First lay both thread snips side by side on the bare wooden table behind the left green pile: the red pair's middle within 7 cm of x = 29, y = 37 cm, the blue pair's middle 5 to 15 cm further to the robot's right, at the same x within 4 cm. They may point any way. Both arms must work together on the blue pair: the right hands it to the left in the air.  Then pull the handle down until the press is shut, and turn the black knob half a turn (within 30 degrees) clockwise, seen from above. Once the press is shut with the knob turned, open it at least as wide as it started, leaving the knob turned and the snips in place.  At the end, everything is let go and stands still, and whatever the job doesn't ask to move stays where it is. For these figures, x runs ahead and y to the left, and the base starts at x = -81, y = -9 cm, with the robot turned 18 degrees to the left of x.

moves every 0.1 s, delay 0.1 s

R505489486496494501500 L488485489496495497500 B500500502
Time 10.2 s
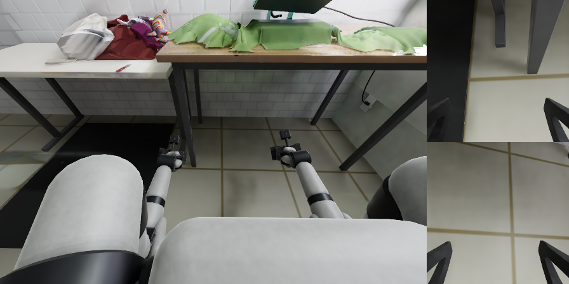C545 R588653379517565574597477498089e574601260 L443659379488568572598520497090e451603262

R509477473492488503500 L477471478492489493500
R516470467491485503500 L467460474492486493500
R519471466490486502500 L470463473492487493500
R515473465490485502500 L474466471491488492500
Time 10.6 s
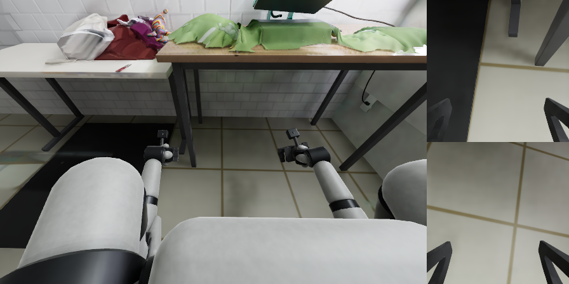C545 R592643368501575567597483518089e586597253 L431645369483577562598512512090e451603261

R513474465490485503500 L474467471491487492500e509500508
R515471464489485502500 L475462475493488492500e508498514
R514467465489485502500 L477460479494489492500
R513461469490487502500 L473456483495489494500
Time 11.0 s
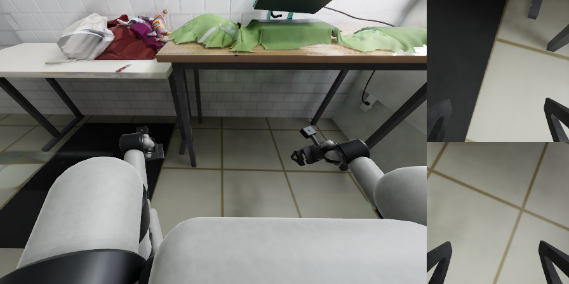C545 R597631354484583554592492540089e601586245 L418633356480586547595506529090e450601262

R513459472489489501500 L473458486499492495500
R506473482493493501500 L481471488495494496500e485466499
R507465489495495499500 L472469487498495499500
R503475493497497500500 L492479495497498497500
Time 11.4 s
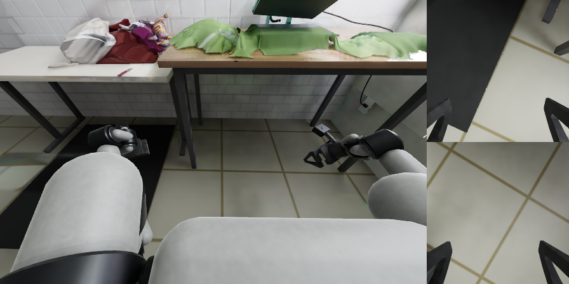C547 R604627351477588542586498552089e615578246 L413629353480588543592501540090e451600266

R503483497 L495484496496497498500
R506471495497498500500 L489478493497497498500
R505475494497498500500 L494478495497497497500
R510460497496499499493 L480468493499497498495
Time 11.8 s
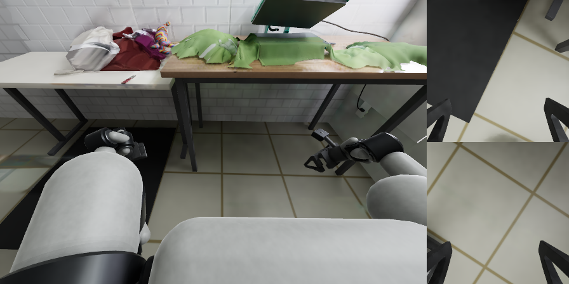C546 R607630347477590537585500553089e616577245 L408632350480590539590501544090e449600265

R505471499497500499493 L488476494497497498495
R507461498496500499500 L478466493499496499500
R504471499 L489475496497497498500
R508460500497501498500 L481466494497497498500
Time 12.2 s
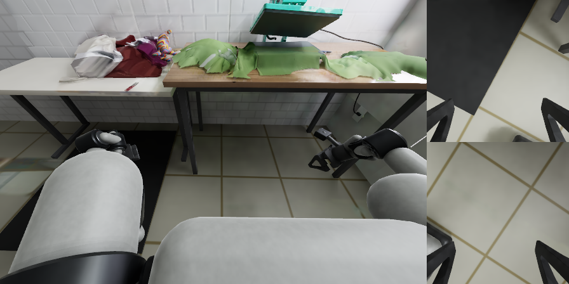C546 R611629341478592533585502552082e619572242 L404633344480591535588501547084e447597262

R509449501496501497500 L474458494500498499500
R507459502498501498500 L480465495499497499500
R506456504498501498493 L480463495498496499495
R506452500495501498493 L478461495499498498495
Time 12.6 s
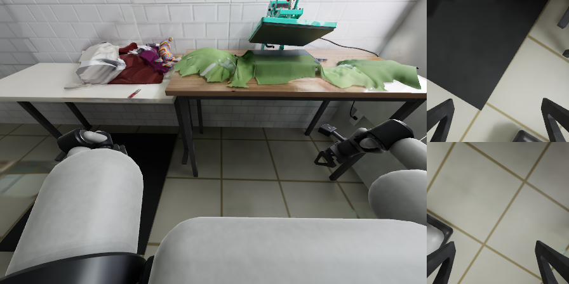C546 R610624348481594529586501551079e618566252 L392630347480592533586500551082e439592268

R506462501497501499500 L483468495498498498500
R509453506499501498500 L478461495498496499500
R509451500496502498500 L477458494498496498500
R511442500494502497492 L468451491499497499495
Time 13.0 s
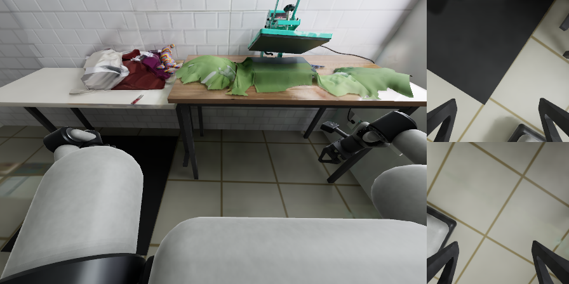C546 R618617348486597522588502548073e622559257 L385626347481594530584500554078e435586272

R508455504498501498492 L478461495499497500495
R507457503498501498500 L480462495498496499500
R507455498495502498500e504445510 L477461493498496498500
R510442500494502497500e504432512 L469452490498496498500
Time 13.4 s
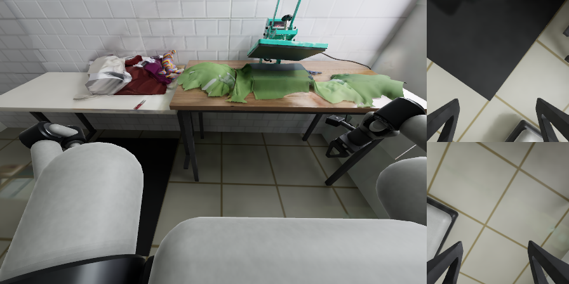C546 R616616343487598516589504546067e620553256 L373626341481594526581500558074e426582270

R515429507497502495493 L467443494499496499495
R515429506497502496493 L468444494499496499495
R513435503496502497492 L470448493498496498495
R513438503496502496500 L467450491498496499500
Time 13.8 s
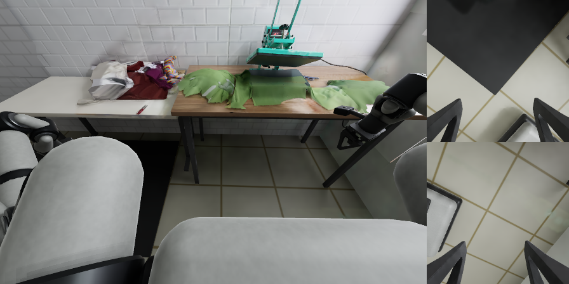C546 R623598344492599508590503544058e622537261 L361612336481595523577500563068e419567270

R513438505497502496494 L466450490499496499500
R511435507498502496500 L467449492500496499500
R509435507498502497494 L466448491499495500494
R506436507498502497500e483452509 L463445492500494501494
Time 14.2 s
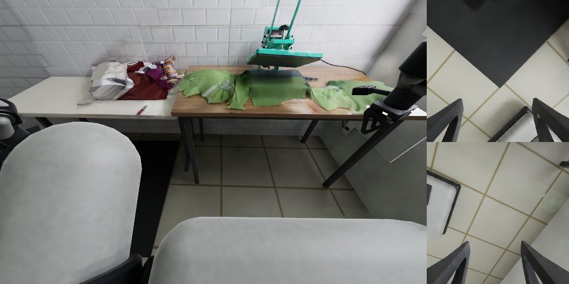C546 R629578343498600499591502540050e619522264 L349598331483597516574502567063e414545274

R502457508e488466506 L476455498503496501500e513444522
R497475509 L495473508503500499500e508473511
R495492504 L509495513501502496500
R497503496e496500500 L509504506499501497500e500500499
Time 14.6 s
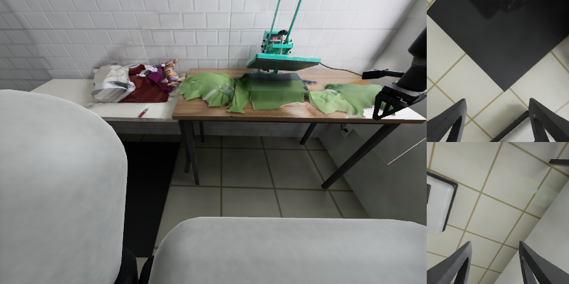C546 R627579345501600500592500540048e614523266 L339597329479596518571502571060e414539280

R497499499e495504500 L506501505e497503494
R500495500e492503499 L503500503e496504492
R500498501e492503499 L504502503e496502491
Re492504499 L504502503e495503491
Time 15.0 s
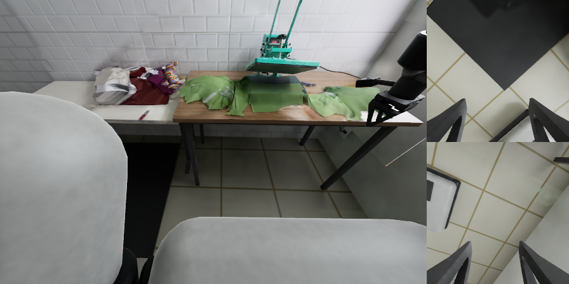C546 R634578343500600499592500540048e622523264 L347598330480596518572502570060e422539281

Re492505500 L501499502e494503489
Re492504500 L500498501e493502487
Re492504499 L501498501e492502486
Re492503499 Le492502486
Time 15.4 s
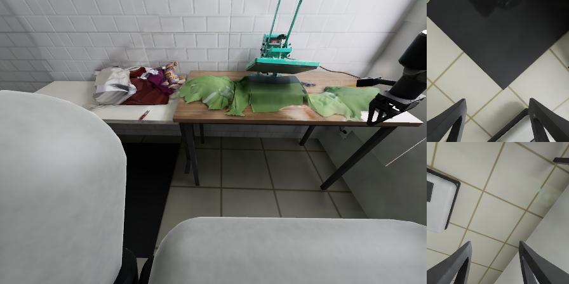C546 R634578343500600500592500540048e622523264 L347598330480596519572501570060e423539282

Re491503499 Le491502485
Re491502499 Le491501485
Re491502499 Le491502485
Re491502499 Le491501485
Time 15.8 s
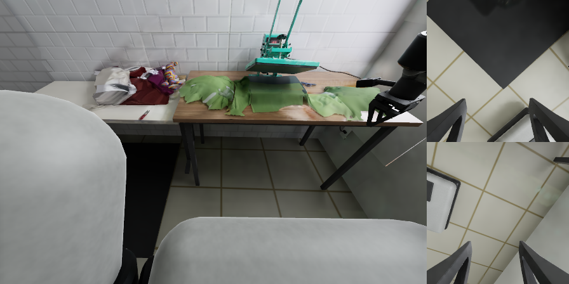C546 R634579343500600499592500540048e622523264 L347598330481596518572501570060e423539282

Re491502499 Le491501485
Re491502499 Le491501485
Re491502499 Le491501485
Re491502499 Le491501485
B505498499
B509496499
B514494500
B517493500
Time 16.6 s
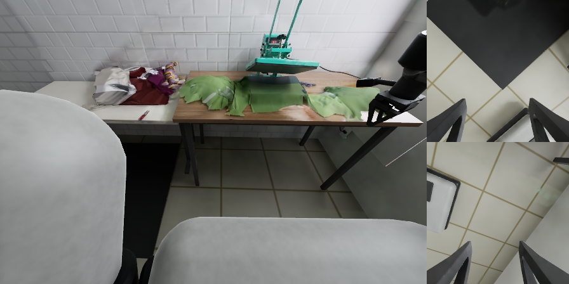C546 R634578344500600500592500540048e622523265 L347598331481596519572501570060e423539283

B517492499
B517492499
B517493500
B517493500
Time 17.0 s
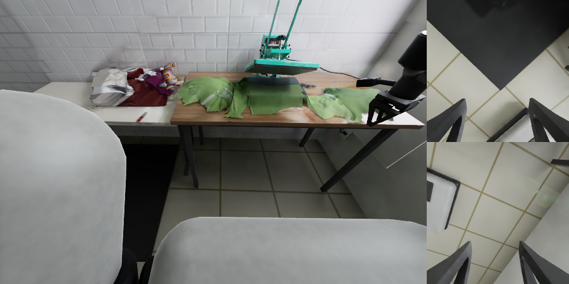C546 R628578340500600500593500538048e614523261 L341597333481596519573501568060e415538283

B518493499
B518493499
B518492500
B518492500
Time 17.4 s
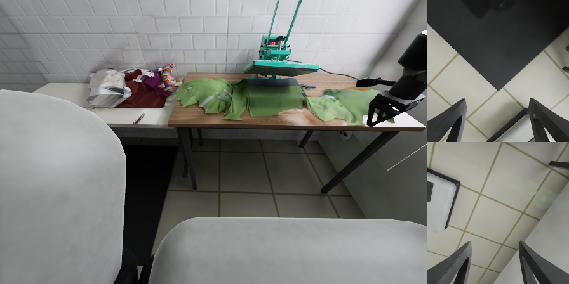C546 R630578347500600500591500541048e619523268 L344597331481596518571501571060e420539284

B517492499
B517492499
B517493500
B518493500
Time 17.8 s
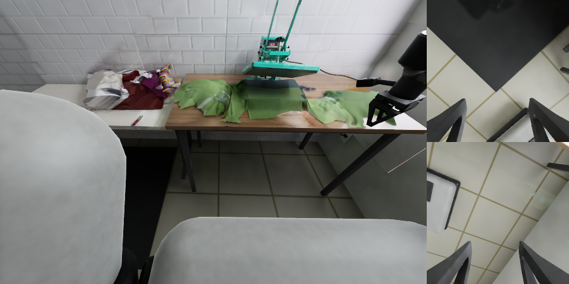C546 R627578346500600500592500540048e615523267 L340597331481596518571501570060e416538284

B518493499
B518493499
B518492500
B517492500
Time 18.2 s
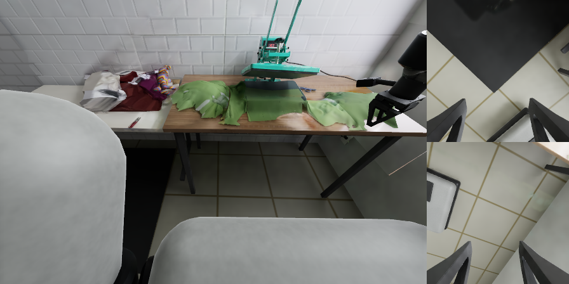C545 R629577347500600500592500540048e617522268 L343596334481596519572501570060e418537286

B517492500
B517492499
B518493499
B518493500
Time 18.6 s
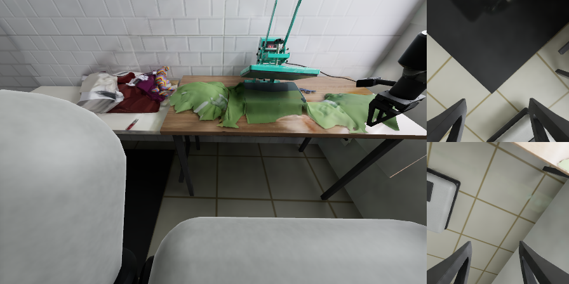C546 R631579348500600500592500540048e618524269 L344598334481596518571501570060e420539286

B518493499
B518492499
B517492500
B517492500
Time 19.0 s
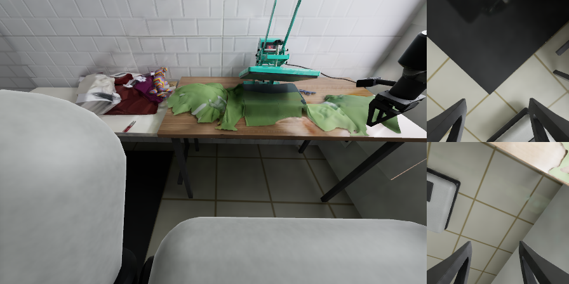C546 R630579346500600500592500539048e617523267 L343598334481596519572501569060e419539285

B517493499
B517493499
B518493500
B518492500
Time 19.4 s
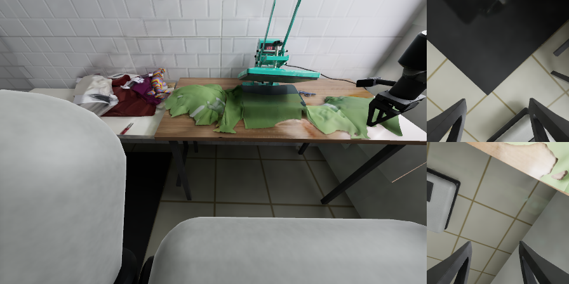C546 R629576351500600500592500540048e617521272 L342596336481596518571501570060e418537289

B518492500
B518492499
B517493499
B517493500
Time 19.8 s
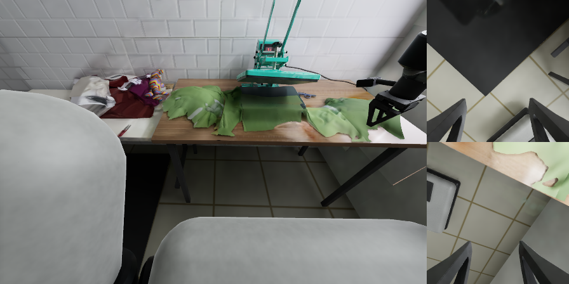C546 R630579344500600500592500539048e617524265 L343599333481596519572501569060e418540284

B517493500
B517492499
B518492499
B518492500
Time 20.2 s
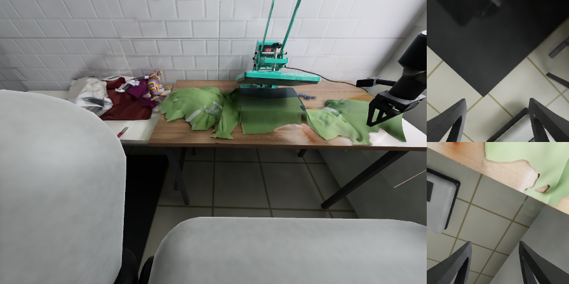C546 R629578345500600500592500540048e617523266 L342598332481596519572501570060e418539284

B518493500
B518493499
B517493499
B517492500
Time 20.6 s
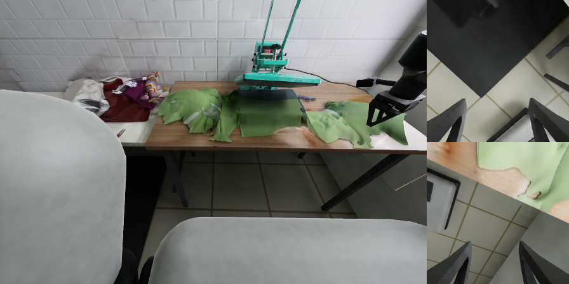C546 R628577349500600500592500540048e616521269 L341596334481596518571501570060e417537287

B517492500
B518492499
B518493499
B518493500
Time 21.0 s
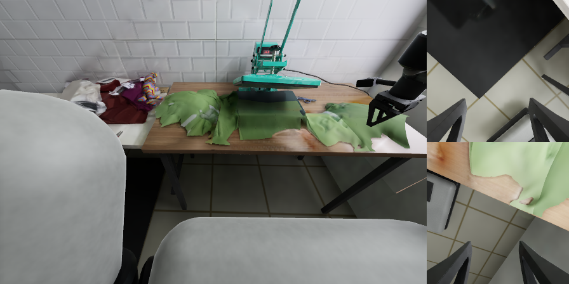C545 R632578353500600500592500540048e620523274 L345597338481596518571501570060e421538291

B518493500
B517492499
B517492500
B517492500
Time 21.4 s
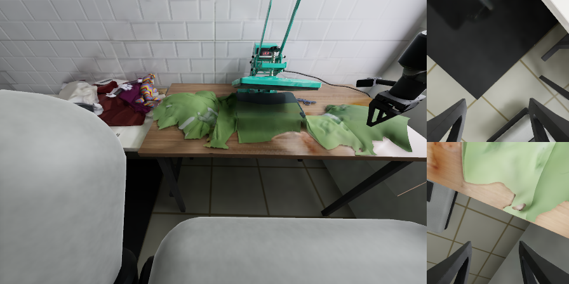C546 R630579343500600500593500538048e616524264 L343599335481596519573501568060e418540285

B518493499
B518493499
B518493500
B518492500
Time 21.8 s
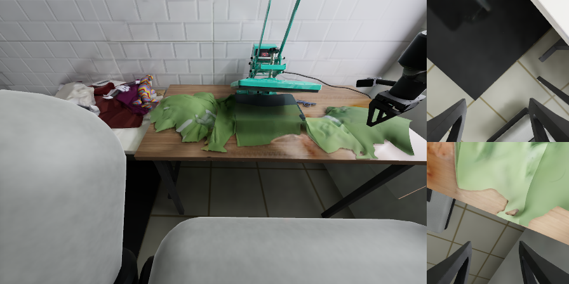C546 R629576345500600500592500540048e617520266 L342595331481596518571501570060e418536283

B517492499
B517492499
B517493500
B517493500
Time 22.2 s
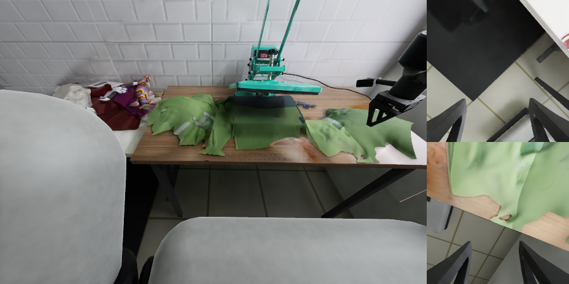C546 R629578346500600500592500540048e617523267 L342598331481596518571501570060e418539283

B518493499
B518492499
B518492500
B518492500
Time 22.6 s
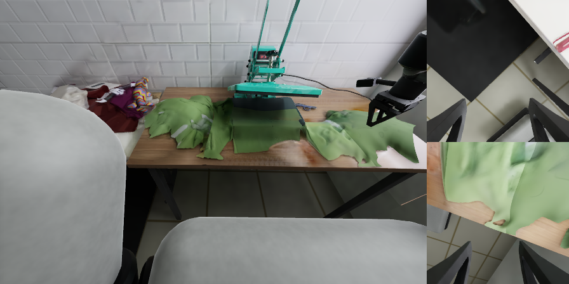C546 R631577345500600500592500539048e618522266 L344597333481596519572501569060e419538285

B517493499
B517493499
B517493499
B517492500
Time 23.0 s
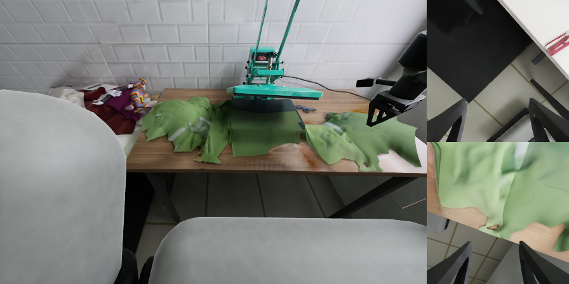C546 R630577346500600500591500540048e618522266 L343596330481596518571501570060e419537283

B518492500
B518492499
B518493499
B518493500
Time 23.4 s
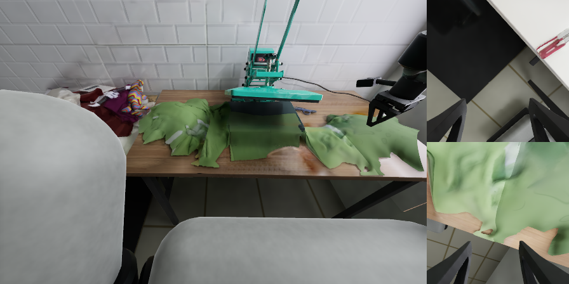C547 R628583343500600500592500540048e616527263 L341602329481596518571501570060e417543281

B517493500
B517492499
B517492499
B518492500
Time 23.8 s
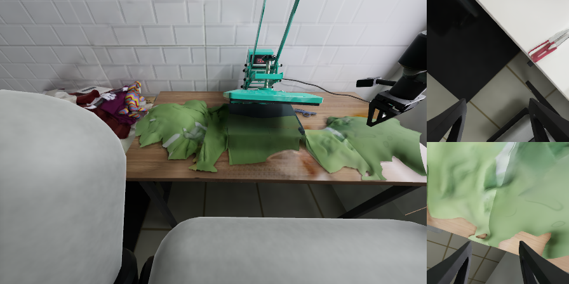C546 R630580346500600500592500539048e617525267 L343599333481596519572501570060e419541285

B518493500
B518493500
B518493499
B517492499
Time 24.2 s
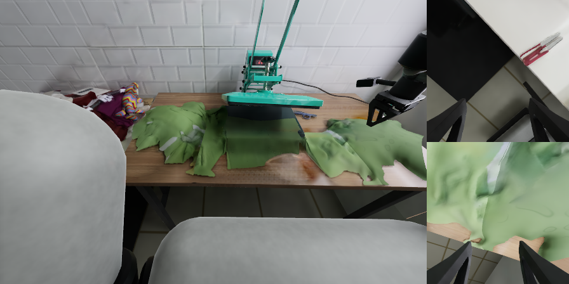C545 R629579352500600500592500540048e617524273 L342598338481596518571501570060e418539290

B517492500
B517492500
B518493499
B518493499
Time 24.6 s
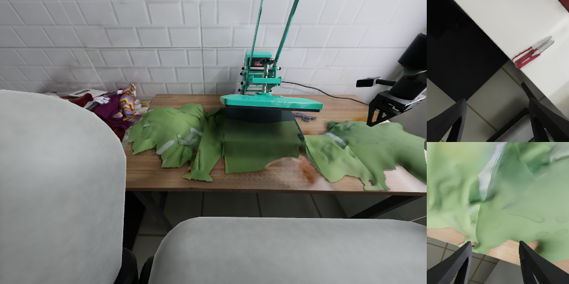C546 R630580345500600500592500540048e618525266 L343599332481596519572501570060e419540284

B518493500
B518492500
B517492499
B517492499
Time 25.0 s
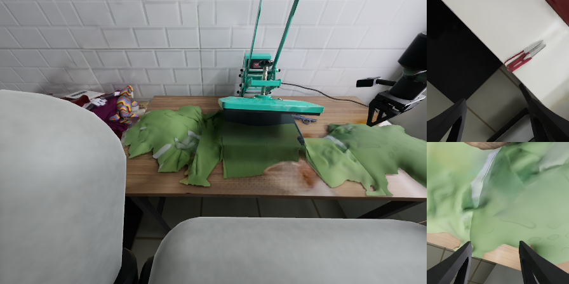C546 R628578346500600500592500540048e616523267 L342597333481596519572501570060e417538285

B517493500
B518493500
B518493499
B518492499
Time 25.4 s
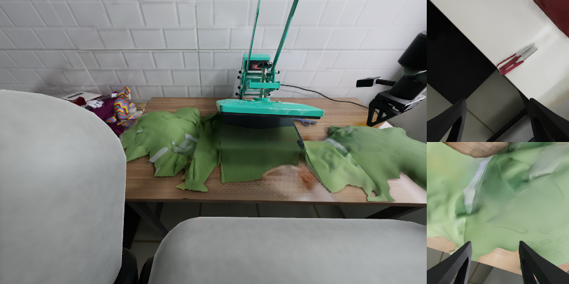C546 R628579344500600500592500540048e616524265 L341598330481596518571501570060e417539283

B518492500
B517492500
B517493499
B517493499
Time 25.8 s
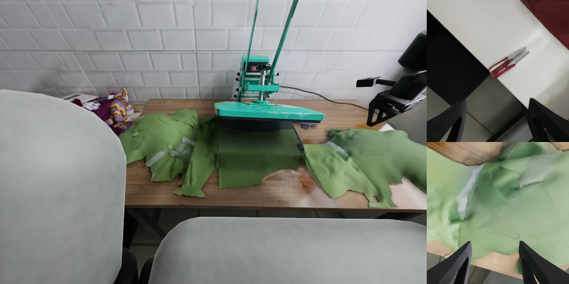C546 R630575345500600500592500539048e618520266 L343594332481596519572501570060e419535284

B517493500
B518492500
B518492499
B518492499
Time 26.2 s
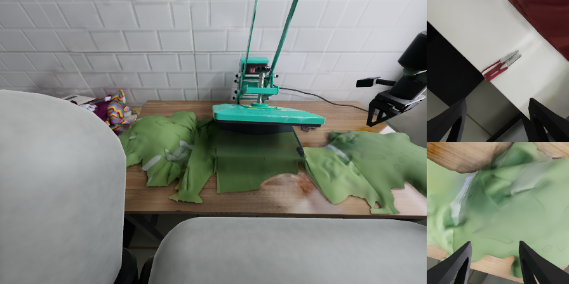C546 R628579345500600500592500540048e616524266 L341598330481596518571501570060e417539283

B518492500
B517493500
B517493499
B517493500
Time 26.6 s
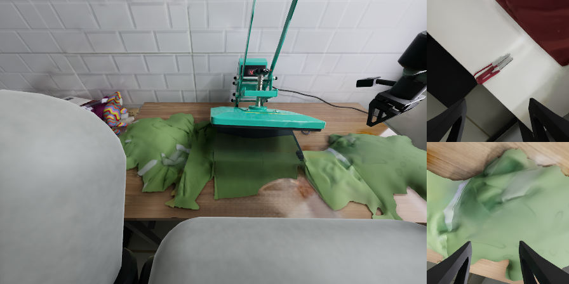C546 R629580345500600500592500540048e617525266 L342599331481596518571501570060e418540283

B518493500
B518492499
B518492499
B518492500
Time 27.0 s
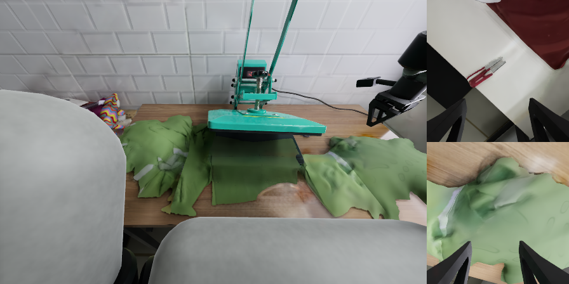C546 R628575349500600500592500540048e615520270 L341594336481596519572501570060e417535288

B517492500
B517493499
B517493499
B518493499
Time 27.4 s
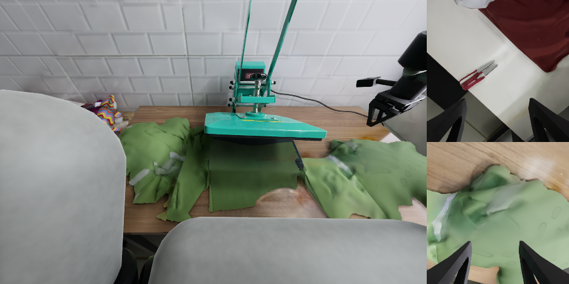C546 R629579347500600500591500540048e617524268 L342599331481596518571501570060e418540284

B518493500
B518492500
B518492500
B513494500
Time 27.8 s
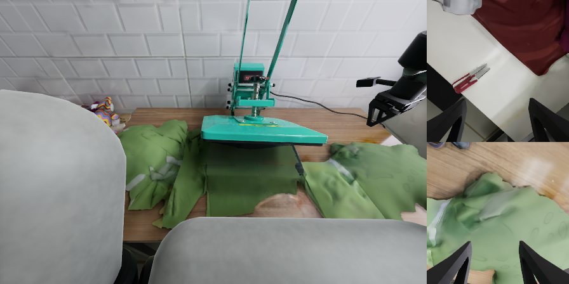C546 R628578349500600500591500541048e616523270 L341597333481596518571501571060e417538285

B508496500
hold
hold
hold
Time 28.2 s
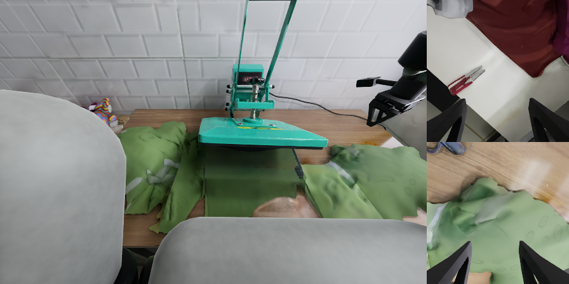C547 R630578344500600500592500540048e618523265 L343597330481596518572501570060e417542279

hold
L497505494503507501500
L494511488506514502500
L491521474504518503500e476550438
L491528466501517504500e484536443
L491524473503517504500
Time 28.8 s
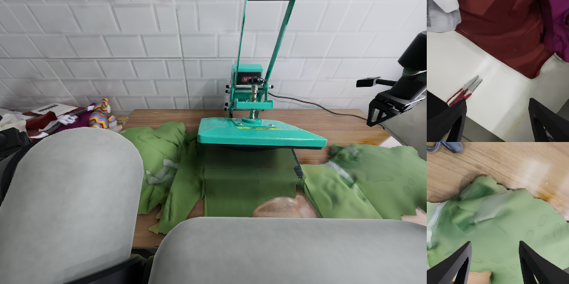C547 R630578344500600500592500540048e618523265 L341602326483593532584497554060e412554264

L492519479504517504500
L492517481504517504500
L495519482504517503500
L496521481505517502500
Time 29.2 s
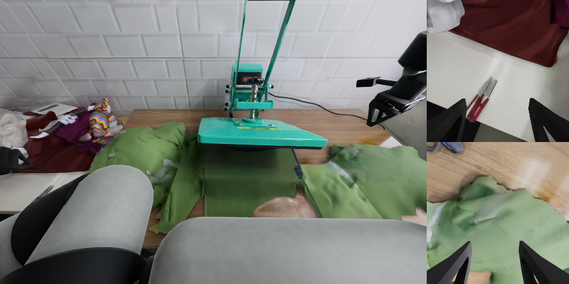C547 R630578344500600500592500540048e618523265 L337607320488589544595497532060e410563250

L495519481505518502500
L494520481505517503500
L493523479505516502500
L496529483504512501500
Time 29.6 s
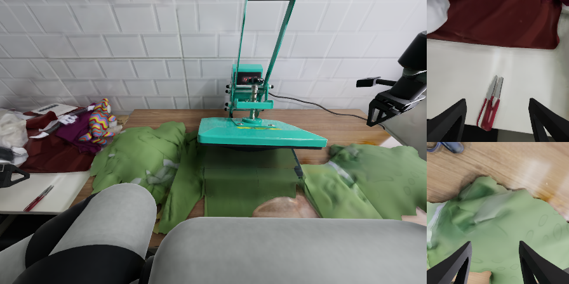C547 R630578344500600500592500540048e618523265 L335614314497584554600500506060e411568242

L496530487502507501500
L499527493501505500500
L499521495502504500500
L499508501502503501500
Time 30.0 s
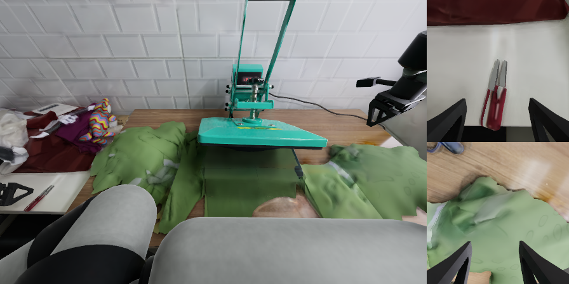C547 R630578344500600500592500540048e618523265 L333625309501583556600500497060e413570242

L500506502
L500508501
L500510500
L500509500
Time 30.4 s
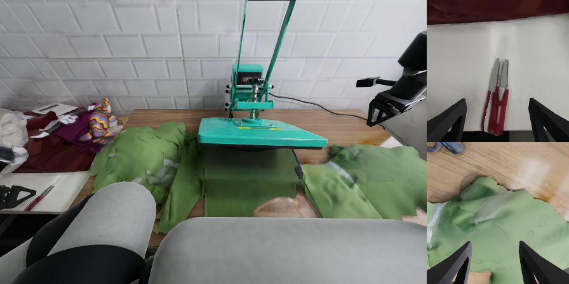C547 R630578344500600500592500540048e618523265 L333628310501583556600501497060e413571243

L500506502
L500506502
L500507501
L500506500
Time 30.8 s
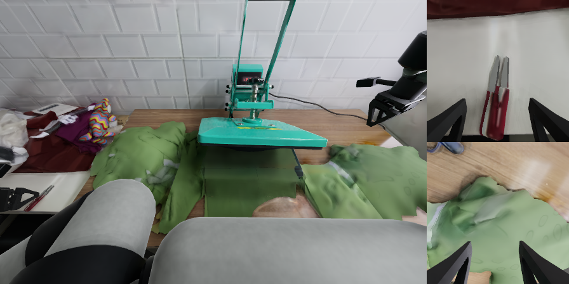C547 R630578344500600500592500540048e618523265 L333631310501583556600501497060e413571244

L500502501
hold
hold
hold
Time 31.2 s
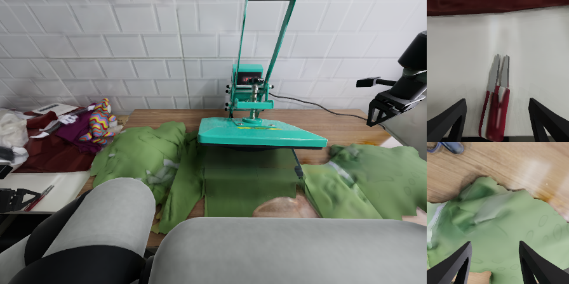C547 R630578344500600500592500540048e618523265 L333632310501582557600501497060e413571245

hold
L500503499
L499505498500501500500
L499506497
L499505498
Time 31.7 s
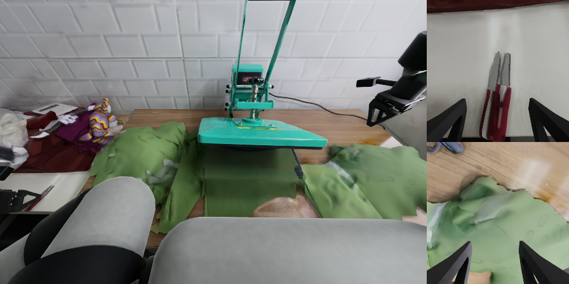C547 R630578344500600500592500540048e618523265 L333634309501583556600501496060e413571246

L500504500501501500500
L501505500
L501506500
L500506501
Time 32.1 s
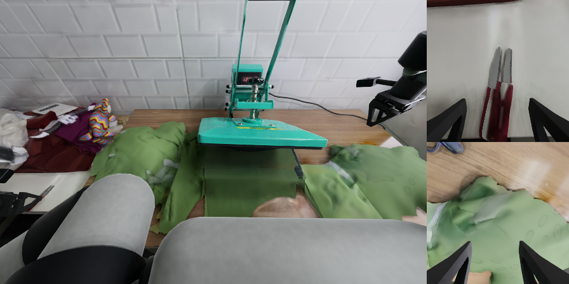C547 R630578344500600500592500540048e618523265 L333636308502582557600501495060e413571247

L500505501
L500504501
L500506500
L500507499
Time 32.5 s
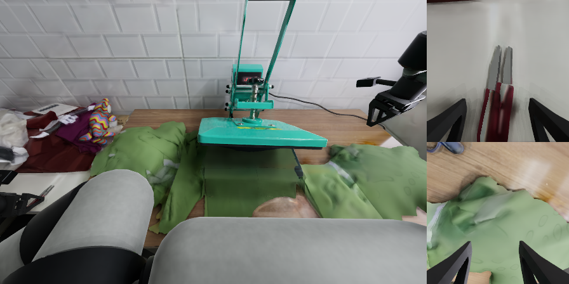C547 R630578344500600500592500540048e618523265 L333639309502582557600501495060e413570250

L500506500
L500505502
L500506501e500492519
L500500500
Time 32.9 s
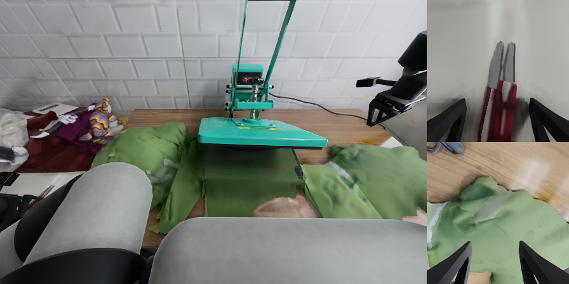C547 R630578344500600500592500540048e618523265 L332640309502582558600501495061e413569254

L500500500
hold
L500501498
L500500499500501500460
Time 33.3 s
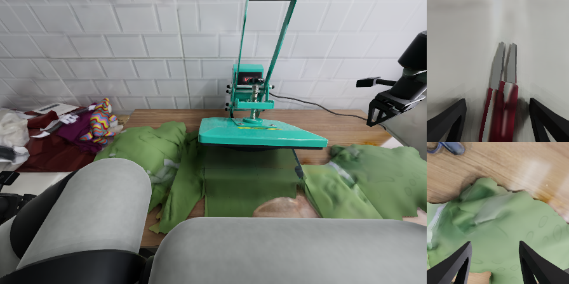C547 R630578344500600500592500540048e618523265 L332640309502582558600501496061e413568256

L500501499500501500460
L501501499500500500460e500502496
L501501500500500500471e500504493
L501501500500500500472e500504493
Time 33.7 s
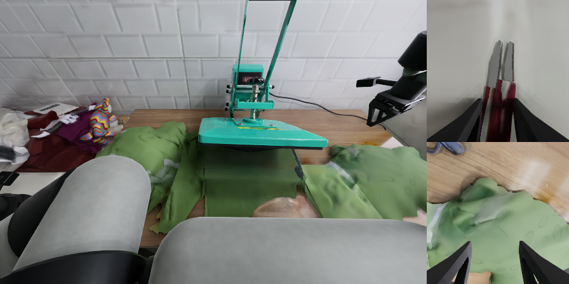C547 R630578344500600500592500540048e618523265 L332640309502582558600502495030e413568256

L500500498500500500472e500503495
L500485498e499509471
L500471499
L501478497
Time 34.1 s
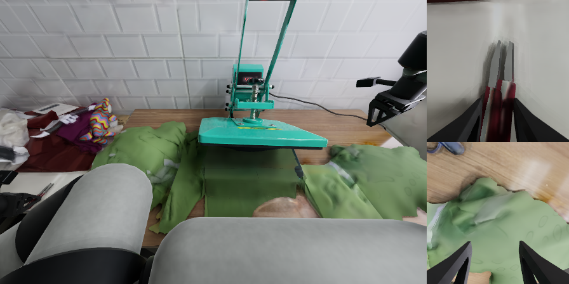C547 R630578344500600500592500540048e618523265 L332635310502581559600501495030e413570251

L500492497
L502499501
L501498502
L501497502
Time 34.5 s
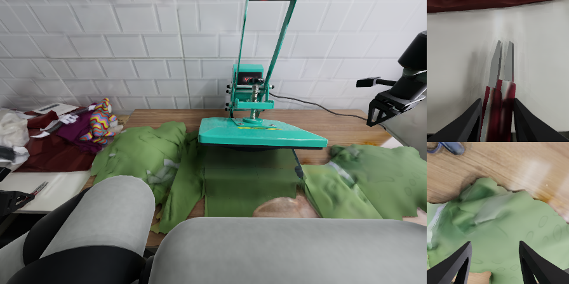C547 R630578344500600500592500540048e618523265 L332633309501582558600502495030e413570246

L501497502
L500497501
L500497502
L500497501
L499498501
L499498501
hold
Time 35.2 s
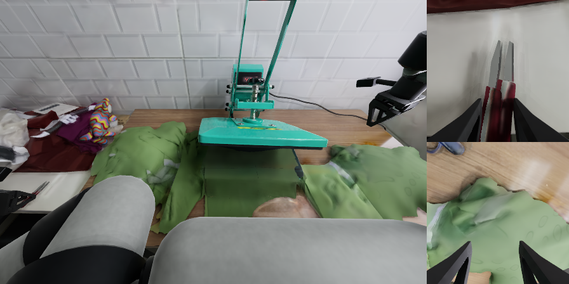C547 R630578344500600500592500540048e618523264 L332633309502582558600501496030e412570245

hold
R497501501501498502500 L502486506499498500490
R495502502502496503500 L504472511498495500490
R495504502502494503500 L504462517498495501490
R498505500501496502500 L501479508497497501490
R497504500501497502500e499491497 L502481507497497500490
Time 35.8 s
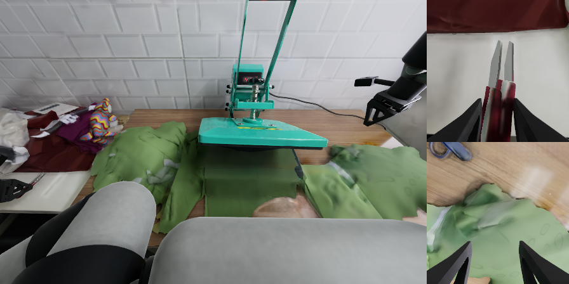C547 R628579345496600502590502544048e619523263 L334621315499583556600502499030e412569243

R496503502502496502500e498490497 L503476508497494500490
R496499505504495502500 L504467514498494501490
R499497504503497501500 L501474511499497502490
R498502501501497502500 L502476511499497501490
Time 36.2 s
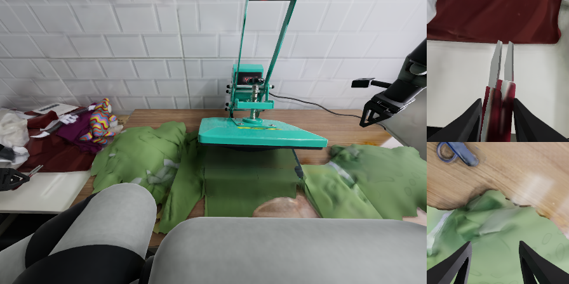C547 R627579346494600506587503549048e619522262 L335612318496585553600501507030e411566244

R494505501501495503500 L505473513498495500490
R494505503503494503500 L506465518498495501490
R497502502502496502500 L502470516500497502490
R498502501502497502500 L505475516500497502490
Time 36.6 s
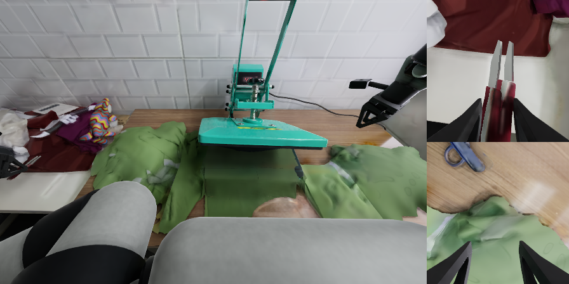C547 R624582347489599507584505554048e619522261 L338602323493586550599501512030e410562246

R496503502502496503500 L510478517498496500490
R495503503503495503500 L515473523498496500490
R496502502502496502500 L508476518
R497502501502496502500 L510480519501498502490
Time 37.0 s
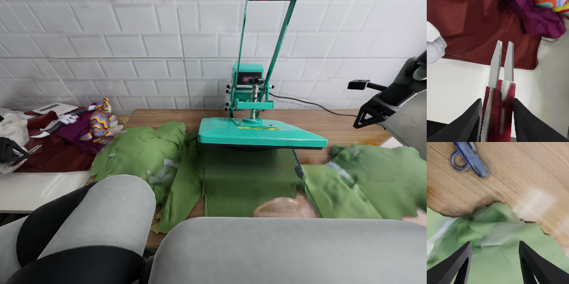C547 R623583348485598509581507559048e620522260 L342594330491587549599501517030e409557250

R495502503502496502500 L515485520499497500490
R495503503503495503500 L521485525499497499490
R495501503502496502500 L511483519
R497501502502497502500 L512481520501498501490
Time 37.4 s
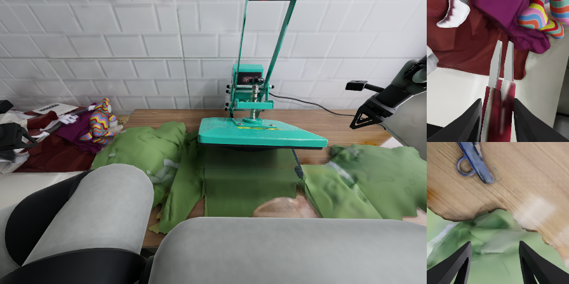C547 R621584349481597512577508564048e620522259 L348588338489587548598501521030e408553255

R495502503502496502500 L517486521
R494503503503494503500 L523483527500498500490
R497502502502496502500 L512482519
R497501502502497502500 L514483520501499500490
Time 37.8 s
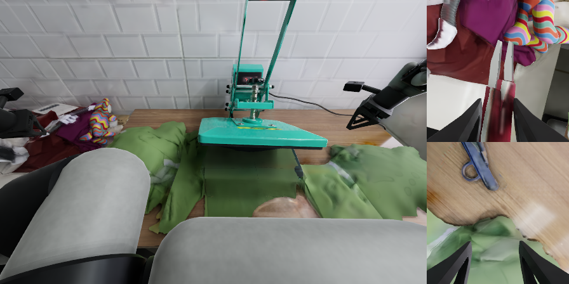C547 R619585350477596513572508568048e620523258 L355583346487588546597501524030e409549262

R496501503503496502500 L518487521
R494503504503495503500 L523484527500498499490
R498502501502497502500 L511484518
R497501502502497502500 L514488518502501501490
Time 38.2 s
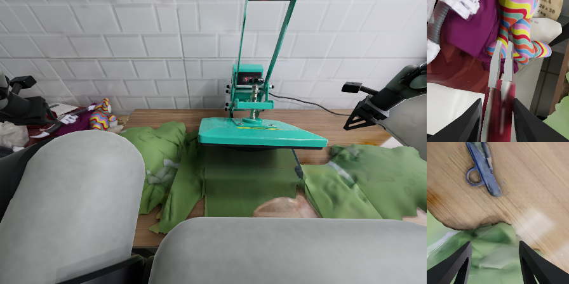C547 R616587351473595514568509573048e621523258 L362578354488588546597500525030e411547267

R497501503503496502500 L519494519501503501490
R494502504503495504500 L527497524500505500490e505491513
R497502502502497502500 L519495518500503500490e503490508
R499502502502497502500 L517492517502505500490
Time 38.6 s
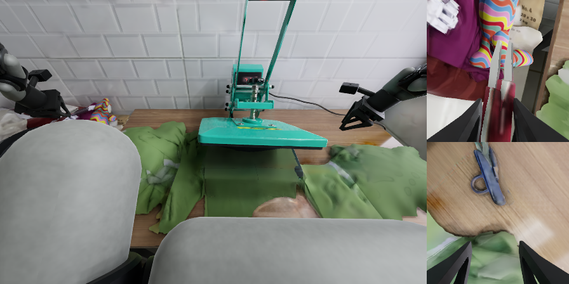C547 R615588352469594516564508576048e621523258 L372578360492589546598499520030e412545271

R497501503503496503500 L519497519502508502490
R495503504503496503500 L529502523501511501490
R498502502502498502500 L522501517501507500490
R498501503502497502500 L519498517502507501490
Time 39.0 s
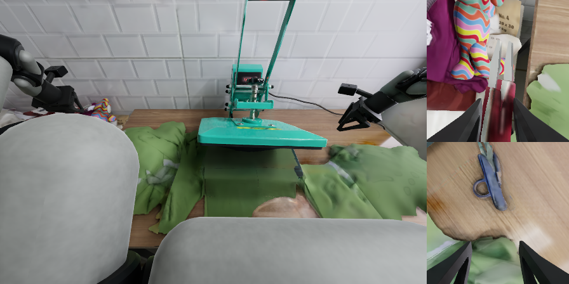C547 R613589353465592517560508580048e621524258 L380579366496588547599499510030e413543273

R497501504503496503500 L523499521502510501490e502490505
R495503503503495503500 L532500525502513500490e504488507
R496502501502497503500 L519498515502507500490
R497502502502497503500 L515495515503506501490
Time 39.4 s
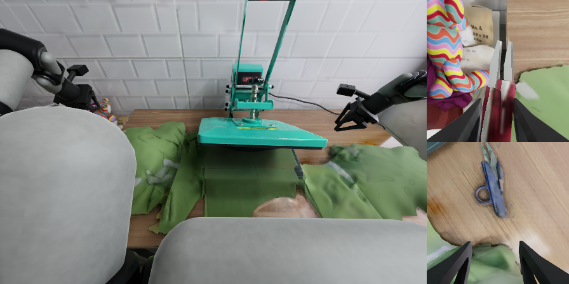C547 R611590354461590518555507583048e621525258 L389579373502587548600499497030e414541275

R497502503502496503500 L524499521502509501490
R495503504503495503500 L532502525502512500490
R496502502502497502500 L521500517502507500490
R495502502501497503500 L518499516502507500490e506492508
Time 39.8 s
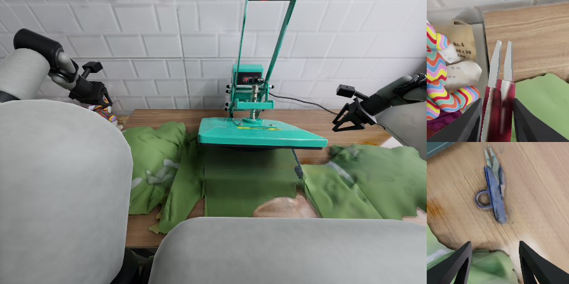C547 R610591354458589519550506586048e621526258 L399580380508586550599499485030e417540278

R494502503502496503500 L523501520501510501490e508491512
R493503504503494504500 L531500524502512500490
R495503502502496503500 L522497518502508500490
R496503502501496503500 L519504517502509500490
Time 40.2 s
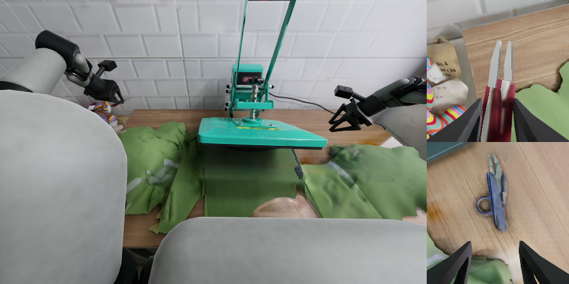C547 R608592356454587519545505589048e621528259 L408581386515586549596499473030e420539282

R493503503502495504500 L520511520502512500490
R492503503503495504500 L524513520502512500490
R493508502503494504500 L524519519502514499490
R493510503503493504500 L518523519502516500490
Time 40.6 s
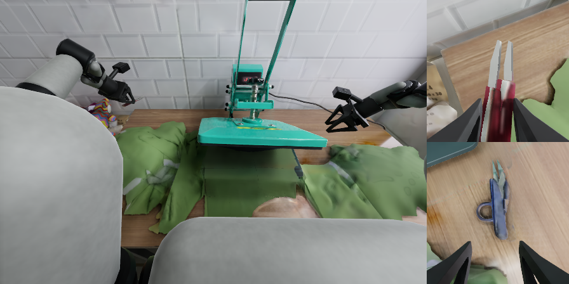C547 R606593357448584519539503592048e622530259 L415586393524584549590500457030e423540287

R493509502502495503500 L512522512501512500490
R494512502502495503500 L514522511501511499490
R496513503502496503500 L512520512501512499490
R496514502501496502500 L510522510500511499490
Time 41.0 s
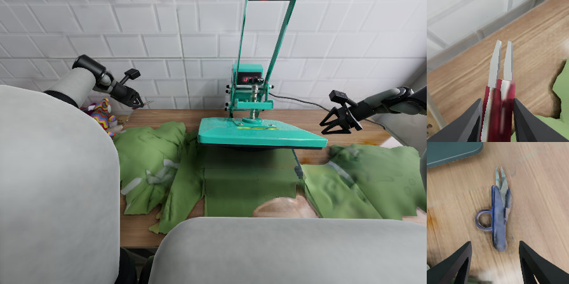C547 R604597359444580519533501594048e621535261 L419595398532584545581500442030e428542291

R495511500501496502500 L509515509501508499490
R497508501 L509507510502506500490
R501509500 L508505509502506500490
R501510500 L507506507502505500490
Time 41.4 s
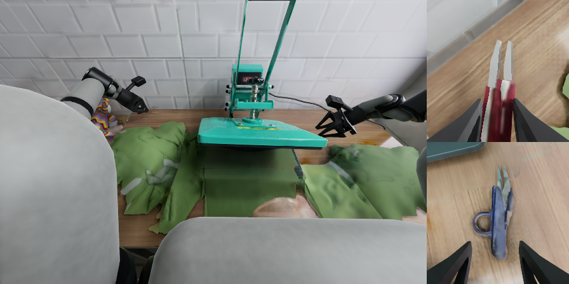C547 R602602359441579517530501595048e621538262 L421601400537583542576500434030e433544296

R500508500 L506506505501504500490
R499507500 L506506505501504500490
R500506500 L505506505500504499490
R501507501 L507505505501504499490
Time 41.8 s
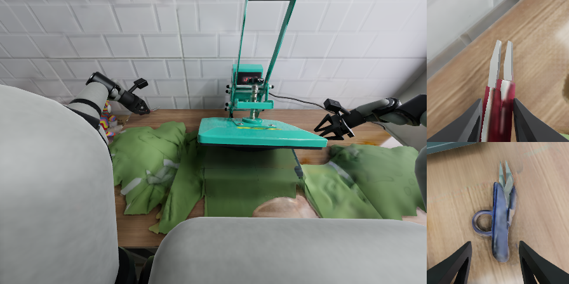C547 R602604358441579517530502595048e621540262 L421604401539583541573500431030e437545299

R501507501 L510505505501504499490
R500505501 L509503504500503500490
L506503501
L505504500
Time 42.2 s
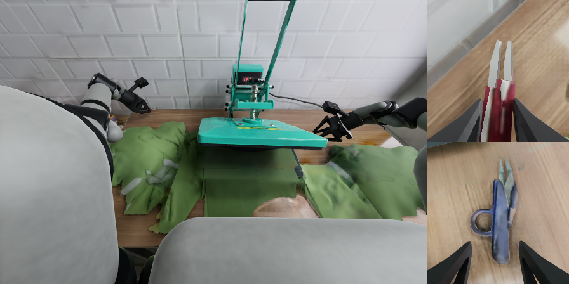C547 R602606358441579517530502595048e621541263 L422604403540582541571501429030e441546301

L503503500
L502502500
L502502500
hold
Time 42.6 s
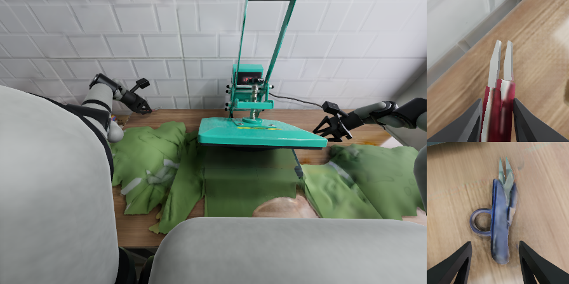C547 R602607358441579517530502596048e621541263 L423604403540582540570500429030e441546301

hold
hold
R502501501500502500500
R504504502500504500500
R503505501499504500500
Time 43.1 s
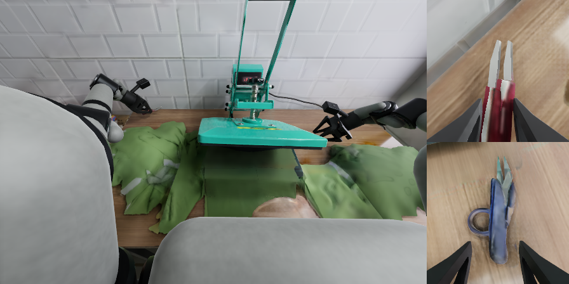C547 R603607359442579519531500595048e621542263 L423604403540582540570500429030e441546301

R502506500499503500500
R501507500
R501507500499502501500
R500508499
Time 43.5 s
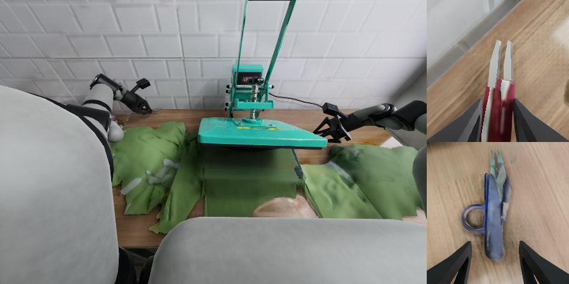C547 R604609360443579520534501594048e621543263 L423604403540582540570500429030e441546301

R499508499
R499508499
R500508498
R499508499
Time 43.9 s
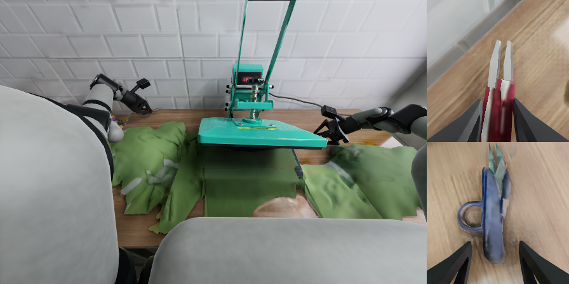C547 R604612360443579521535501594048e620544263 L423605403540582540570500429030e441546301

R500507499
R499507499
R499509499
R500500500500500500500
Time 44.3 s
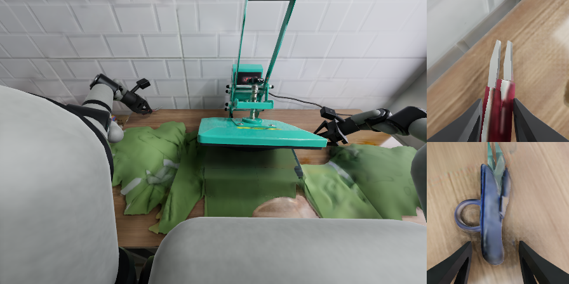C547 R604613360442579521535500594048e620545263 L423605403540582540570500429030e441546301

R500500500 L500500500
hold
hold
R500501499500500500460 L506506500
R500501499500500500460 L511512500
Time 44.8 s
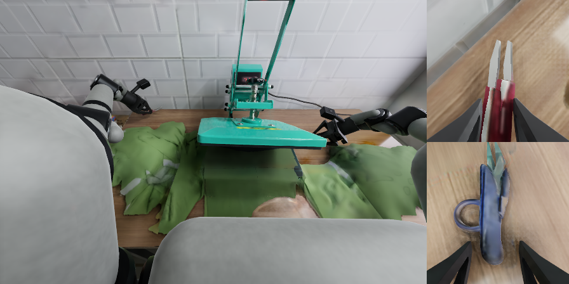C547 R604613360442579521535500594034e620545264 L424606403541582540570501429029e441547301

R500501499499500500467 L508513499
R499500498499500500478 L500509499
R498498498500499500479 L497507499
R500499497499500500479 L498506500
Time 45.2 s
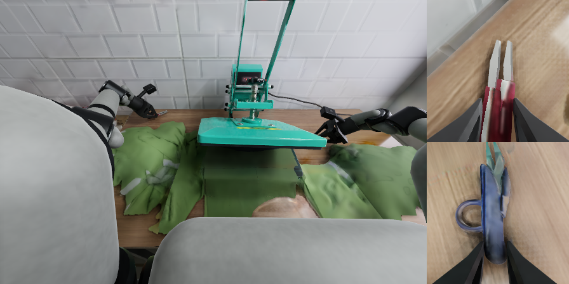C547 R604613360443579522535499594023e620545263 L428611402541582540570500428029e441548301

R499499498 L498502501500500500528
R499499498 L501500500500500500528
R499499498 L503500500500501500525
L498499499500500500505
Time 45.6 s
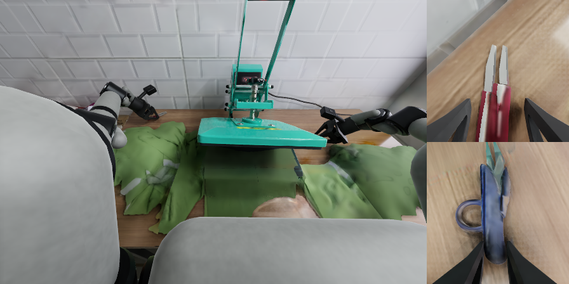C547 R604613360443579522535499594023e620545263 L429613403541582540570500428055e442549301

R500500500 L500500500500500500500
L500500500
hold
hold
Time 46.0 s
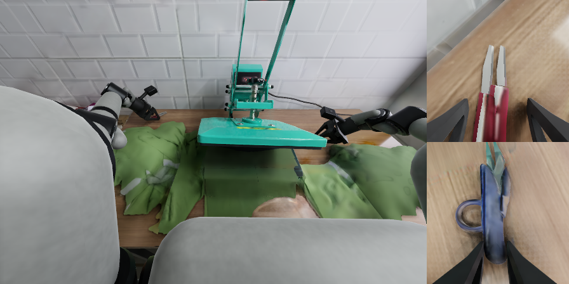C547 R604613360443579521535500594023e620545263 L429613403541582540570500429056e442549301

hold
hold
R505491499 L499490498
R510483499 L498480496
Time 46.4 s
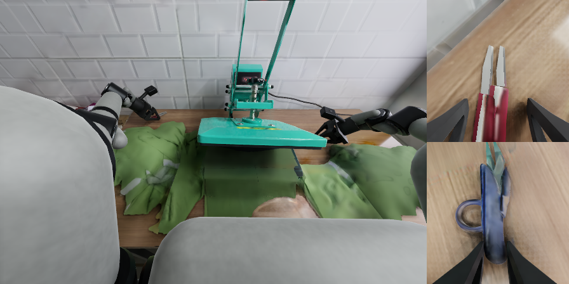C547 R604613360443579521535501594023e621544263 L430613402542582539569499428056e440548300

R527473499 L494463494
R543466498 L488447495502498501500
R537453495 L488437493503499502500
R521444490 L489439490502499502500
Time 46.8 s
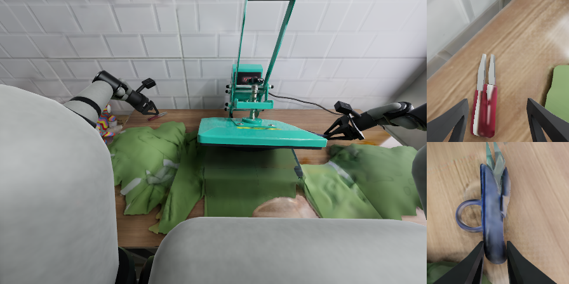C547 R617603357443579520536502593023e621538261 L430597400543582539569498427056e432541294

R507438487502497499490 L496445482502502501500
R503438484501496499490 L502449475502505500500
R499439480501494499490 L507455467501507500500
R496442478501493499490 L509460463501508499500
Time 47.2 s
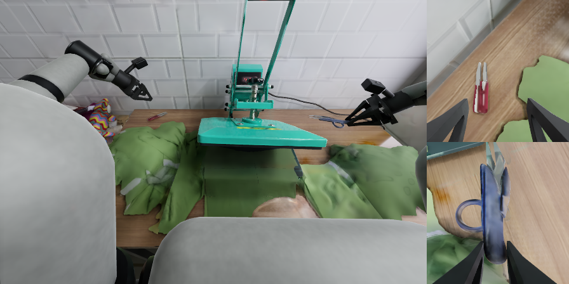C547 R618579351441579519532502595023e621524256 L432577391546580538564500423056e422532284

R496442477501492499490 L513462460501509499500
R495442478501492499490 L512463460501509499500
R486445478501493499490 L513463461501509499500
R476449478501493499490 L514462462501509499500
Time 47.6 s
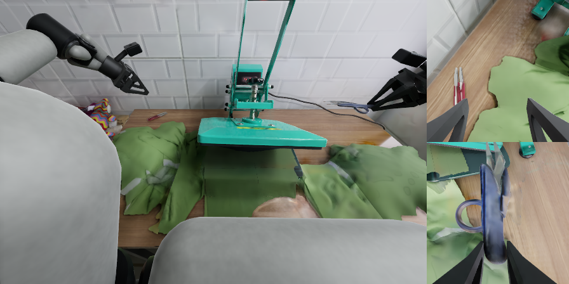C547 R615558343440579513523502597023e619510249 L439563376553578532553499415056e416522271

R469463482501494499490 L514467467501508499500
R469476488501496499490 L512473472501507499500
R467484490500497500490 L512478475501507499500
R479490494 L509486483501504500500
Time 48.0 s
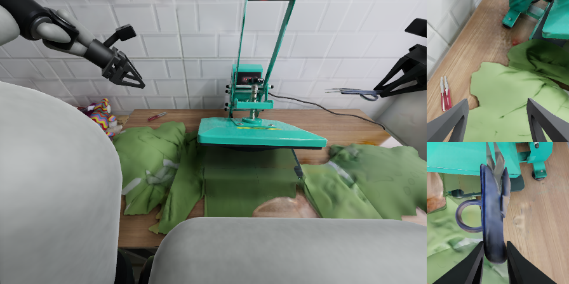C547 R601548337439579508515502599023e615502243 L445552364558577527543499410056e414514262

R479488495501498500490 L512486484501504500505
R473487494502498499490 L519486480500506499505
R463485491502496500490e492485491 L524482478501507499500
R477488494 L515486485501505499500
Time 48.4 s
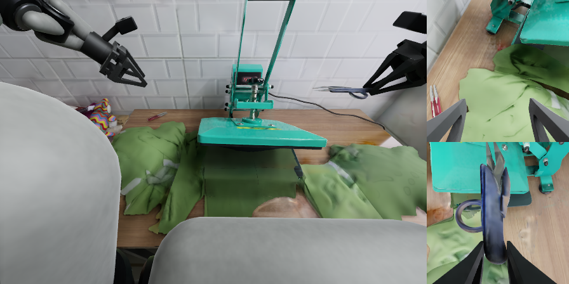C547 R590543334438579506511501599023e614499240 L452547357561576523536499407060e414510257

R481490495500499499490 L515489485501505500500
R474491494500499499490 L521490481500506499500
R463486492501496500490 L528487478500507499500
R476486496502498500490 L517489486501504499500
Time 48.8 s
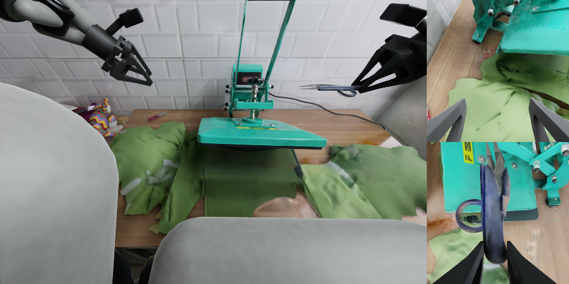C547 R579540331439579504508502600023e612496238 L461542350563575518528500404060e415506253

R477491496502499500490 L517490486501504499500
R469494495501498500490 L521490482500506499500
R461491492501497500490 L528486478501508499500
R475491497 L517489486501504500500
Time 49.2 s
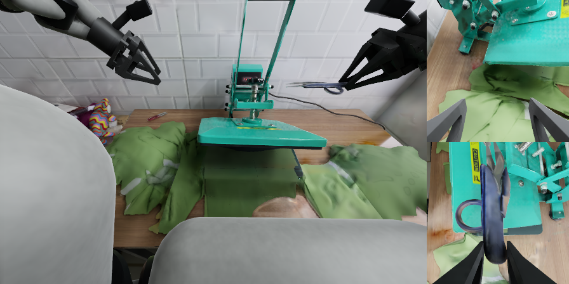C547 R568538329439579503506502600023e612496238 L469539344566574514521500402060e415504250

R475497497 L517490486500504500500
R468500497501499500490 L522490482500505499500
R459501493501497500490 L528487477500507498500
R473499496 L517491485500504499500
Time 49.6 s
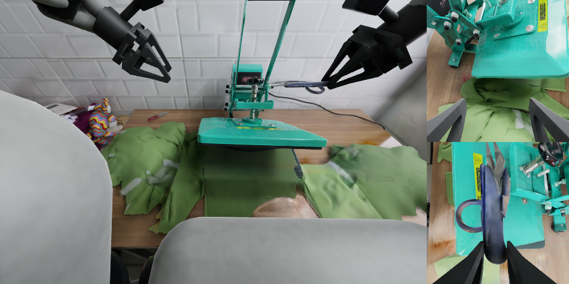C547 R558538328439580503506501600023e614498240 L477535337568573509513500401060e416503248

R474500497 L515492487500504500500
R468501497 L521490482500505499500
R459502494501497501490 L528487477500507499500
R473502496500497502490 L518490485501504500500
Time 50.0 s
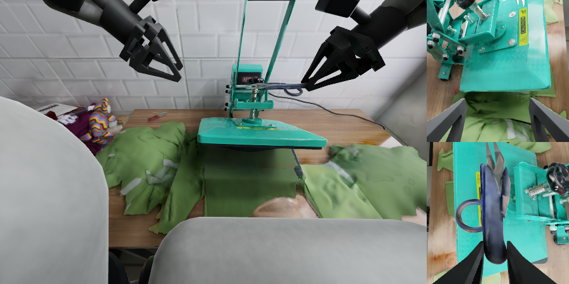C547 R546539327439580502505501600023e617504247 L485532331569572504506500400060e416502247

R473501497 L519496489501504500500
R472502498 L524499488500504499500
R466500495502497500490e498517529 L527500486500505499500
R473498497503498500490e494505520 L521499489500503499500
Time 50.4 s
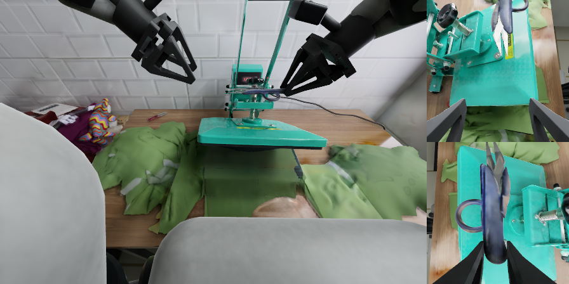C547 R535541325438579499503504600023e619513257 L493532326569572500500500400060e416501248

R484494499504499500490 L513499493
R488495501503499500490 L510502497
R488499500 L509505499
R487500500e495497507 L509507498
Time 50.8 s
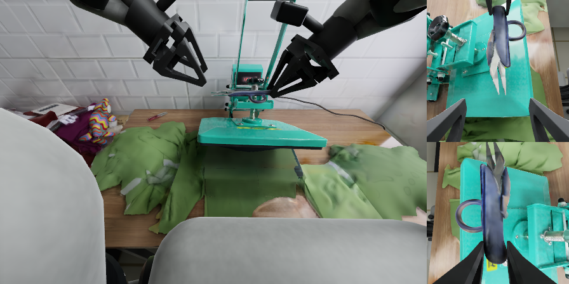C547 R530541324438579499502503600023e617515262 L497532325570572500499501400060e416502249

R490498501e496492502 L507507498
R492495502503500500490 L506506498
R492495502503500500490 L506506498
R492498500 L506506498
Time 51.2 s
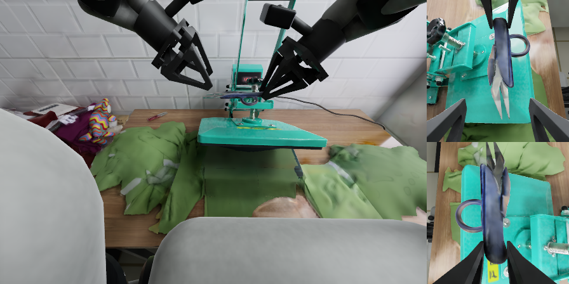C547 R526541324439579500502501600023e616514265 L500534325570572501499502400060e416502251

R492499500 L506506499
R495498501e497493499 L504505499e503496500
R498498501e498492496 L502503498e503496498
R500496502 L500496501
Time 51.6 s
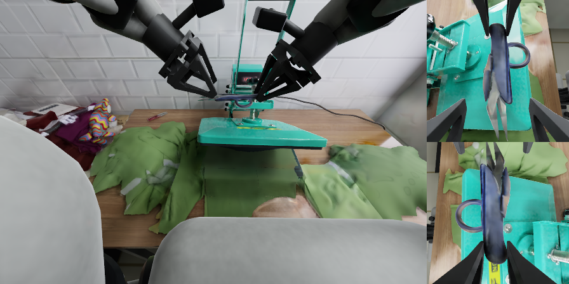C547 R524542323439579499502502600023e615514266 L501538323570571497499496400060e417503252

R500495502 L500492503503501500500
R500496502 L500497502
R500496502 L500498502
R500497502
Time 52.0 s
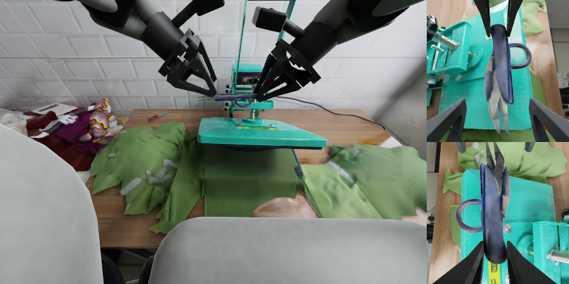C547 R524542324439579500502501600023e615514266 L501537324570572499499499400060e417502251

R500498501
hold
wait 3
L505502500
L509505499
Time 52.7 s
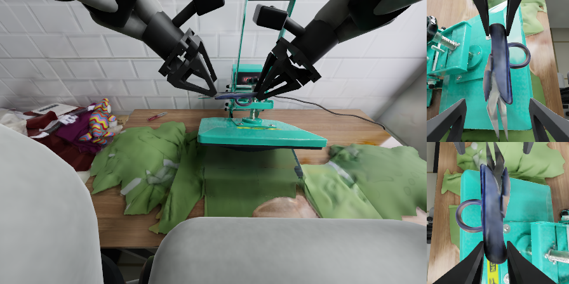C547 R524541324439579501502501600023e615513266 L502536324570571498498499400060e417503252

L510506499
L508506498
L508507497
L505505498
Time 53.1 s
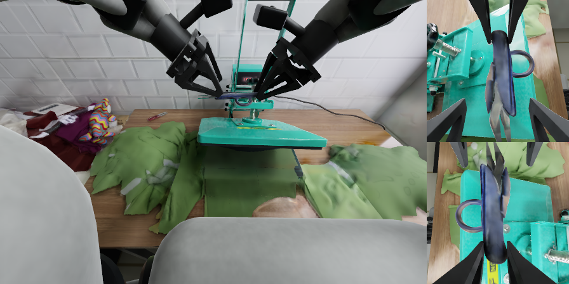C547 R524541324439579501502501600023e615513266 L505537325570571500498501400060e417503254

L505506498e504496500
L505507498e504495499
L505503500
L504497502503499501460
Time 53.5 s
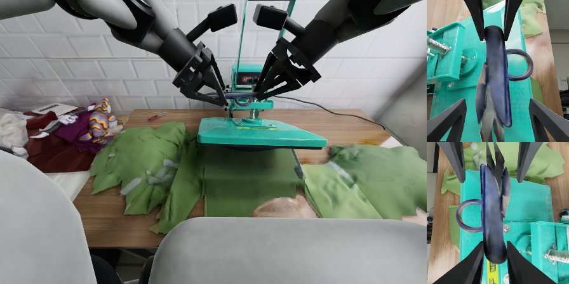C547 R524541324439579501502501600023e615513266 L507541323570571498498499400060e418503255

L502500501501499501460
L501499500500500500460
L500499500500500500470
L500500499500500500470
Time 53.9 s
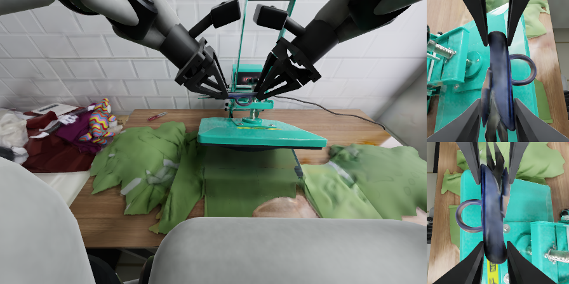C547 R524541324439579501502501600023e615513266 L507540324570572499498500400031e418503255

L500501499500500500470
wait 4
R500499500500499500529
R500499500500499500529
R499499500500500500524 L500499500500500500473
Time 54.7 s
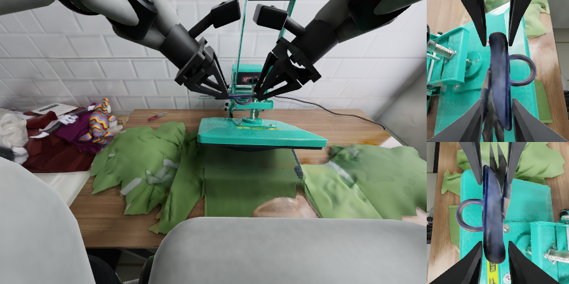C547 R524541324439579501502501600045e615513266 L507540324570572499498500400007e418503255

R501500500500500500506 L500499500500500500494
hold
R500500500 L500500500
hold
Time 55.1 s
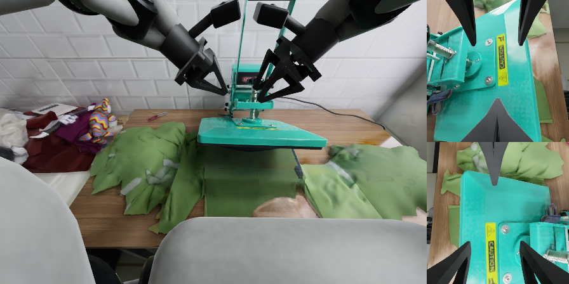C547 R524541324439579501502500600050e615513265 L507540324570572499498500400000e418503255

hold
hold
hold
hold
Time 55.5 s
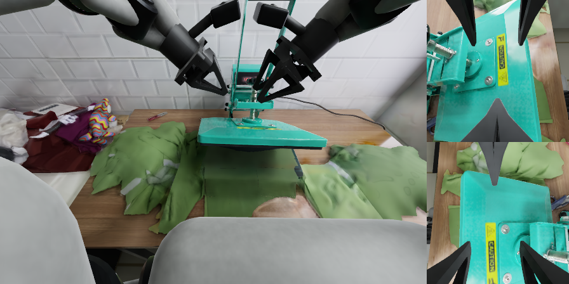C547 R524541324439579501502500600050e615513265 L507540324570572499498500400000e418503255

hold
hold
L491503508501503503514
L482507517501506506509
L476509523500508508522
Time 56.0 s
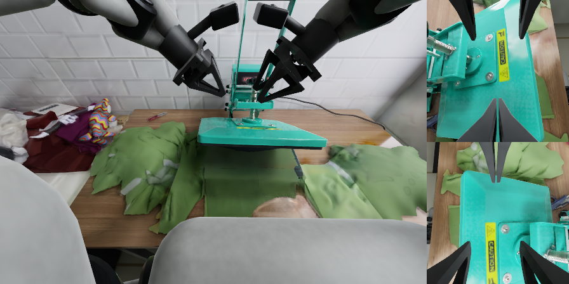C547 R524541324439579501502500600050e615513265 L503542327566575498495501400011e418504257

L476509525501509508514
L479508523501509507508
L479509523500509507516
L478509524500509508515
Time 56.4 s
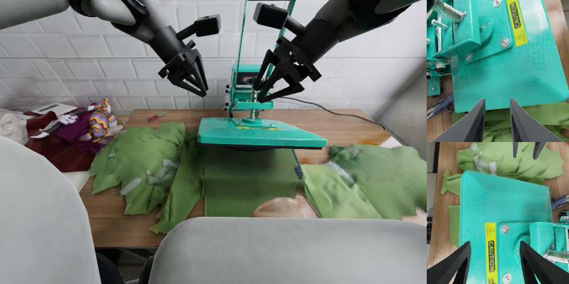C547 R524541324439579501502500600050e615513265 L493546337556583492483502402030e419507264

L478509523501509508509
L481511524501510508511
L483513526501511508511
L486513524501509506506
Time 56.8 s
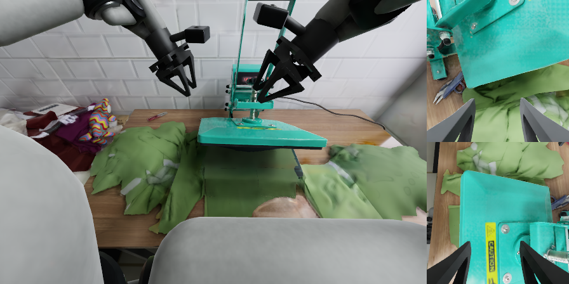C547 R524541324439579501502500600050e615513265 L484551347543590488470502405048e421511272

L492516524502510506500
L496519526503511506500e514508524
L500519523502510505500e515505522
L500521522502510506500
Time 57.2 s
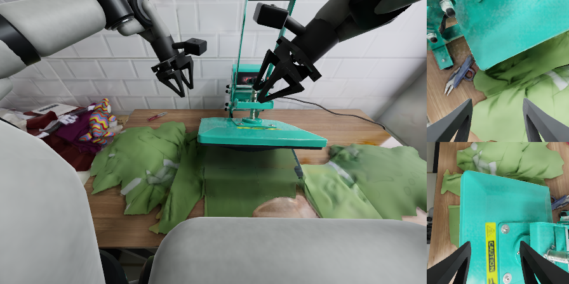C547 R524541324439579501502500600050e615513265 L480560357533593486458501409048e425516281

L501517527504511506500
L502517525504510505500
L502522523502510505500e521505522
L500523525502511506500e525503523
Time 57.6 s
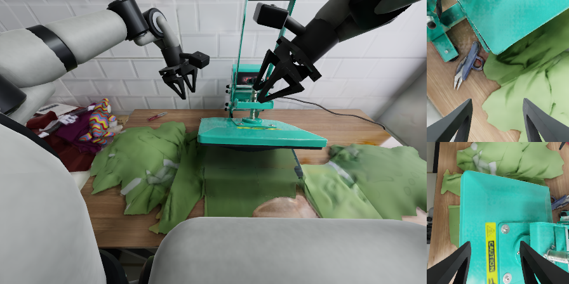C547 R524541324439579501502500600050e615513265 L479567367524596488445503417048e431520289

L501519524503510506500
L506516525504511505500
L504520526504511505500
L502525522502510505500e532504521
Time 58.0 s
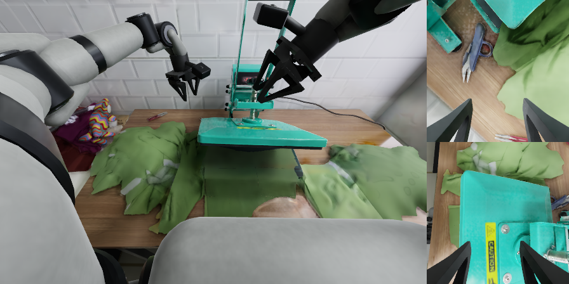C547 R524541324439579501502500600050e615513265 L478573378513599493433503426048e441523297

L506530516501510504500e532503518
L510529516503510504500
L516525516503510502500
L516527511501508501500
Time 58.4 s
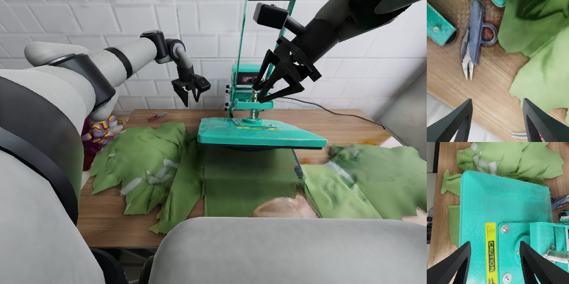C547 R524541324439579501502500600050e615513265 L480586386505600495423500437048e452527304

L511530504499506500500e526506511
L511523503500505500500e523502508
L509515503501504501500
L511509503501504500500
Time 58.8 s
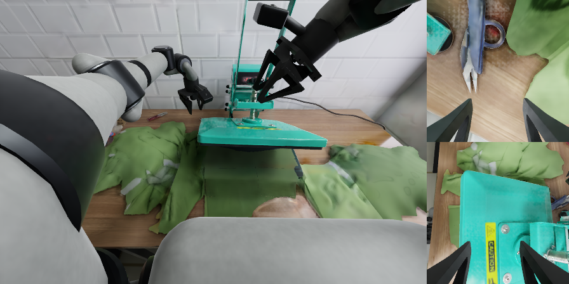C547 R524541324439579501502500600050e615513265 L482595387503600495419499441048e459530307

L508506501
L503510499e513500504
L502510500499501500500e513499504
L506507501500502500500
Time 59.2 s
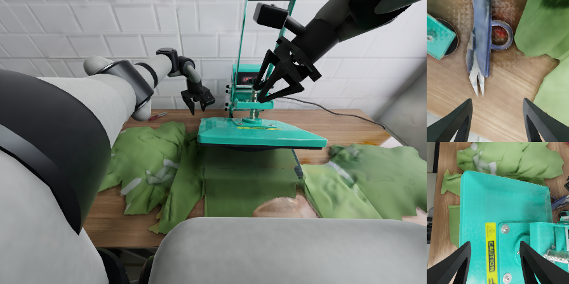C547 R524541324439579501502500600050e615513265 L482599387502600494419499442048e462531308

L509504502501503499500
L507506501500503499500
L506507500
L505507498e507501502
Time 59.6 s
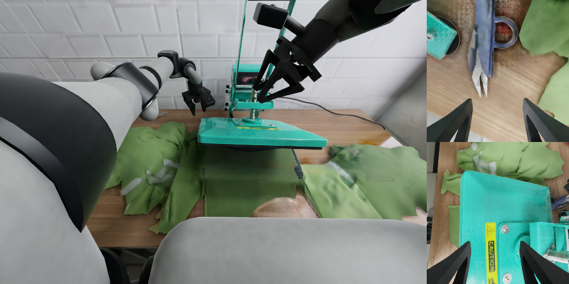C547 R524541324439579501502500600050e615513265 L484600389503600496417500444048e464532309

L505503498e507497501
L504501498
L503498500
L502498500
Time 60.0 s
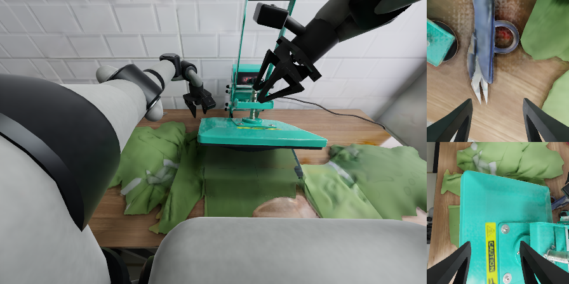C547 R524541324439579501502500600050e615513265 L484601388503600496417500445048e465533309

L502499499
L502499499
hold
hold
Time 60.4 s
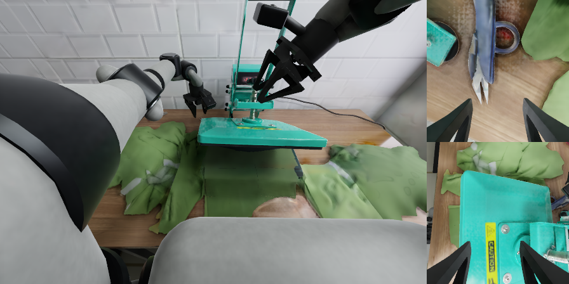C547 R524541324439579501502500600050e615513265 L485601388504600495417500445048e465533309

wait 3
L502502500
L504504499499499500500
L504504499
L504504499499499499500
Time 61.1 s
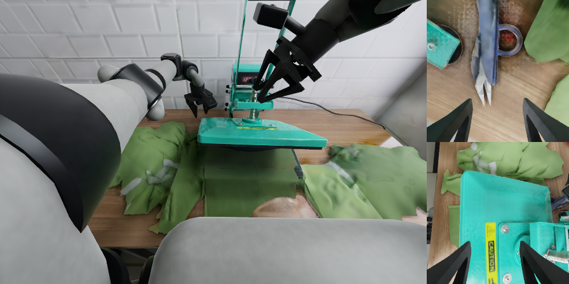C547 R524541324439579501502500600050e615513265 L487601388504600495416501446048e466533309

L503506500
L502507499
L502508499498498500500e506503502
L504506500498498499500e507504503
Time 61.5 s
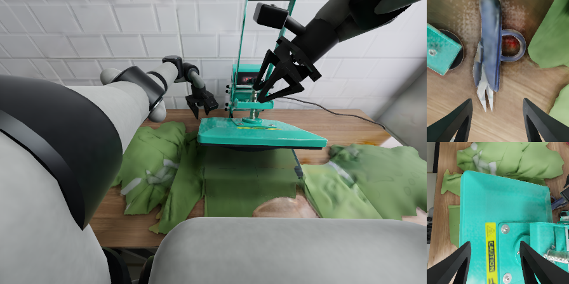C547 R524541324439579501502500600050e615513265 L487602388505600494417501444048e467534310

L505505499
L504509497498500500500
L503508498498498499500
L501506499
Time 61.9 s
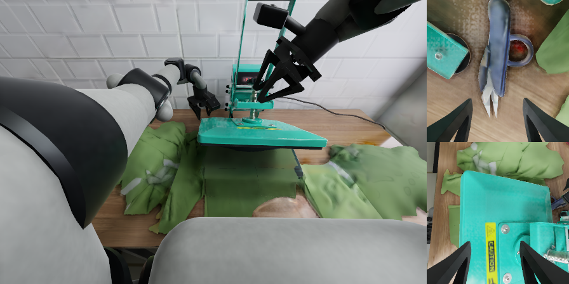C547 R524541324439579501502500600050e615513265 L489605388506599492418500443048e468536310

L504505499
L504505500499498499500
L503505500
L502506500
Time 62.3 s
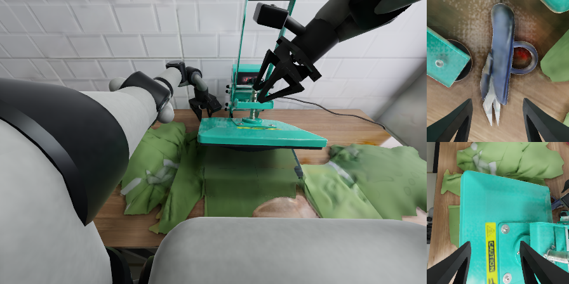C547 R524541324439579501502500600050e615513265 L491606387508599491418501442048e468537310

L502508500499499500500
L502506501
L501508500e506503501
L499509499e506501501
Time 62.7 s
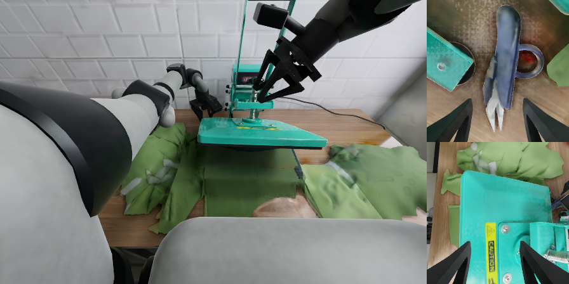C547 R524541324439579501502500600050e615513265 L491609387508599490419500441048e468540311

L502506499
L502505500
L499506501
L498507500
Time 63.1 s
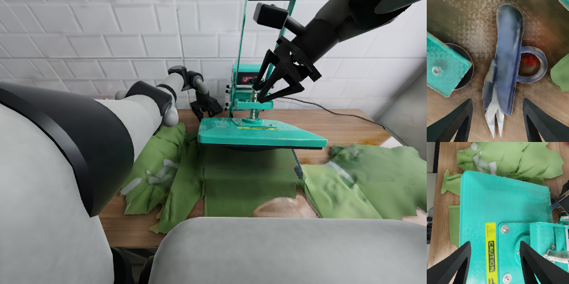C547 R524541324439579501502500600050e615513265 L492610387508599490419501442048e469541311

L498508500
L498508500e505506501
L499506500e506503501
L502507500
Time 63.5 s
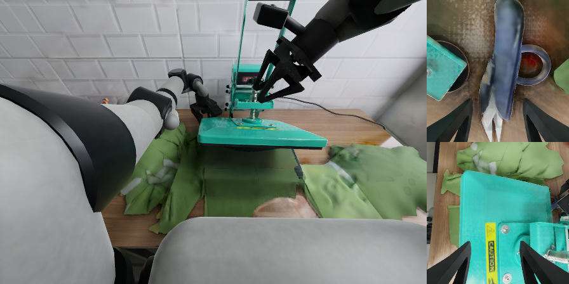C547 R524541324439579501502500600050e615513265 L491613387508599490419500441048e469544311

L501507501
L499508499e505506500
L500500500
L500500500
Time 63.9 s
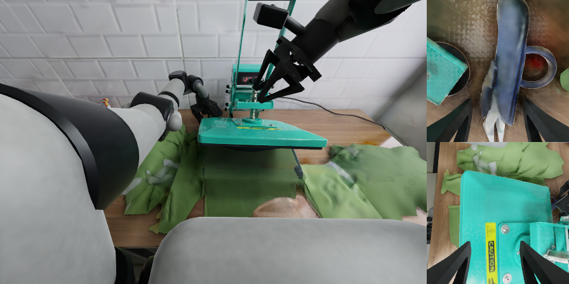C547 R524541324439579501502500600050e615513265 L492613388508599490419501441049e470546311

hold
L499502500
hold
hold
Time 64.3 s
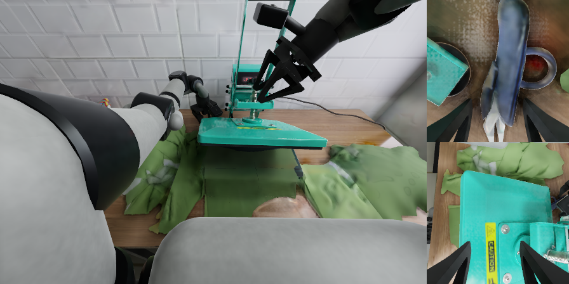C547 R524541324439579501502500600050e615513265 L492613388508599490419501441049e470545311

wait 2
L500502499
L500503498
L500501499501500500460
L500501499500500500460
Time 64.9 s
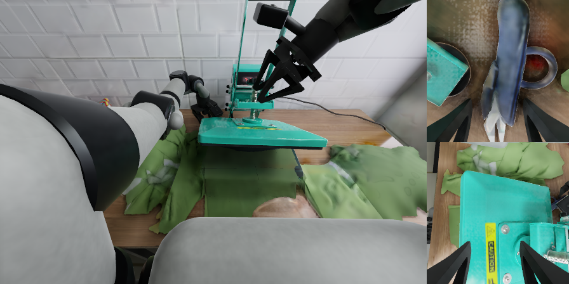C547 R524541324439579501502500600050e615513265 L491613388507599490419500442035e470545311

L500500500500500500500
L500500500500500500504 B500500500
hold
L499502499
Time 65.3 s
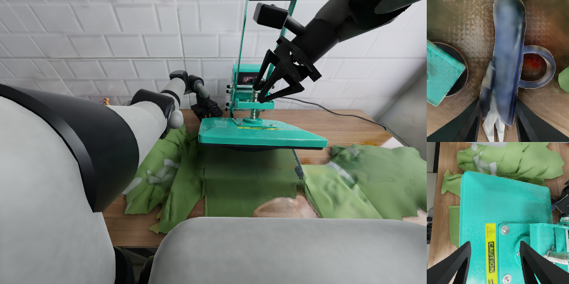C547 R524541324439579501502500600050e615513265 L492613388507599490419500442034e470544311

L499502499
L499502498
L498501498
hold
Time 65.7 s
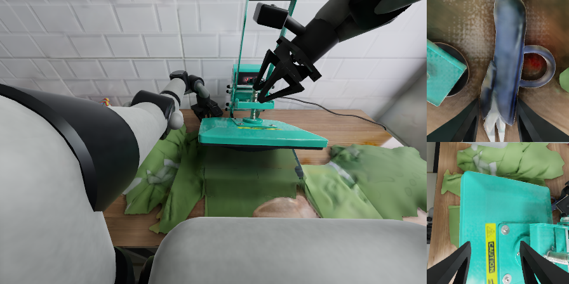C547 R524541324439579501502500600050e615513265 L492613388507599491418500442035e470545311

hold
hold
L499500499500500500465
L499500500500500500465
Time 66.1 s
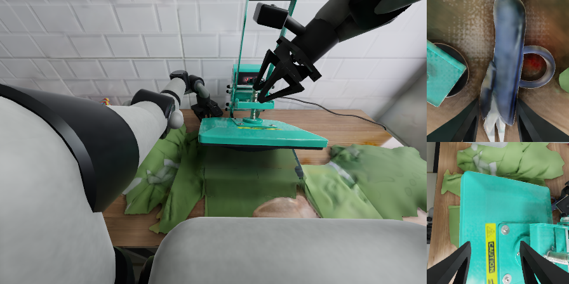C547 R524541324439579501502500600050e615513265 L492613388506599490418500442033e471544311

L500500500500500500469
L500501499499500500469
L501500500500500499469
hold
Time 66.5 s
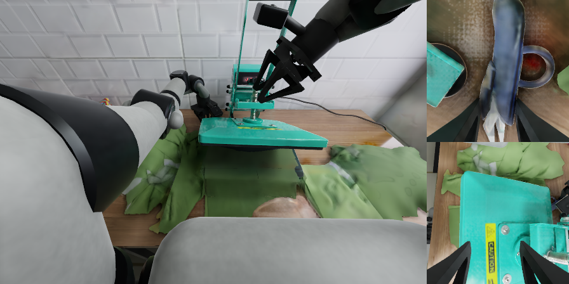C547 R524541324439579501502500600050e615513265 L492613388507599490418500442033e470544311

hold
hold
hold
L499494501
L497489502
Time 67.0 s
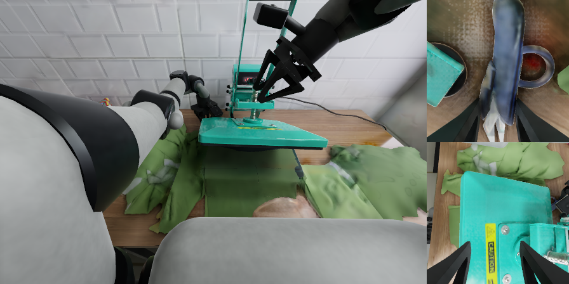C547 R524541324439579501502500600050e615513265 L492613387507599490418500442033e470544311

L496484503
L495482504
L496484505
L499489505
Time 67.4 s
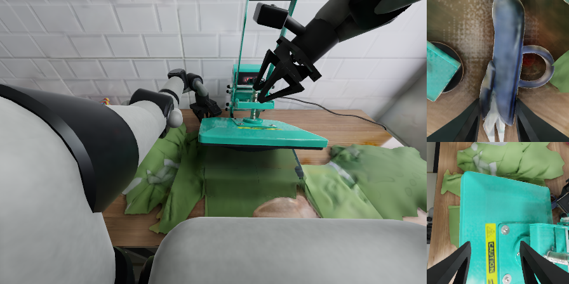C547 R524541324439579501502500600050e615513265 L490611387507599488418499442033e470544311

L500492504
L501492504e503495501
L501495502e503494501
L502496502
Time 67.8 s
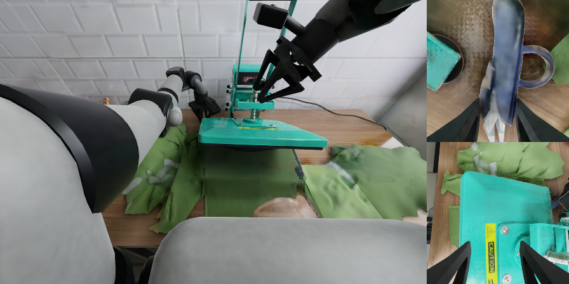C547 R524541324439579501502500600050e615513265 L489611387507599489419499442033e470543311

L504493504
L502495502
L500498501
hold
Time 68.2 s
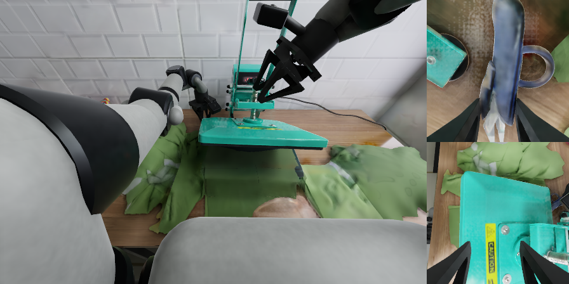C547 R524541324439579501502500600050e615513265 L490609388508599490418500442033e470543311

hold
hold
hold
hold
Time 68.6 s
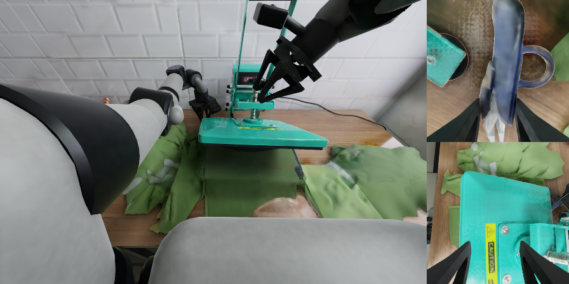C547 R524541324439579501502500600050e615513265 L490609388507599490418500442033e471543311

hold
hold
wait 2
L496492499500497500490
L492487499499494500490
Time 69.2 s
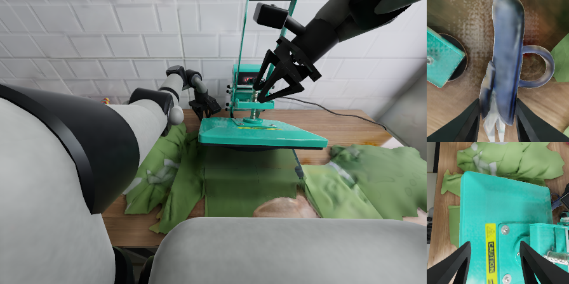C547 R524541324439579501502500600050e615513265 L490609387508599489419500442033e471540311

L483473500499490500490
L478464501500486498490
L478463498499483497490
L481463498498482496490
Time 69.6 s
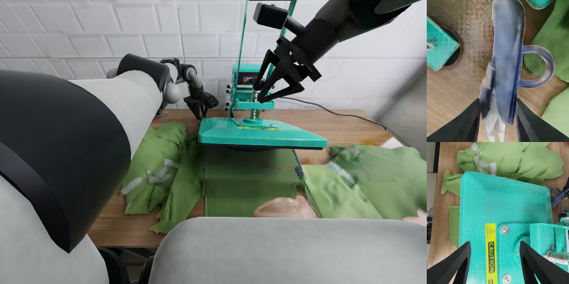C547 R524541324439579501502500600050e615513265 L484600386510599487428499430033e472526310

L484465497498482495490
L484467495498483496490
L484468494497483496490
L485466495497483496490
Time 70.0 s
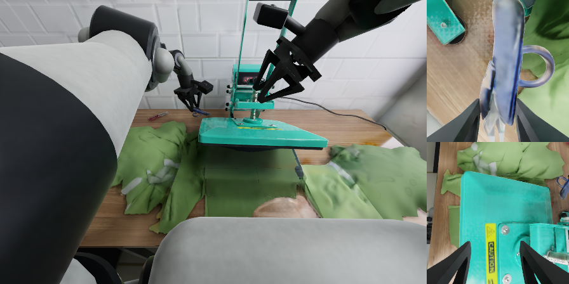C547 R524541324439579501502500600050e615513265 L479588384520597487446499416033e471514307

L489478497499489497490
L494490499500495499490
L498498500
hold
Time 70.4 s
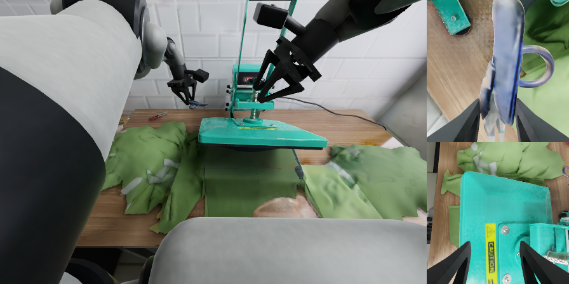C547 R524541324439579501502500600050e615513265 L477582383522597488453499412033e471508305

hold
hold
hold
hold
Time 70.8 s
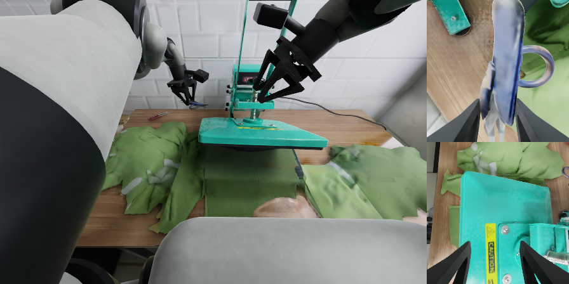C547 R524541324439579501502500600050e615513265 L477582383522597487453499411033e471508305

hold
L497497502501499500490e499499500
L491492508503497499490e496500500
L483485515505495499490e491502500
L473477523508492499490e486504500
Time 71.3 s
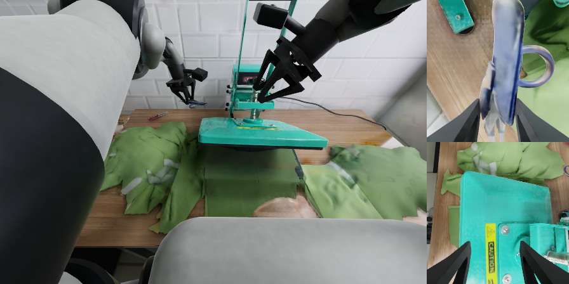C547 R524541324439579501502500600050e615513265 L474579386525596492457503410033e469509305

L468471526510491498490e482506499
L463466527510491498490e479508499
L462462526511491498490e476510498
L466461521511492497490e474511496
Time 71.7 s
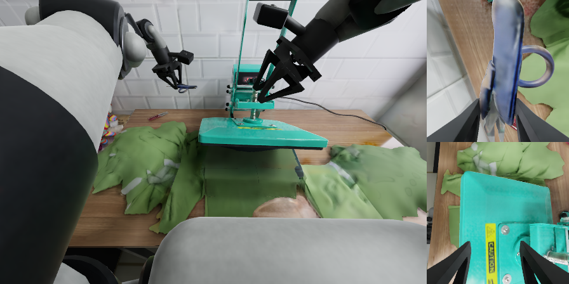C547 R524541324439579501502500600050e615513265 L461566397529595510470519407033e461512304

L472462516510494496490e472512494
L478466510509497497490e468513492
L485473502506499496490e468512490
L495482494503501496490e469512488
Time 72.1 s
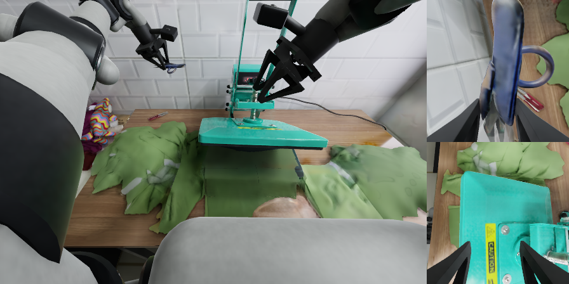C547 R524541324439579501502500600050e615513265 L454551402535591524477533409033e450516302

L506491486499504495490e469512486
L514502478496506494490e471512485
L519512470492507494490e472511483
L523521463489508494490e473510482
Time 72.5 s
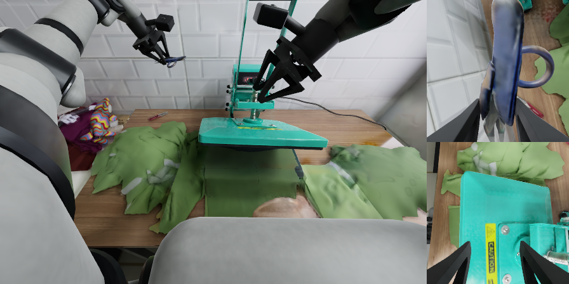C547 R524541324439579501502500600050e615513265 L460549395545587518474532409033e438520296

L526525457486508493490e476508482
L526528453484508492490e478507482
L523528451483507492490e481506483
L521526452483506493490e484504484
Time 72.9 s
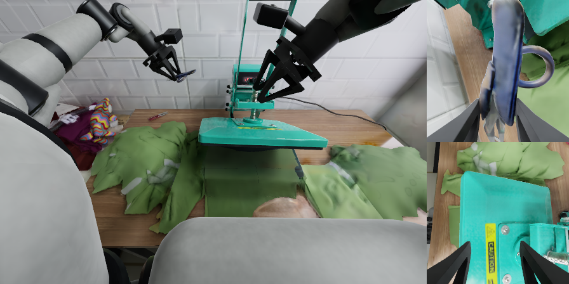C547 R524541324439579501502500600050e615513265 L471558377556582495467517407033e430523290

L519523455484506494490e486503485
L516518461487505495490e489502488
L511513470490503496490e492501490
L506508481494502498490e495501494
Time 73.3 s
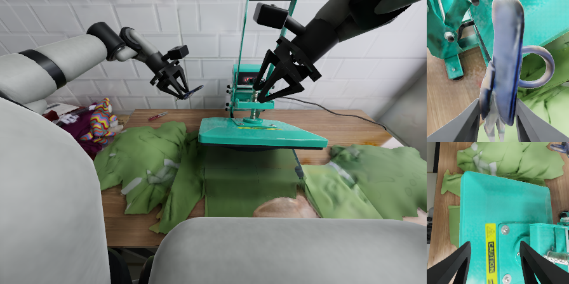C547 R524541324439579501502500600050e615513265 L478565362562575477462503408033e425525285

L502504491497501500490e498500498
L502502496
L502501497
L502501497
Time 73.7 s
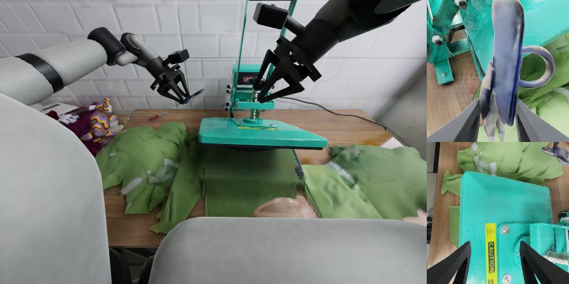C547 R524541324439579501502500600050e615513265 L478566360562575475462501407033e424525284

L502501497
L502501497
L502500498
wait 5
R501492500501500501500 L504489491500497499490
R501485500501500502500 L509479483500494499490
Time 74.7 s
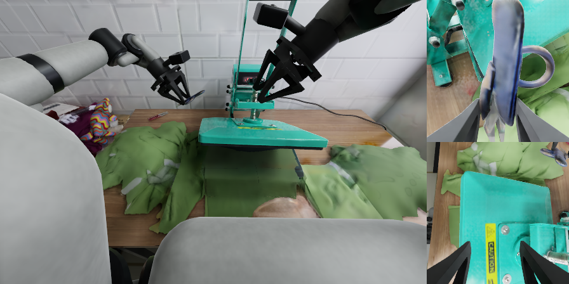C547 R524541324439579501502500600050e615513265 L480566358563573474462499407033e424523282

R501482499 L508470481501492500490
R501484499501500502500e499487489 L506466482502491500490
R501486499e499486488 L507468482502492500490
R502486499501501502500 L508473480501492500490
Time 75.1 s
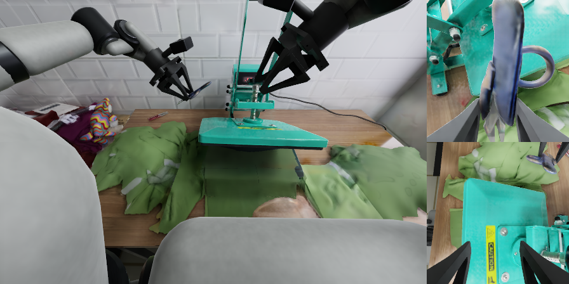C547 R524535324437578502502499600050e615510263 L484555349566573480472499404033e420515273

R500485499 L510474479501491500490
R500487499501500502500 L510474480502491500490
R501485500502500502496 L513478479502490500490
R501486498 L516482477502489500490
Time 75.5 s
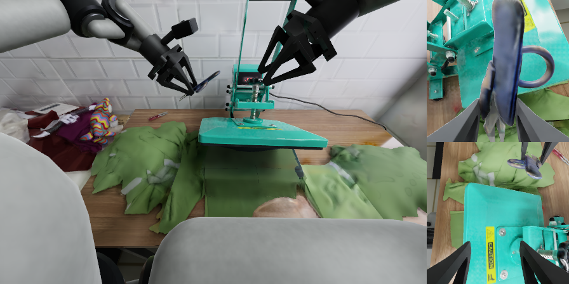C547 R525531324435576503502497600049e614507260 L490546340568572488484500401033e419507263

R501485499501500502500e498489490 L517485475501490500490
R500486499e497488489 L518487479502491500490
R501487499501501502500 L517491483502492500490
R500488498 L516493486501494500490
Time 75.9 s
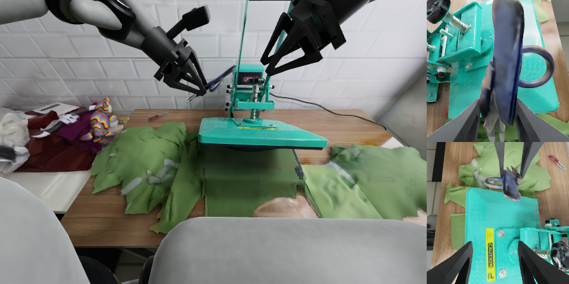C547 R525526324433575505502496600046e614504258 L498542330570572497496500400033e419502254

R501491499 L512494490501495500490
R501493500 L509495493502496500490
R500495500 L508497496
R500497499 L507497499
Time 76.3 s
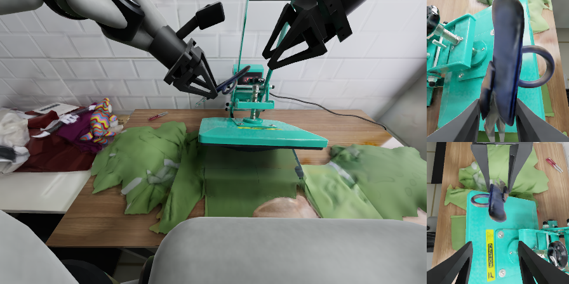C547 R525524324433574505503496600046e613503257 L502541326570571501501500400033e419500251

R500497499 L507498499501498500490
R500497499e498494494 L509498498e505494500
R500497499e498493493 L509498498
R500498499 L508494501
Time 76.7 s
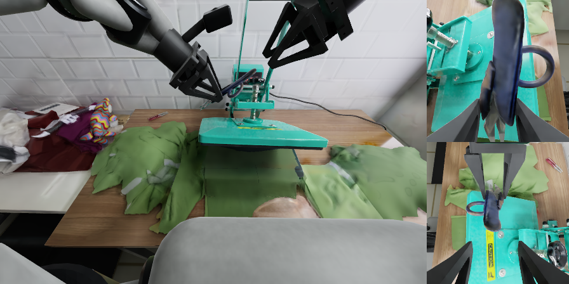C547 R525524323433574505503496600046e613503256 L505543324570572499502498400033e420500251

L507493504
L504495503
L502496503
L500495503
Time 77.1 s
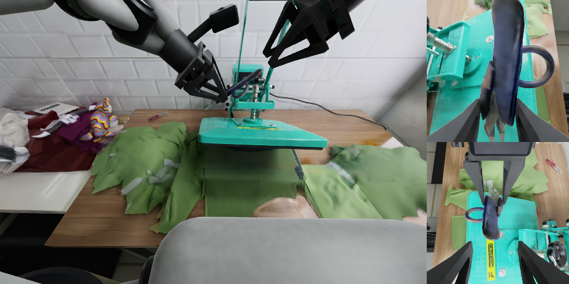C547 R525523323433574505503495600046e613502255 L507542324570571500502499400033e421499252

L500495503
L500496503
L500496504
L500496503
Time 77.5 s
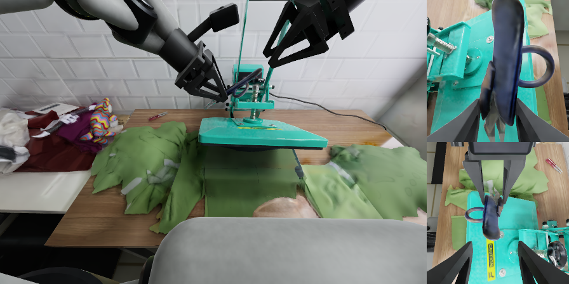C547 R525523323433574505503496600046e613502255 L507541324570571501502500400033e421499252

L501497502
hold
hold
hold
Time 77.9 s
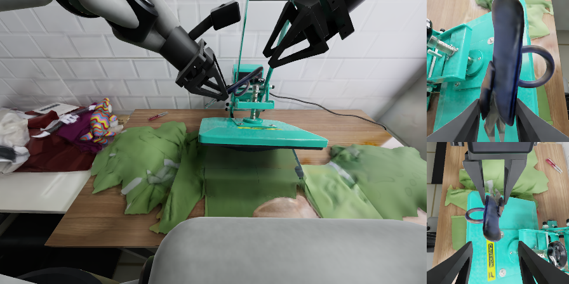C547 R525523323433574505503496600046e613502255 L507541324570571502502500400033e421499252

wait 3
R495504499
R491509499
R490511500
R490509497500500500500
R492508498
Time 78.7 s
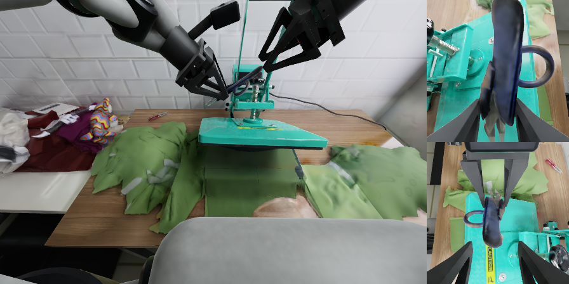C547 R523526324432573506504495600046e612502256 L507541324570571502502500400033e421499252

R495506499
R495507499e497495499
R495507500e496495499
R493503501
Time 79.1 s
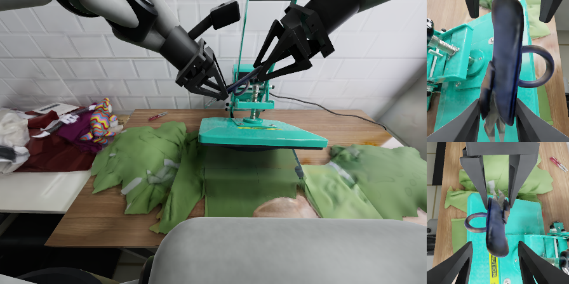C547 R521530322433574504504499600046e612502257 L507541324570571502502500400033e421499252

R494499503
R496501501501501500460
R498501501501501500460
R498501501501500500469
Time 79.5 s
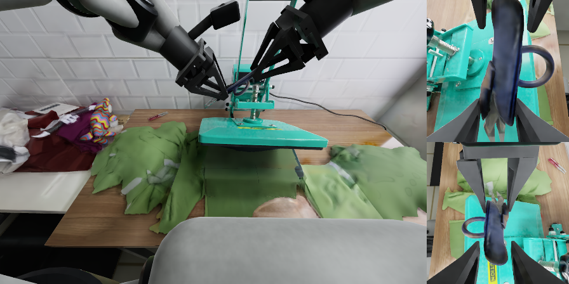C547 R520530323433574506505496600024e611502257 L507541324570571502502500400033e421499252

R499500501500500499478
R499500501500500499478
R498500499500500500478
hold
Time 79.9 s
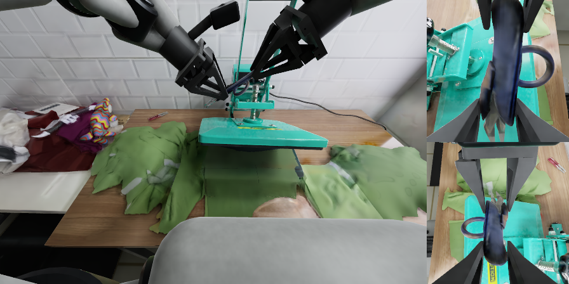C547 R520530323433574506505496600024e611502258 L507541325570571502502500400033e421499252

hold
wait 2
L500500499500500500523
L500500499500500500523
L500500499500500500520
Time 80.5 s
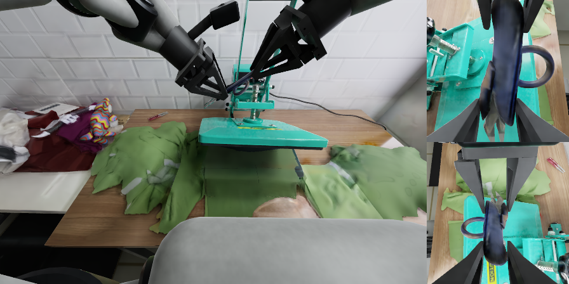C547 R519530324433574507505496600024e611502258 L507541325570571502502500400051e421499252

hold
hold
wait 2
L494494500
L489489499
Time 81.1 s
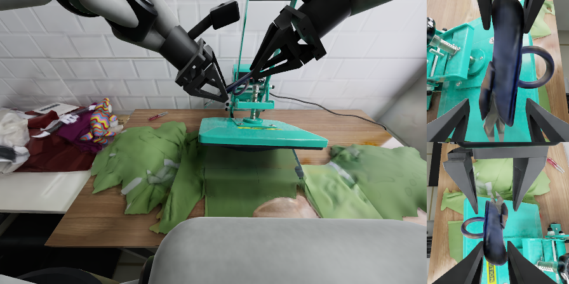C547 R519530324433574507505496600024e612502257 L507540325570572502502500400054e421499251

R502503500500500507490 L486485499
R504506500500500515490 L485484501
R509510503499502518490 L490490501
R511511504498503517490 L496496501
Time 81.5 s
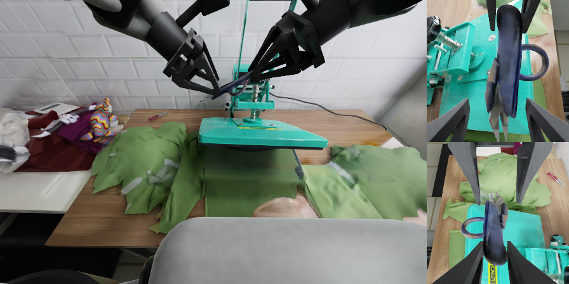C547 R519531323421561506504496600024e614503252 L502536324570572502503500400054e421498248

R508510503498502517490
R507510503499502518490
R506511502499502516490e499500487
R505510502498502514490e498501491
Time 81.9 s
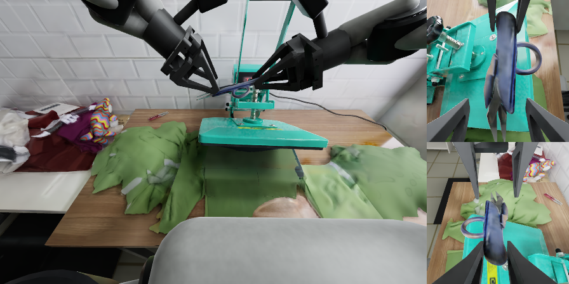C547 R521536322408539504505501600024e615505246 L502536324570572502503500400054e421498248

R504502504502502510490
R502499503503501510490
R502506502500501511490
R503511502499501511490
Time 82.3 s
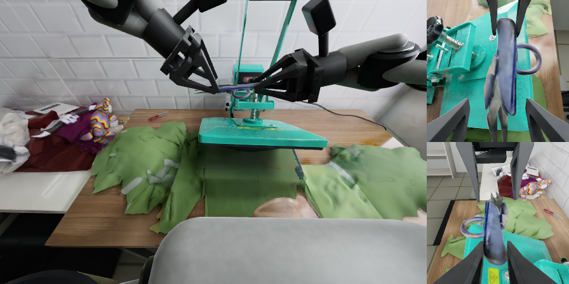C547 R521537322403523506506501600024e615506244 L502536324570572502503500400054e421498248

R503507502500501506490
R503504502
R502500502
R502500502
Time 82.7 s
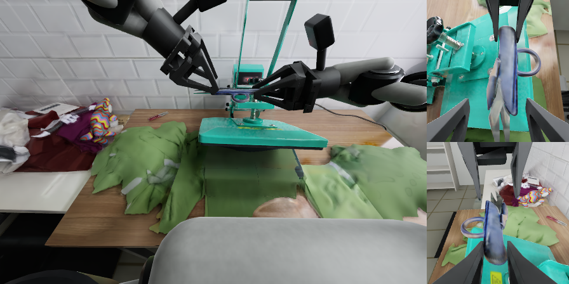C547 R521538322402517505506502600024e616508245 L502535324570572502503500400054e421498248

R502500502
R502500502
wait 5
L504504499
L508507498
L510509497
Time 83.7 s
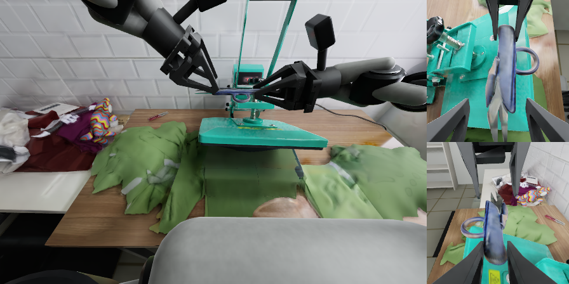C547 R522539323402518506506501600024e616508245 L502535325570572504504502400054e421498248

L511510495
L509510495
L507507496
L507507496
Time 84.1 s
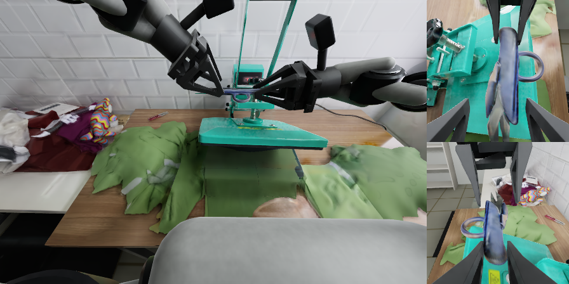C547 R522539323402518506507501600024e616508245 L505538325570572504503503400054e421498250

L507508497
L508510496
L507508496
L505505496498500500460
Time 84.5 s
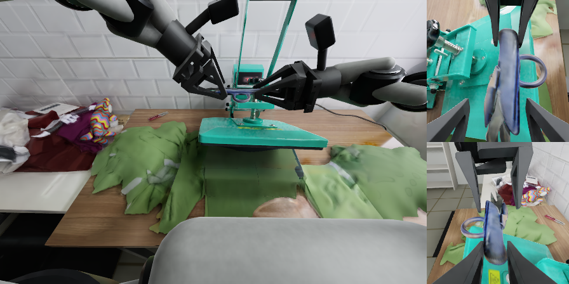C547 R522539323402518506507501600024e616508245 L507539325570572504503503400054e421498250

L503503497498500500460e503496499
L503503497498500500461
R498498498 L502503497498500500468
R498498499 L502501497499500500469
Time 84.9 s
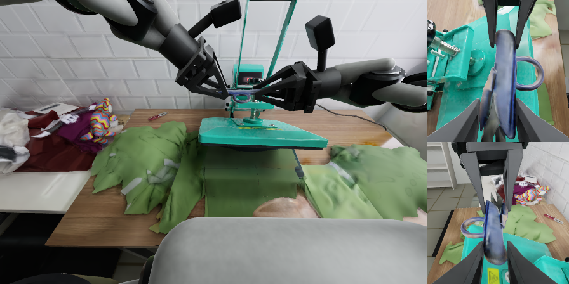C547 R522539323402518507507501600024e616508245 L507540324570572503503502400033e422498251

L501501498499500500469
L501501498
L501501498
hold
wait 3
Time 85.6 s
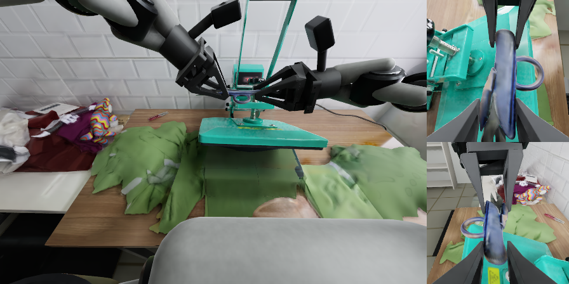C547 R522539323402518507507502600024e616508245 L507540324570572503503501400033e422498251

hold
R500499500500500500528
R500499500500500500528
R500499500500500500524
R500502499500500500506 L499498501
R501502499 L499498502
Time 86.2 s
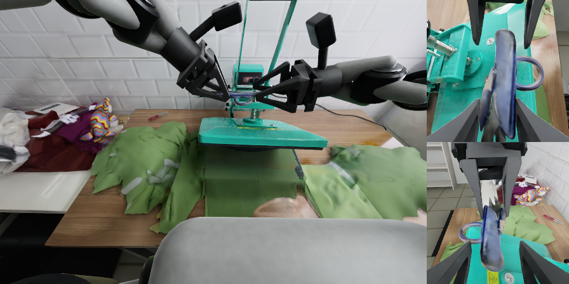C547 R522538323402518507507501600049e616508245 L508541323570571502503500400033e422498251

R501502500 L499498501
L499498501
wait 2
R510500499 L489499505500499500490
R520497499 L479499509500498500490
R524494501500501498500 L468499513500496500490
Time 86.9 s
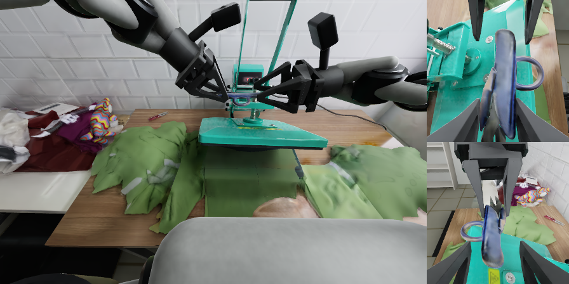C547 R525538322402518505506500600049e616507243 L505541324569572502503500400033e421498250

R523491504499501497500 L463499516500495500490
R518489502500500496500 L465500515500496500490
R517488504500500495500 L465500515500496499490
R517487504500500494500 L465499515500496499490
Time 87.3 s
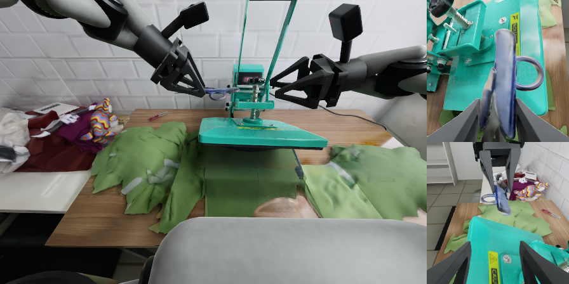C547 R532536323403523506506501600049e614504239 L492541329569572505507500400033e420499246

R517485505501500494500 L463499516500495500490
R515484505500500492506 L464501517500496500490
R513483506500500491506 L465504519500496500490
R511481506500499491500 L466506520500495500490
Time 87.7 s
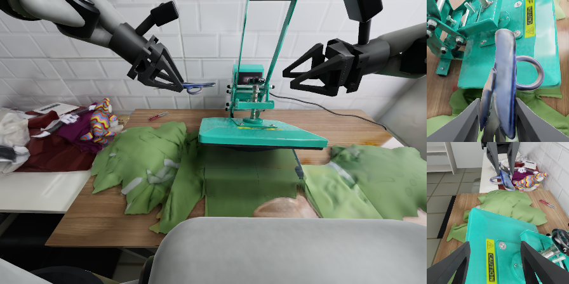C547 R539531325406534506507501600054e614502237 L478542336569572509513500401033e419500245

R509481506500499491500 L471510522500495499490
R508482507500499491500 L475513525500495499490
R508482506501499490500 L478516526500495500490
R509483506501499490506 L485518527500495500490
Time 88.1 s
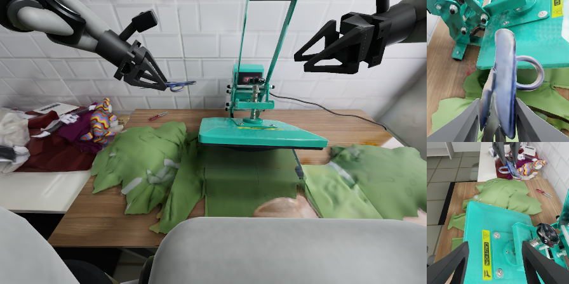C547 R543524328411546505507501600054e613500238 L468546345568572514520500402033e419502250

R509482506500498490506 L487518530500494500490
R509483506500498490500 L487520530500495500490
R509483507500499490500 L487521530500495500490
R508482506500499490500 L487521531500494499490
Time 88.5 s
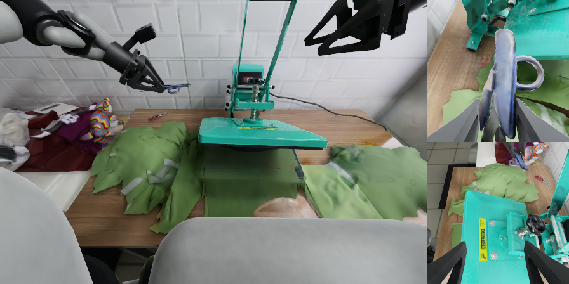C547 R548518331420559504505501600059e613500243 L462554358566572520529500404033e419506259

R508481506501499490500e495495512 L488521530500494499490
R508482506501498490507e494494513 L488521529500495500490
R508481506500498490507 L488521530500495500490
R507480506500499491500 L489520530501495500490
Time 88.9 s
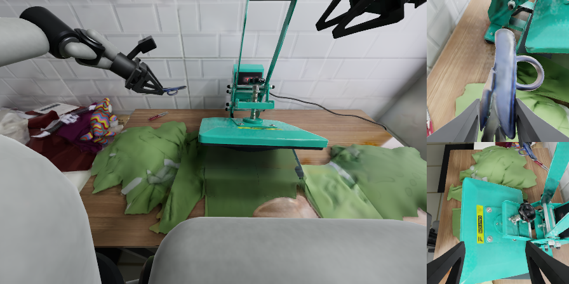C547 R553512334429570502504501600065e612498249 L456562370565572525536500407033e420512268

R507481506500499491500 L489521530501495500490
R508481505500499490500 L488522529500495499490
R507481506501499490500 L488521529500494499490
R502486503501499495500 L489523529500495500490
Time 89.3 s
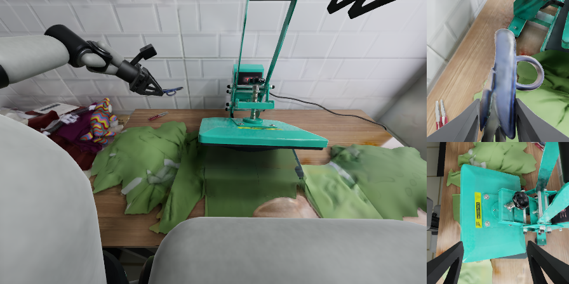C547 R556507336438578502504501600065e610498253 L452569380563572530542500409033e422517276

R498493500 L490523529500495500490
R499497499 L492523528500495499490
R500498499 L495527524499496499490
R499498499 L498531522499497499490
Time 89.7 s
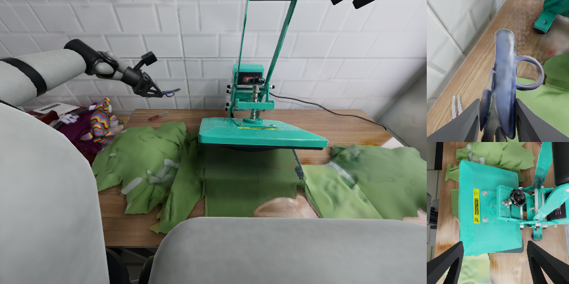C547 R556505336439579502503500600065e609497255 L447577391560572535549501413033e426525285

R499498499e496494497 L500533521
R500498499e496493496 L503535517
R499496499 L506537513499500499490
R498496499 L508537510
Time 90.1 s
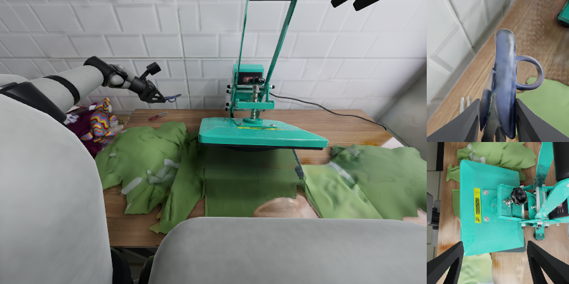C547 R557505336439579502504501600065e609496254 L446590399559572536551501414033e432532293

L506524506
L505520504
L503520504
L504520504
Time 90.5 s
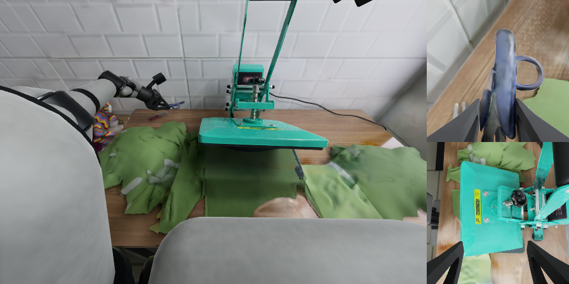C547 R556505336439579502503500600065e608496254 L447598402559572536551501414033e437538298

L505521501
L504517501
Re496494497 L503510501
Re495494496 L502508500
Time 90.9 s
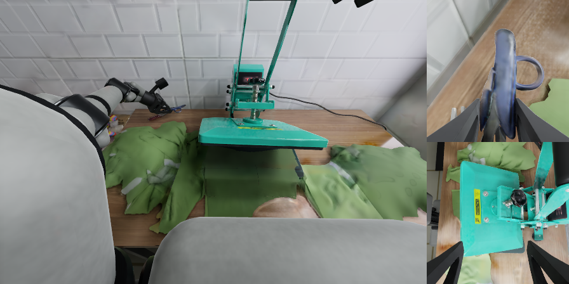C547 R556506336439579501503501600065e608495254 L448603403559572536551500414033e441541300

R500497500 L501509499
R499496500 L500512498
L501512497
L502511498
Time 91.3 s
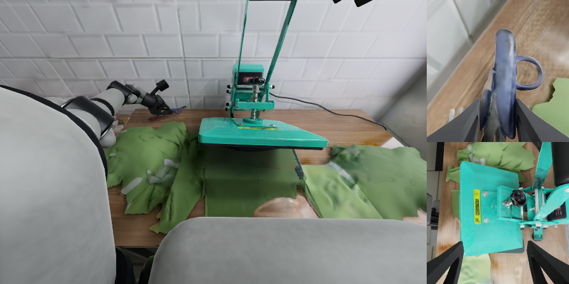C547 R556505336439579502503500600065e607495253 L448606403560572536551500414033e442543301

L501508499
L501506498
L501504498
L500503498
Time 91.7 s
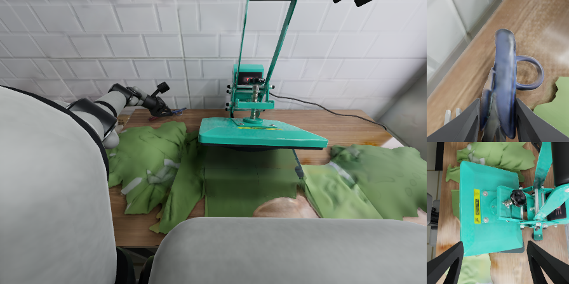C547 R556505336439579502503500600065e607494253 L449608403560572536551501414033e442544301

L501503498
L501503498
L500502499
L499502499
hold
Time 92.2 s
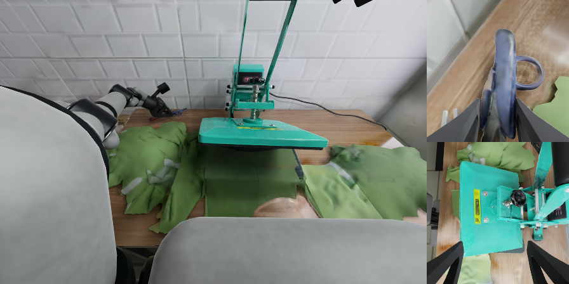C547 R556505336439579502503500600065e607494253 L448608402560572535551500414033e442544301

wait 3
L502501501
L504504501
L504504500
L503504501
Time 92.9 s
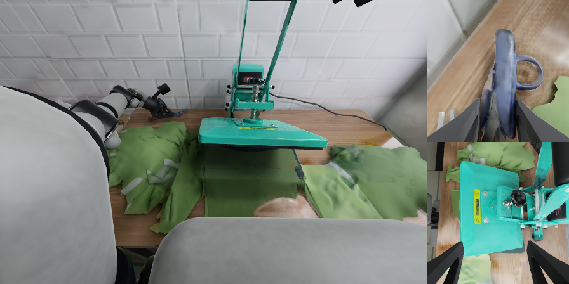C547 R556505336439579502503500600065e607494253 L450610402560572535550499414033e443545301

L501504502
L502504501
L501507500
L499507500
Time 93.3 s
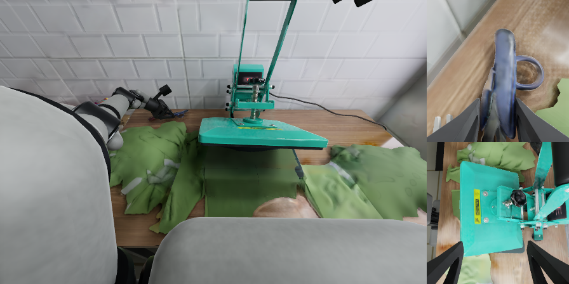C547 R556505336439579502503500600065e607494253 L450611403560572535550500414033e443546302

L500506499
Re496495497 L501506499
Re496495497 L500506500
R500497499 L501506499
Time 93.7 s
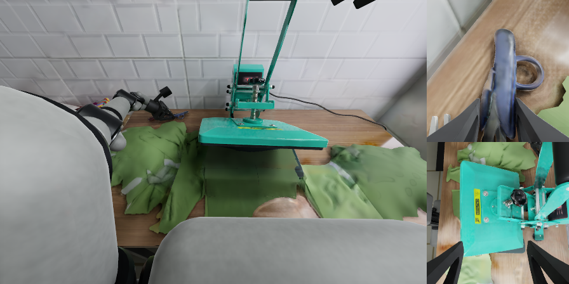C547 R557506336439579501504501600065e607494252 L450613403560572536551501414033e444547302

R500500500 L500500500
R500500500
hold
hold
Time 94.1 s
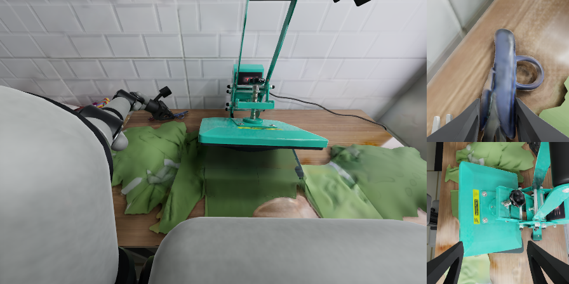C547 R556505336439579503504500600065e606493253 L450613403560572536550501414033e444548302

R495494509498500500500
R491487519496500501500 L501498500
R488484524495499501500 L501498500501500500515
R486484523495499500500 L500498500501500500515
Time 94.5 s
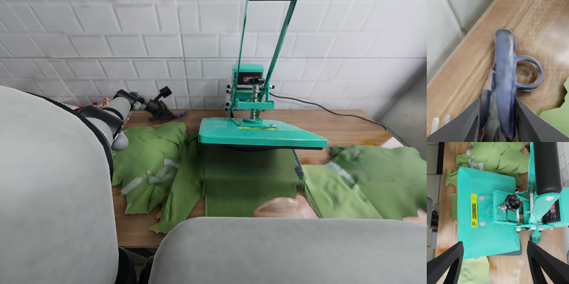C547 R554502343436577499504505600065e600490259 L450613403561571535550500414033e444547302

R484477521497499499500e459457512 L498489499500500501514
R480467519498497500500 L500479496
R482475518496497500500 L503466493
R488484517494498500500 L498458493500499502500
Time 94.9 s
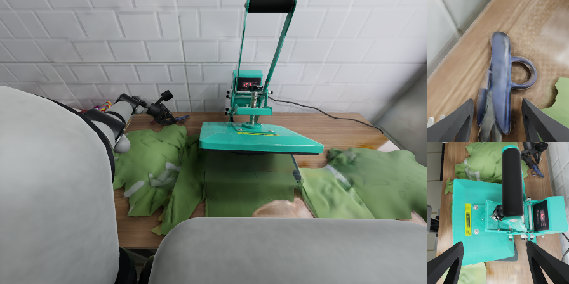C546 R547499352436577497504507600065e587482265 L452614400562572533549498413046e442546302

R492491515493499500500 L488455495501498503500
R497493509495499499500 L487466499502498502500
R497497504496499499500 L493474497500499502500
R497500502 L498480494
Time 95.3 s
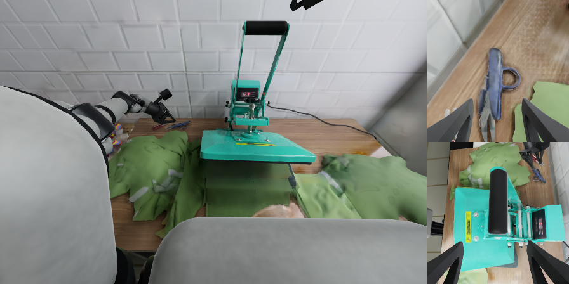C546 R546508357435575492504513599065e586487272 L452613401559573534549500413046e440544301

R496504502 L497481494
R497506502498500499500 L492481498
R498505502 L492484498500498502500
R499504502 L495489498
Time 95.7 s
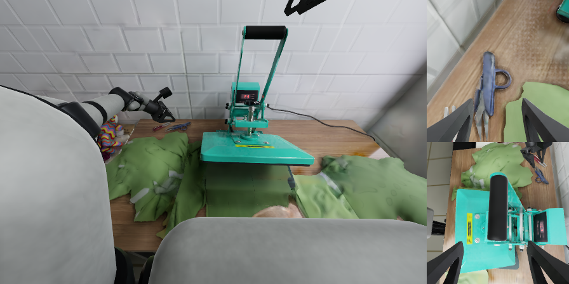C546 R543512358435575490502515599065e585488274 L452610398559574532549499413046e436541298

R500504502498501499500 L497489498
R501504502 L496489498
R500504501 L495490498
R500503501 L495491499500499502500
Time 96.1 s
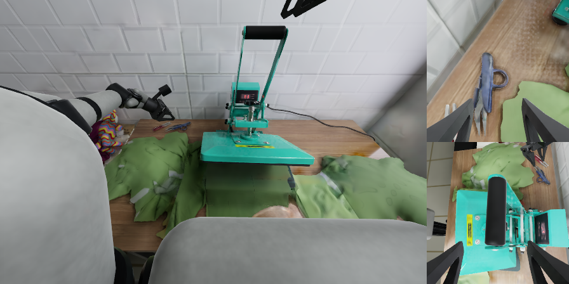C546 R542512358435575489502516599065e584488275 L452608397559574532549499413046e435539297

R501502501 L496493499
R502502501 L497495500
R502501501 L497497500
R502501501 L497498500
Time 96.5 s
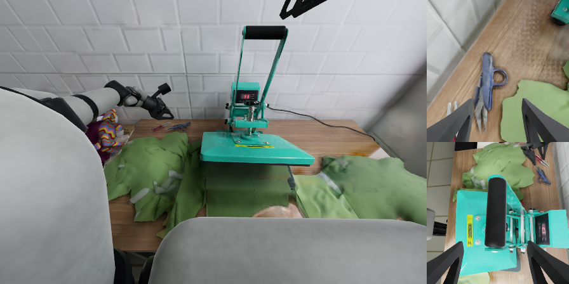C546 R542513358435575489502516599065e584488275 L452607397558575532549500413046e434538296

R502501501 L497498500
R502500500 L497498500
L498498501
L499498501
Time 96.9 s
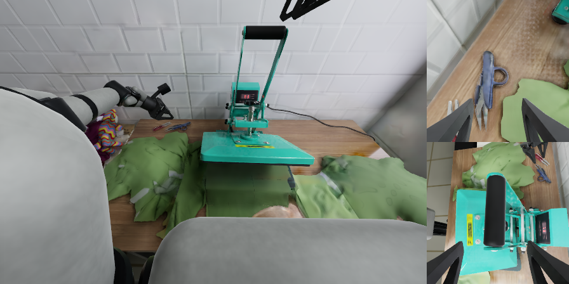C546 R542513358436576489503517599065e584488275 L451606397557575533549500413046e434538296

hold
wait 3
R494505499 L506491489499501502510
R488510498499500500500 L513483478498503504510
R484513496 L515475475499504505506
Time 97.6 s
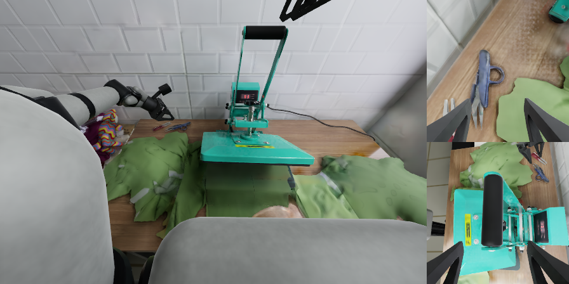C546 R541515359436576490504517599065e584488275 L455605392556577529547499412055e432535294

R490508498 L504480487500501504500
R491507498 L504482485499501504507
R490508498 L511482478498503504507
R488510496 L516480472497504505500
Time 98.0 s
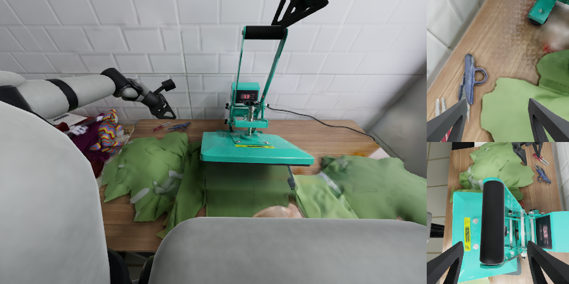C546 R537518358436576490504516599065e584489275 L459599384552581526544500410062e428527288

R493506497 L508481487500502503500
R496504498 L507481486500502503507
R496505499 L510482478498503504507
R494506498498500500500 L515482474497504504500
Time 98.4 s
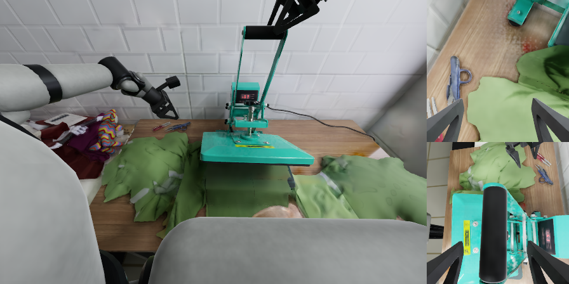C546 R535520358436576490504516599065e584489275 L463592376548585521541500409069e426520283

R495505498 L511481487500502503500
R496503499 L506485489500501503507
R495503499 L506491486499502503507
R495503498 L507491486498502502500
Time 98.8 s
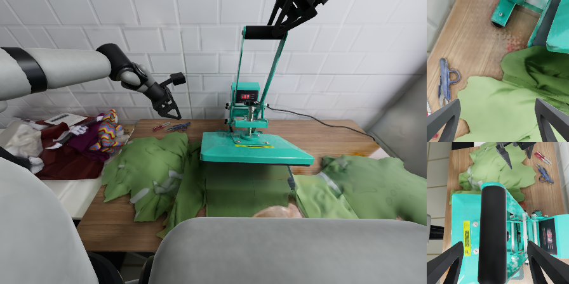C546 R534521358436576490505517598065e584489275 L467587370545587520538501407075e425514279

R495503498 L506489490
R496502498 L505491492499501501500
R497502499 L504495492
R496502498 L504496493499501501500
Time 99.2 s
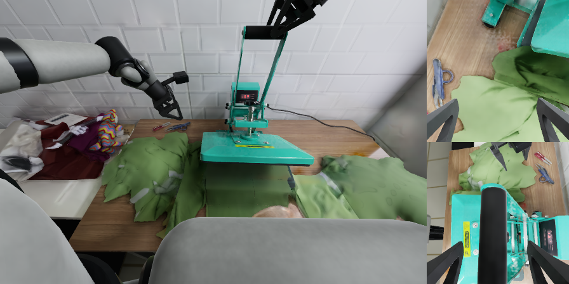C546 R534522358436576490505517598065e584489275 L469583368544588518537501407075e425512277

R496502498 L503495493
R497502499 L503495493499501501500
L503495493
R499500500500500500460 L502497495
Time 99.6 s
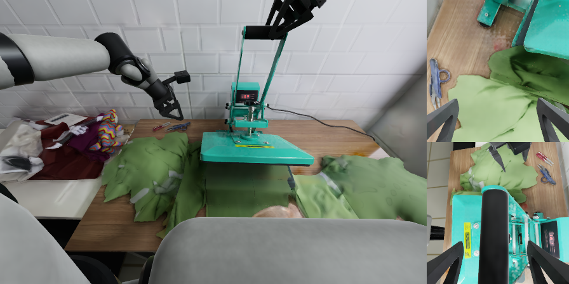C546 R533522357436576489504518598058e584489275 L470581365543589518536501407075e425511276

R499500500500500500460 L501499497
R499500499500500500469 L500500498
R499500499500500500489
R500500500500500500494
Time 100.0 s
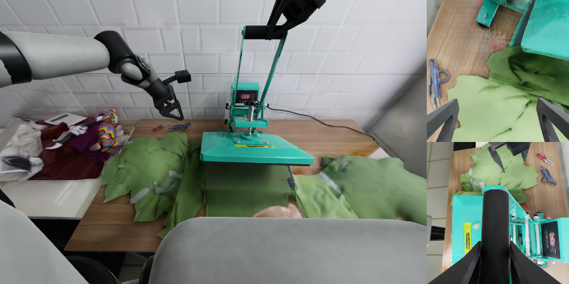C546 R533522357436576489504518598027e585489275 L471581365543589517536501407075e425510276

R500500501500500500494
R500500500500500500494
R500500500500500500504
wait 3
R500503492503500500500
R500506483506500500500
R500511474509500500500
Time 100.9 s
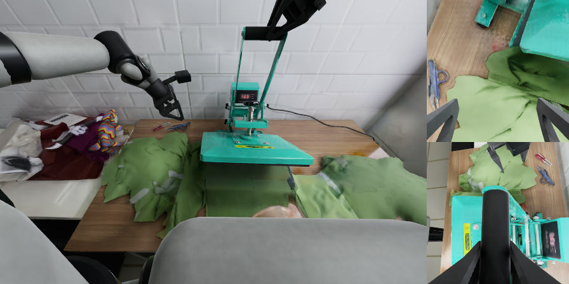C546 R532524353436576494505511599027e589488268 L471581365543589517536501407075e425510276

R500514468510500500500
R501517466511499500500
R501519466510499500500
R501521467509499500500
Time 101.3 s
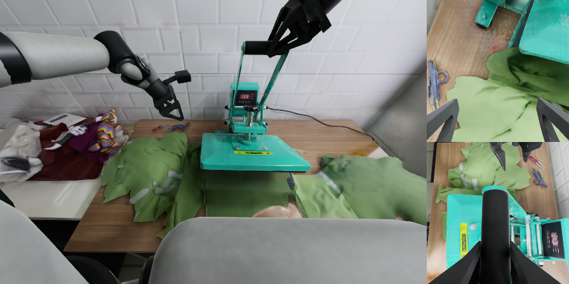C546 R531529343436576506505496600027e595488256 L470581365543589517536501407075e425510276

R502522468509499499500
R502524470510500499500
R501525471511500499500e516511468
R501526473511499499500e515513471
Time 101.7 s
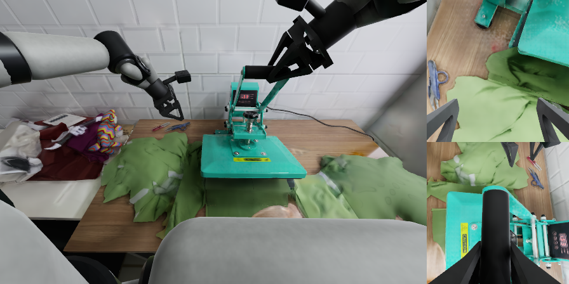C546 R530539331437575519505480598027e601491242 L470581365543589517536501407075e425510275

R502528475510499500500
R502528478509499500500 L507491490499502502500
R502526480508500499500 L514483479499503504500
R502519486506500499500 L514480482500503503500
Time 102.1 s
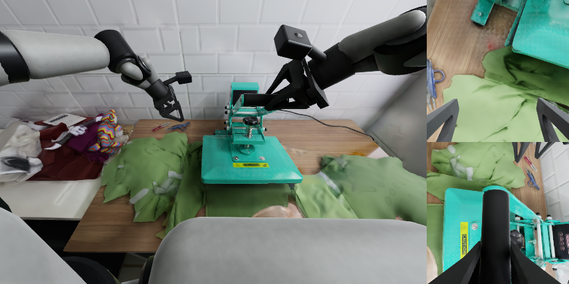C546 R530549323437572529505466594027e605495233 L473580360541590514534499406075e425508274

R503520488506500499500 L512478484501502504500
R502522487508499499500 L511479480499501505500
R502520488507499499500 L513481481500502503500
R502521490507499499500 L514479483501503503500
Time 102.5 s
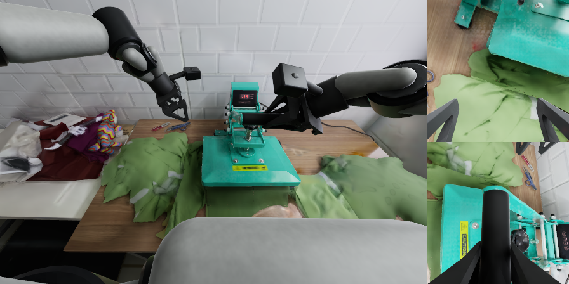C546 R530557318437568536504456590027e606499228 L479571352537592512531500405075e426503270

R502525489508499499500 L512480479499502504500
R502523491506500499500 L513481482499502504500
R502523492505500499500 L522489491500501505500
R502527491507499499500 L531498495499499506500
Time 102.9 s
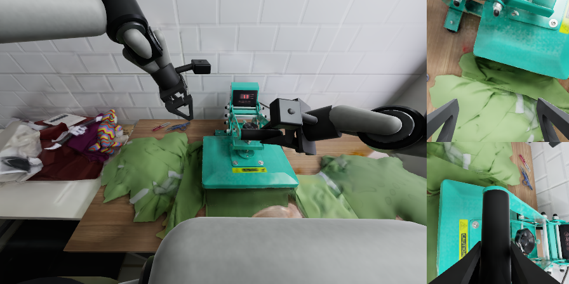C546 R529566315437564544504446584027e607501227 L482566345531594510531500405075e428500268

R502526492506499499500 L536500496499501506500
R502526494505500498500 L536497497499502506500
R502530494506500498500 L536496499500500507500
R502529494505499498500 L534498499500500506500
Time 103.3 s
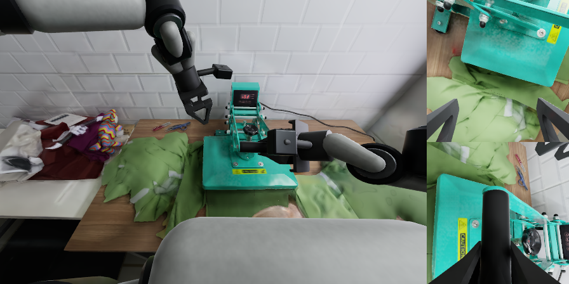C546 R530575313437558552505436576027e607501231 L496568341522597506531499405075e435499277

R501529494504499498500 L534498500499500506500
R501533495505499498500 L535499500499499506500
R501531496504499498500e508514531 L535498500500501505500
R501530497503499498500e510520528 L536500497499501506500
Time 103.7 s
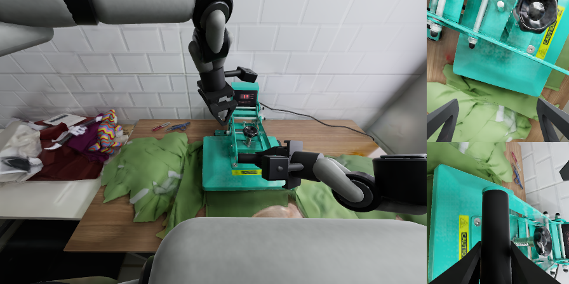C546 R529584312437553558503428569027e608503243 L509568339514599504531499405075e446498286

R503530498503500499500 L533501499499499507500e540491516
R502527498504499499500 L535500498499501505500e542487510
R502523498502499498500 L529499499500501505500
R502518498e507516507 L524499501501500503500
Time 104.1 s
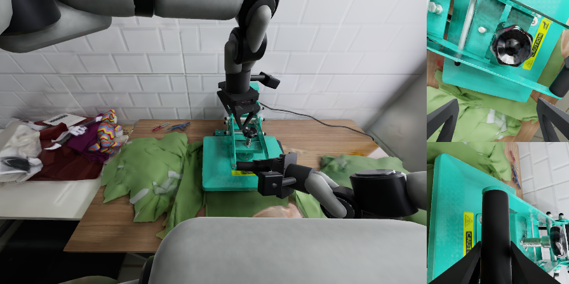C546 R529591313437548562503423563027e611509252 L520569338506600501533499406075e459496291

R502514497499500498500 L519501500501500503500e527490500
R504512498499500498500 L515500500500500503500e526487495
R503511498 L514497502
R502510497e506511498 L512497502
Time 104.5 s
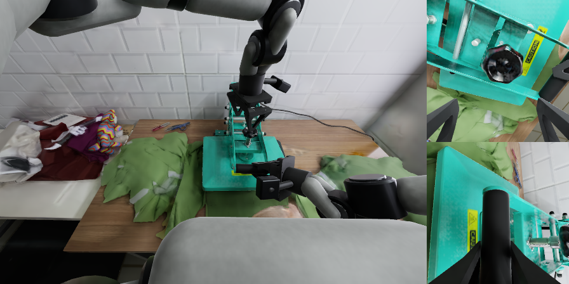C546 R529593313437547562503422562027e613513253 L525570337501600500534499406075e468494292

R502509497499500499500e507511496 L508501502
R503510497 L506504504501500500500e513492494
R504510497 L507506503e515491493
R503509497499500498500 L506504502
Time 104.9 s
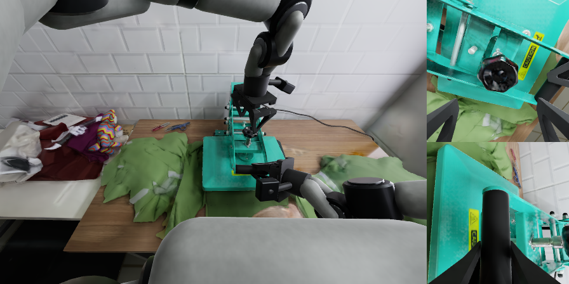C546 R529594313437546563504421561027e614516253 L526572336499600499535499406075e471493291

R502509497 L508500503
R502509497e504507498 L504500504
R503509497498499498500e504506497 L503499504
R503510496497499498500 L503499503e505497498
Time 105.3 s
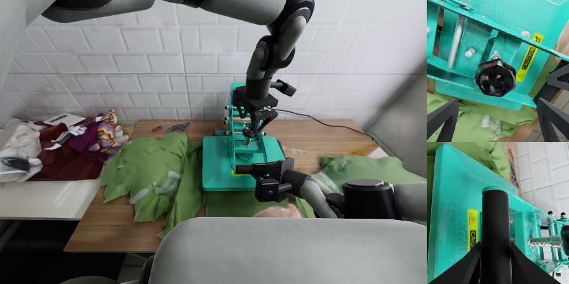C546 R529594313437544564504420559027e614517253 L527572336500600499534499406075e473492290

R503509497497499497500 L503499503
R503510497497499497500 L503498503
R503509497497499498500 L503499502
R503509497497499498500 L502499502
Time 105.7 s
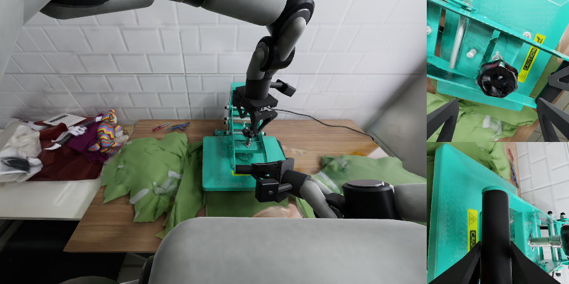C546 R529594313437544564504420559027e615518253 L527573337500600500534500406075e474491290

R503510497497499497500
R503510497497499497500
R503509497497499497500
R503509497497499498500
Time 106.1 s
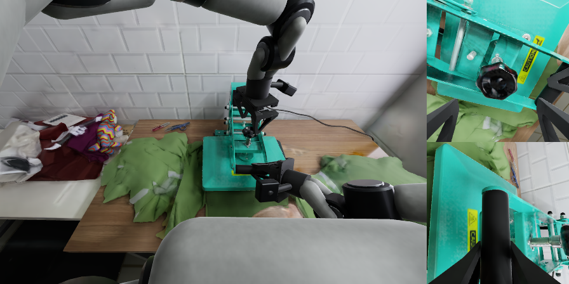C546 R529594313437544564504420559027e615518253 L528572337501600500534500406075e474492290

R503510496497499498500
R503510497497499497500
R503509497497499497500
R503509497497499498500 L501507500
R503510496497499498500 L502514501
R503510497497499497500 L501516500
R503510497497499497500 L500515499
R503509497497499497500 L501512500e506502502
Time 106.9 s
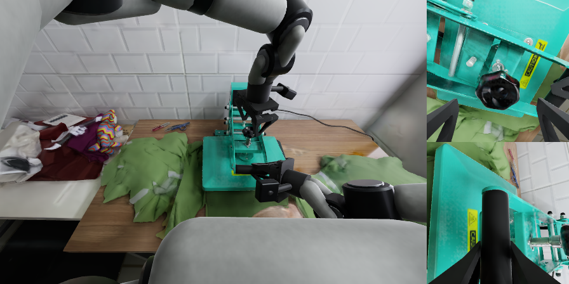C546 R529594313437544564504420559027e615518253 L529576337501600501533501406075e475493291

R503509497497499497500 L500508500e506500500
R503509497497499498500 L499507499500500501493
R503510496497499498500 L500505500501500501493
R503510497497499497500 L500507500
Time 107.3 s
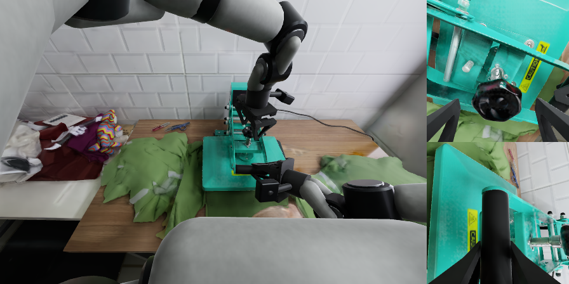C546 R529594313437544564504420559027e615518253 L530580337501600501533500406068e476493291

R503510497497499497500 L499509500
R503509497497499497500 L499506500499499500460
R503509497497499497500 L498504499499499500460
R503509497497499498500 L498503499499500500460
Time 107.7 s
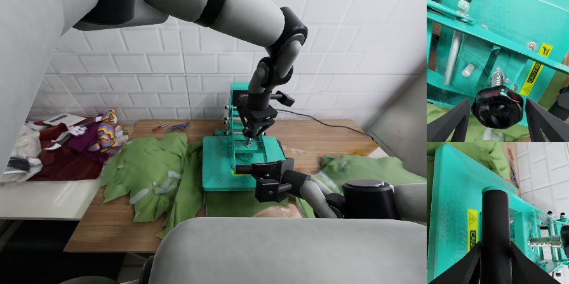C546 R529594313437544564504420559027e615518253 L530581338500600501533501406049e477494292

R503509497497499498500 L498502498499500500460
R503510497497499497500 L498502499499500500460
R503510497497499497500 L498502498499500500460
R503509497497499497500 L499502498499516500490
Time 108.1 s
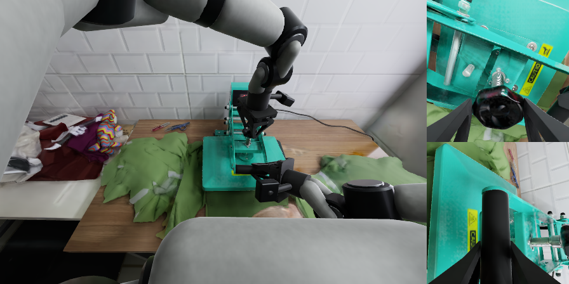C546 R529594313437544564504420559027e615518253 L530581338500600501533501406049e476494291

R503509497497499498500 L499502499499532500490
R503509497497499498500 L498502500500539500490
R503510497497499497500 L498502499500539500490
R503510497497499497500 L497502500500539500490
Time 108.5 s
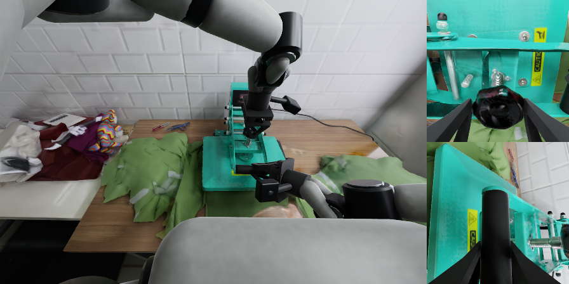C546 R529594313437544564504420559027e615518253 L530581337501600501483501401049e472492289

R503509496497499497500 L497502501500539500490
R503509497497499498500 L497502501500539500490
R503509497497499498500 L497502501501538500490
R503510497497499497500 L496502502501538500490
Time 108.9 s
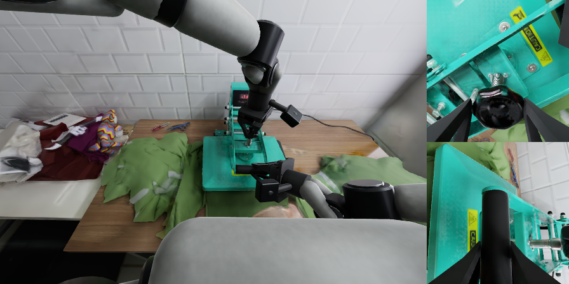C546 R529594313437544564504420559027e615518253 L530581337500600500432500427049e467491287

R503510497497499497500 L497502502500538500490e484511508
R503509497497499497500 L497502502500537499490e486514511
R502509497497499498500 L496503503500537499490
R502509496497499498500 L497502504500537499490
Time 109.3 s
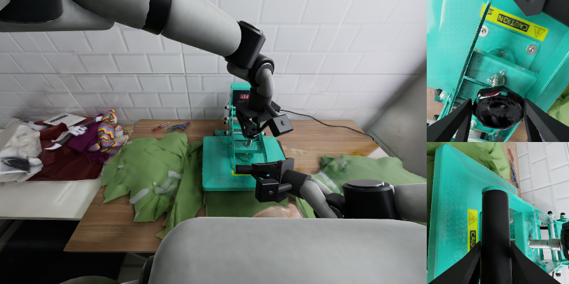C546 R529594313437544564504420559027e615518253 L530581336500600500401500484049e463495291

R502509496497499497500 L497503504500537499490
R503509497497499497500 L498502505500537499490
R503509497497499497500 L499502505500536499490
R502509496497499498500 L498503505500536499490
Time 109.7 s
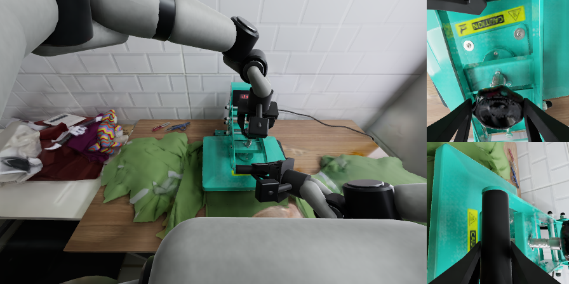C546 R529594313437544564504420559027e615518253 L530581336499600500406500534049e464501296

R502509496497499498500 L498503504499536499490e501529521
R503509497497499497500 L499503505499536499490e501534523
R503509497497499497500 L500503505499536499490
R502509496497499497500 L500503505499535499490
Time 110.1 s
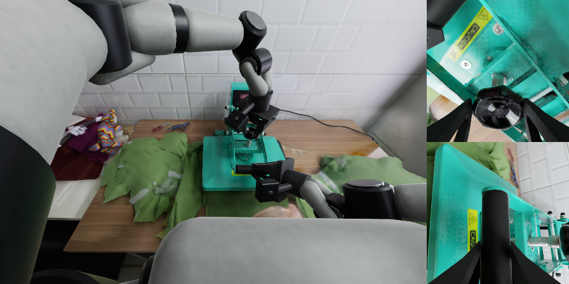C546 R529594313437544564504420559027e615518253 L529581336498600500440499580049e465510302

R502509496497499498500 L500503505499535498490
R503510497497499498500 L500502505501523499490
R502509497497499498500 L501501506501515499490
R503509497497499497500 L501501506502508499490
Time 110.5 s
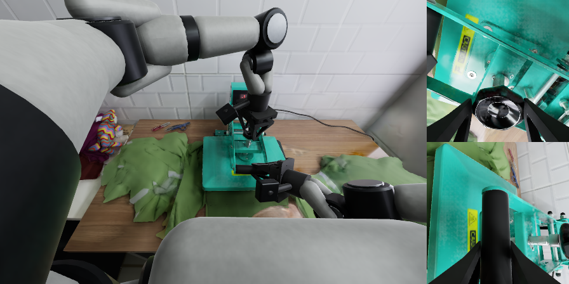C546 R529594313437544564504420559027e615518253 L529581336499600498464502593049e466515305

R502509496497499497500 L500502505502502499490
R502509496497499498500 L500502505
R502509496497499498500 L500502505
R502509496497499497500 L500502505
R502509496497499497500 L500502505
R502509496497499498500 L500502505502500500521
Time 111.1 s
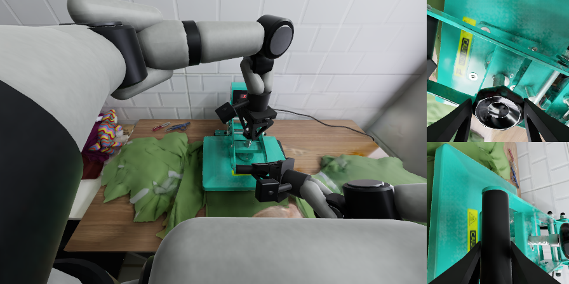C546 R532596313437544564504420559027e618519253 L531582336499600498466502594049e468518305

R502509496497499498500 L500502505502500500521
R502509496497499498500 L500502505502500500519
R502509496497499497500 L501501501
R502509496497499498500
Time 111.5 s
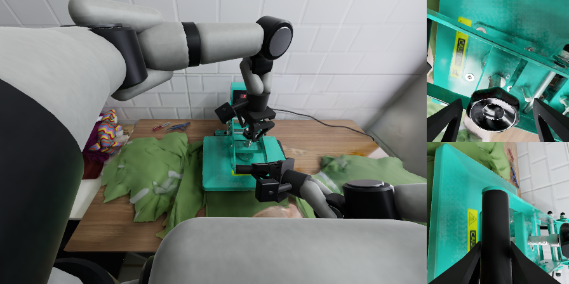C546 R532596313437544564504420559027e618519253 L531583337499600499465500594068e468518305

R502509496497499498500
R502509496497499498500
R502509496497499498500 L501488500500499500500
R502509496497499497500 L501476500500497500500
R502509496497499497500 L490469501502493497500
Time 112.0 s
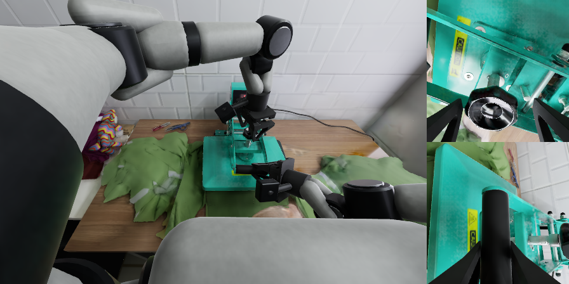C546 R532596313437544564504420559027e618519253 L531580337499600499464501593068e467515303

R502509496497499498500 L479470502504491495500
R502509496497499498500 L473479504504492498500e481467475
R502509496497499498500 L471488504504492496500e477474474
R503509497497499498500 L469493501505492494500
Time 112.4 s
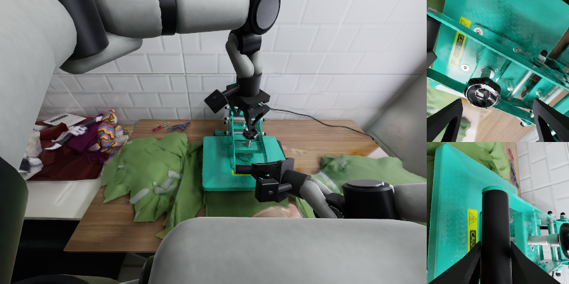C546 R531596313437544564504420559027e618519253 L524572338507600504455499589068e460504296

R503509496497499498500 L467494502505491494500
R503503496495499497500e503498489 L465496503505490495500
R503496495493499497500e502492482 L466496501505491493500
R503495495493499498500 L469496501504492494500
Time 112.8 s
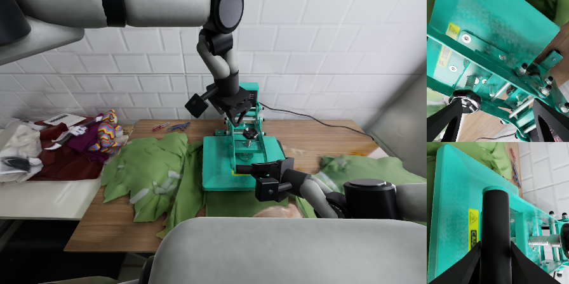C546 R531595313437547562502422562027e618518250 L512570340515598513444498583068e449500286

R503487495492499499500 L466496502504491494500
R502479495490499499500 L465497502505490494500
R502480496491499498500 L468498501505491495500
R502479498492499499500 L467498501505491494500
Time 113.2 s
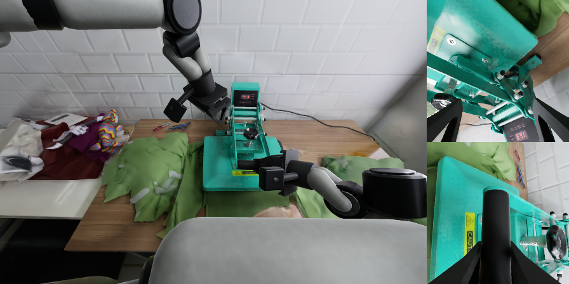C546 R532587312438554557503429570027e617512241 L499569342521595522433498575068e438500276

R502475499491499499500 L465497501505491493500
R501477499493499499500 L467499500503492494500
R502476501494499499500 L467500500504492494500
R501473503492499499500 L468499499505492493500
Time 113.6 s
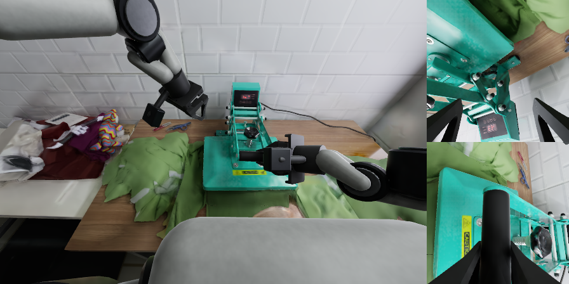C546 R532579313438559551503437578027e614507232 L488567343527591532426498567068e430500265

R501475503493499499500 L469499498503492494500
R501472506493499499500 L483500498501495497500
R501466509492499499500 L498501497
R501475507495499499500 L503502497e496504501
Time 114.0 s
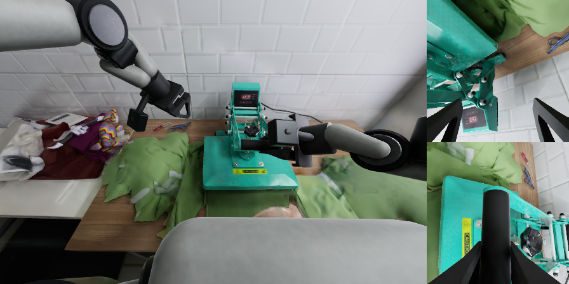C546 R532569314437566542504449586027e613505228 L479567344528588537421499561068e427501259

R501474509496499499500 L501502497e496505501
R501466513493499499500 L500501498
R501473511496499499500 L498501497
R500472513497498500500e492488504
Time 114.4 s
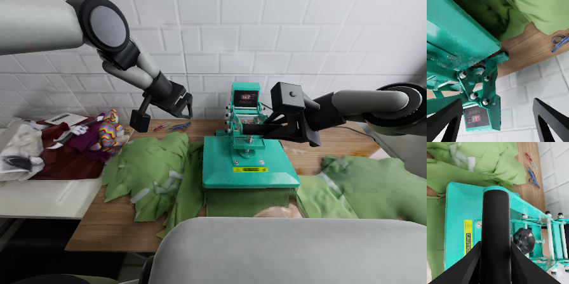C546 R532561317437570534504459591027e612502230 L480567343529588537421500562068e426502259

R501465519495499500500e490485510
R501468517
R500469519499499498500
R501465523495500499500
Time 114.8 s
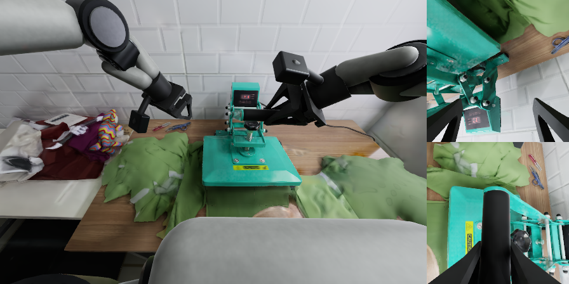C546 R532553321436573526503469595027e610499234 L480567343529588537421500562068e426502259

R502470520
R502471522499500500500
R502466529496500500500
R503471525
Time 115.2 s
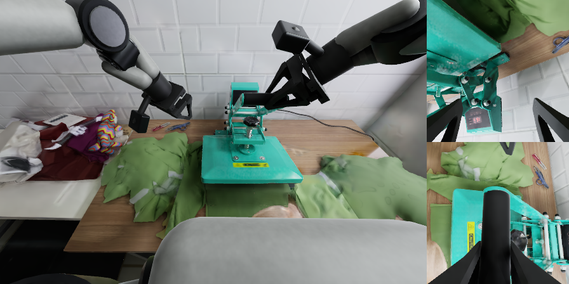C546 R532545327436575516502482598027e608496241 L480567343529588537421500562068e426502259

R503473527499501500500
R503472531495501500500
R503476526 Le496504501
R503479527498501500500 Le496504501
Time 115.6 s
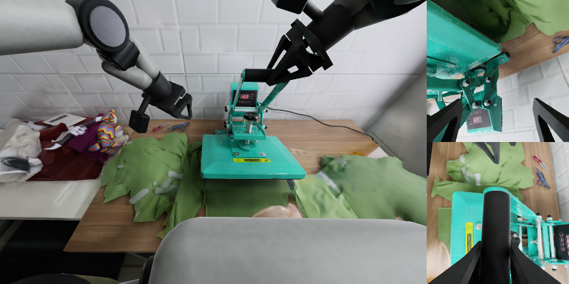C546 R533536335436576511502488599027e606494250 L480567343529588537421500562068e426502259

R503478531494501500500 L499502499
R503482527496501500500 L499503499
R503484528497501500500
R504483533494501499500
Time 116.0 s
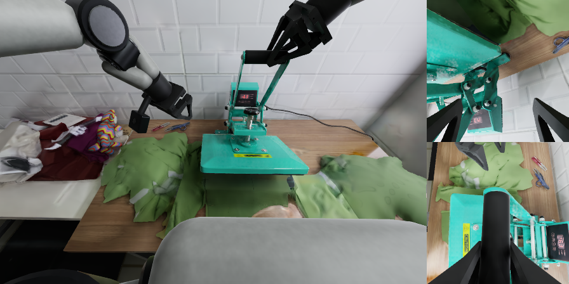C546 R533531342435576502502499600027e602493260 L480567343529588537421500562068e425503259

R503487527497501499500
R503489527497501499500
R503489529495501499500
R503491528496501499500
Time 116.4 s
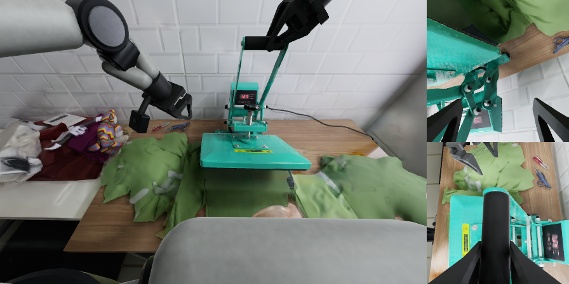C546 R534526352435576495502509600027e597493269 L480567343529588537421500561068e425503259

R503494524497501499500
R503495522497501499500
R503496520
R502498517499501499500
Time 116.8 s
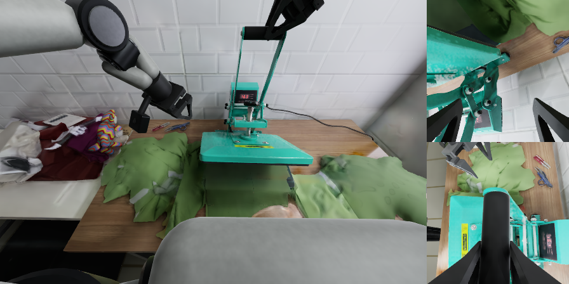C546 R534523358435576490502515599027e591494277 L480567343529588537421500562068e425503259

R503498514
R502499511
R502500510500501499500
R502499512499501500500
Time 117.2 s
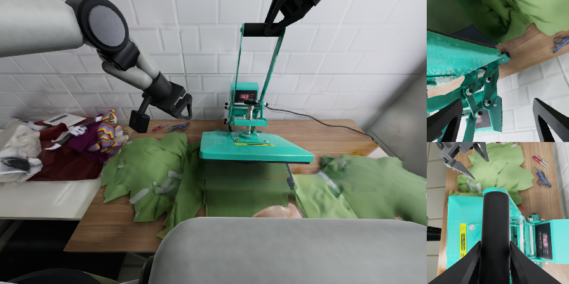C546 R534522361436576489503517599027e588494281 L480567343529588537421500562068e425503259

R502499512499501500500
R502500512499501499500 Le496504501
R502500509 Le496504501
R502501506 L499502499
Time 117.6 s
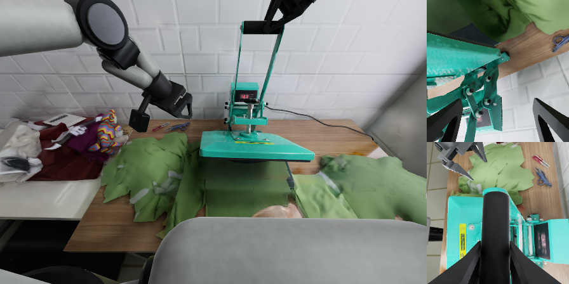C546 R534522364436575487503520598027e586495283 L480566344529588538421500562068e424504260

R502501504 L499502498
R502501504
R502501504
R502501504
R502501504
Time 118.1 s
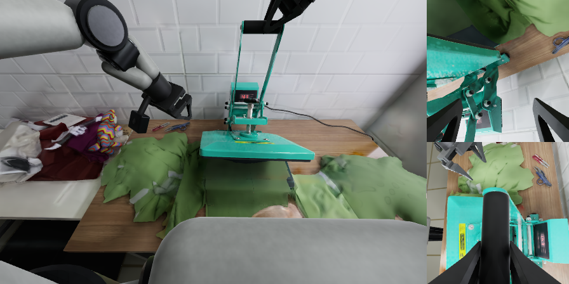C546 R534522364436575487503520598027e585495283 L480567343529588537421500561068e424504259

R502501504
R502501504
R502501504
R502501504
R502501504501500500536
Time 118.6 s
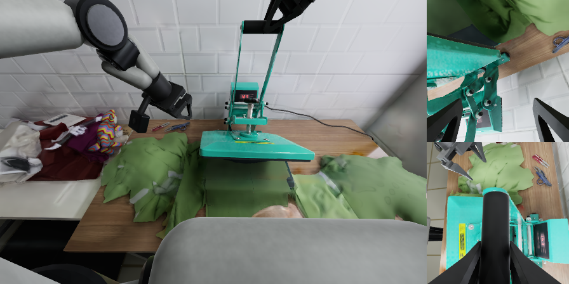C546 R534522364436575487503520598027e585495284 L480567343529588537421500562068e424504259

R502501504501500500536
R502499502501500500525
R501495500501500500506
R501495500
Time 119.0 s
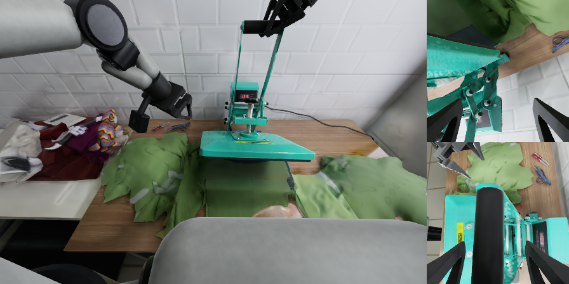C546 R535523365436576487503519598061e585496284 L480567343529588537421500562068e424504260

R501497500
hold
R506493499502500500500
R512486499505500500500
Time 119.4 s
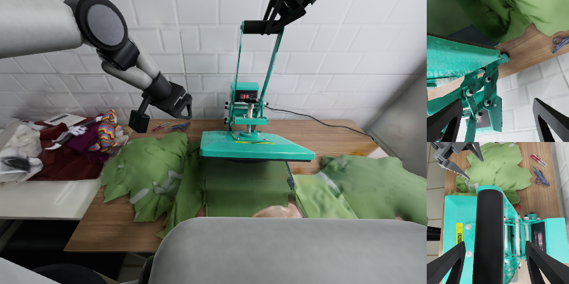C546 R535522365436576488503518598061e586495283 L480567343529588537421500562068e424504259

R523473499510500500500
R531464498513500500500
R521475498508501500500
R508491498
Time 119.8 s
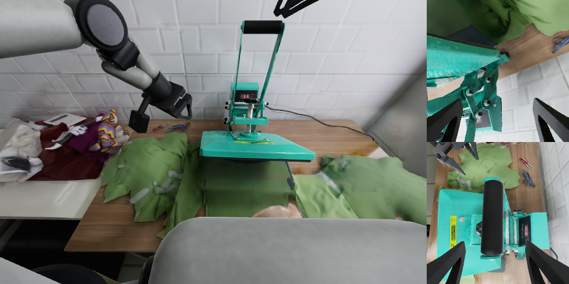C546 R545511365436576500505503600061e589493279 L480567343529588537421500562068e424504260

R499503498
R498504499
R498503499
R499503499
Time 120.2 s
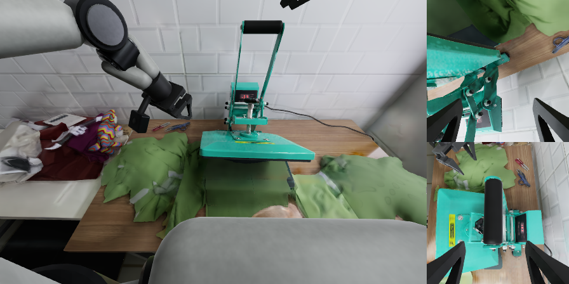C546 R544510365436576500504503600061e590492278 L480567343529588537421500562068e424504260

R499503499
hold
hold
hold
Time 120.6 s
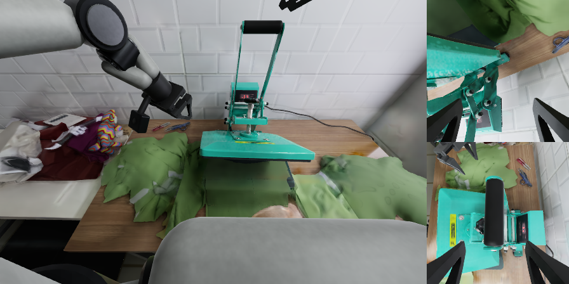C546 R544511365436577499504504600061e589492278 L480567343529588537421500562068e424504260

hold
hold
hold
hold
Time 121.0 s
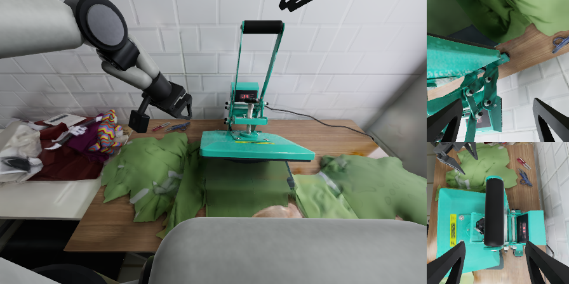C546 R544511365436577499504504600061e589492278 L480567343529588537421500562068e424504260

hold
hold
hold
hold
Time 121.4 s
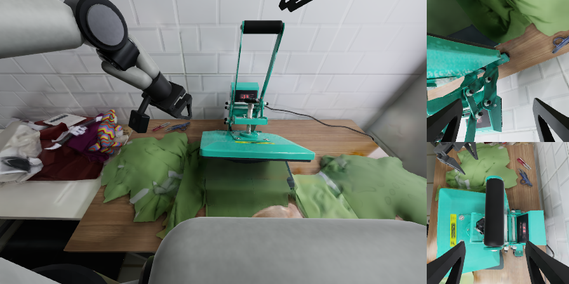C546 R544511365436577499504504600061e589492278 L480567343529588537421500562068e424504260

hold
hold
hold
hold
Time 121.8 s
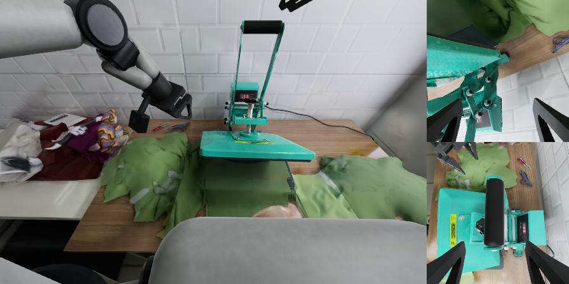C546 R544511365436577499504504600061e589492278 L480567343529588537421500562068e424504260

done
